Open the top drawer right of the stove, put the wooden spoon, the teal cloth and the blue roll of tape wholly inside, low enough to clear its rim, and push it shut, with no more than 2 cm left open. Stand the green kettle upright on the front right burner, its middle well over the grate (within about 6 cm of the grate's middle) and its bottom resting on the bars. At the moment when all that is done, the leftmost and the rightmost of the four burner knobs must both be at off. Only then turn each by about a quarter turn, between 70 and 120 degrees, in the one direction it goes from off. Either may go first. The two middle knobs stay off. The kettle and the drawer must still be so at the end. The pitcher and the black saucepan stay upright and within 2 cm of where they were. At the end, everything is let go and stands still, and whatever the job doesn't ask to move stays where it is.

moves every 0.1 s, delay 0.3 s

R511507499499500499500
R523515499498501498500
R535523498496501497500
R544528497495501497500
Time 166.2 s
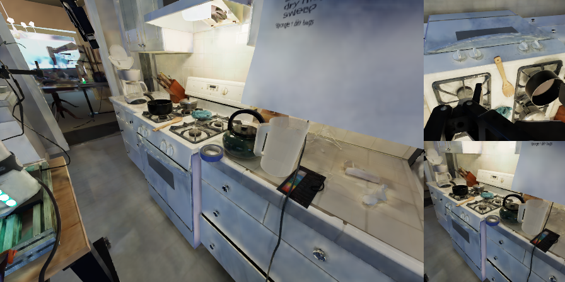C528 R397491400498593537430473566087e311449296

R548530496494501496495
R550530496494501496495
R551529495494501495494
R550527495494501495500
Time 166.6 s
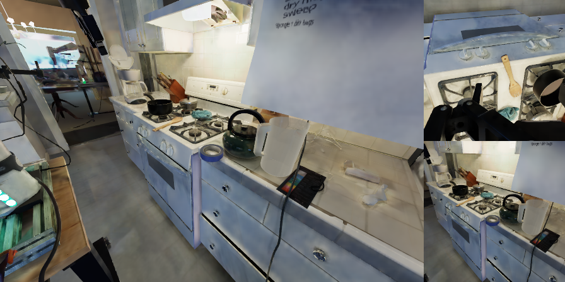C528 R405497400500594534431476568086e314446299

R550526494494501495500
R551525494494501496500
R551525494494501496500
R552525494494500496500
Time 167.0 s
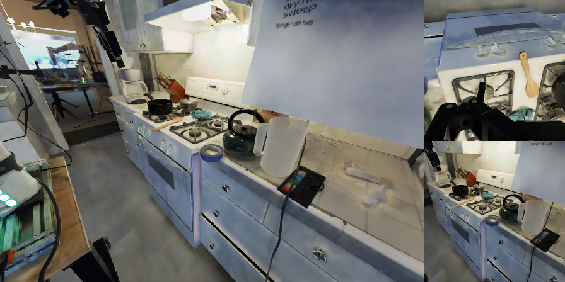C528 R418506400504596529431481570080e320441306

R552526494495500495495
R551526493495500495495
R550527491495500495494
R549528490495500495500
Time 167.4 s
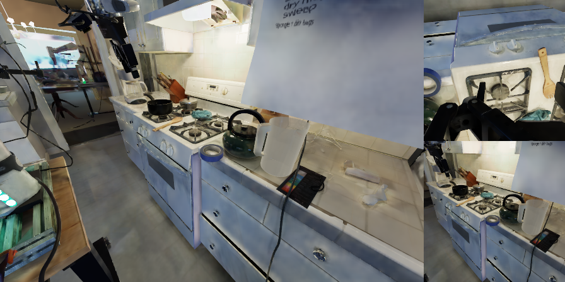C528 R428514399507596526432486572079e326438312

R548529489496500495500
R548530488496500495500
R547530486497499495500
R546531485497499495500
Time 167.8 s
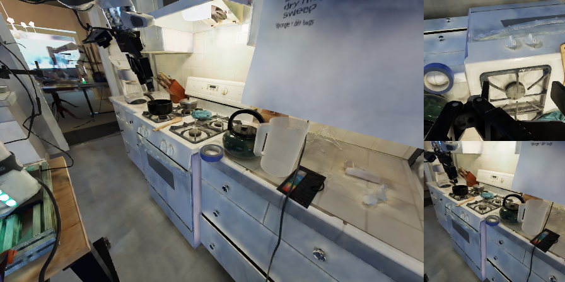C528 R442524398511597522432491573073e335435320

R544531485498499495500
R543532485499499495500
R541533485500499495500
R540533484501499495500
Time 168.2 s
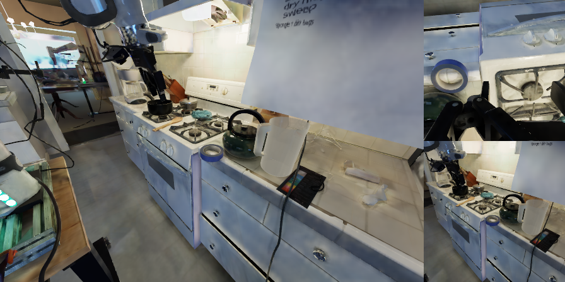C528 R453534394515597520432495573073e343434327

R538534483501499495500
R537534482501498495500
R536535482502498495500
R535536481502498495500
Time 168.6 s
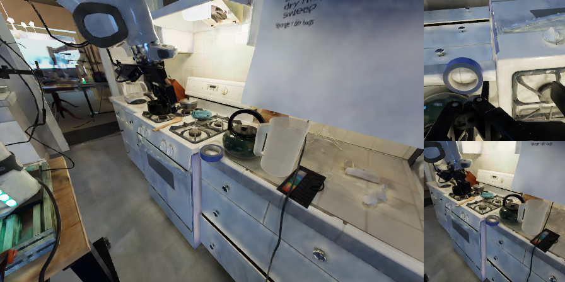C528 R462544390519596520432498573073e351435333

R535536480502498495500
R534536479502498494500
R534536477502498494500
R534537476502498494500
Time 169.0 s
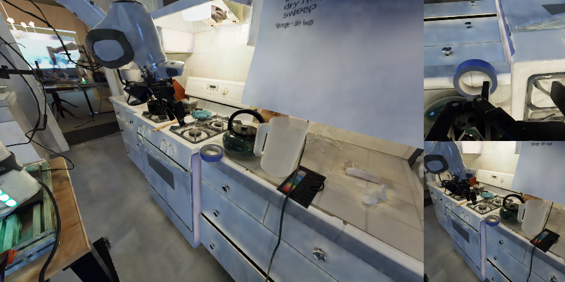C528 R470555384522595523431498572073e359437340

R534537476503497494500
R534537477503497494500
R534537478503497494500
R534538479503498494500
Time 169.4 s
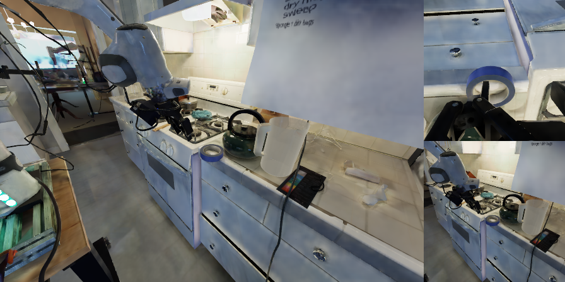C528 R477567378525593527430498571073e368440346

R535538481503498494500
R536539482503498493500
R537540485503498493500
R537540487503498494500
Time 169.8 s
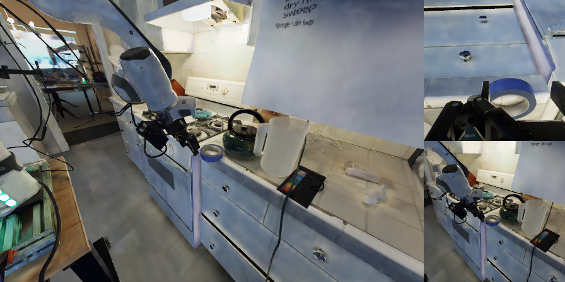C528 R483578371528591531429498570073e378446350

R538541491504498494495
R539541495504498494495
R540541499505498494495
R541541502506498494500
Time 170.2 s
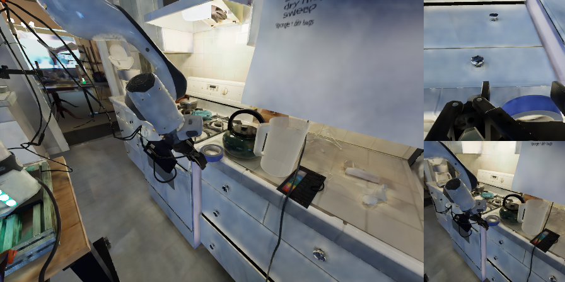C528 R491590366532589534428499569072e389454352

R541541505506499494500
R542541506506499494500
R542540507506499493500
R542540507506499493500
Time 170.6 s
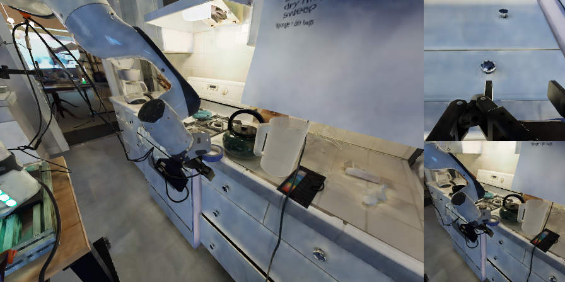C528 R499602366535586537427500569067e400464352

R541540509505499494495
R538537510505500495495
R532529510504500495500
R528523511503500496500
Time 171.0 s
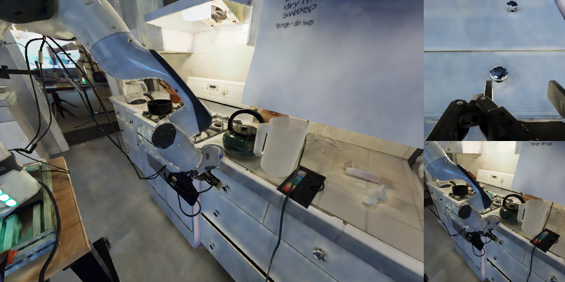C528 R507614368538583541427499568065e408476353

R524518511502500496500
R522514510502500497500
R519511509502500497500
R517509506
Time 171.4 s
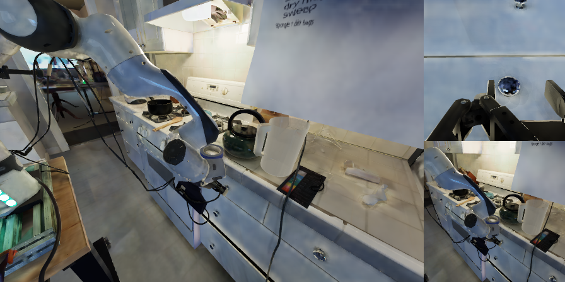C528 R513623371539582543427499568061e413486353

R515507505
R514506505
R513506505
R512506505
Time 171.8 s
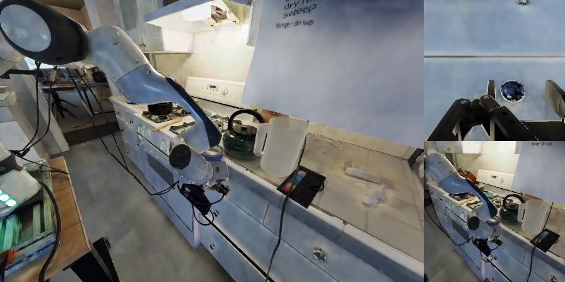C528 R516627373539581543426500568061e414491354

R511505505
R510504503
R509502502
R509500501
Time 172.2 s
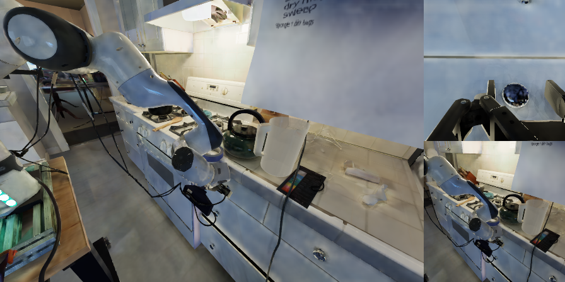C528 R517629374539581544426500567061e415493354

R508499501
R508498501
R507498501
R507498501
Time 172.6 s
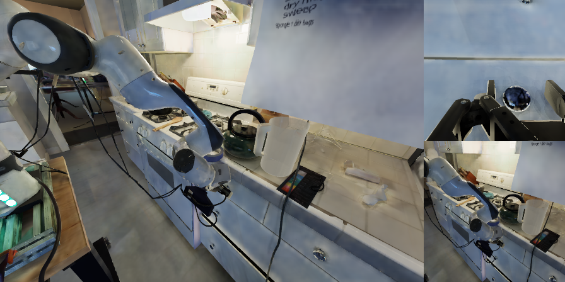C528 R517630375540581544426500567061e415495354

R506498500
R504499500501501500460
R502500499500501500460
R501500499500501500460
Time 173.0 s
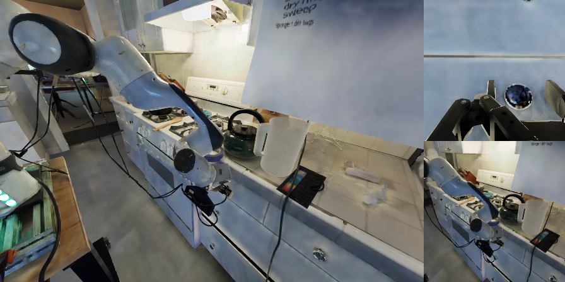C528 R519629375540580544426500568061e416495354

R500500499500500500460
R500500499500500500460
R499499499499500500468
R498499499499500500468
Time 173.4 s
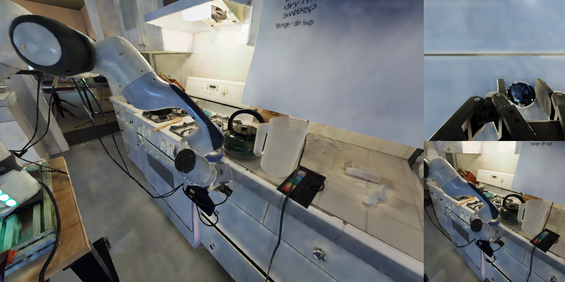C528 R519629375541580544427499568032e416496354

R498499499499500500468
R498499499
R498499499
R498499499
R498499499
R498499499
R498499499
R498499499
R498499499
R498499499
R498499499
R498499499
R498499499
R489499490
R479499480
R469499469
R459499459
R451499451498499502490
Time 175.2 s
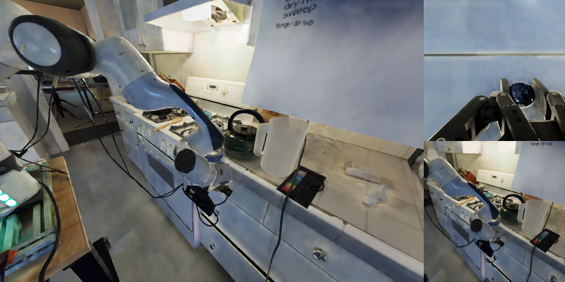C528 R519629375541579545427500568032e416495353

R447499447497499503490
R445499446496499504490
R445499446495499504490
R446499446495499505490
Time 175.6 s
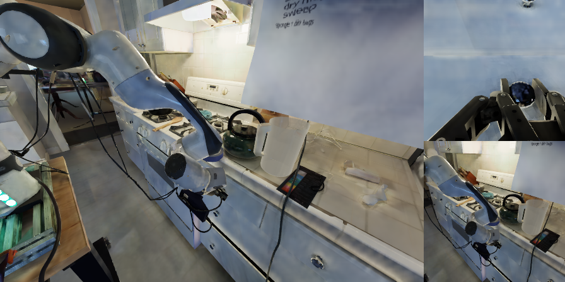C528 R512629368542579544427500569032e415490350

R446499447495499505490
R447499447495499504490
R447498447495499504490
R447498447495499504490
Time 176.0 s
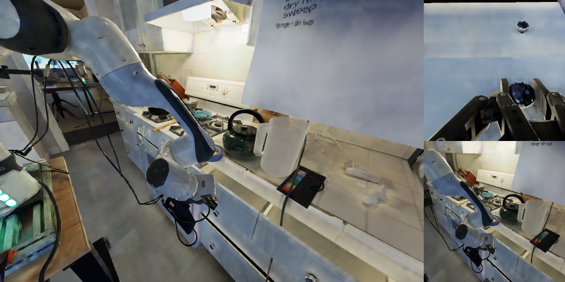C528 R503629358540582542428500569032e414485346

R447498447495499504490
R447498447496499504490
R447498448496499504490
R447498448496499504490
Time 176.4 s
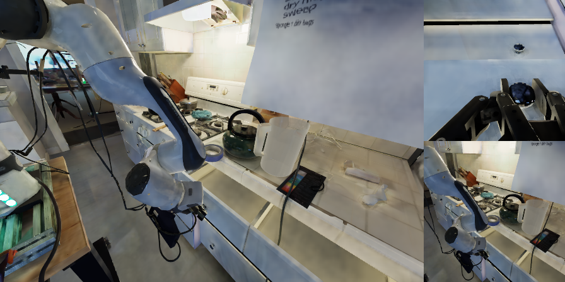C528 R491630345537585538428500569032e412479343

R448498448495499504490
R448498449495498504490
R448498449495498505490
R458497459496498504490
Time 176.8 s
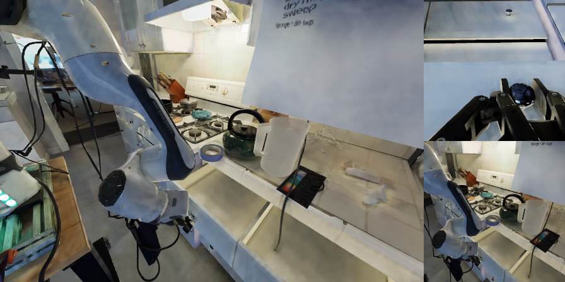C528 R481630334534587536428500569032e410475340

R461497462497498504490
R465497466497498503490
R467497468498498502490
R471497473498498502490
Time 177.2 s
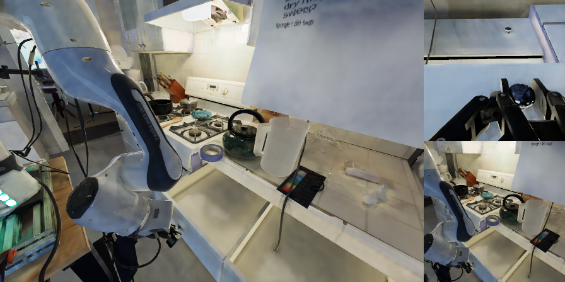C528 R473630325532589533428500569032e409473338

R473497474498498502490
R474497476498498502490
R476497478499498502490
R477497479499498502490
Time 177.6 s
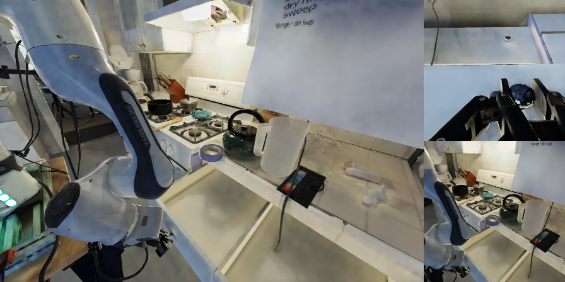C528 R467630319530590531428500570032e408471336

R478497480
R479497481
R479497481
R479497481499498501490
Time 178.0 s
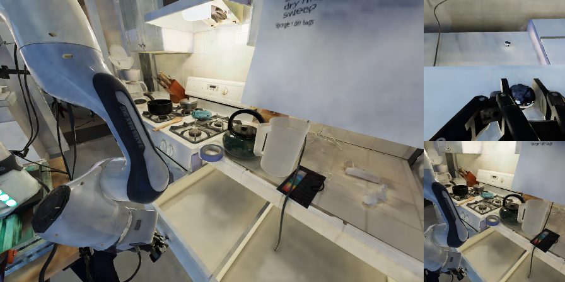C528 R464630316529591530428500570032e408471335

R481497483
R483497485
R484497486
R485497487
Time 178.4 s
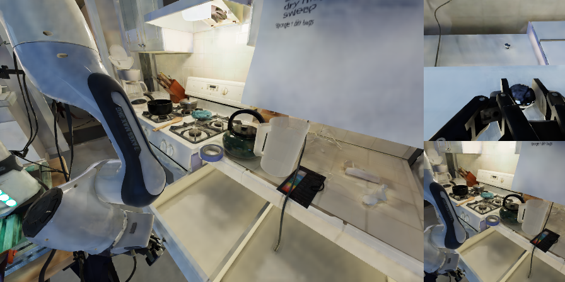C528 R463630315529591530428500570032e408470335

R485497488499498501524
R485497488499498501524
R485497488499498501524
R487496490500498501517
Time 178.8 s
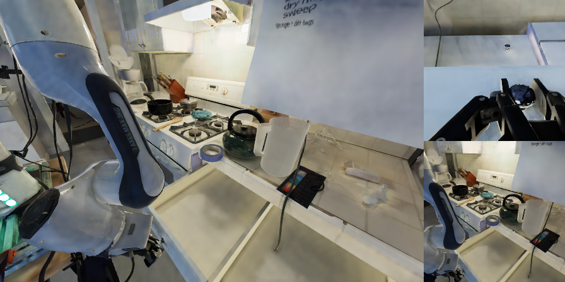C528 R462630314529591530428500570032e407470335

R492496496500498500508
R497495502
R500494506
R502494506
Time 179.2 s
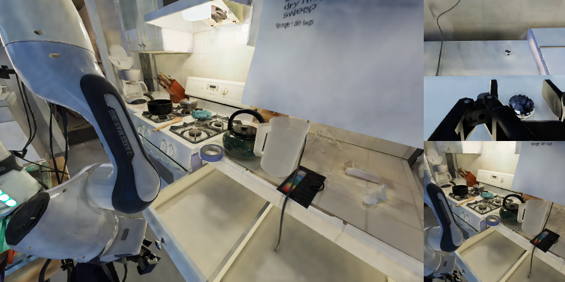C528 R459630310527592528428501569056e407470334

R502494505
R501495504
R500497502
hold
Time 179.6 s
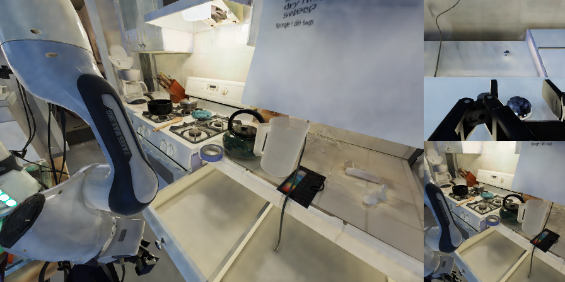C528 R459630310528592529427501568056e407470334

hold
hold
R500502500
R501502499
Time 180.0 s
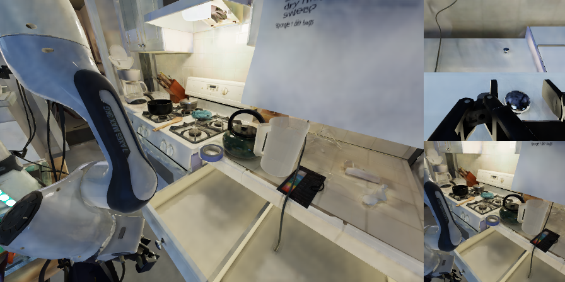C528 R459629311528591529427501568056e406469334

R501502499
R501502498
R501502498
R501502499
R501502499
R501502500
R501502500
R501502499
R501502499
R501502499
R501502499
R501502499
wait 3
R496485496
R491470492
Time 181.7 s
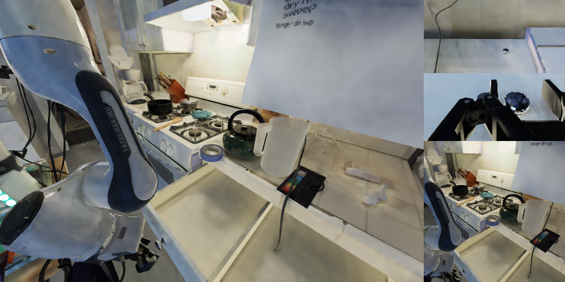C528 R459629311528591529427501568056e407469334

R490446494498502503500
R489424501497505505500
R494410515494508507500
R495427520495507505500
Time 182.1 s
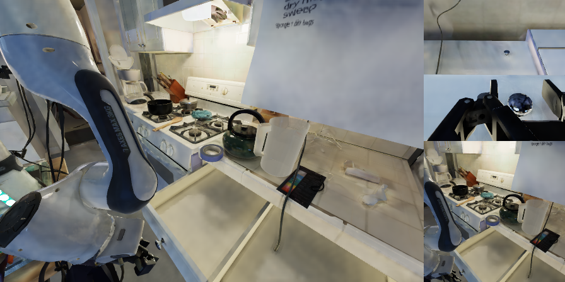C528 R458626308527592528427500568056e404466335

R497428529494507505500
R499442534495508505500
R505450535495509506500
R511459539496509504500
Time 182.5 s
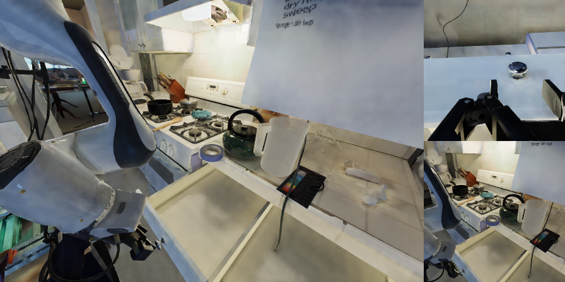C528 R461606311522595522431500572056e392454338

R514466539497508503500
R515471537497507503500
R517473534497507503500
R521473533498507502500
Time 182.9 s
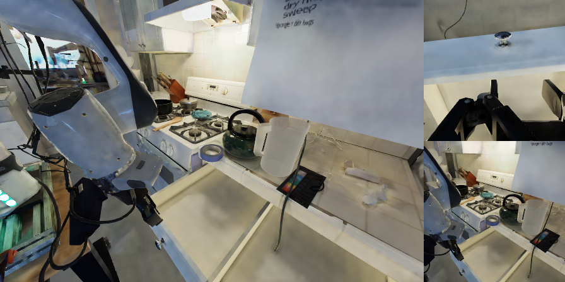C528 R465594322517597516436499577056e383447343

R523473535498507502500
R523474536499507503500
R523474537499507503500
R524476537500507504500
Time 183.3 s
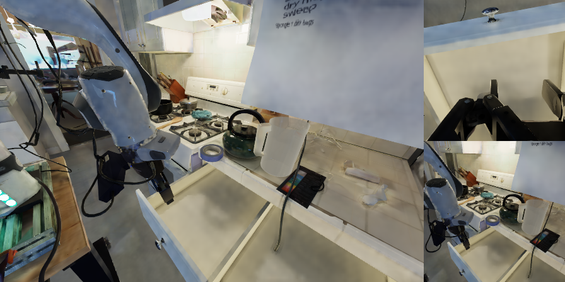C528 R470588331515598511441500581056e380446346

R524478536499507504500
R525481536499506504500
R527484535498506504500
R529489535497506504500
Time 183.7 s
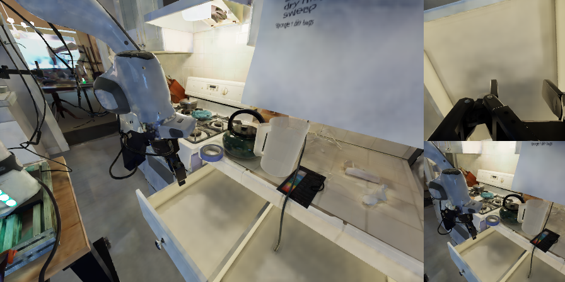C528 R478581345513599509447499585056e378446350

R530491535497506505500
R531494535496506505500
R532496535496506505500
R533498536496506504500
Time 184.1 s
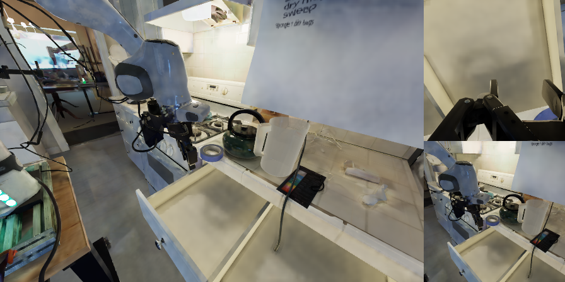C528 R485576356511599508452498588056e379448355

R533500535496505504500
R525502526497503503500
R523504523497503503495
R520504520498503503495
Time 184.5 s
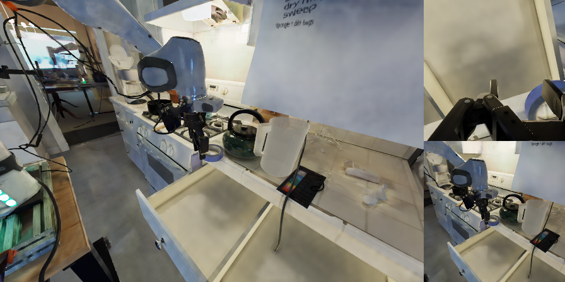C528 R493574367507600505457499590056e383453361

R519503520499503503500
R516502518499502502500
R514502516
R512502513500502502500
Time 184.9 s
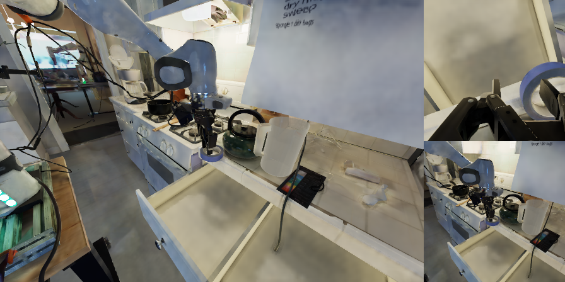C528 R499574374506600502459500591050e387458366

R510501511500502502500
R509501510500502502500
R509501509
R507501508
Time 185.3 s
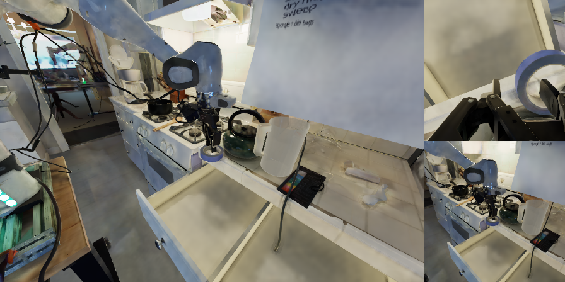C528 R502575378505600501461501592050e389461368

R507501507
R506501507501501502500
R505500505
R504500504
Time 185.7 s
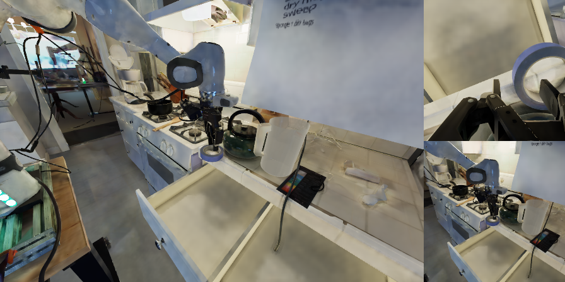C528 R503575380505600500461502592050e390463369

R502500502
R501500502
R501500502
R501500502
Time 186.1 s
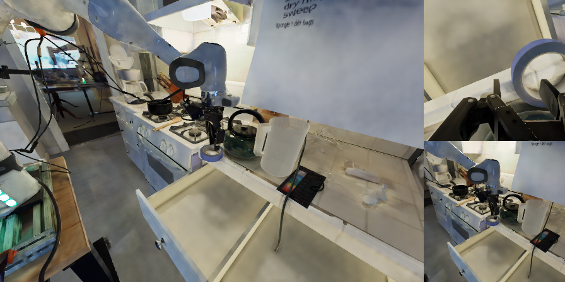C528 R505575381505600500462502592050e391464370

hold
hold
hold
hold
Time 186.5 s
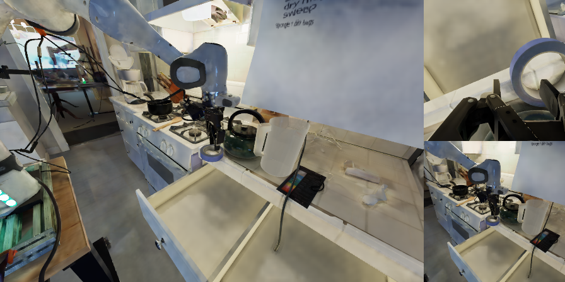C528 R505575382504600501462501593050e392464369

hold
hold
hold
hold
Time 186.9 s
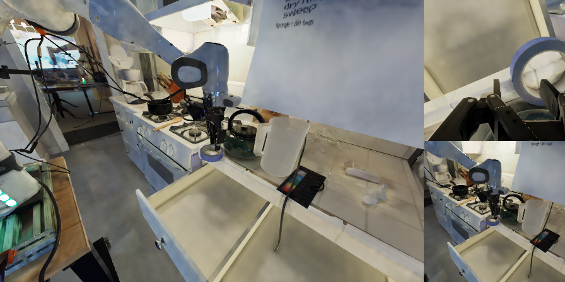C528 R505575382503600501462500593050e393465369

hold
R500512502
R501522504
R501526505
R504528505
R507525504
R509522504
R509518504502501498500
R509514505502501498500
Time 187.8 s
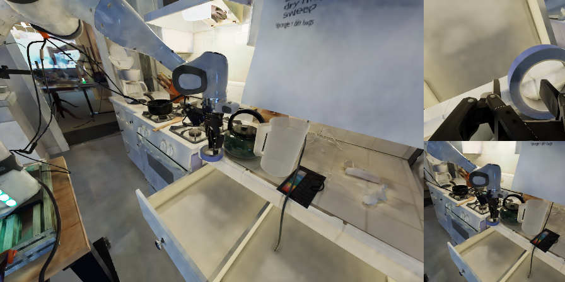C528 R503583383501600499461501592050e394467370

R509512505503502498500
R509511505503502497500
R509512504503501497500
R508512504503501497500
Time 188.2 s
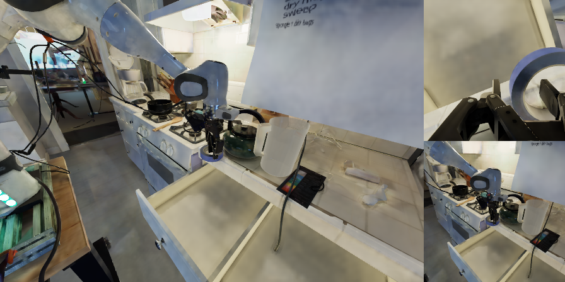C528 R504587383500600498461501592050e396470371

R508509504503501497500
R508506504502501497500
R508504503502501497500
R507502504503501497500
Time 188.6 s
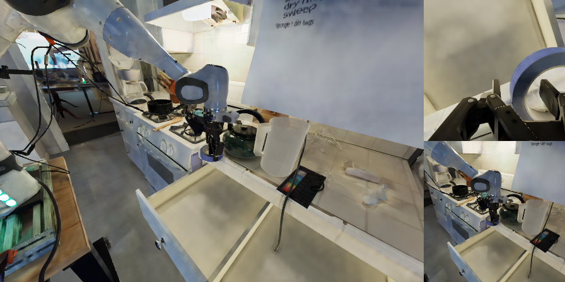C528 R504590383500600499462501592050e397472371

R507502503503501497500
R507502503503501497500
R505502502
R503502501
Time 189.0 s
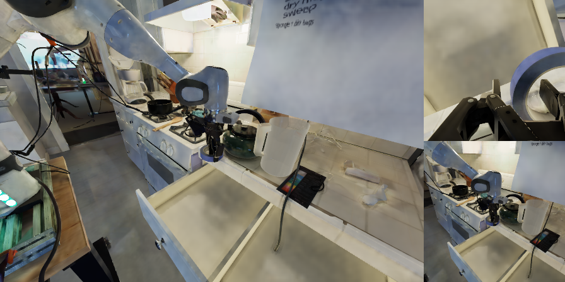C528 R504590383501600499462501593050e397472371

hold
R500501500500498500460
R499500500500498500460
R499499500500499500460
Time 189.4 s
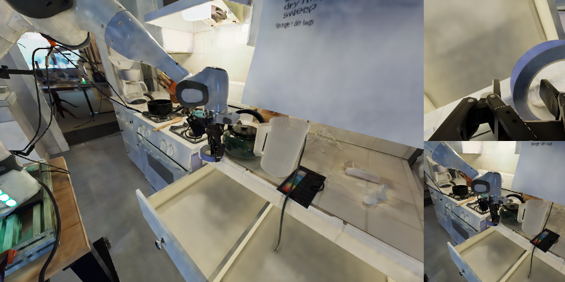C528 R506591384503600501464500593050e397473371

R499499500500499500461
R499499500500500500471
R499499500500500500480
R499499500500500500481
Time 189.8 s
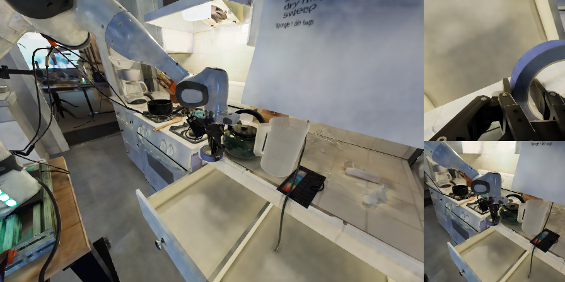C528 R506591384503600501463500593020e397473371

R499499500500500500481
R499499500500500500481
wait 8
R490488495
R481476490
R471472481500498500490
R464471472499496501490
R460478463499493501490
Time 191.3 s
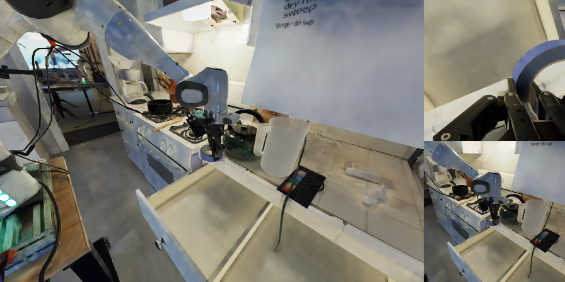C528 R505590383503600501463500593019e396471371

R460486458499492501490
R460494455499491500490
R461499455498491500490
R464507457499491500490
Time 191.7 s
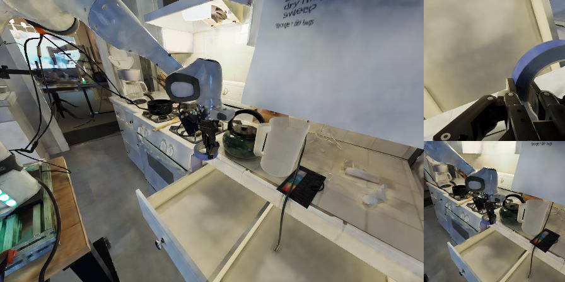C528 R498584375503600502458499591019e391463367

R466512460499492500490
R472521465499494500490
R476529471500495500490
R482536480500497500490
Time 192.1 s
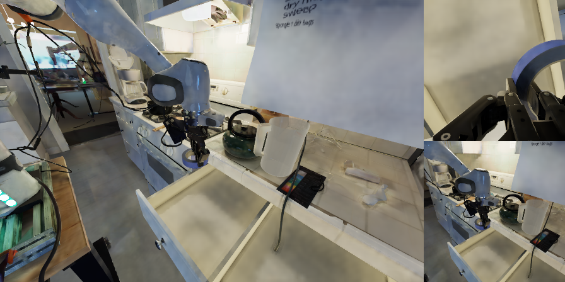C528 R488587363503600502451500587019e388457363

R487541486
R493545488
R496549488
R498551488
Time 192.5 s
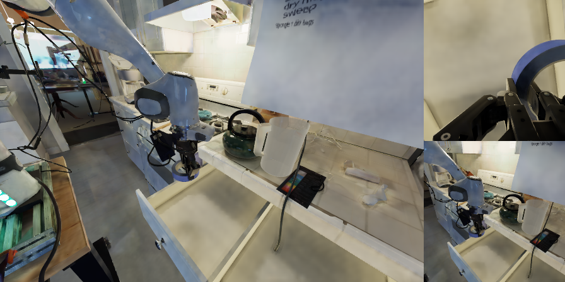C528 R481596356502600501447500585019e390457361

R499552487
R501553489
R504551492
R508538495
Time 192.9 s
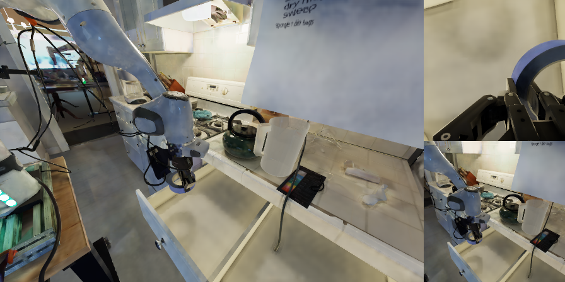C528 R478610353502600501447500585019e395463361

R511534497
R512530498
R512528498
R511523498
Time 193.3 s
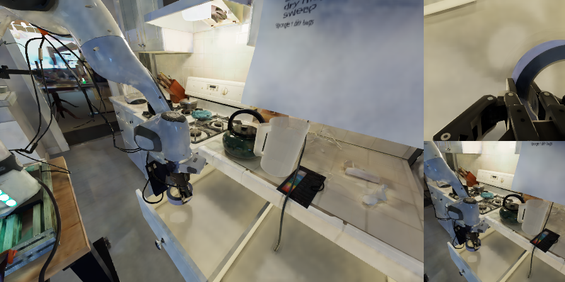C528 R476622351502600501447500585019e401470361

R510521497
R510519498
R509517498
R509516498
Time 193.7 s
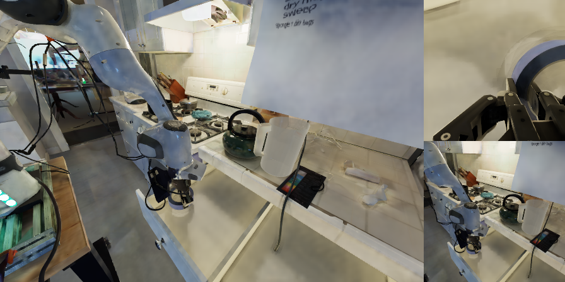C528 R476628351502600501447500585019e404474361

R508516497
R508513497
R508513497
R508513497
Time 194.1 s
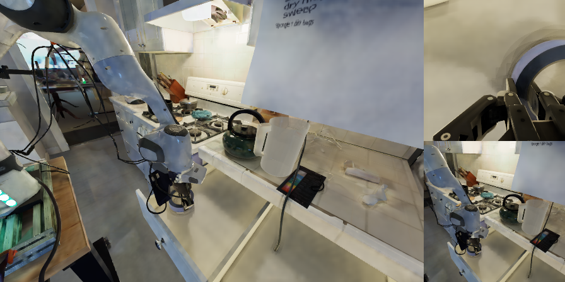C528 R477631352502600501447500585019e405477361

R508511498
R508509498
R508508498
R508506498
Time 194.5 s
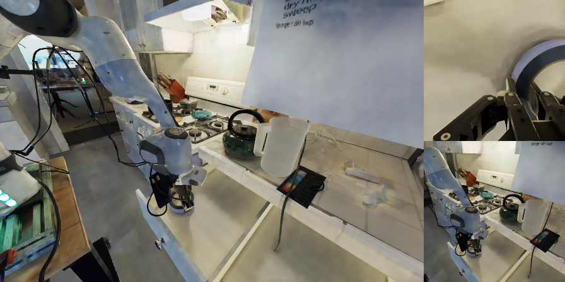C528 R477633351502600501447500585019e406478361

R508506497
R506505497
R504505498501500500525
R502503499500500500525
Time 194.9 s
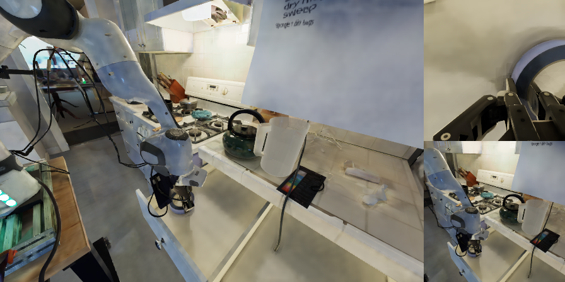C528 R478634351502600501447500585019e407479361

R500502500500500500525
R499502500500500500517
R498501501500500500509
hold
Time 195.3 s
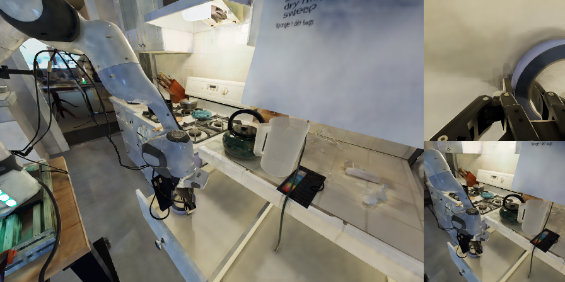C528 R479635351503600502447500585035e408480360

hold
hold
hold
hold
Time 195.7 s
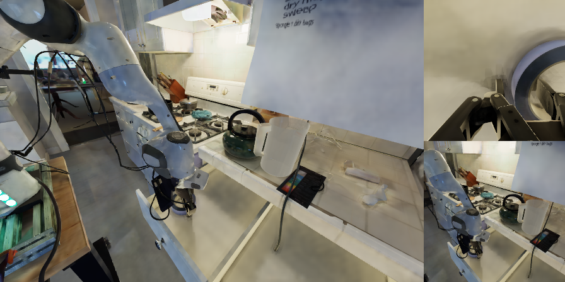C528 R479636351503600502447500585044e408481360

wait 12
R500498500
R500498500
R500498500
hold
R500483500
R500467500
R499445505501499499500
R496428509
R490419519503498498507
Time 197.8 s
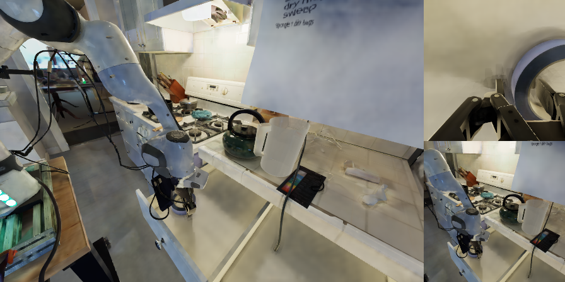C528 R479634351503600502447500585044e407479360

R486416527504498496507
R482418533505498495509
R480421535505498495500
R480427540505498494509
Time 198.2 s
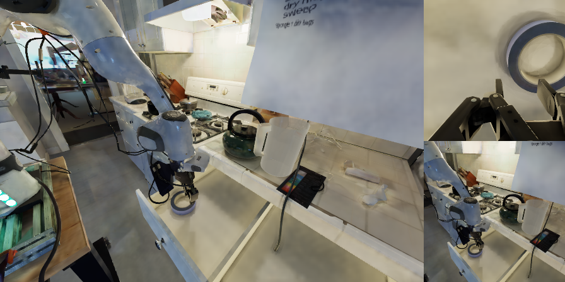C528 R482613356510599505445501584051e398465359

R481431544505498494505
R482444546505499494500
R484455545504499494500
R486468542503499494500
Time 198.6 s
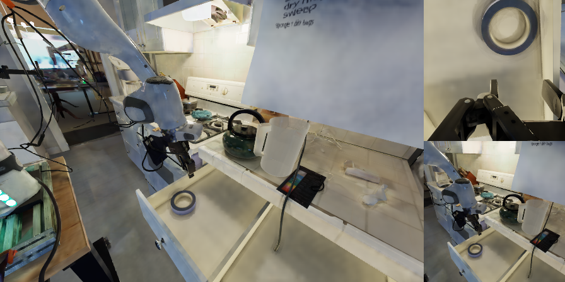C528 R479593366516598512442500582057e385452356

R488477541502499495500
R490485542502499495500
R492488544502499496500
R493491546502500496500
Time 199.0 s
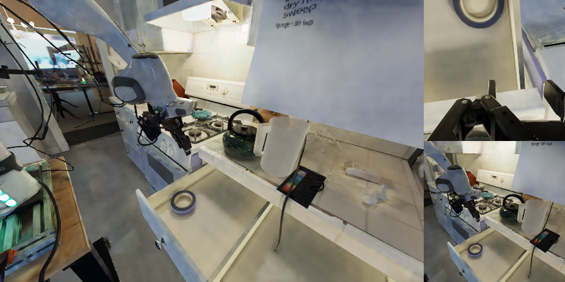C528 R474578382523596519439499579059e373444353

R494491547503500496500
R494492548503500496500
R494492549504500496500
R494492549504500496500
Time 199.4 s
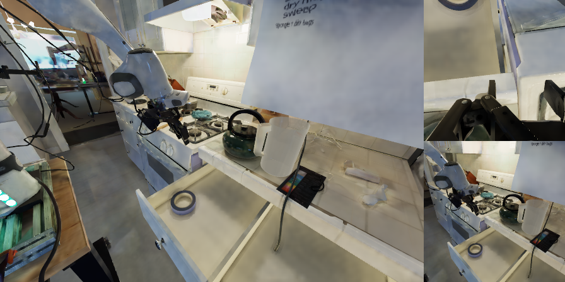C528 R471575396527594522437500577059e370443354

R495492550504500496500
R496492551505500496500
R497492552505500496500
R498492553505500496500
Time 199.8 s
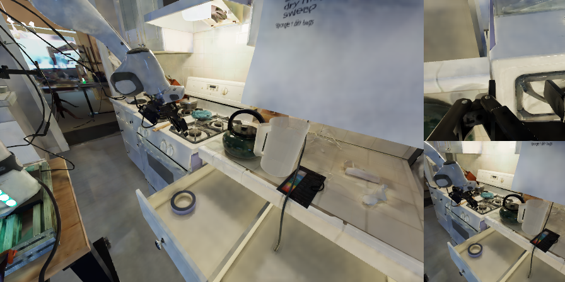C528 R467572409530592526434500575059e368443357

R499493554504500496500
R500496555504500496500
R501499556504501496500
R502502556505501496500
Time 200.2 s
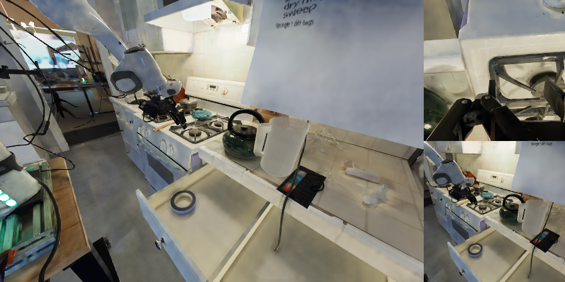C528 R463568423534589531432500574059e367443359

R503504557505501497500
R504506557505501497500
R505507558505501498500
R505508559505501498500
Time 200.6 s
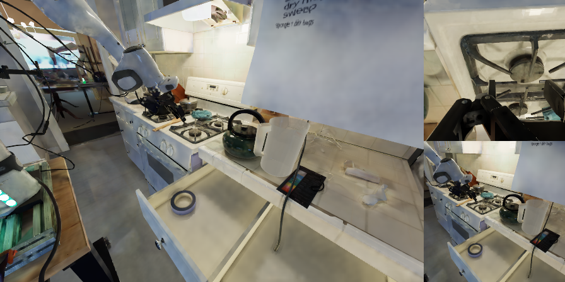C528 R460566437537586536431500572059e366444363

R504508560505501498500
R504510560505501498500
R504511561506502498500
R504512561506502498500
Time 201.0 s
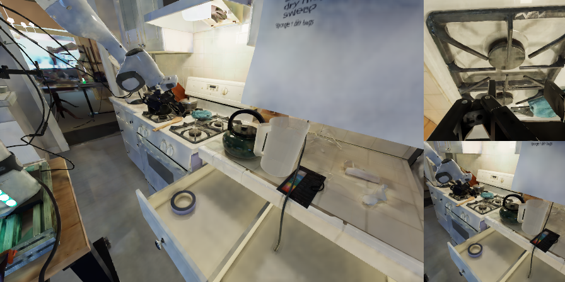C528 R458565451539583541429498571059e367447368

R505513561506502499500
R505515561506502499500
R505515562506502499500
R505517562507502499500
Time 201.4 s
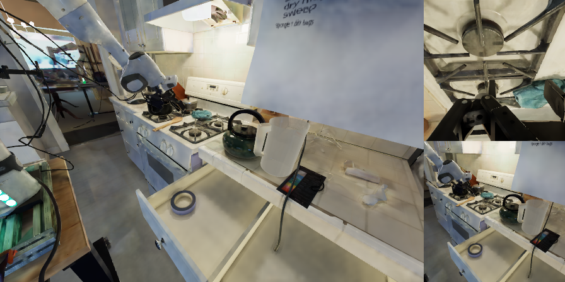C528 R457565464540580544428497570059e368451374

R505518563507502499500
R506519562507502500500
R506520562507502500500
R506520563507502500505
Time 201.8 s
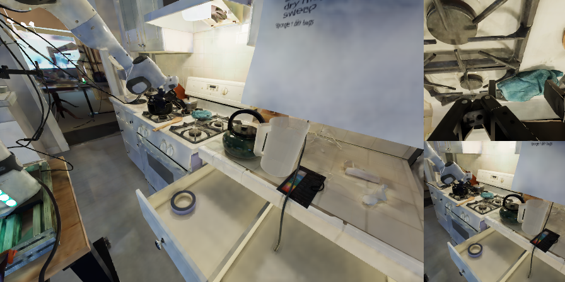C528 R455566478541577549428494569059e369457381

R505520562507502500505
R505518549506502500500
R506518545505503499500
R506517540505503499500
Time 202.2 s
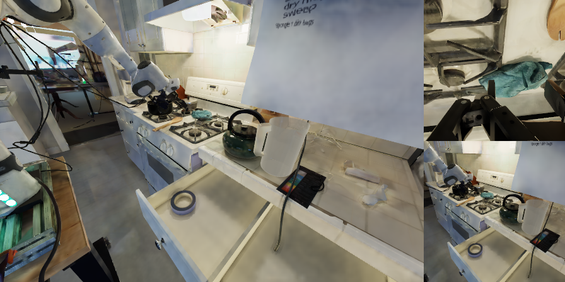C528 R454569495541574554428490569065e371465389

R505515539504502499500
R504514534504502500500
R505513530503502500500
R505513527503502500500
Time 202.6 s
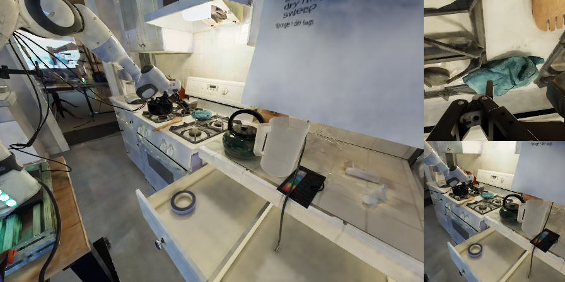C528 R454571503541572556428487569065e371471393

R504513524
R502513523
R501513522
R501513520501500500500
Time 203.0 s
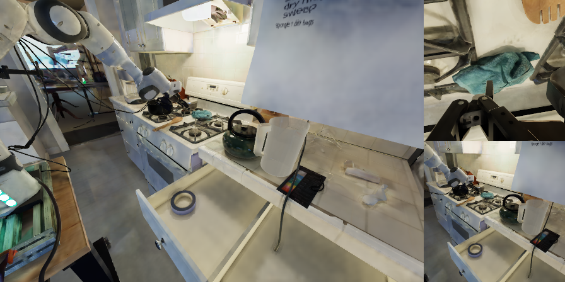C528 R454572509542570558429486569065e371476397

R500513520
R500513519501500501500
R500512517
R500512514
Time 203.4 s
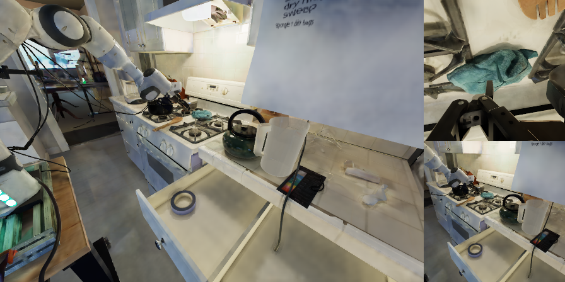C528 R455572512543569559429486569065e370478399

R499512513
R499511511
R499511511
R499511510
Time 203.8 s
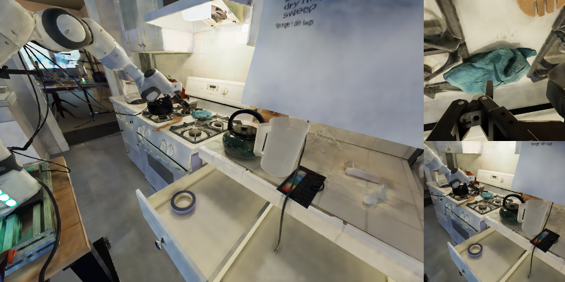C528 R455572514543568559429485569065e370480399

R499511510
R500508507
R501504505
R501500502
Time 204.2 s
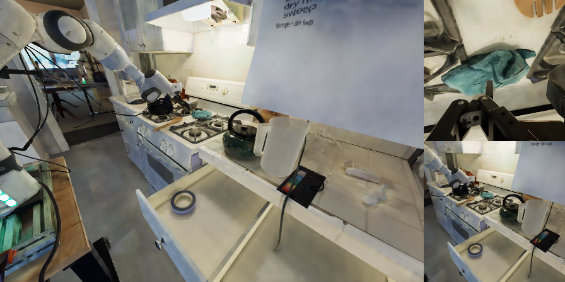C528 R454574515542569559429485569065e370481400

R501498500
R500497498
R499498498
R499499497
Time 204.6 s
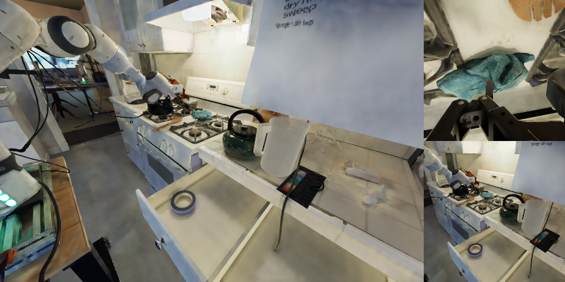C528 R455576517542569559429484569065e370484402

R499499497
R499499497
R499499497
R499499497
R499499497
R499499497
R498499498
R498499498
R498500499
R498500499
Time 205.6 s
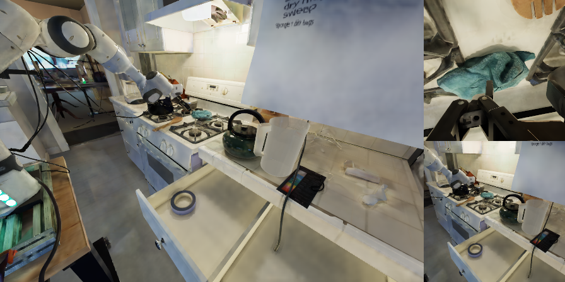C528 R455575517543569559429484569065e370484402

hold
hold
hold
hold
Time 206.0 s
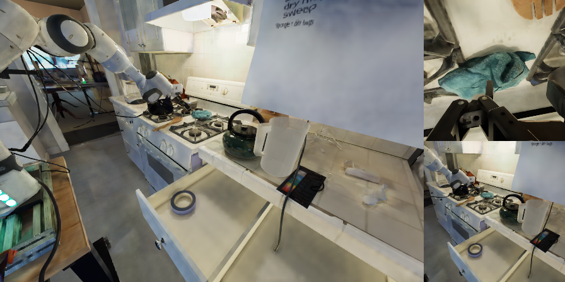C528 R455575516542569559429484569065e370483401

hold
hold
hold
hold
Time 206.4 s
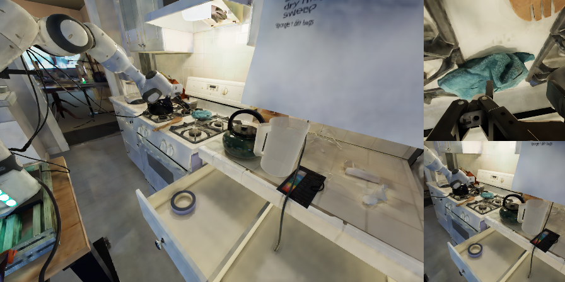C528 R454575516542569559429485569065e370483401

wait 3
R508511504502503498500
R515522507504505497500
R523532512505506496500
R528538518505507495500
R526533519505506494500
R525527522504504494500
R521520525504502494500
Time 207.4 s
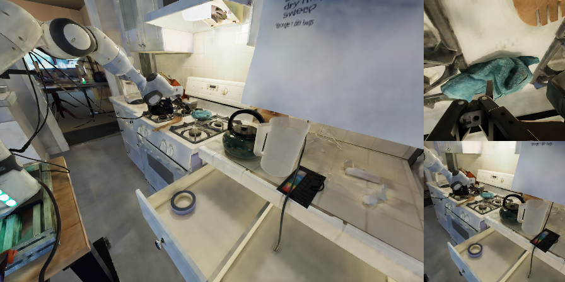C528 R457581516544569558432483571065e371488403

R517515526504501495500
R513513526503500496500
R509510522502500497500
R507509520502500497500
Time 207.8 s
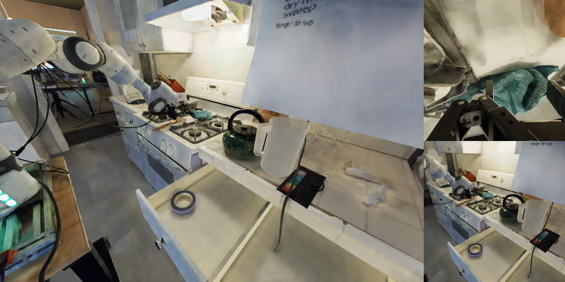C528 R463588519547567558434483573065e372499406

R504508519501499497500
R503509519501499497500
R503510518501499497500
R503510518501499497500
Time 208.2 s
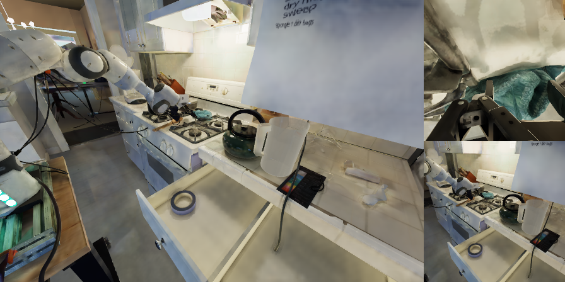C528 R466590522548566558435483574065e373506407

R501509517501499497500
R500507516501499497500
R497505515501499497500
R496504514501498497500
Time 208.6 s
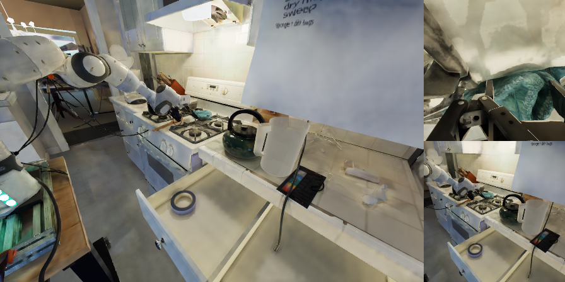C528 R468592523548566558435483574065e373510407

R495503513501498497500
R495503511501498497500
R496502510
R497500508
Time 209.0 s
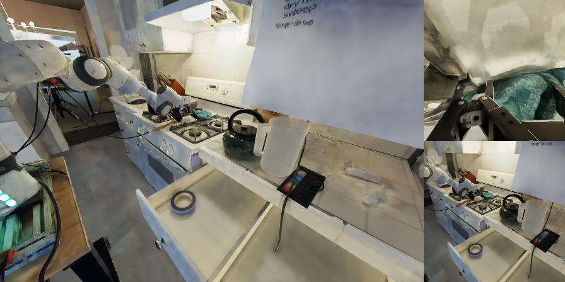C528 R468593524548565558435483574065e373514407

R499498505501500499460
R500498502501500500460
R501499499500501500460
R501499498500501500460
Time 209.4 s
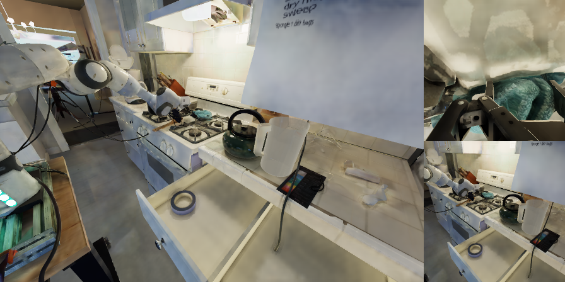C528 R467594527549564559433484573062e372516408

R501499498500501500460
R500499499500500501466
R500499499500500501475
R500499499500500501478
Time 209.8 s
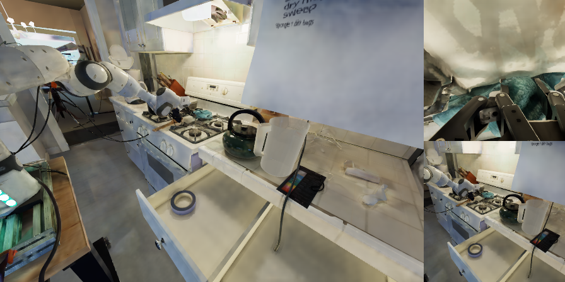C528 R467594527549564559433484573030e372517408

R500499499500500501478
R500499499500500501478
hold
hold
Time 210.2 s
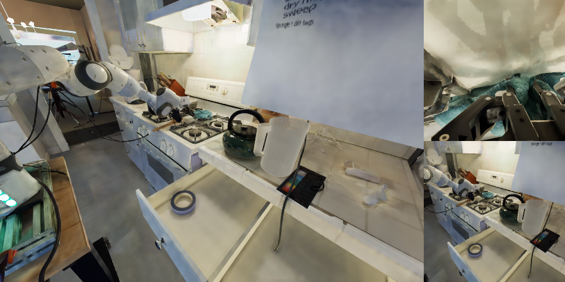C528 R467594527549564559433484573022e372517408

hold
hold
hold
hold
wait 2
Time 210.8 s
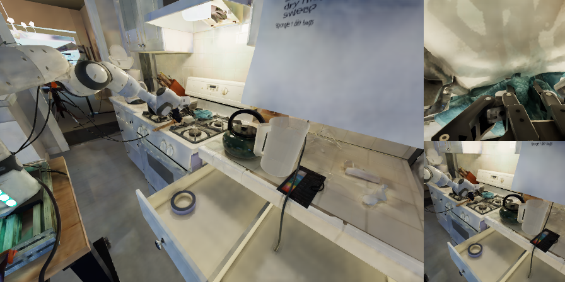C528 R468593527549564559434484573022e372517408

hold
R498494499
R498488498
R497480497
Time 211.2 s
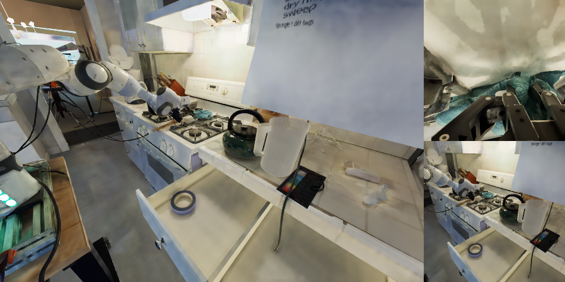C528 R468593527549564559434483573022e372517407

R497473496
R496466494
R494461493
R492460489
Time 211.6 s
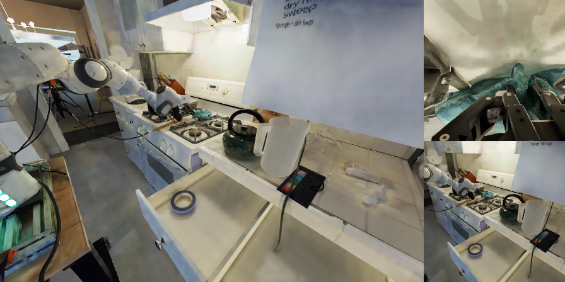C528 R468589527549564560433483573022e372513407

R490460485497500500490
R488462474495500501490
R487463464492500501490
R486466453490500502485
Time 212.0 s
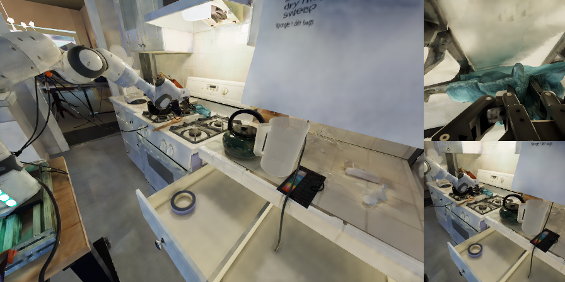C528 R467577527549563560433483572022e371502407

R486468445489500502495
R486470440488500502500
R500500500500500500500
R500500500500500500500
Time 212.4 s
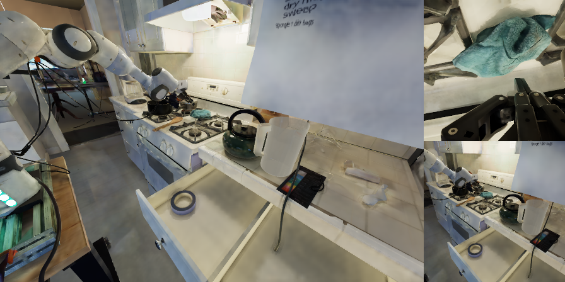C528 R465566520547567557432486572000e368488404

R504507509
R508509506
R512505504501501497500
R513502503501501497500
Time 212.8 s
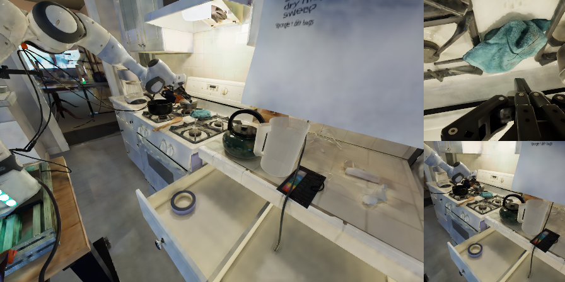C528 R461563515545570556432486572000e365479401

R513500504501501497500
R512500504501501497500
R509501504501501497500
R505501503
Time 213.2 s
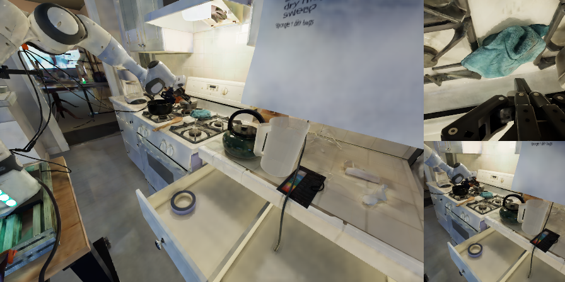C528 R462564515545570556432486572000e366480402

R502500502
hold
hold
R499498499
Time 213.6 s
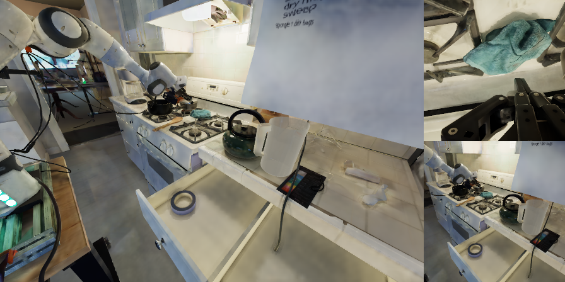C528 R464564516546569556432488572000e367482402

R499498498
R499499498
R499499498
R496509498500500500540
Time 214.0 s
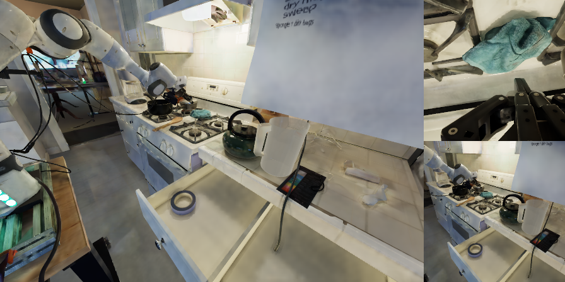C528 R464564517547568556432487572000e367483402

R492518498501500500540
R490524499501500500540
R491522499501500500540
R494521498501500500540
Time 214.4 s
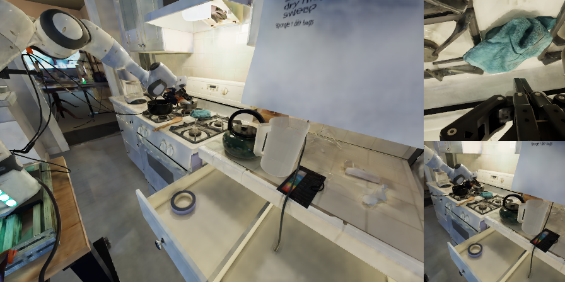C528 R464565517547568556432487572011e367483403

R496517498501500500536
R496515498501499500527
R496513498501499500518
R496512498501499500510
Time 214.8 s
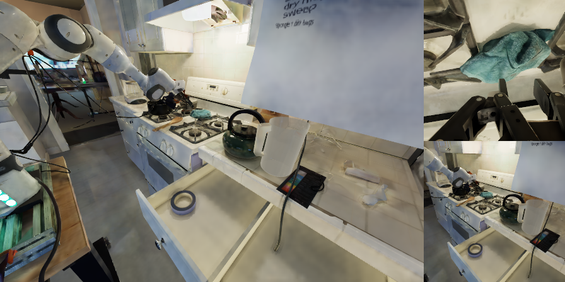C528 R461571517548567557432487573046e367485404

R497510498
R497510498
R497511498
R498509498
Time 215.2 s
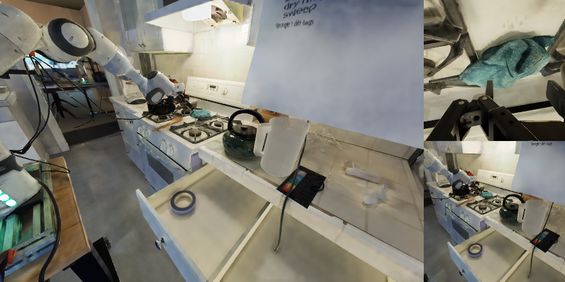C528 R460574517548566557433486573064e368487404

R498507498
R499504498
R500503498
R500502498
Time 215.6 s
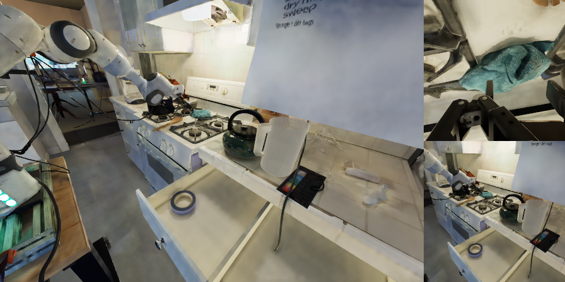C528 R460576517548566557433486573064e368488404

R500502498
R500502498
hold
hold
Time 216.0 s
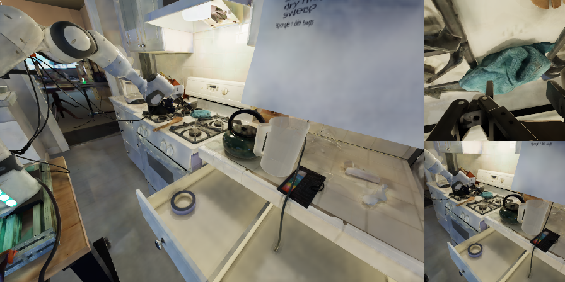C528 R460576517548566557433486573064e369488404

hold
R498499500
R498499500
hold
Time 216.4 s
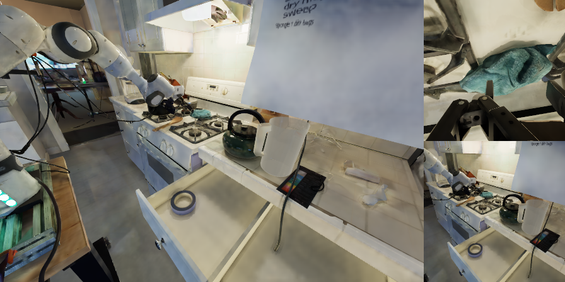C528 R460577516548566558432487572064e369488404

hold
hold
hold
hold
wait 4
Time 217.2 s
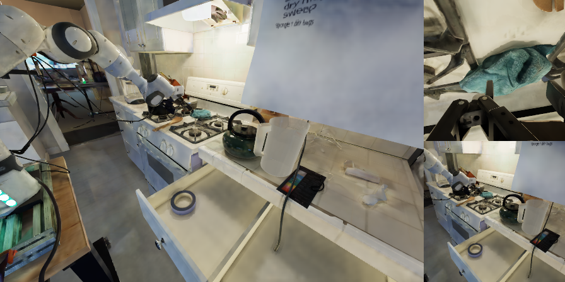C528 R460577516548566558432486572064e369488404

hold
hold
hold
hold
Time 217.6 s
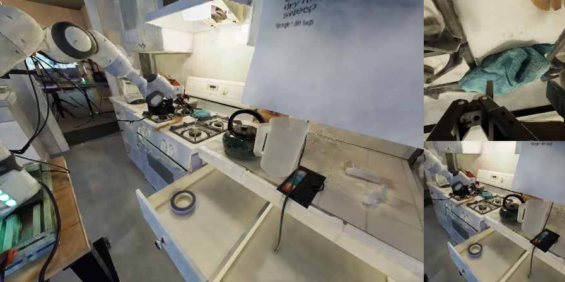C528 R460577517548566558432486572064e369488404

R503512505501500499500
R505523512503500498500
R510531519503500497500
R516535525504500497500
R520533526504500497500
R523527526504500497500
R522521524504501498500
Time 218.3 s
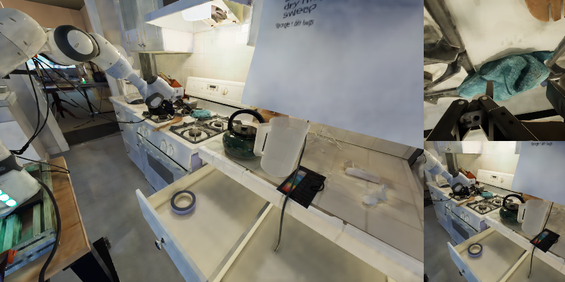C528 R459582518547566558431486572064e370493405

R519517523503500499500
R515514522
R511513521
R507511519
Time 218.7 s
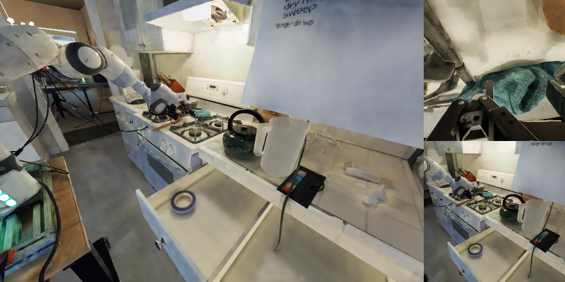C528 R463588521549564559432487572064e371502407

R505512517
R505512516
R505513516
R505512514
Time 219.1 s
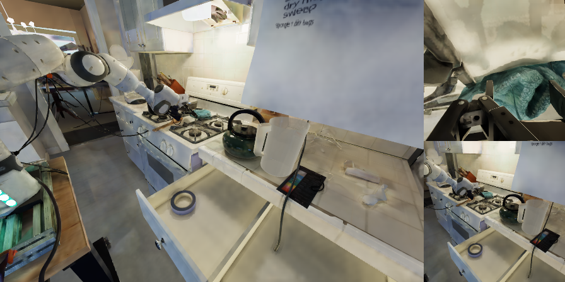C528 R466590525549564559431487572064e372510407

R503511513
R501510511
R500509510
R499508509
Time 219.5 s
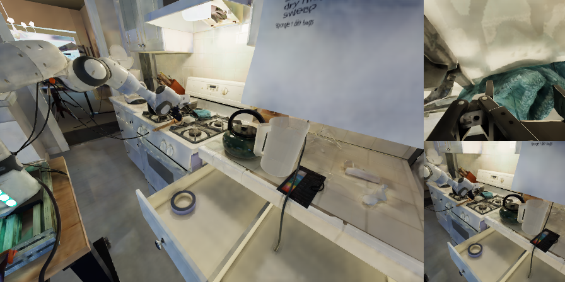C528 R468591526550563559432486572064e372514407

R499508508
R500505507
R500501507502500500460
R501497506502500500460
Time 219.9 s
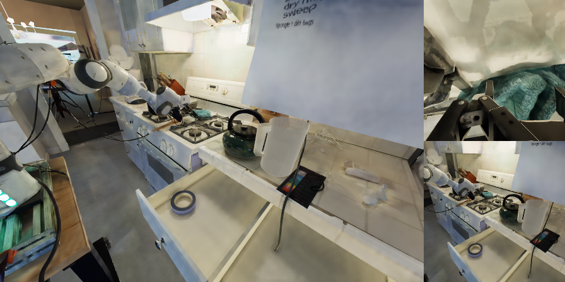C528 R468593527549564559431486571064e373517407

R500497504501500501460
R501497501501500500460
R502498499500500500460
R502498499500501500466
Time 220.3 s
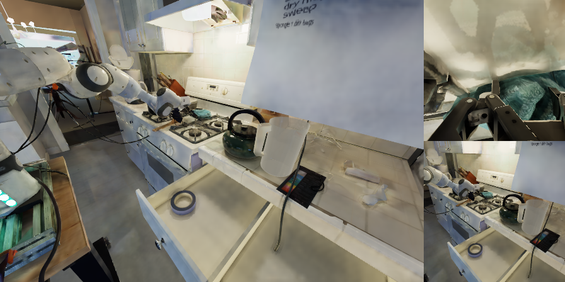C528 R467594529549563560431486571043e373519407

R502498499500500500475
R501499499500500500478
R500499499500500500478
R499499500500500500478
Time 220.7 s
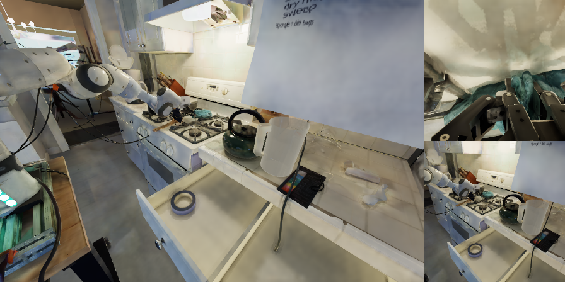C528 R468593529549563560431485571022e373520407

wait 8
R498493499
R498487499
R497478498
R497471496
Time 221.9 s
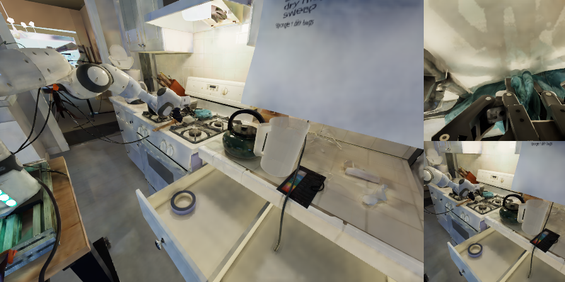C528 R468593529549563560431486571022e373519407

R495465493
R494461491
R492460486
R490460482496500501490
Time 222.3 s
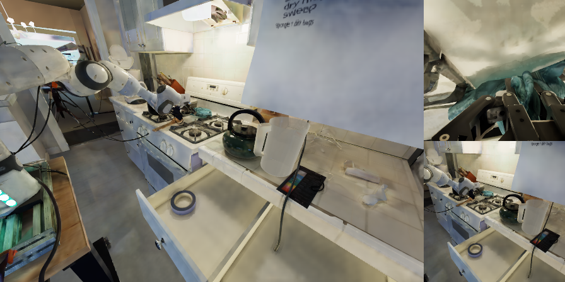C528 R468586530549562561432484571022e373515407

R488462470494500502490
R486464461492500502490
R485468451490500503490
R484472445489500503490
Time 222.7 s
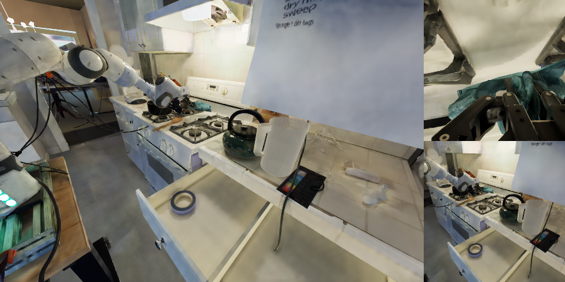C528 R467574529550562561431485571022e371502407

R483475441488500504490
R482477438488499504490
R482478438488499504490
R483478437488499504490
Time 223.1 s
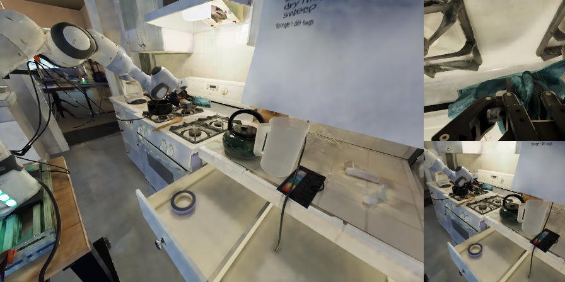C528 R466565521549565558432488572022e368488404

R484478437489500504490
R485479437490500504490
R486481437491501504490
R488483436491501504490
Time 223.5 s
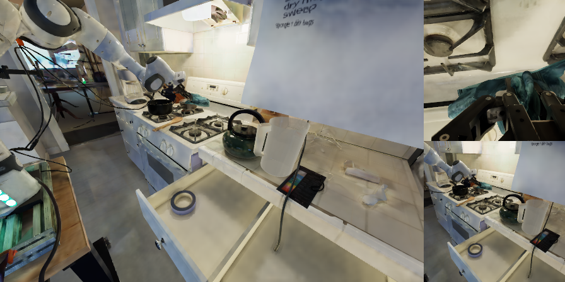C528 R464557506548572551432494573022e363472398

R489485437492502504490
R490487437494503504490
R492489438495504505490
R493490439496504505490
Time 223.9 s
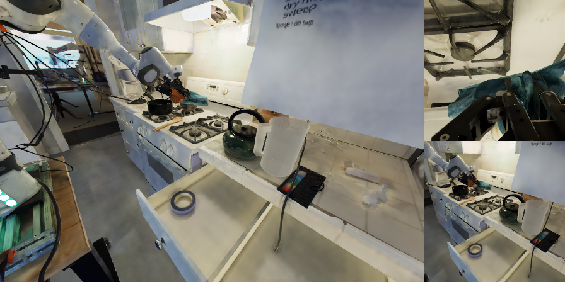C528 R462552491547576544433499574022e358461391

R495492439497505505490
R496494440498505504490
R496495441499505504490
R498496442499506504490
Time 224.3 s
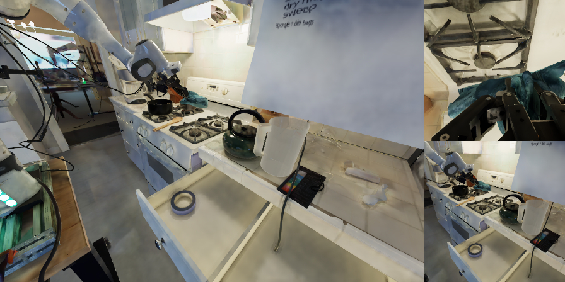C528 R463549476547579539435501576022e355454384

R499496443500506503490
R500496444501506502490
R500496444501506502490
R501496445502507501490
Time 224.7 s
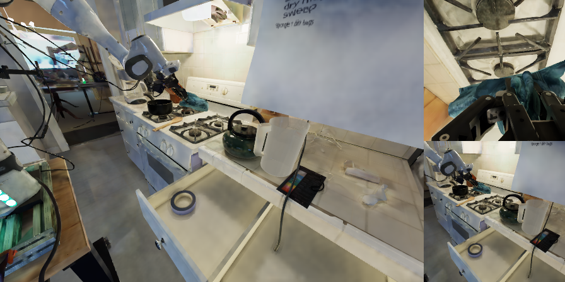C528 R465550460547582534439502579022e355448376

R502495446502507501490
R502495447502507501490
R502495447502506501490
R503495448502506501490
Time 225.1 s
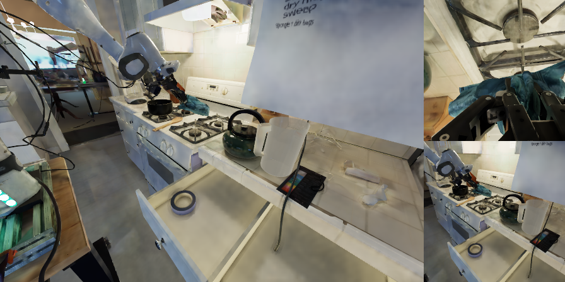C528 R467550445547583530444502583022e355444370

R503495448503506501490
R503495449503507501490
R503496450503507501490
R504498451503506501490
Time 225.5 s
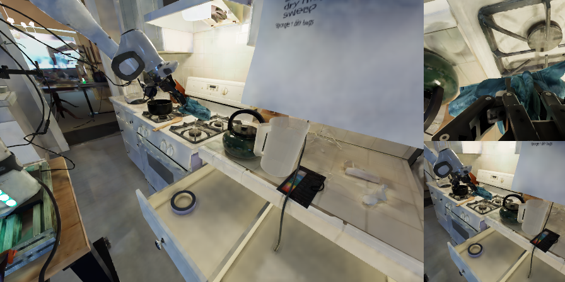C528 R469551431548584527448503585022e355442364

R505500452504506500490
R507501452504506500490
R509503452503505500490
R511505452503505500490
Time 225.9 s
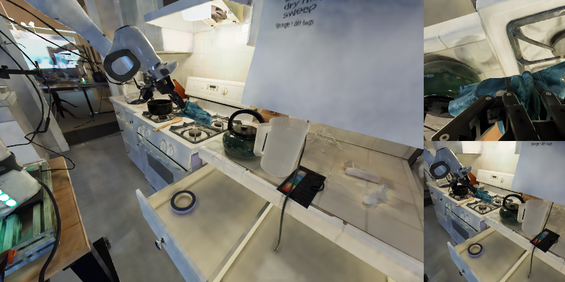C528 R471551415548585522454503589022e356439357

R514505452503504499490
R515507453503504499490
R517508453502504498490
R518509454501503498490
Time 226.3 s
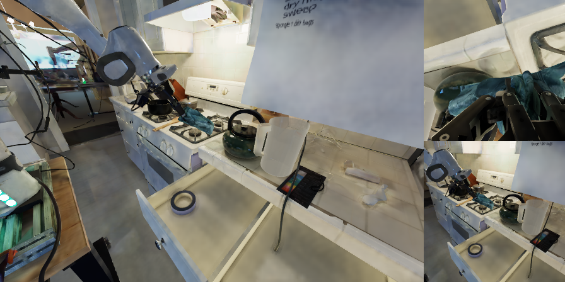C528 R474555401548586520459502591022e358438352

R520512454501503498490
R523514455500503498490
R526517455499504497490
R527523457499504498490
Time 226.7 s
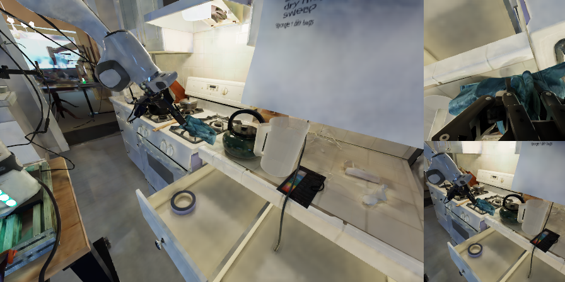C528 R477559388547586520462499592022e362439351

R528527459499504498490
R529530461499503499490
R530532462
R531533462499502499490
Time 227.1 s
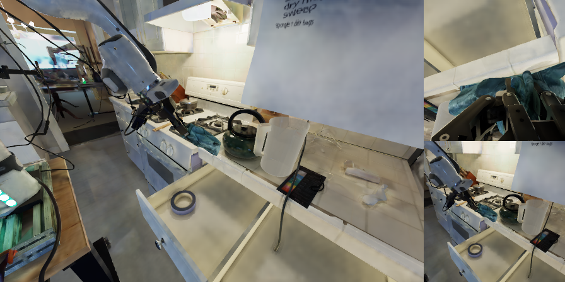C528 R481564376549585519465499594022e367441351

R531533462499503499490
R531533462499503499490
R530534463500503499490
R530534463500503499490
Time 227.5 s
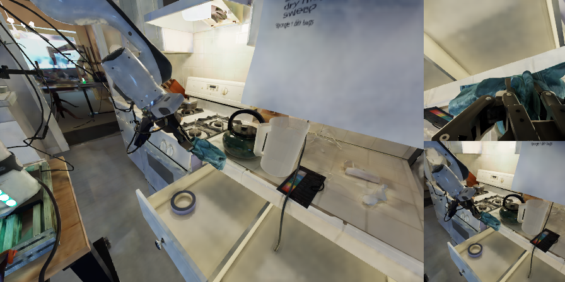C528 R486572366549585518466500594022e374445354

R531537467500503499490
R533539470499503498490
R534541474499503498490
R535545482499502498490
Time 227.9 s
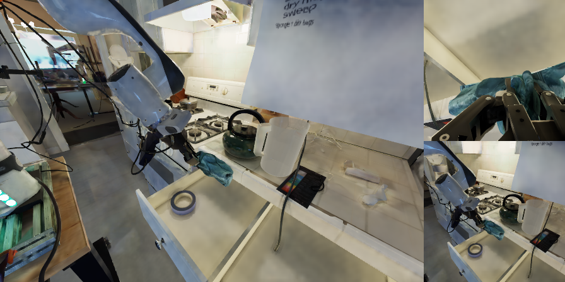C528 R493582356549585518468499595022e385451356

R536547489
R536548493499502498490
R535549497498502499490
R534549500498502499490
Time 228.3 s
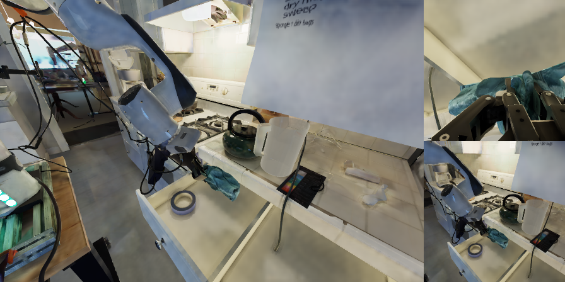C528 R500593352549585518469498595022e394460358

R533549502
R522550499499503502490
R511551495498503504490
R500548491497503507490
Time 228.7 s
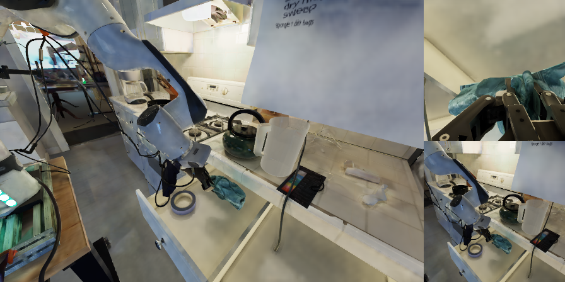C528 R507606354548586517468500595022e402472362

R494542489497503508490
R494531489498503507490
R496525490498503506490
R497520491498503506490
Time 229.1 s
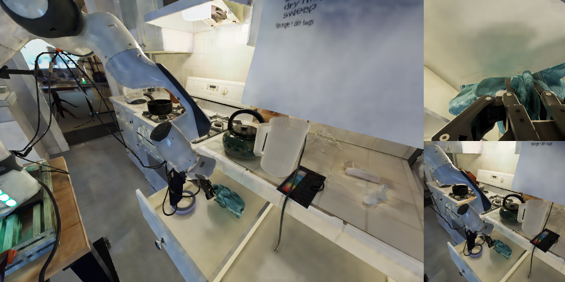C528 R506620354543589514468500595022e406481365

R498518492499503505490
R499517492499502505490
R500515492499502504490
R501513492498502503490
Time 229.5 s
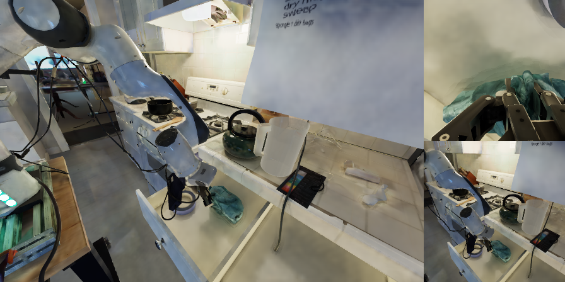C528 R504626354537592512468500595022e408485366

R501512491498502503490
R501512491498502503490
R501512491498502502490
R502509491498502501490
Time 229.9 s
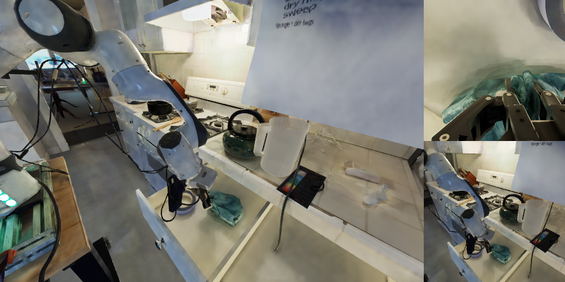C528 R502629354533594512468499595022e408487366

R503507492
R504505492
R504504492
R504503491499502500533
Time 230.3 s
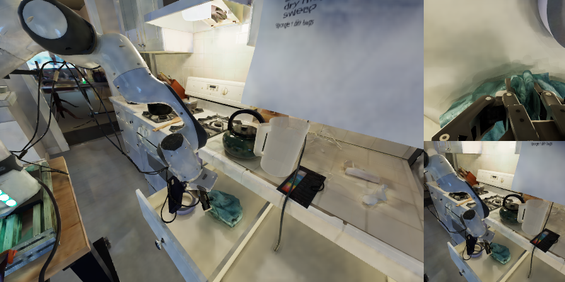C528 R501631353531594511468499595022e409488366

R504503491499502500533
R503504492499502500533
R502503495499501500525
R501502499499501500517
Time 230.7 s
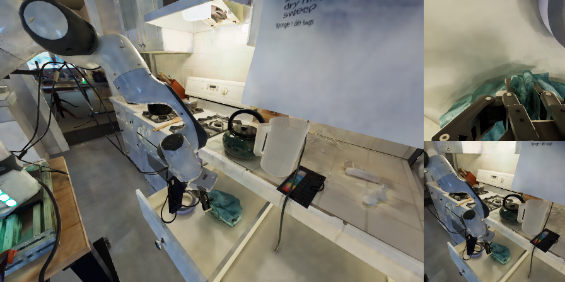C528 R502631353531594511469499595026e409489367

R501500501500500500508
R500499502
R500498501
R500498499
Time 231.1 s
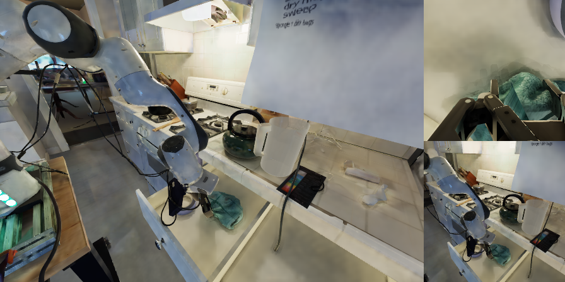C528 R502633351531595509470500595055e409490367

R499498499
hold
hold
hold
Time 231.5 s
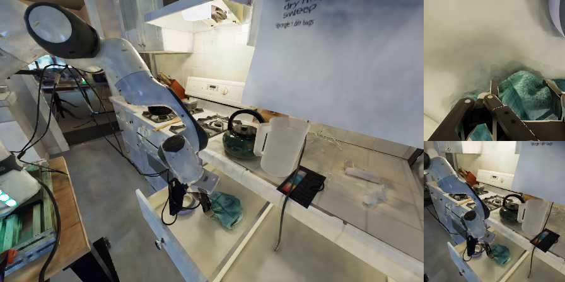C528 R503632351531594509470501595055e409491367

hold
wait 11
R495485500
R491469499
R484448501500500501500
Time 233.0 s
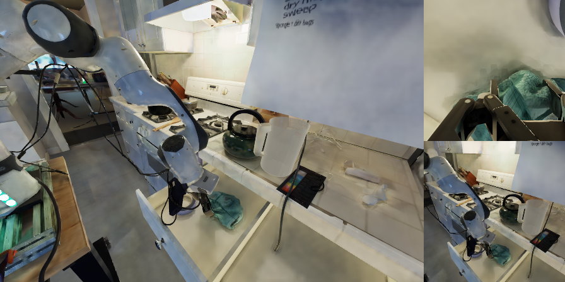C528 R502632351531594510470500596055e409489367

R478430504499500502500
R470422514499500504500
R463420525499500506500
R457424533499501507500
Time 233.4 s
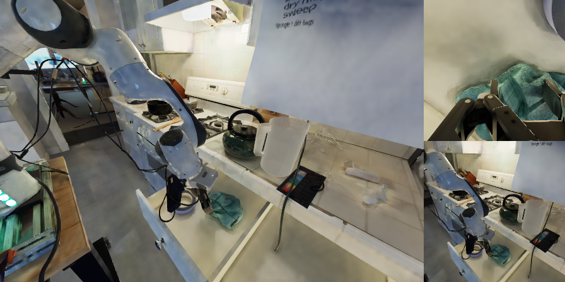C528 R501622350531595509469501595055e405481367

R455428537499501507500
R455438539499502506500
R458446541499502505500
R463458540499502504500
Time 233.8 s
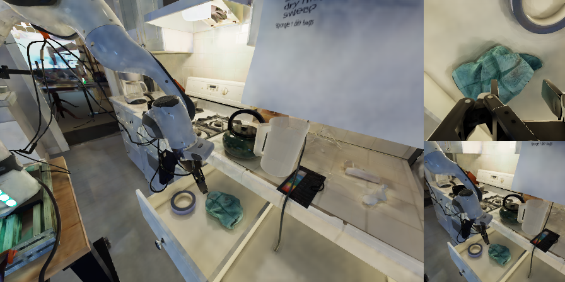C528 R492600358525596508466501594055e391464368

R469467539499502502500
R474474538
R478479538500503500500
R480482540500503499500
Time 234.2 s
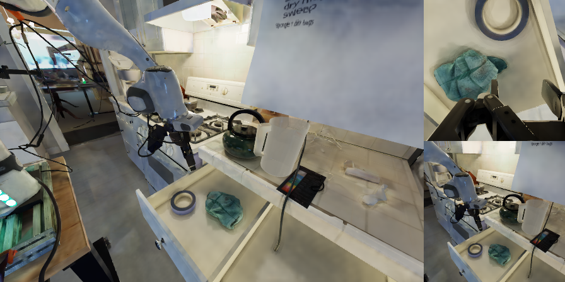C528 R482588369520598508465500594055e378454369

R482484541500503499500
R483484542500503498500
R484484543500503497500
R485484543500503497500
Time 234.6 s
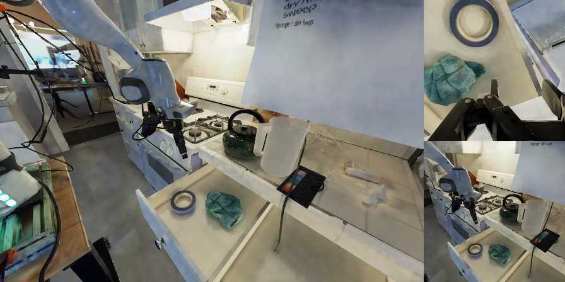C528 R471583382517598507464499593055e369449369

R486483544500503497500
R488483544500503496500
R488483544500503496500
R488484545500502496500
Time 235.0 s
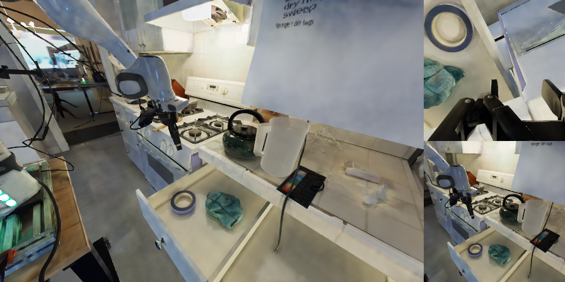C528 R463581395516598507464499593055e363447370

R488485545501501497500
R488485546501500497500
R489485546501499497500
R490485548500498497500
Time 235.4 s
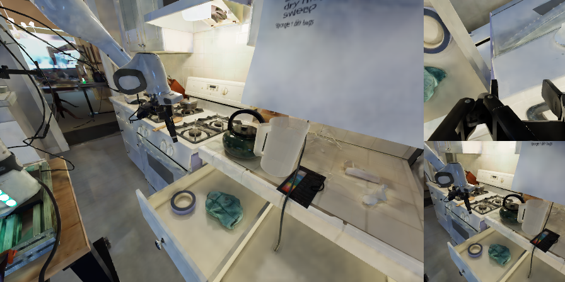C528 R456579407517598506463500593055e358446371

R491485550500497498500
R492486551500496498500
R493487553500495498500
R493489554500493498500
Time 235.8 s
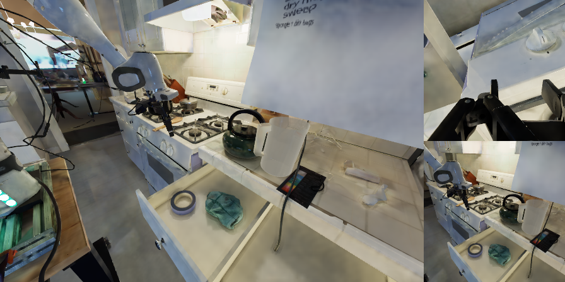C528 R449578419517598507459500591055e355446372

R493491555499492498500
R493494555498491498500
R494496555498490498500
R495498556498489498495
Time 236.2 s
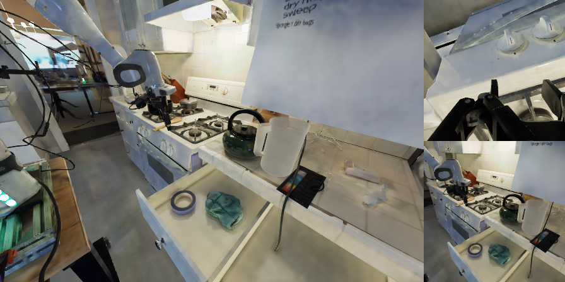C528 R443576432514598509451499587055e352446374

R495500557497487498495
R497501557497485498495
R498502556497484498500
R499504556497483499500
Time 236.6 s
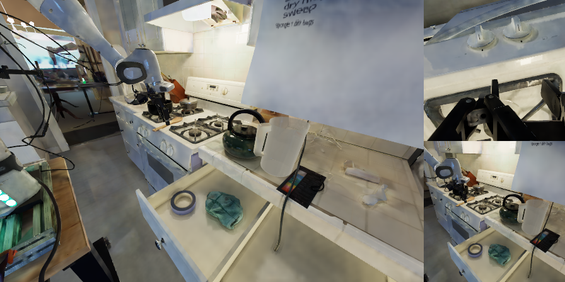C528 R436575445512599511441498581050e351448377

R499505556497482499500
R498506558497481499500
R499507556498481499500
R502507545498485499500
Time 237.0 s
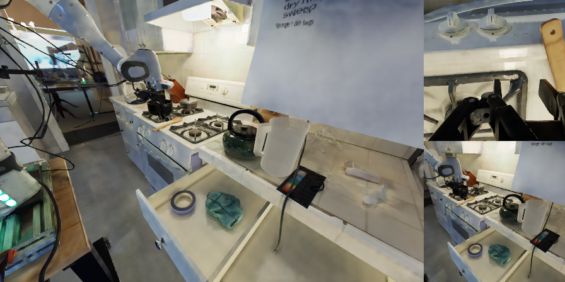C528 R431575459509599511428499570048e351451382

R503507540498487499500
R503507536498489499500
R502507535498490499500
R502506533499491499500
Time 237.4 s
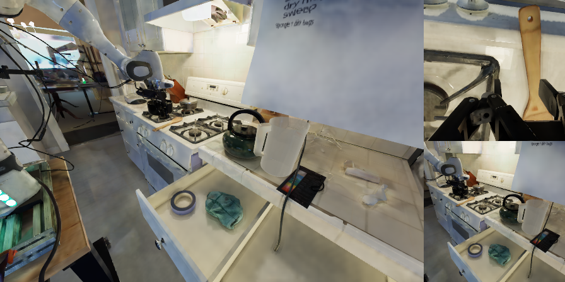C528 R427576470506599511418499557048e352455386

R504506527499493499500
R504507524499494499495
R504506522499495499495
R503506523499495498500
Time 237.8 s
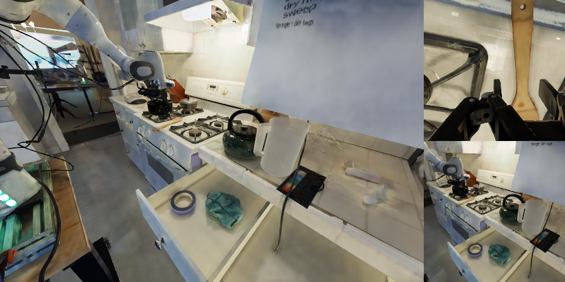C528 R426576476504599510413499549048e353458389

R502506523499495498500
R502507523499495499500
R502507521499496499500
R504507519499497499500
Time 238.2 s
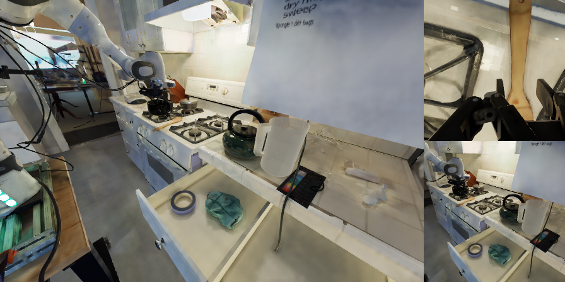C528 R426577478504599510411499546043e354459390

R505506517
R504506515
R504506514
R504506513
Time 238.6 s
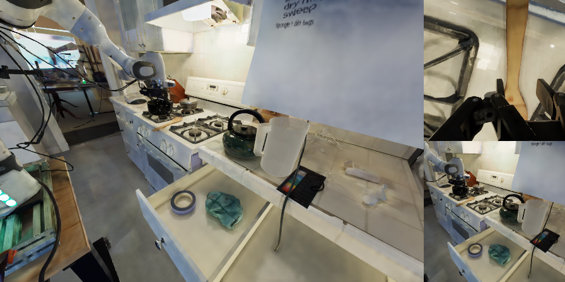C528 R425577480503599510410499543043e354460391

R504506513
R503505512
R503504510
R502501507
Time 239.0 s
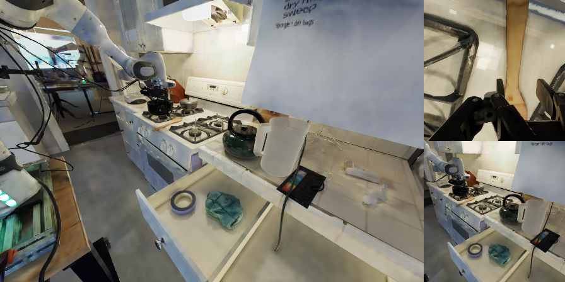C528 R425577481504600509410499543043e354462392

R501499503
R500498501
R499497499
R498498498
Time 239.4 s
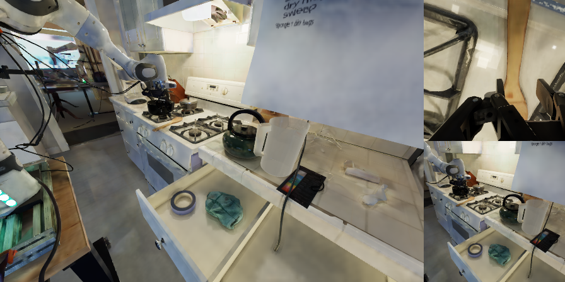C528 R426579484505600509409501541043e355464394

R498498498
R497498499
R497498499
R497498499
R497498499
R497498499
R497498499
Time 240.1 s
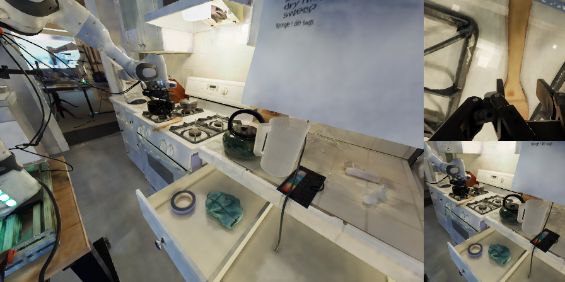C528 R427579484505599509409501542043e355464394

R497499498
R498500498
R498500498
R498501499
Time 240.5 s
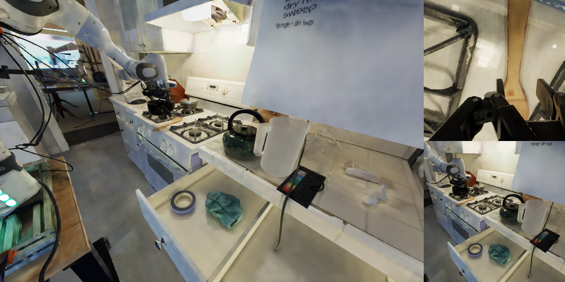C528 R426578484505599509409500542043e355464394

hold
hold
hold
hold
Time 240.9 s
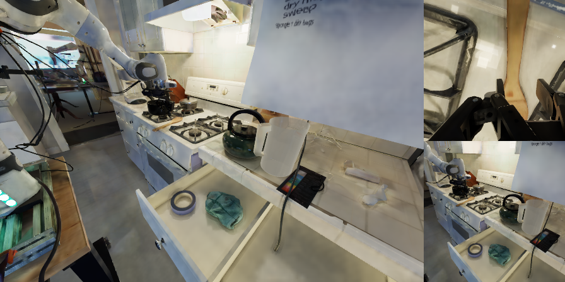C528 R426578484504600509409500542043e355463394

hold
R501513502
R502524503501501499500
R503526504
R506530505
R508530506
R510529507
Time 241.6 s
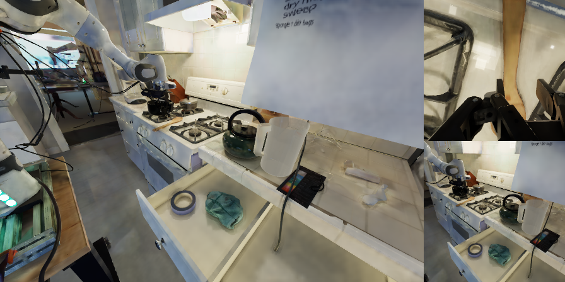C528 R424580483503600509410499543043e354464394

R511526507
R511521507
R511517508
R511516509
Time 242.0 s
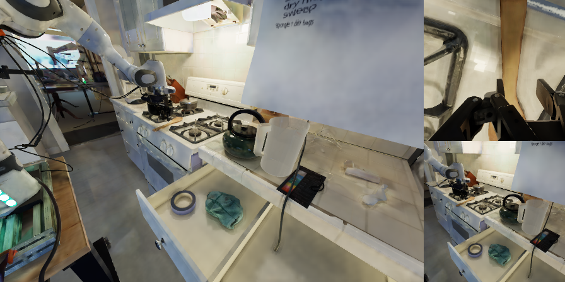C528 R423588483504600509410499544043e355466396

R511516509
R512517510
R512516509
R512514509
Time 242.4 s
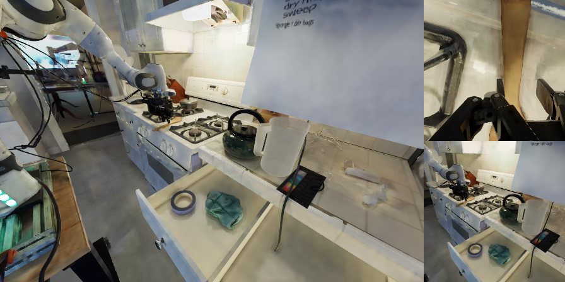C528 R423591483504600509410499544043e355468397

R512512509
R512509509
R511508509
R511508509
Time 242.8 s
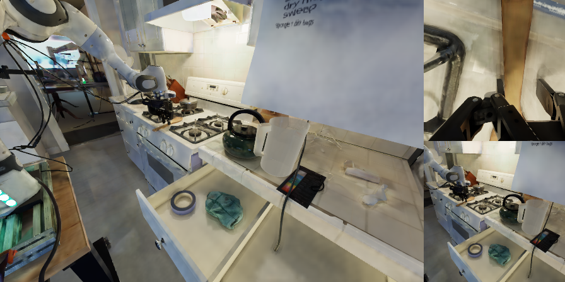C528 R424593483504600508410500544043e356469398

R511508509
R510508507
R508506505
R504504503
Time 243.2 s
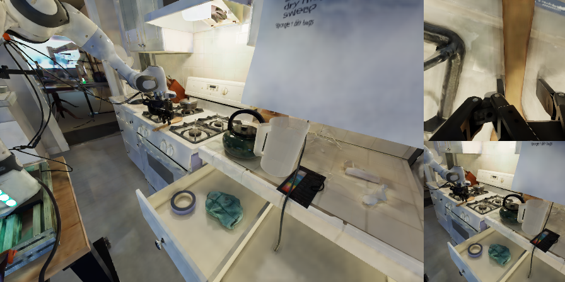C528 R424593484504600509410500544043e356470399

R501501502
R499501500500500500460
R498501499500501500460
R498501498500501500460
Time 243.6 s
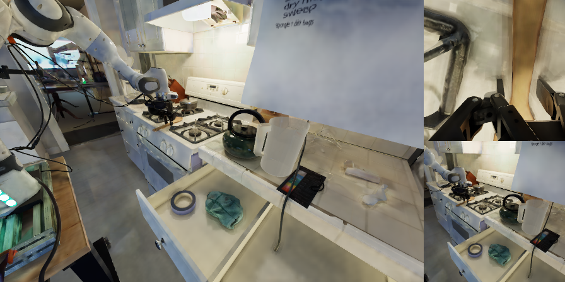C528 R427595486505599510410500543043e357472400

R499502496499501500469
R499502496499501500470
R499502496499501500470
R499502496499501500470
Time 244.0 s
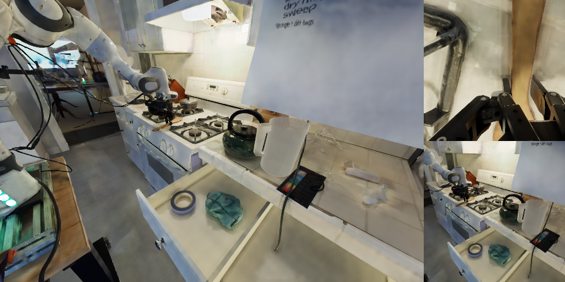C528 R427595487505599511410500543030e357472400

R499502496
R499502496
R499502496
R499502496
R499502496
R499502496
R499502496
R499502496
R499502496
R499502496
R499502496
R499502496
R500486494
R501470491
R507460480499504500490
R512450469499506500490
R514454458499508501490
R513462450498510502490
R512472447498511502490
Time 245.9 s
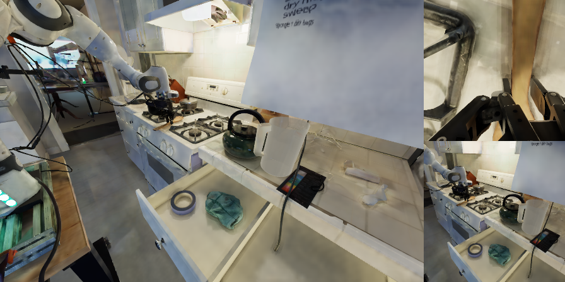C528 R429592486506599511410501545030e357471399

R512479446498511502490
R513481448499511502490
R515481450499511501490
R516480451500511501490
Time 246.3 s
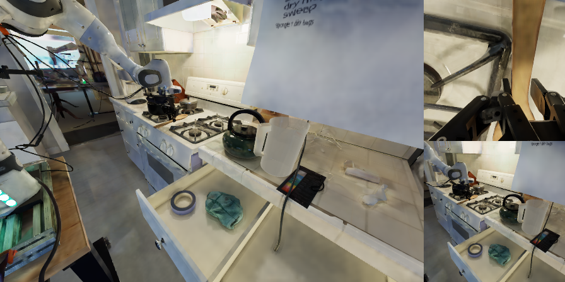C528 R438584472507599510416501554030e358464393

R516480452500511500490
R515481452501512500490
R514481452501512500490
R513483452501512500490
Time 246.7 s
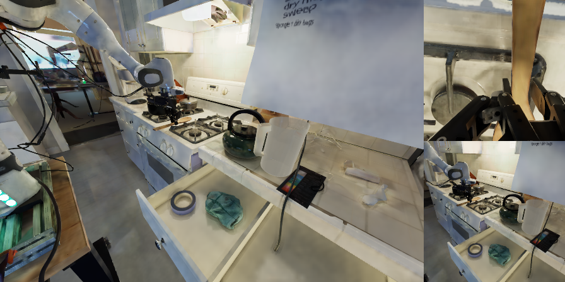C528 R445583459507599508422501563030e360460389

R512483452501512500490
R510484451501512500490
R509485451501512500490
R507486451501512500490
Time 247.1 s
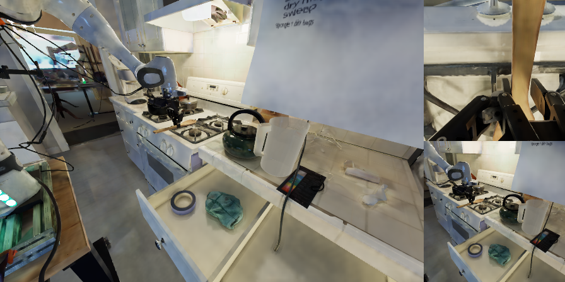C528 R452582445508599507430501571030e362457385

R505487450501512500490
R503487450501512501490
R502488450502512501490
R501489451502512500490
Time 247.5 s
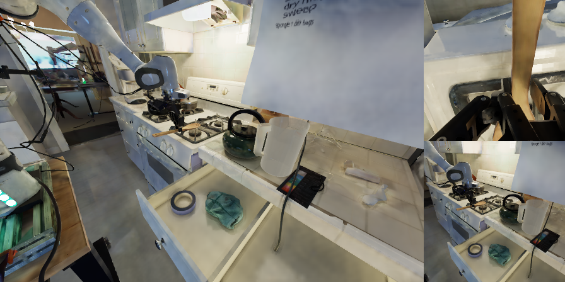C528 R457582431510599505439502579030e363454381

R500490451502512500490
R498491451502512500490
R496492452502512501490
R496492452502512501490
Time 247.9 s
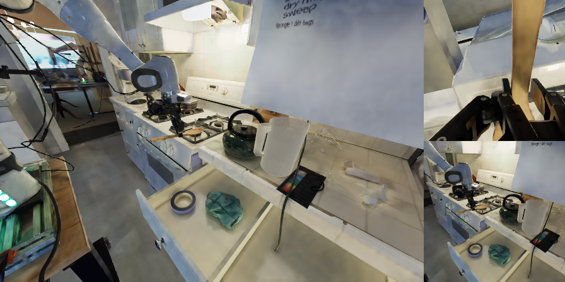C528 R460582418510599504448502585030e364452377

R496493452502513501490
R497493453502514500490
R498494453502515500490
R499496454501516500490
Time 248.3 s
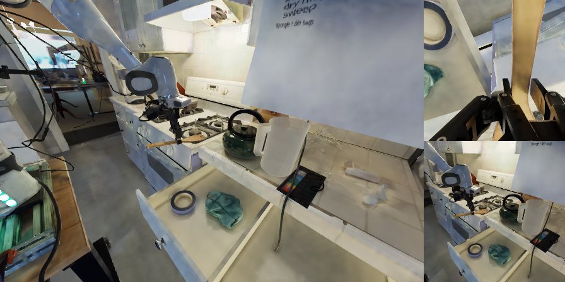C528 R462584401510599502460503592030e366449373

R500497455501517501490
R502499456500518501490
R504500457499519501490
R507503457498521501490
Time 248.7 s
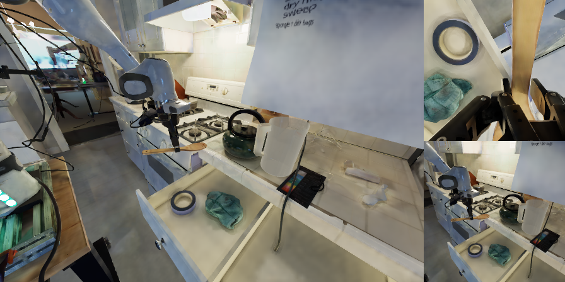C528 R464585386511599499474504597030e367448370

R510506456497523501490
R512509456495525501490
R514511456494526502490
R517511458494528502490
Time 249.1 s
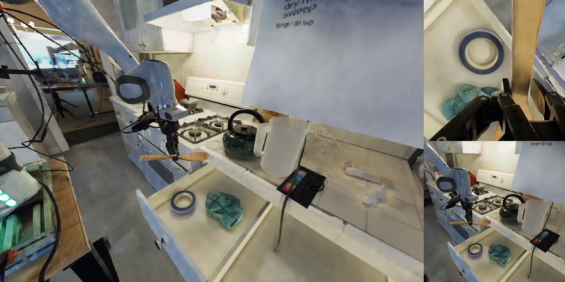C528 R466587372510599495494506600030e370449370

R520512460493528503490
R521512460493529503490
R522512460493529504490
R522512459493529503490
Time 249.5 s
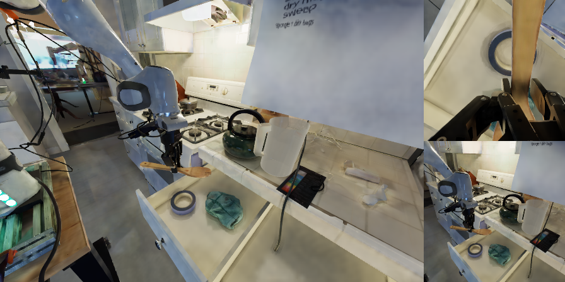C528 R470591358507599487519512597030e375454373

R523512459493529503490
R523514460493528503490
R522515462493527503490
R520523468495521503490
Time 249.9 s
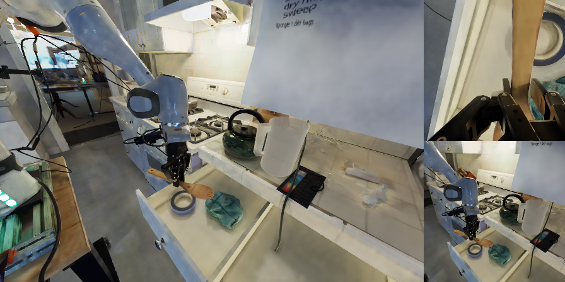C528 R474596347501598479542518589030e381461378

R518530474497515502490
R515538483499509502490
R511542489500506501490
R509544494500504501490
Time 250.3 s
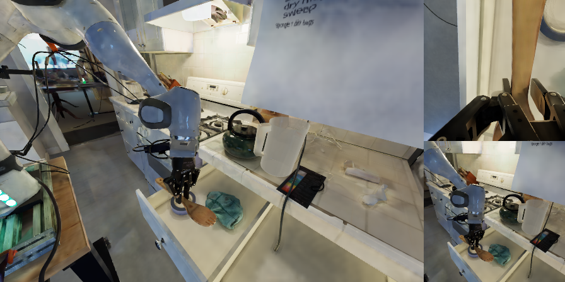C528 R480603333493596473562525574030e391473380

R508543496
R509529500
R509525501
R509521502502501498490
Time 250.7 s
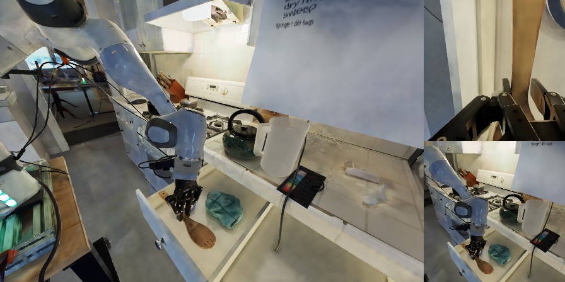C528 R480617328489595472564528571030e398482379

R508519503502501498490
R508512503502501498490
R508509503502501498490
R509507504502501498490
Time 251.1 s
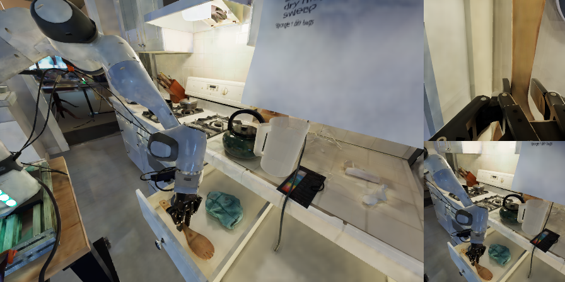C528 R479626327489595471564529571030e401488379

R509507505502501498490
R509506505502500498490
R509505505
R508504504
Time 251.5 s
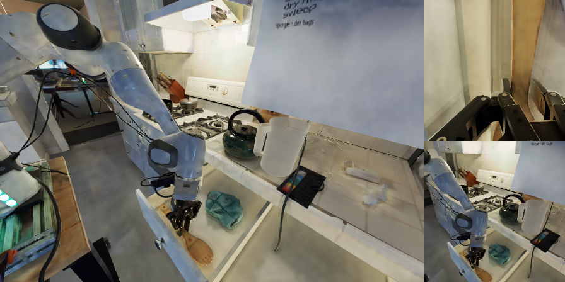C528 R479631327489595471565529571030e403492379

R508504504
R508504504502501498490
R509501505502501498490
R509498505
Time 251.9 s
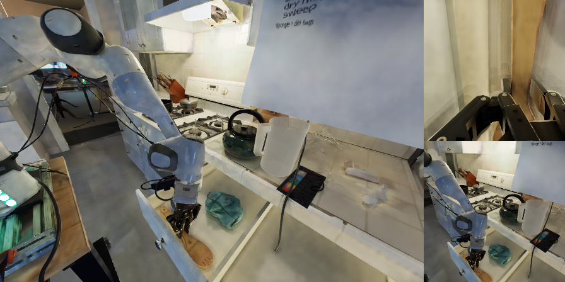C528 R478634326489595471565529571030e404494378

R509498505
R509498505
R509498505
R509498505
R509498505503500499514
R509498505503500499512
R509498505502500499512
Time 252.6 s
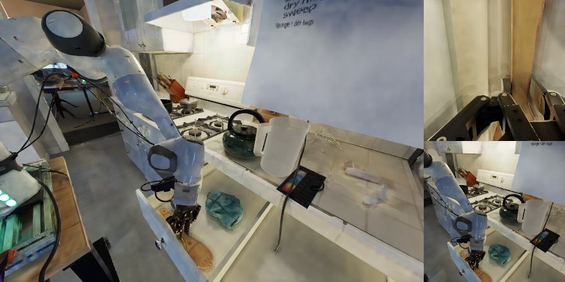C528 R478635326489595471565529571030e404494378

R508499506502500499506
R508499507
R507499507
R505499505
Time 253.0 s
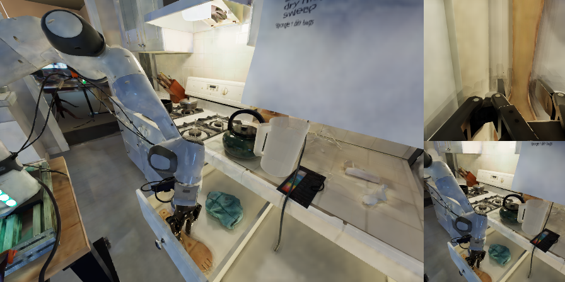C528 R479635326489595471565528570042e404494378

R503499503
R501499502
R500499501
hold
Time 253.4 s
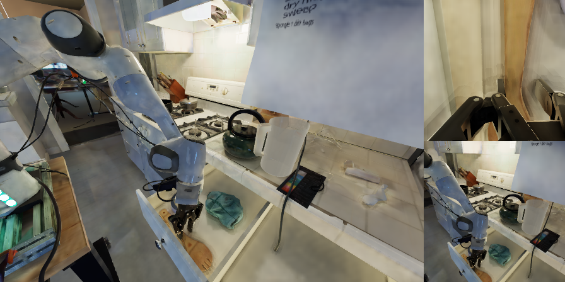C528 R480635327490596472565527571041e404494378

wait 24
R500482499
R499466498
R496444496501498499500
R492427495502495498500
R484429496505488496490
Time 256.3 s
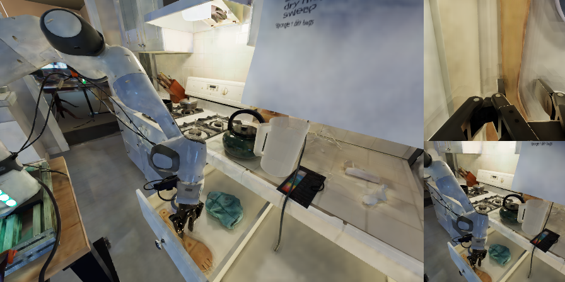C528 R481633328490596474566526571041e404491377

R478437498508482494490
R474449498509477492485
R473457497510475490493
R472466498510474490487
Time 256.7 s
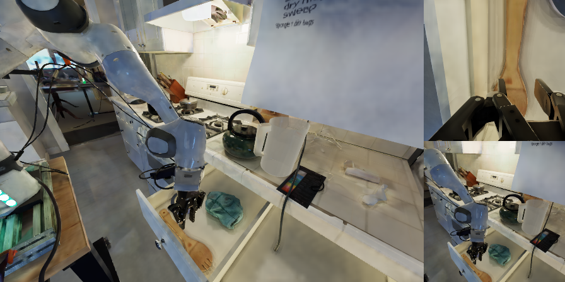C528 R482615327496598478562519576031e399478374

R472471497510473490493
R469478493508472491492
R466483490505472491500
R463491487502471492494
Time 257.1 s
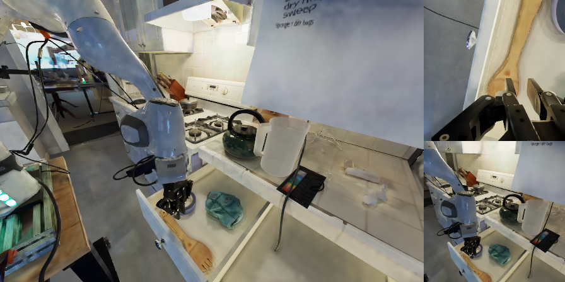C528 R477605326508599489543506590016e393462363

R460496485500471492500
R458501484499471493493
R457503482498471493500
R457504480497471494494
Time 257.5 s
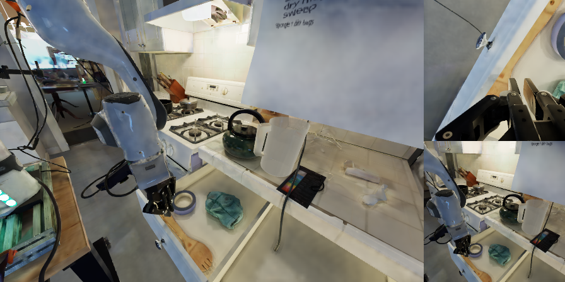C528 R468601324517598500516497599010e389453349

R459504479496472494500
R467504483496478496500
R469508485496478496500
R470513489496478496500
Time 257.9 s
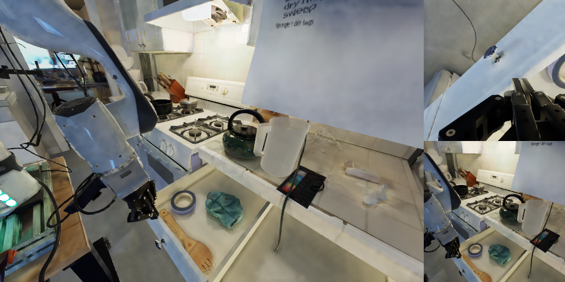C528 R459602320524597507489495599003e386449337

R473514492497482497500
R476522495498480497490
R478531498500477496497
R482543503502475495497
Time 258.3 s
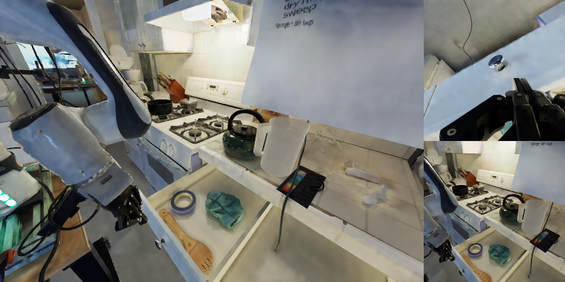C528 R453603317528595511469498595003e385448330

R486553504502474494500
R498554509502478494500
R508551515502481495500
R518540521501487496500
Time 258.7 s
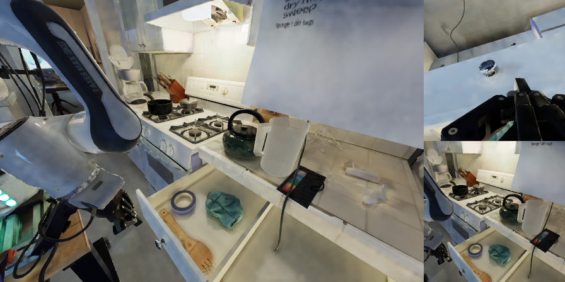C528 R449608320532592521447499585000e388450327

R524530526501492498500
R526523529500495498500e525523522
R529518534501497498500e522520527
R533516540503498496500
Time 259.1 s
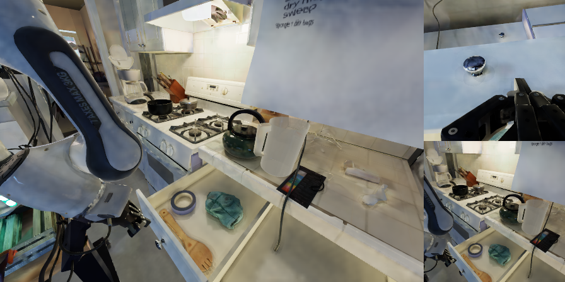C528 R454617326535588531435500576000e395456326

R534516542504498496500
R534516542504499496500
R533516539504499496500e519522528
R531517538504499496500e519523530
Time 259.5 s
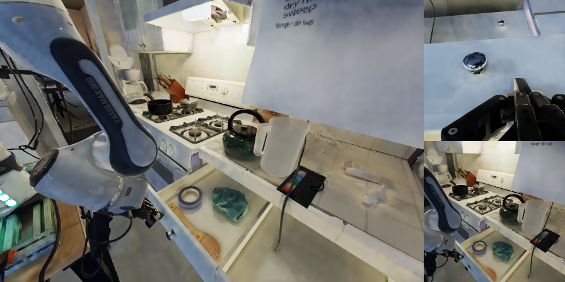C528 R462617334538586533434501575000e398459330

R531517538504499495500
R531517537504500496500
R531517537503500496500
R532518537503499495500e517526532
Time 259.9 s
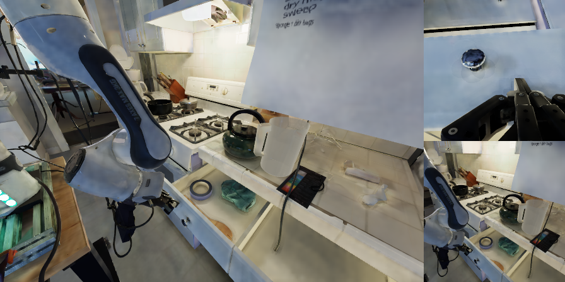C528 R472617346543581539433500574000e401462335

R532519537503499495500e516528534
R532519537503499495500
R532519538503499496500
R533519538502499497500
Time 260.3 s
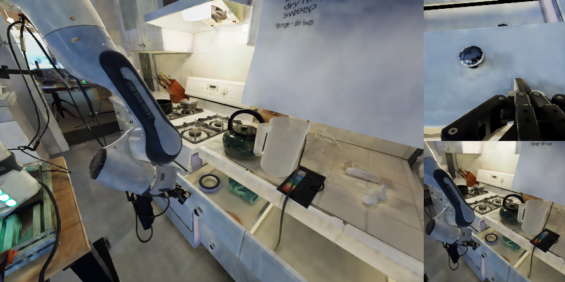C528 R483616358549575544434500575000e404466341

R533520537501500498500e513532536
R533520537e511533538
R532520536
R523520527
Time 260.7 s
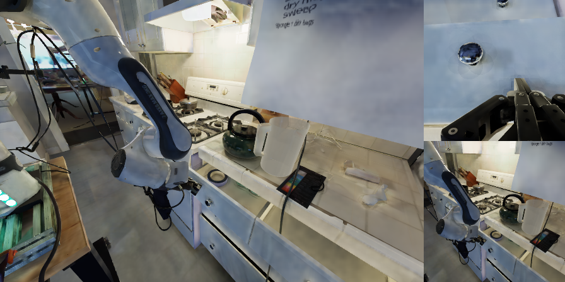C528 R492616368553570548433500574000e406470346

R520521523498500502500
R516523517497501503500
R511525509496501504500e506525523
R509525507495501504500e505524523
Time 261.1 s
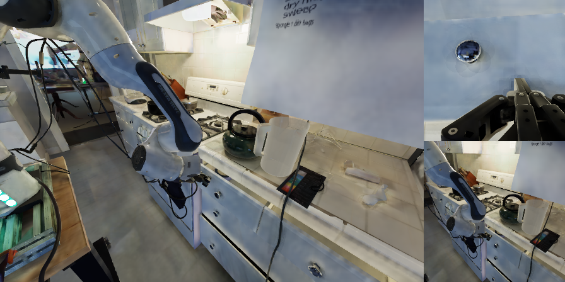C528 R502615380554567551432499573000e408475353

R508525506494501504500
R505525504494501504500
R504525503494501504500
R503525502494500504500
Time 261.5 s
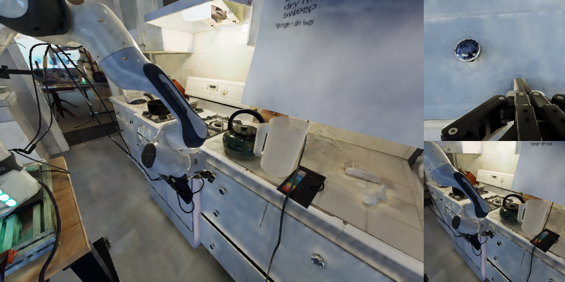C528 R507615384555566551433499574000e408478356

R503525502494500504500
R502525502494500504500
R502525502494500504500
R502525502494500504500
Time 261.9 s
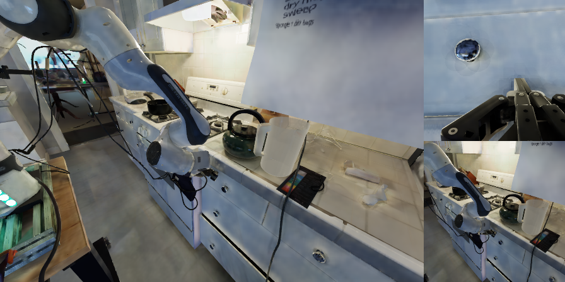C528 R509615387555566551433499574000e408479357

R501525502494500504500
R501524502495500503500
R501524502495500503500
R500523503495499503500
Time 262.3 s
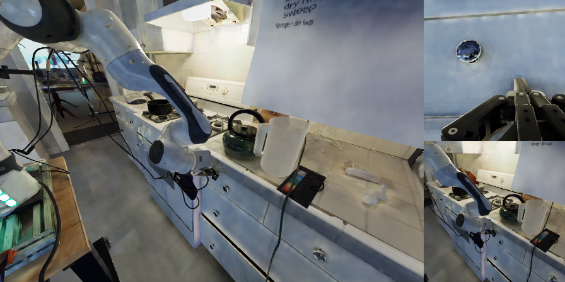C528 R510615387555567550433499574000e409480358

R500523503496499503500
R500523503496499503500
R500523503496499503500
R500523503496499503500
R491512494496499503500
R482502485496500503500
R474481476493500506500
R465462469491501509500
R463444469487502513500
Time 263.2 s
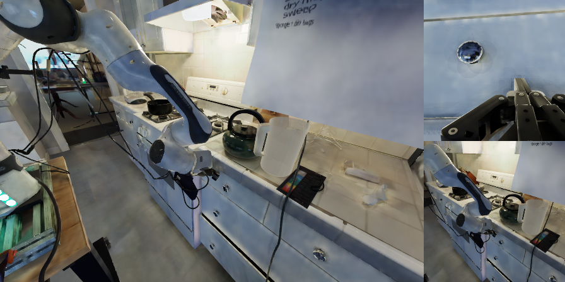C528 R510615387555567550433499575000e408478358

R464432473485503516500
R467431481482500516500
R471452489485499512500
R473459491484496510500
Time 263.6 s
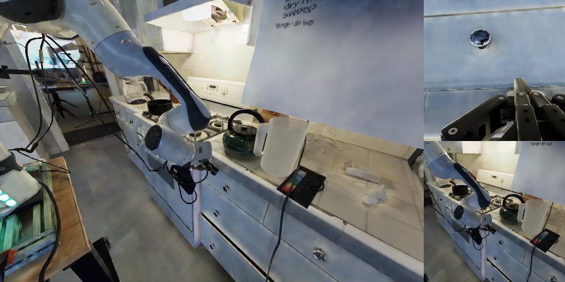C528 R507600380550574545434500575000e402468356

R475480489486497509500
R481483487484492507514
R486481489483487504507
R490479492482482502510
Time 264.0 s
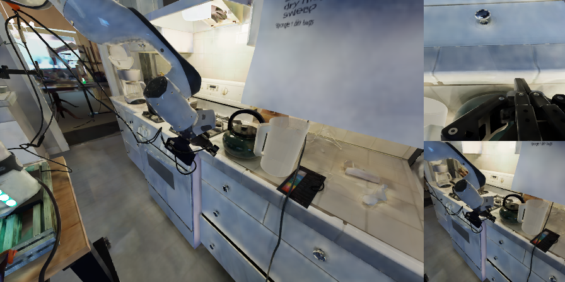C528 R504580379541583538430503571000e391456354

R492477495483479501500
R493478497483478501509
R495478497483478501500
R498478498483478500508
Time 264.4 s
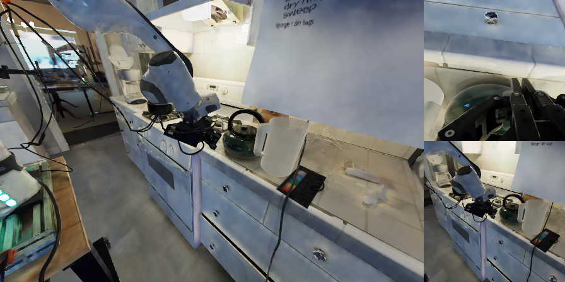C528 R504571378536588531419513557013e385451354

R501477499483477500500
R503477500483477499508
R504477500483476499505
R505477501483475499508
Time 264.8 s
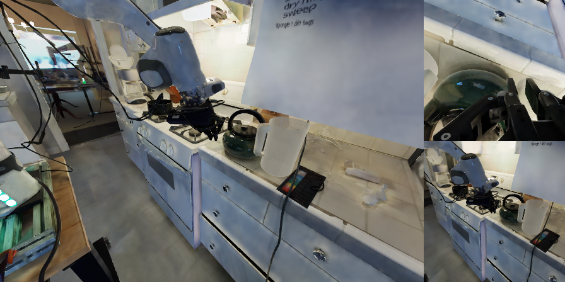C528 R504561378531592525409521535022e381448353

R505477501482474499505
R507478502482474499508
R509478503482474498505
R512481507482474498509
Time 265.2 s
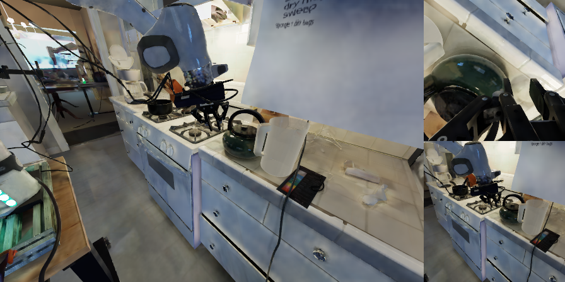C528 R505552379528594520404526513029e379447353

R514483509482474498500
R518486514482474499508
R523489517482474499505
R529494522481474498507
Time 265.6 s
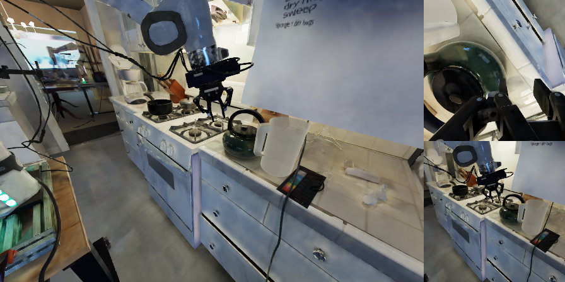C528 R508543380527595513405529485038e378446353

R535498526481474498500
R539503531481474498506
R542506536481474498500
R545510538481475498505
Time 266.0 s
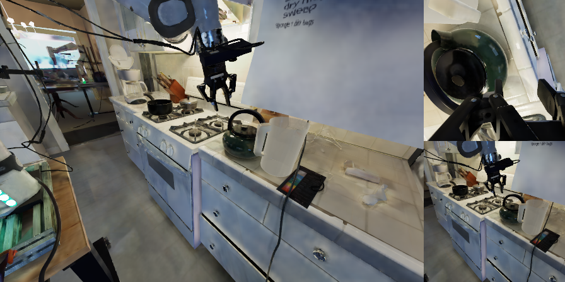C528 R512533385527596506415527455048e381449356

R545512538482477498500
R537515530486483498500
R534516526488486499500
R531516523489488499500
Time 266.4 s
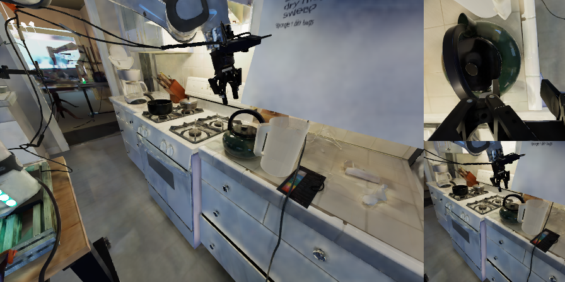C528 R521530394529596499429521433054e387456361

R528515522489488499500
R525515521490489499500
R519516518492492499500e522533508
R517516517493493499500
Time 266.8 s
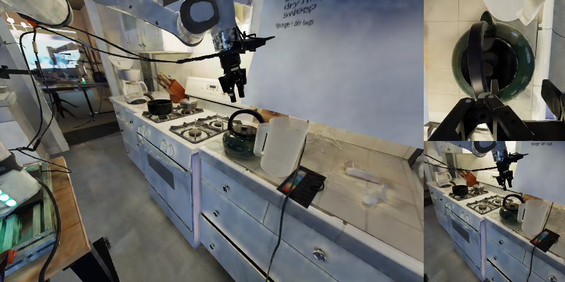C528 R528530400531595496438517424054e393464365

R515516515494494500500
R514516515494494500500
R513516516494494500500
R513517517494493499500
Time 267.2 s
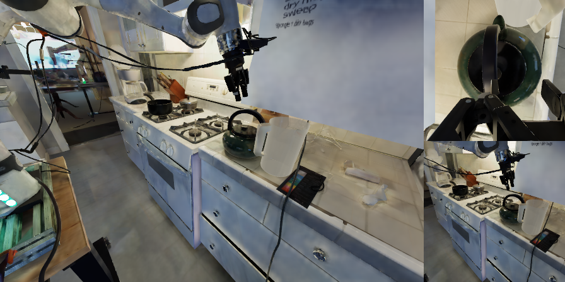C528 R532530403532595493442514420054e398469367

R511518516495494499500
R509519515495495500500
R508519514495496500500
R506518513495496500500
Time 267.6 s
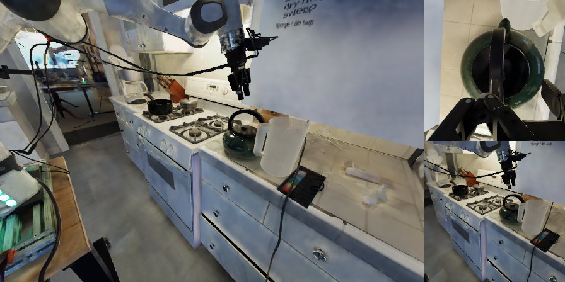C528 R534530404532594493445513418054e400473367

R506518512496496500500
R504518511496497500500
R503518511496497500500
R503519511496497500500
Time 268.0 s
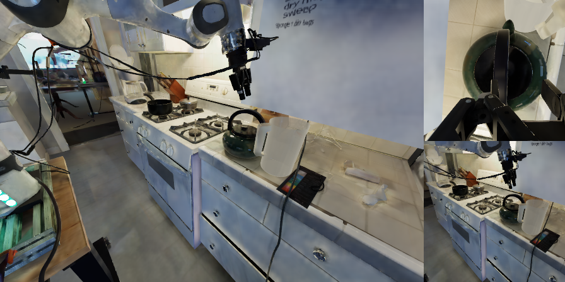C528 R535530405533594492446512416054e402475367

R502519511496497500500
R502517510497498500500
R502513507
R501505504
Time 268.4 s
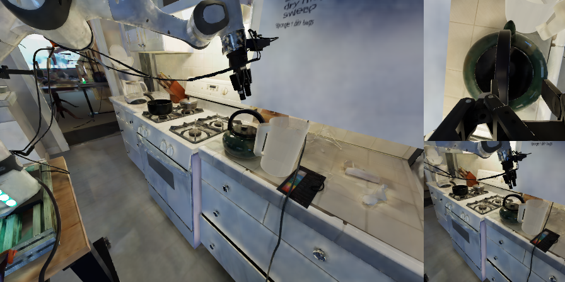C528 R536531406533594491447511416054e402477368

hold
R500496500
R499495499
R499497498
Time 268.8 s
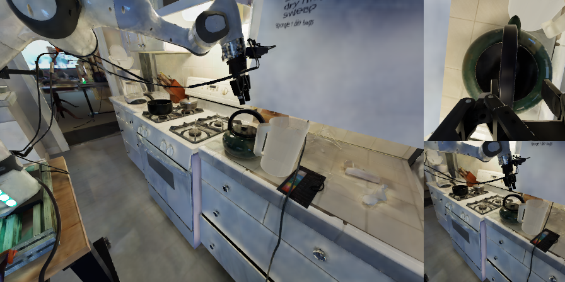C528 R536535408533594490449509415054e404480369

R498499497
R498500497
R497500499
R497501500
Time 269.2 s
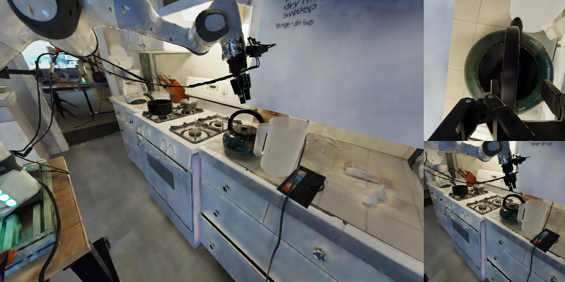C528 R537534408534594490449509415054e404480369

R497501500
R497501500
R497501500
R497500500
R498500500
R498499500
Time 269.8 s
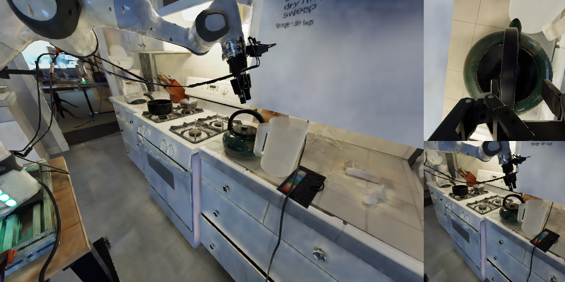C528 R537534408534594490449509415054e404480369

hold
hold
hold
hold
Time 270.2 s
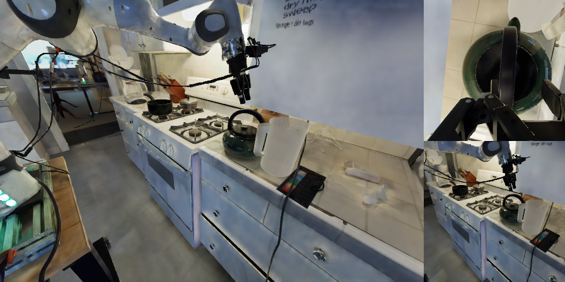C528 R536534408533594489448509415054e403480369

hold
hold
hold
hold
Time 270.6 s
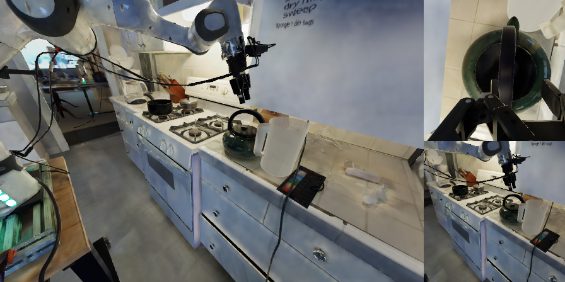C528 R536534408533594489448509415054e403479369

R506511501501501499500
R510520502501502498500
R513524502501502497500
R516527503502502496500
R516526503501502496500
R515523503501501497500
R515518502501501497500
R515514502501500497500
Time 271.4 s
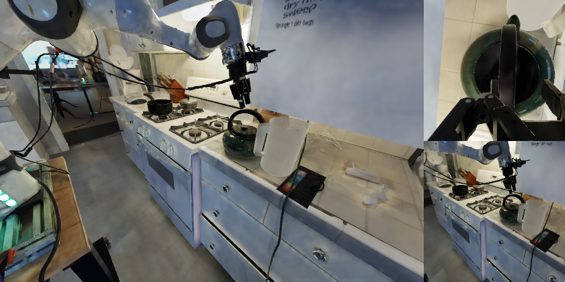C528 R537540408533594489446510416054e404481369

R514509502501500497500
R514509501501500497500
R515509501501500497500
R515511501501500497500
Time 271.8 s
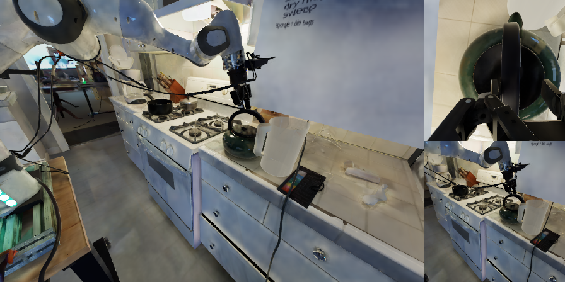C528 R538545408533594489445510417054e404483370

R516511501501499497500
R515509502501499497500
R514506502502499497500
R514504502502499497500
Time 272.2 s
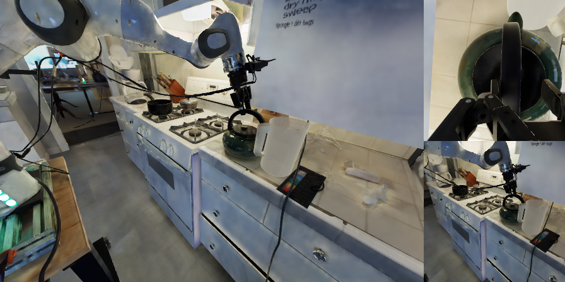C528 R538547407534593488445510417054e405484370

R513503502501499497500
R512503502
R512503502
R511502502501499498460
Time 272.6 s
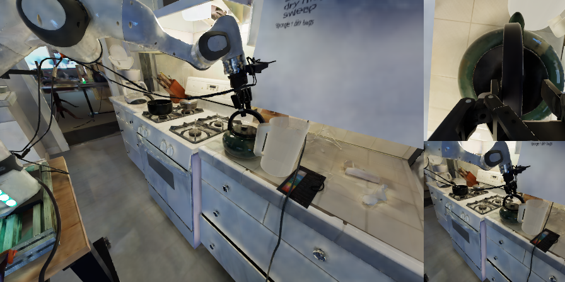C528 R539548407534593489445510417054e405485370

R509501502501499498460
R506499502501499499460
R503498503500499500460
R500498502500499500467
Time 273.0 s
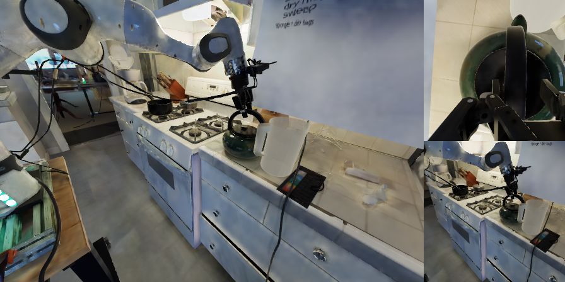C528 R541549407535593489445511417046e406486370

R498498501500499501476
R496499500500500501482
R496499499500500501481
R496499499500500501481
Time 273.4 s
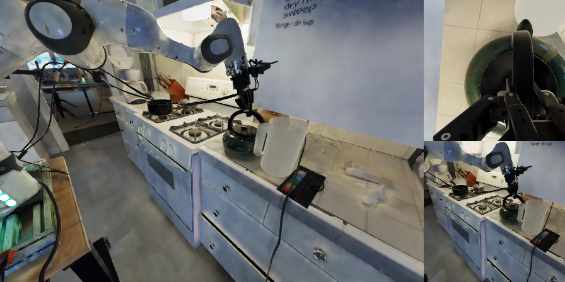C528 R543549408537592490445513417018e407489370

R496499499
R496499499
R496499499
R496499499
R496499499
R496499499
R496499499
R496499499
R497499500
R498499500
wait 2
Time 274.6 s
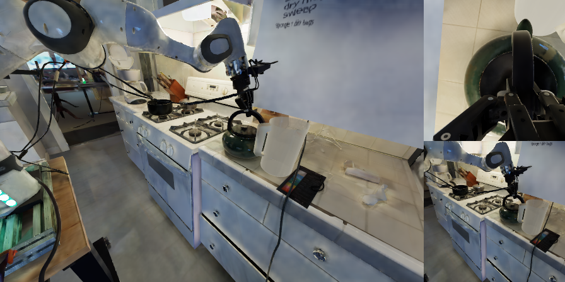C528 R542549408536593490446513417018e407488370

R496488504
R493477506
R484469514
R477461520
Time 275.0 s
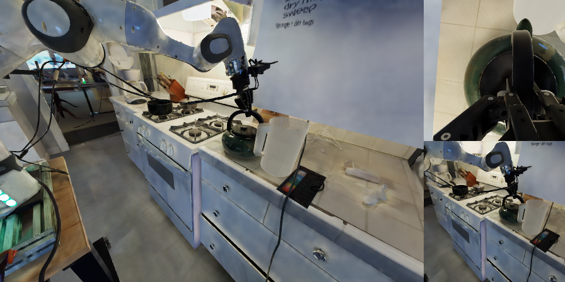C528 R542549408536593490445512417018e407487370

R471458525
R467458526
R465464524499502497490
R466471522498502497490
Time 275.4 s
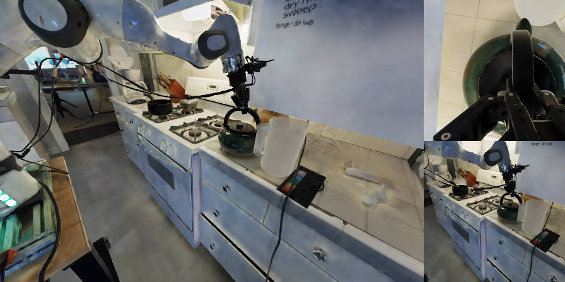C528 R536545414534594492446512416018e403482372

R467477520498502496490
R470480520498502495490
R472481521498502494490
R474480522499502493490
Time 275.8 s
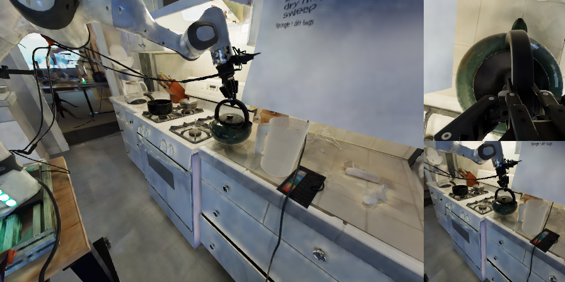C528 R522540424531595492447511416017e395473375

R475479523500502493490
R476478524500502493490
R477478524500502493490
R478477524500502492490
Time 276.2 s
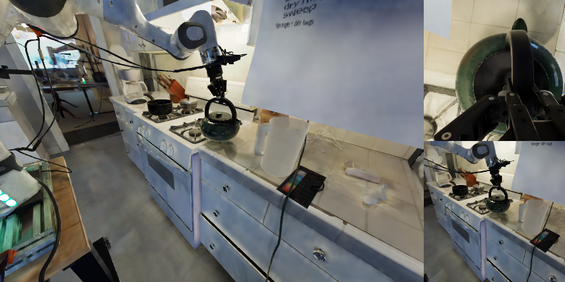C528 R510541433530595490446509416017e388467377

R479477525500502492490
R480477526501502492490
R480477526501502492490
R481477527501502492490
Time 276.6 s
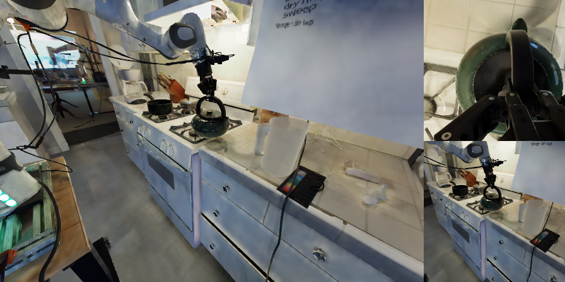C528 R497541441530595490446508416017e381463379

R482477527501502492490
R482477528501502492490
R482477527501502492490
R484477525501502492490
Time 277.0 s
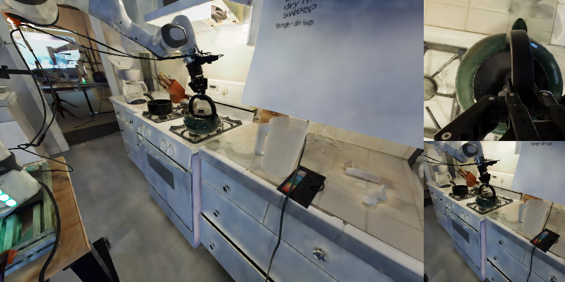C528 R486541450530595490446508416017e376460381

R493477518501502493490
R499483513501502493490e497497499
R505488508501502493490
R508491505501502493490
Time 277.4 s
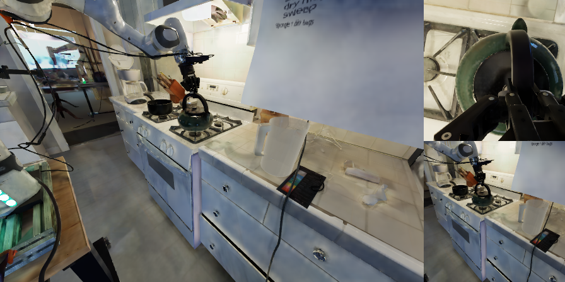C528 R475542459531595490446508416017e372459382

R512489504501502494490
R514491504502502494490
R514495504502502494490
R514497505502502494490
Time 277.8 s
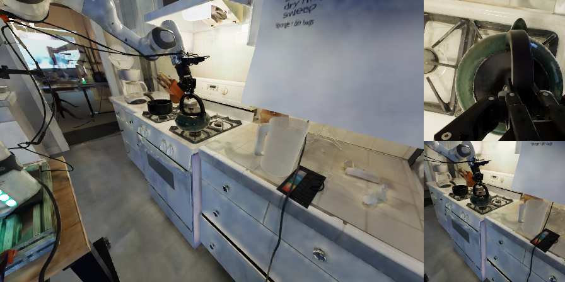C528 R472543461532594489446508416017e370459383

R514500505502502495490
R514500505503502495490
R514503505503502495490
R514506505503502495490
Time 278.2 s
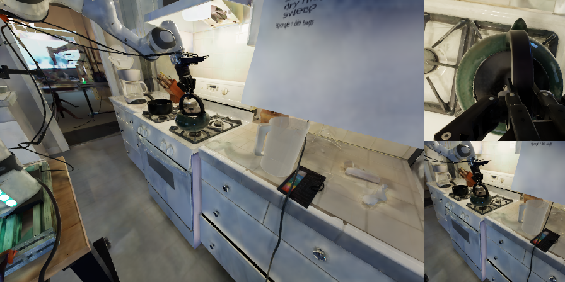C528 R472543461532594488447508416017e370458383

R514508505502502495490
R514508505502502495490
R514508505502502495490
R515508505502502495490
R515508505502503495490
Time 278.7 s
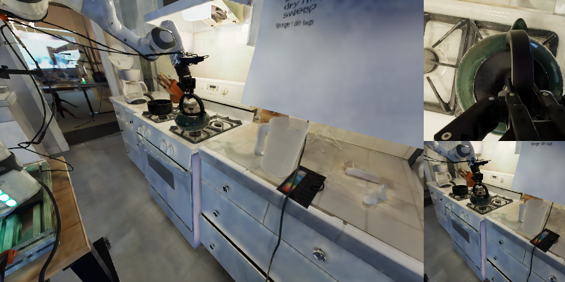C528 R472543461532594489447508416017e370458382

R515508504502503495490
R515508504502503495490
R515508504502503495535
R515508505502502495535
R515508504502502495535
R513505502501502496527
R512500501500501497518
R509497502500500498509
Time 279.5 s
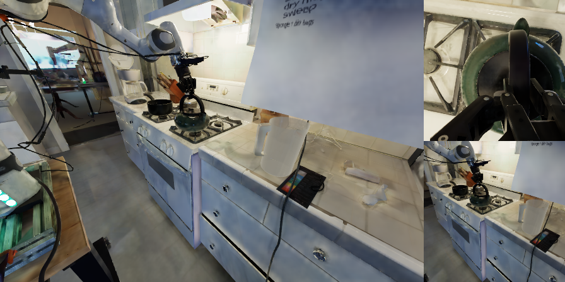C528 R472545462534594490446511417034e370458383

R506496502
R503497503
R502498503
R501500503
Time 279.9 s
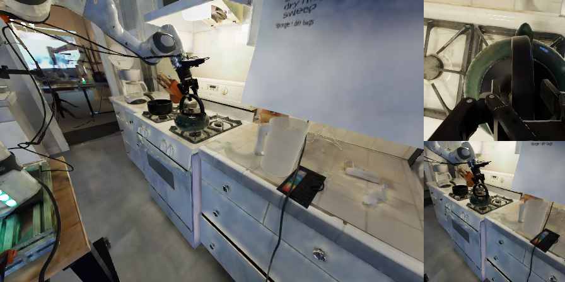C528 R475545461536593490445512417052e371459383

hold
hold
hold
hold
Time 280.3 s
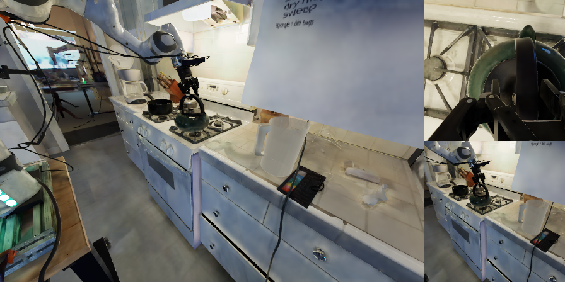C528 R475545462537592490446513417052e371459383

R499499498
R499499498
R498499498
R498499498
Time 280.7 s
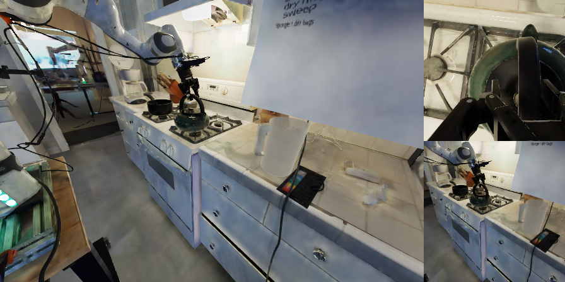C528 R476545463537592490446513417052e371460384

R498499498
R498499499
R498499499
R498499499
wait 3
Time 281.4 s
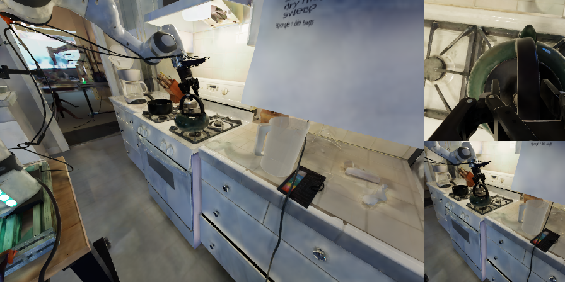C528 R475545462537592490446512417052e371459383

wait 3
R493484501
R486470503
R474464505500497498500
R465464507500494495500
R468476504500495495500
R462492500500493494500
R459503498500492492500
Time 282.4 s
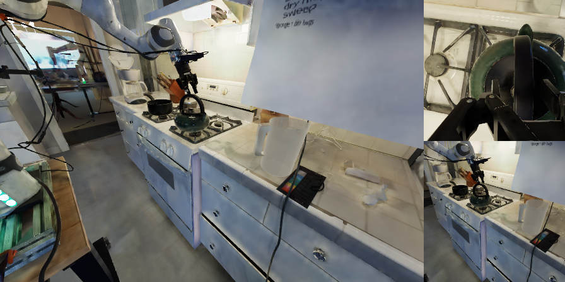C528 R471536464538592491448513415052e368456381

R454509499501489489500
R449511500502488488500
R446512499503487488500
R446512498503487489500
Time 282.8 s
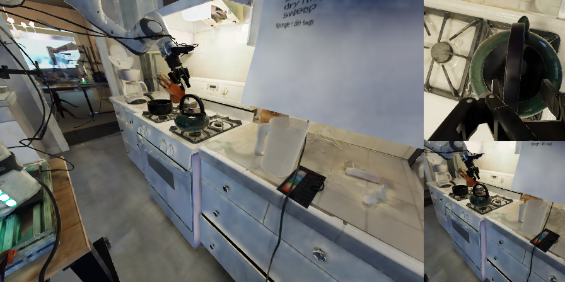C528 R462532466544590492456514411052e362451377

R447514497504486489500
R449516497504486490500
R450519498504487490500
R451521499504487491500
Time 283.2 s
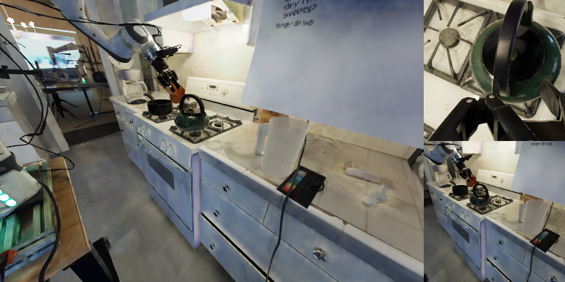C528 R446535468557582499473518405052e355444370

R452524501504488492500
R453526502504488492500
R454528503504488493500
R455529504504488493500
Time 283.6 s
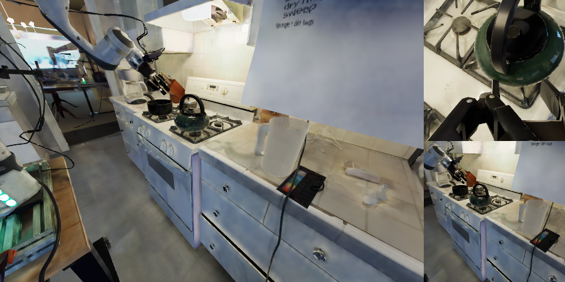C528 R434539468565576507488520403052e351441365

R455530505503488494500
R455530505503488494500
R455531506503488494495
R456532507503488494495
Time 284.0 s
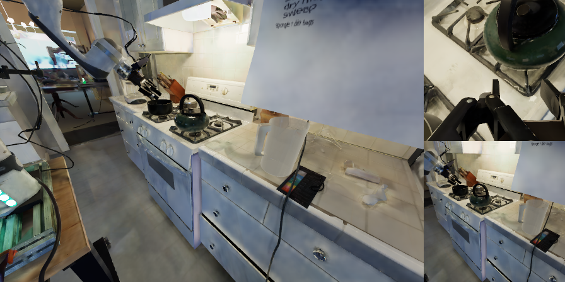C528 R420547470572568518505521402052e348440364

R457535507503489493495
R458536507502489493500
R460538507501490492500
R460538507501490492500
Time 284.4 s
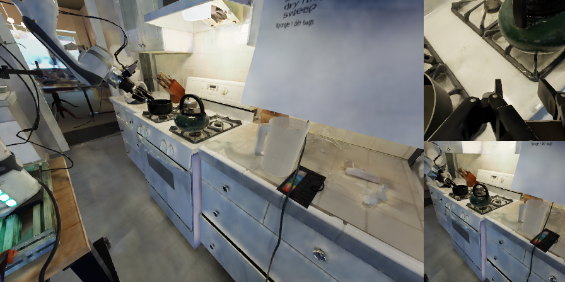C528 R407554472574561529520521404047e345441365

R461538507501490492500
R462538507501490492500
R463538507501490492500
R463539507501490492500
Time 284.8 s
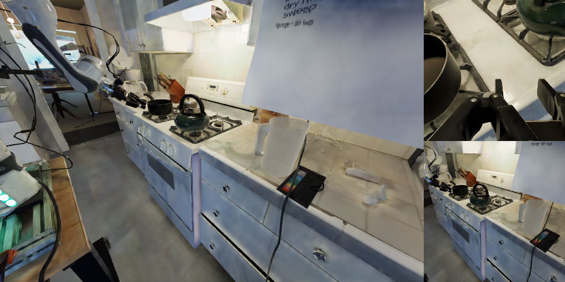C528 R395563474575554538533518408045e342443370

R463540506501490492500
R463541506501490492500
R464541506501490492500
R464542506501490492500
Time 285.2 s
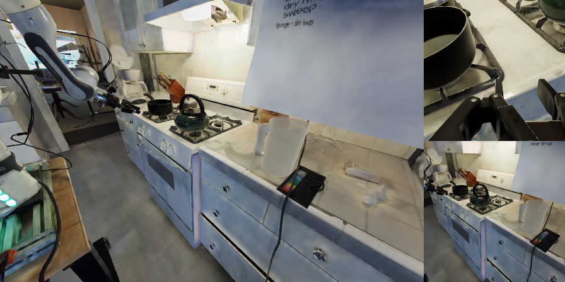C528 R383571477575547547545515412045e337447376

R465542507501490492500
R465542509501489492500e480530532
R467544512501489492500e480534533
R470546513501489493500
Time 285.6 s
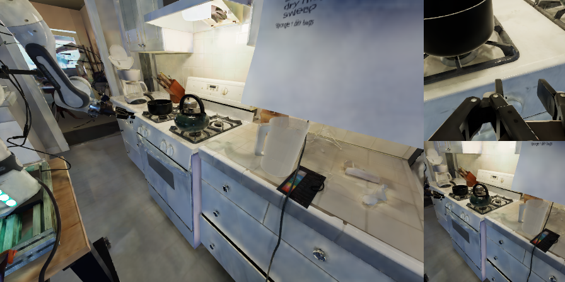C528 R372581478573540555556510418045e331452383

R478550517501490493500
R484553519501491494500
R492556523501492494500
R498556524501493495500
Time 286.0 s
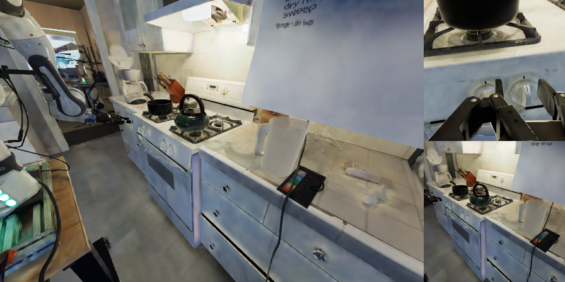C528 R361590481570534563566504425045e326460391

R502546519501495497500
R508538519501497498500
R514530518
R517524518500498500500
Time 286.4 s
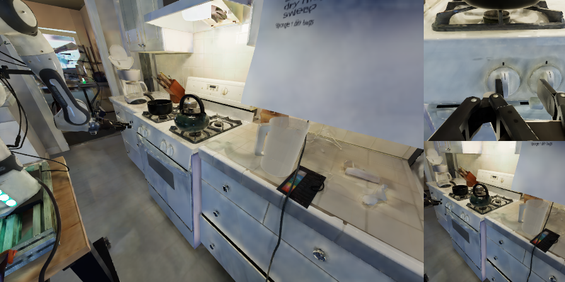C528 R359602486566529569572500430045e322470399

R518521515
R517520511
R515519508
R513519507
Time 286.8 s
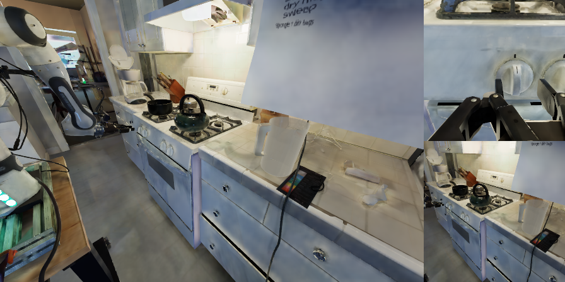C528 R361606492566527571573499432045e322477403

R512519506498500503500
R512519506498500503500
R511519504498500503500
R510518503498499502500
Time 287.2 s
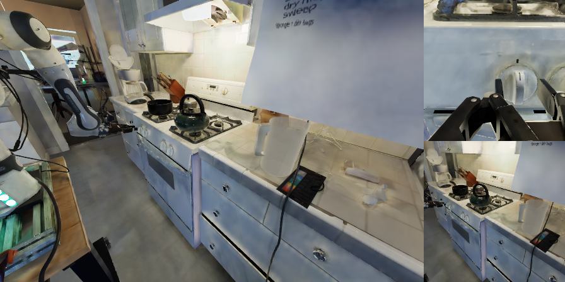C528 R363607495566526571573499432045e323480404

R510518502498499502500
R508518501497499503500
R507517499497500503500
R506516499498500503500
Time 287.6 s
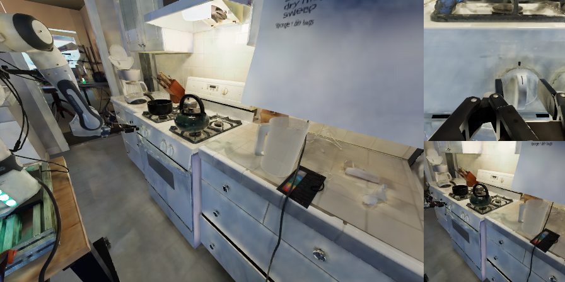C528 R365608497566525571573500432045e324481405

R506516498498500503500
R506516497498500503500
R506516497497500503500
R505514498
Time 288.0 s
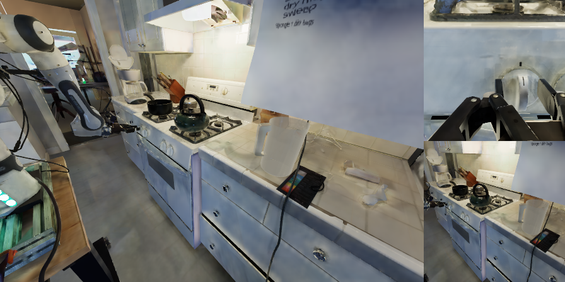C528 R365608497566525571573500432045e324482405

R503509499
R501504500
hold
hold
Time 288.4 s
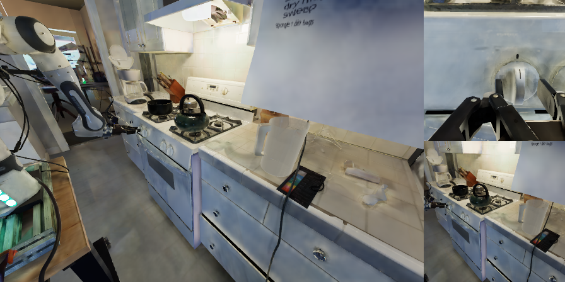C528 R367612496566529570573499432045e324483406

R499498500
R499498500
R499498500
hold
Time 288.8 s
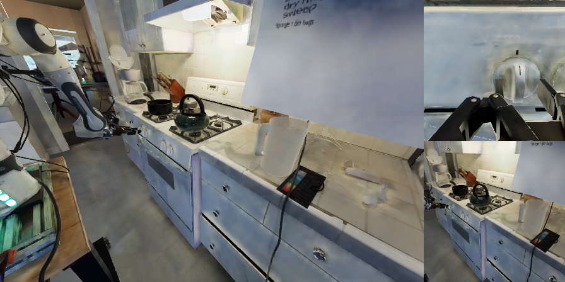C528 R367612497565529570573500432045e324483406

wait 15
R500499499500500499487
R500498501500500499487
R500498501500500499460
R501499501500500500466
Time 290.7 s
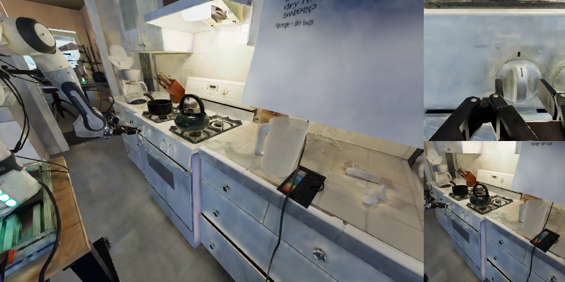C528 R367612497565529570573500432043e324483406

R501499500500500500468
R501499500500500500476
R500500500500500500485
R500500500500500500488
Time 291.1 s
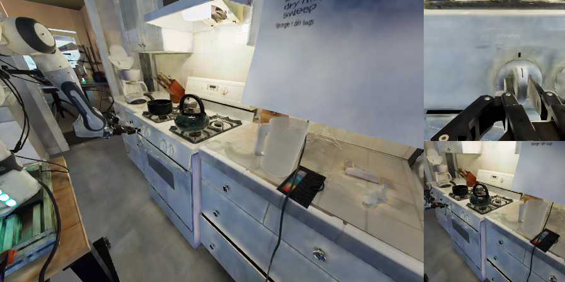C528 R367612497565528570573500432019e324483406

R500500500500500500488
R500500500500500500488
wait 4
R500500500496498495490
R500500500491496491490
R500500500483493482490
R500500500477490476490
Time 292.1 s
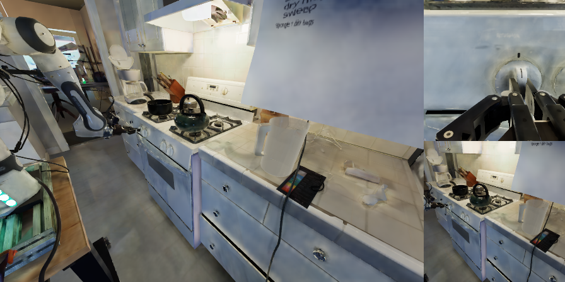C528 R367612497565528570573500432012e324483406

R500500500472488470490
R500500500469487467490
R500500500468487465490
R501500500467487464490
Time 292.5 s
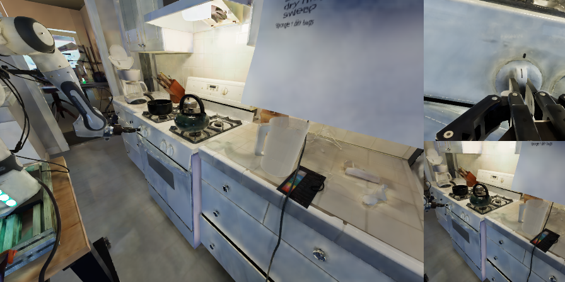C528 R367612497564529571577473442012e322483406

R501500500467487463490
R501500500467487462490
R501500500468488463490
R501500500469488465490
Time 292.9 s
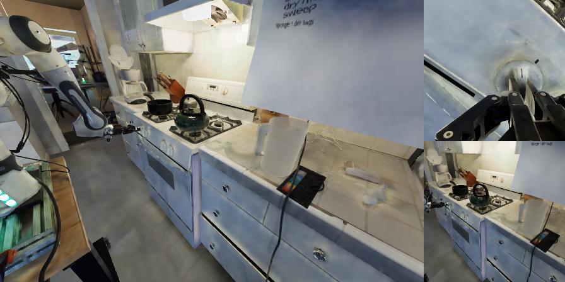C528 R366612497564530571567433468012e319484405

R501500500471489468490
R501500500473490470490
R501500500478492475490
R502499500482494479490
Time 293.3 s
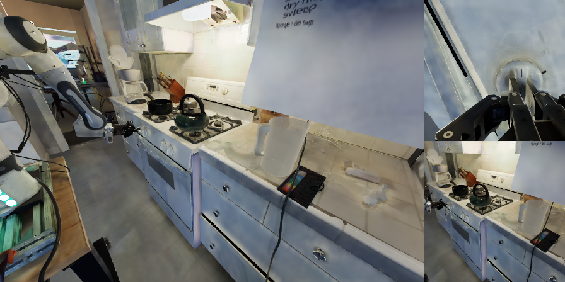C528 R366612497564529571541409500012e316485405

R502499500489497486490
R502499500493499491490
R502499500496501494490
R502499500498501496490
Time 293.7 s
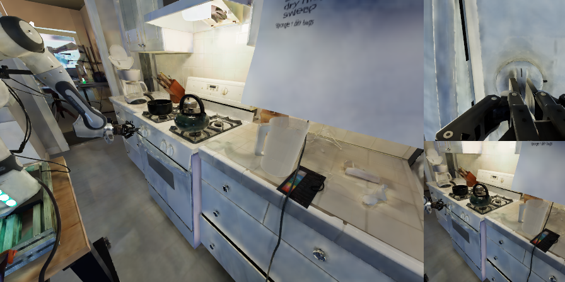C528 R366612497564529571521404520012e314485404

R502499500499502497530
R502499500499502497530
R502499500499502497529
R500501501500500498521
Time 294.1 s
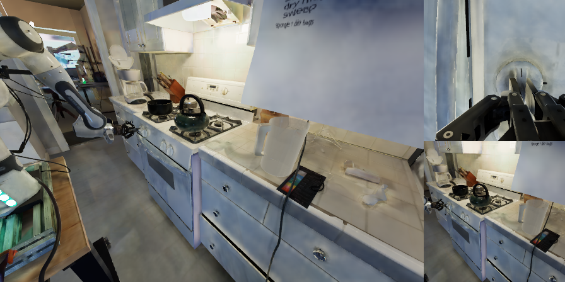C528 R366612497564529571518404523012e313486404

R500503501500500499512
R501504501
R501504501
R501503502
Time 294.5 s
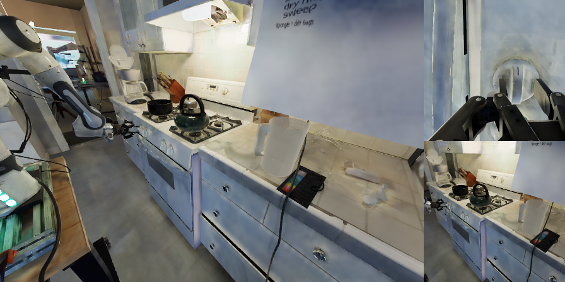C528 R366611497566528570517404523042e312486404

R501502502
R501501502
hold
hold
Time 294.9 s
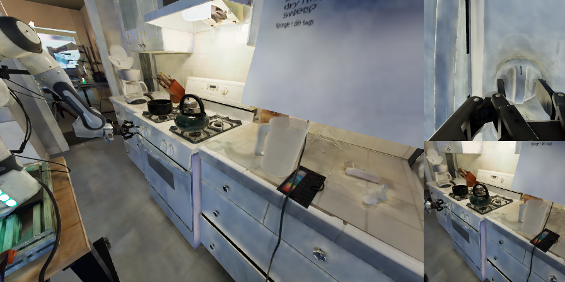C528 R367612497566528570516404524042e312486404

hold
hold
hold
hold
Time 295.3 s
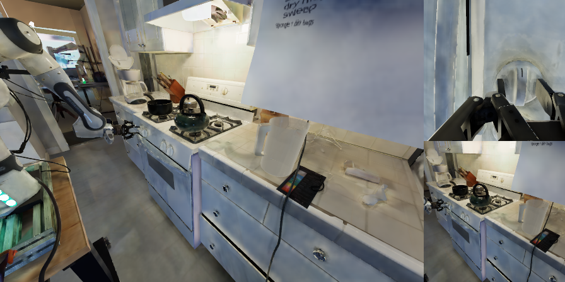C528 R367612497566528570516404523042e311487404

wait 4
R490496490
R481492480
R481489466503501504500
R483484455506502506500
R495482448509503510500
R506481445512505513500
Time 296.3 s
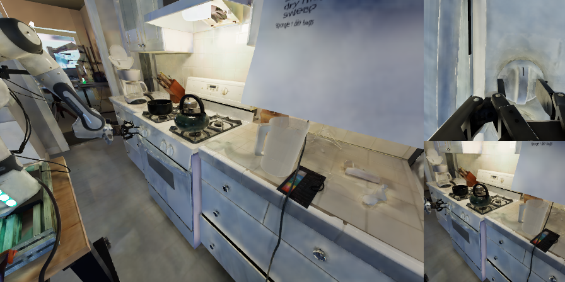C528 R365612495566528570517404523042e311486403

R515482445514505515500
R519483448515505516500
R522485451517504516500
R525487454518504517500
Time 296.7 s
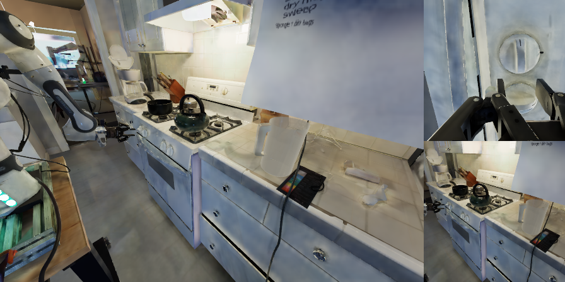C528 R366610481567527569527404511042e309481400

R529489457519505518500
R532490459520505518500
R534490461520505518500
R533491461521505518500
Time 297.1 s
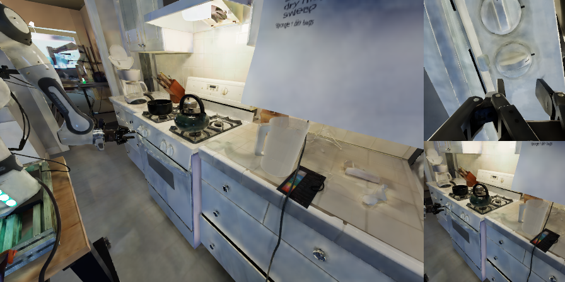C528 R372609470568526569540408495042e311477399

R533491462521505519500
R533492462521505519500e523492502
R533493463521505519500
R533494463521505518500
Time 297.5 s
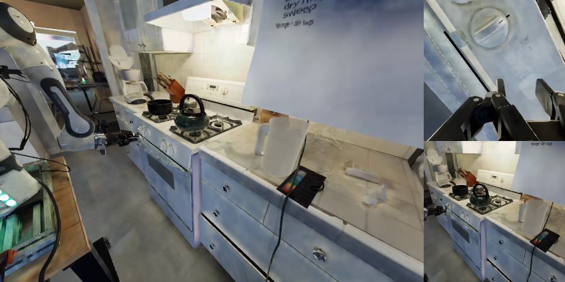C528 R384608458569522569554421472042e315477401

R532495463521505519500
R530497463521505519500
R530499463521505519500
R531500463521505518500
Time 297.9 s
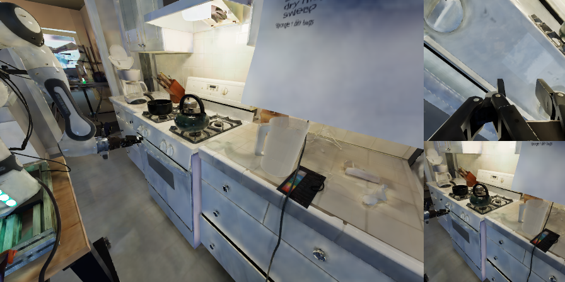C528 R396606448570519569563439453042e321477403

R532501463521505518500
R532501463521505518500
R533501463521505518500
R534500463521505518500
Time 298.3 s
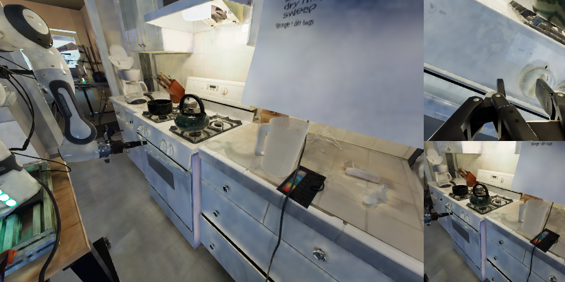C528 R406606437572517567568462437042e328479405

R537501466518504516500
R539501469516503515500
R543503475511501511500
R544504481507500507500
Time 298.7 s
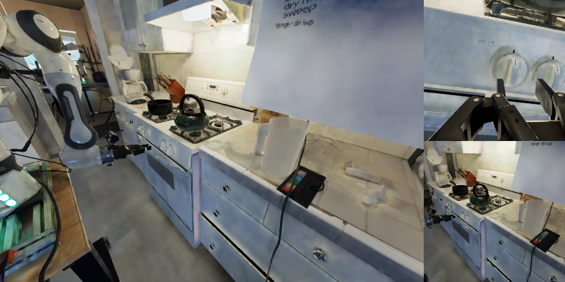C528 R416606427574516566567486427042e336482407

R533504488504499505500
R529507499502499503500e502518507
R524508506502498503500e495519507
R522509510501498502500
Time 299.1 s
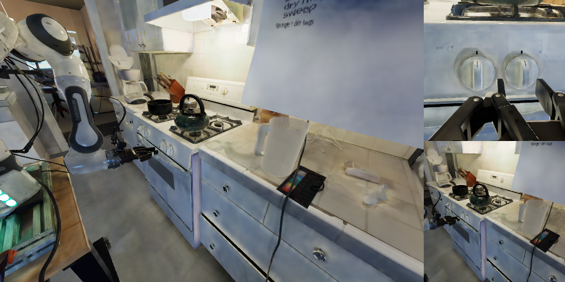C528 R429607420575516565566497425042e343485409

R517510509500497503500
R514510510499498503500
R512509509499498503500e484515505
R510507509499499503500e481514505
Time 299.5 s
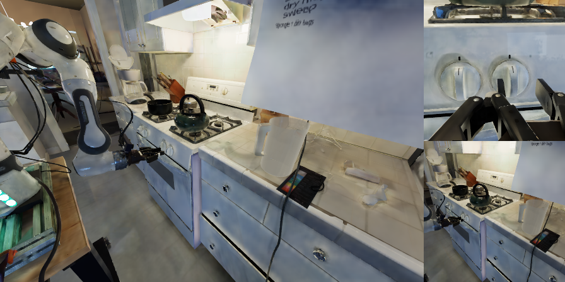C528 R435608422575514565566499425042e344489410

R509506509499498503500
R508505509499499503500
R507504506
R508504505e482512504
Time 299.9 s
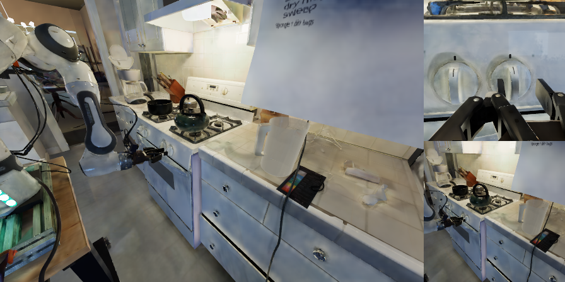C528 R438610425574514566567499425042e343492411

R509503505e481513504
R507502504
R504501502
R503500500
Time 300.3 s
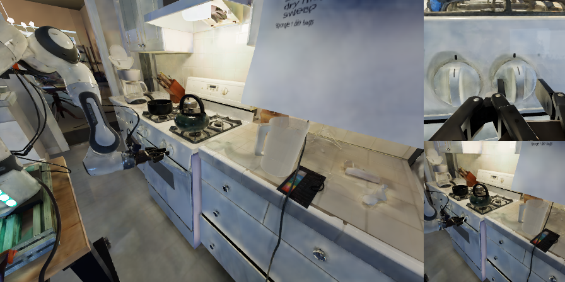C528 R439611427574515566567499426042e341495412

R504499499
R504498498
R504498499
R503498499
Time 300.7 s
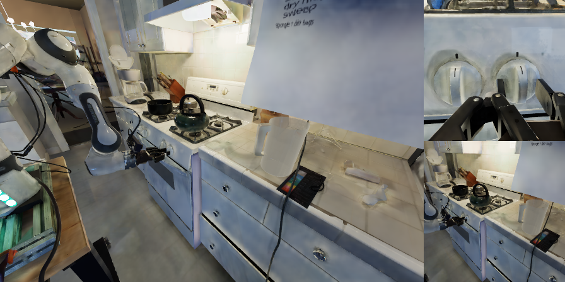C528 R439612428573516567568499426042e339496412

hold
hold
hold
hold
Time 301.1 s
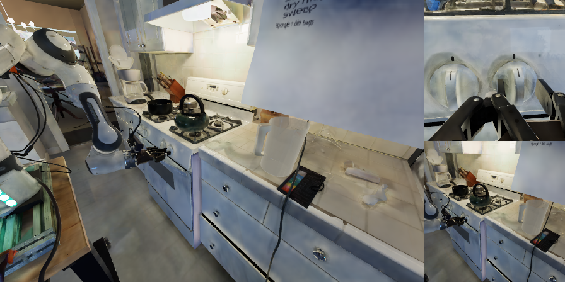C528 R440611427573516566567500426042e338497412

hold
hold
hold
R500499502500500500490
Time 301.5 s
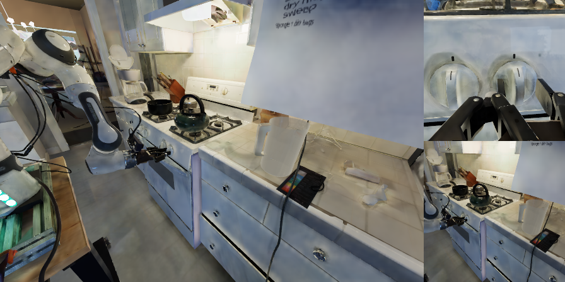C528 R440611427573517566567500426042e337497412

R499499503500500500490
R499499503500500500461
R499499502500500500469e495501500
R499499502500500500470e495501500
R499499501500500500480
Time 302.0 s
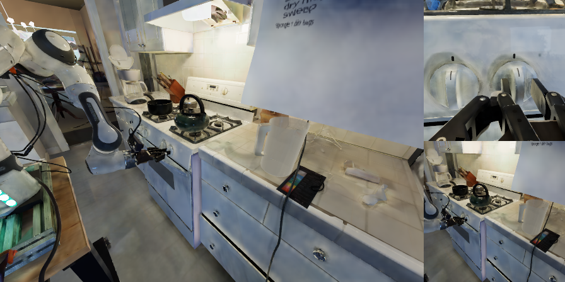C528 R440611428573517566567500426029e336497412

R500499500500500500488
R500499500500500500488
R500499500500500500488
hold
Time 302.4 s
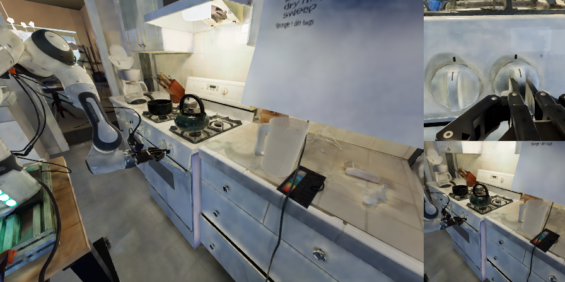C528 R440611428573517566567500426012e336497412

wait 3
R500499500495499495490
R500499500491498491490
R500499500481496483490
R500499500474495477490
R500499500468493471490
R500499500464492468490e465525499
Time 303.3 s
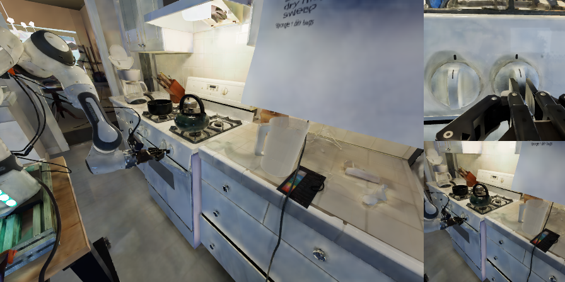C528 R440611428573517566568492427012e333499412

R500499500462492466490
R500499500461492466490
R500499500461491465490
R500499500461491465490
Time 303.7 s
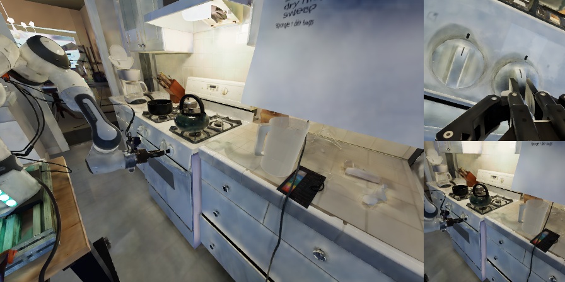C528 R440611428573517566564451441012e325504412

R501499500462491466490
R501499500464492467490
R501499500467492469490e483520495
R501499500469493471490e488516496
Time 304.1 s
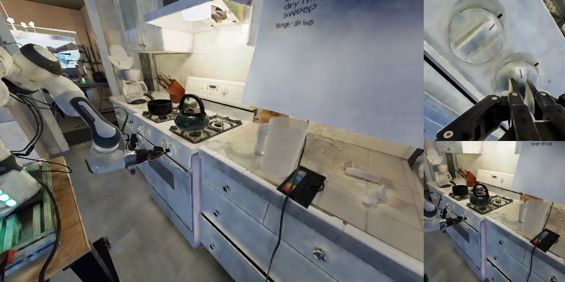C528 R440611428573518565549419467012e316511411

R501499500474494476490
R501499500478495480490
R501499500485497487490
R501499500491498491490e501501500
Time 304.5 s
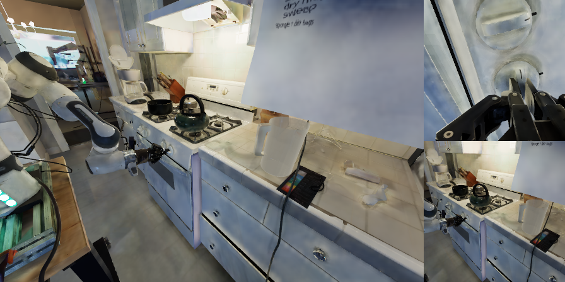C528 R440611428574517566522402501012e310517409

R501499500494499494490e503498501
R501499500496499495490
R501499500497499496530
R501499500497499497530
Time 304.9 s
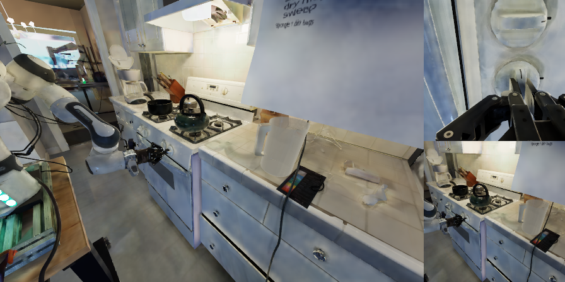C528 R440611428574517565513401511011e308519408

R501499500498499497530
R501500500499499499521
R500500499500499499512
hold
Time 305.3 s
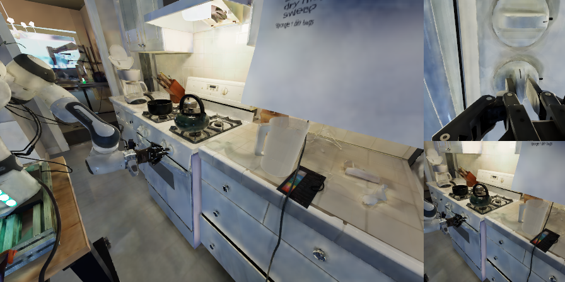C528 R440611428574516565510401513029e308519408

R500501498
R501502497
R500503497
R499503498
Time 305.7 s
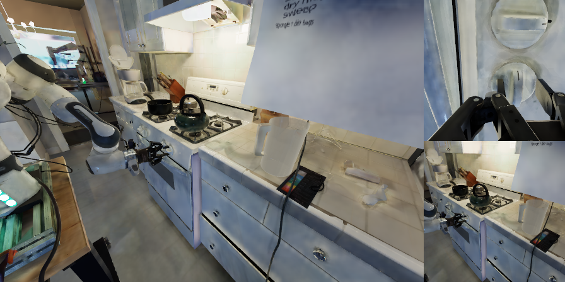C528 R440610428573515566509401513042e308519408

R499502499
hold
hold
hold
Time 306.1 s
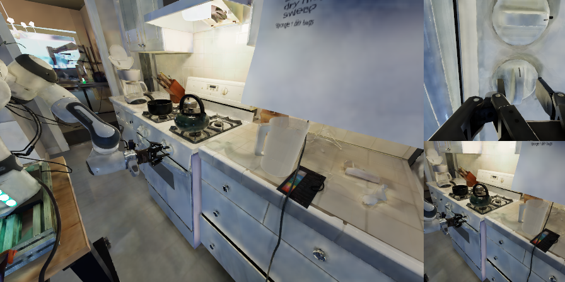C528 R441611428574515566509401513042e309519408

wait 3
R490496491
R481492482500501501500
R475485474505502505507
R471477470510502509507
R473472473516503514512e489462494
R477469475519504517507e495458496
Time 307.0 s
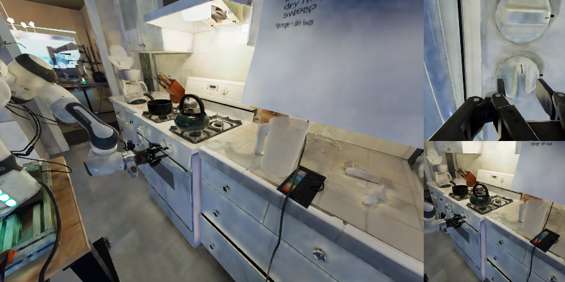C528 R438611424574516565510401513043e308517408

R482469477521505518513
R484471479522505519508
R485475482520504519511
R486479484518503518505
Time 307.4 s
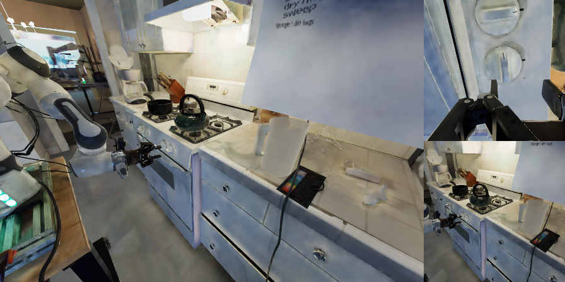C528 R433604417574515566523403497058e306510407

R489485488513502514505
R492489491510502510500
R496493495506501507500
R498497497504500505500
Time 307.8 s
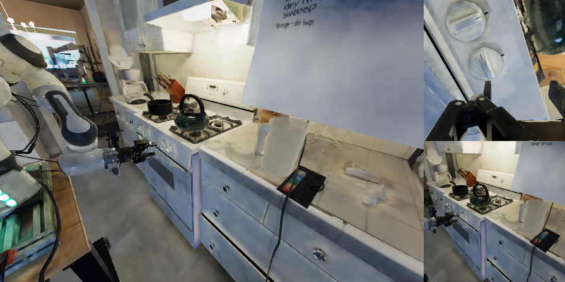C528 R429598413574515566537409480069e307501406

R499498498502500504500
R500499498502500503500
R500499498501500503500
R501499498
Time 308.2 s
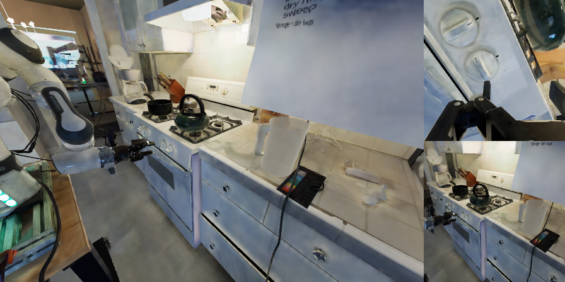C528 R428596412574515566540411476070e307498406

R501499498
R502498499
R502498500
R501498501
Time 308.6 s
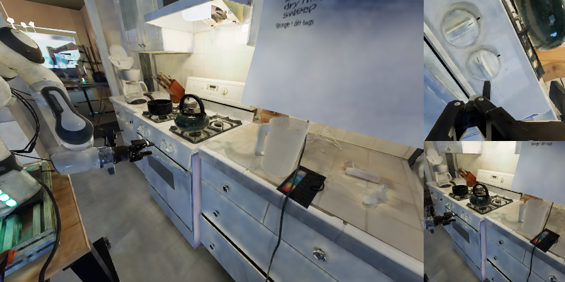C528 R428597411573517566542413475070e307498406

hold
hold
hold
hold
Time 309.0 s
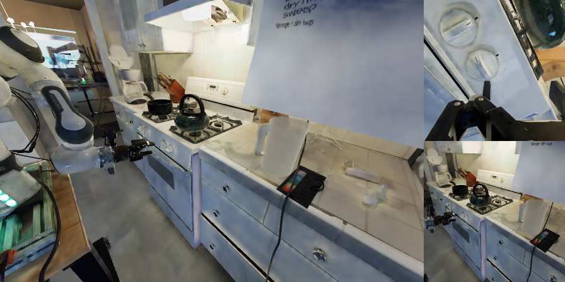C528 R428596411573516566542413475070e308497406

hold
hold
hold
hold
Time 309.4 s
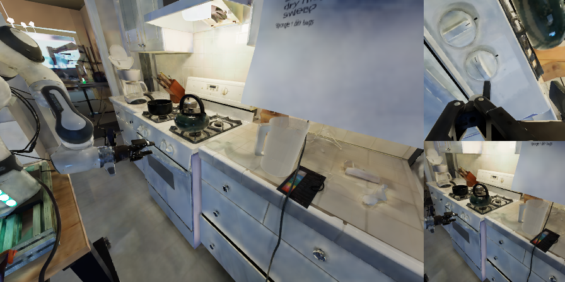C528 R428596411573516566542413475070e308497406

hold
hold
hold
hold
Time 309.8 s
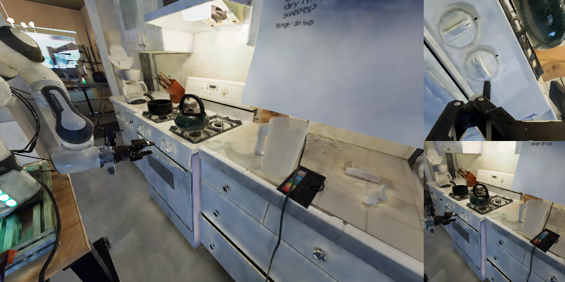C528 R428596411573516566542413475070e308497406

hold
hold
hold
hold
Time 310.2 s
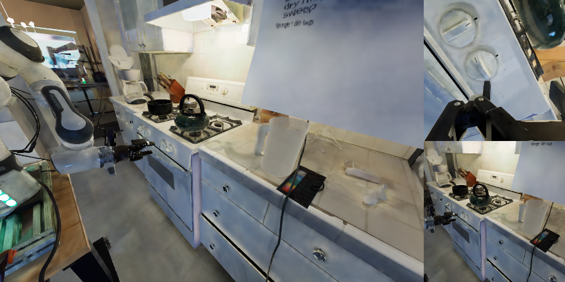C528 R428596411573516566542413475070e308497406

done
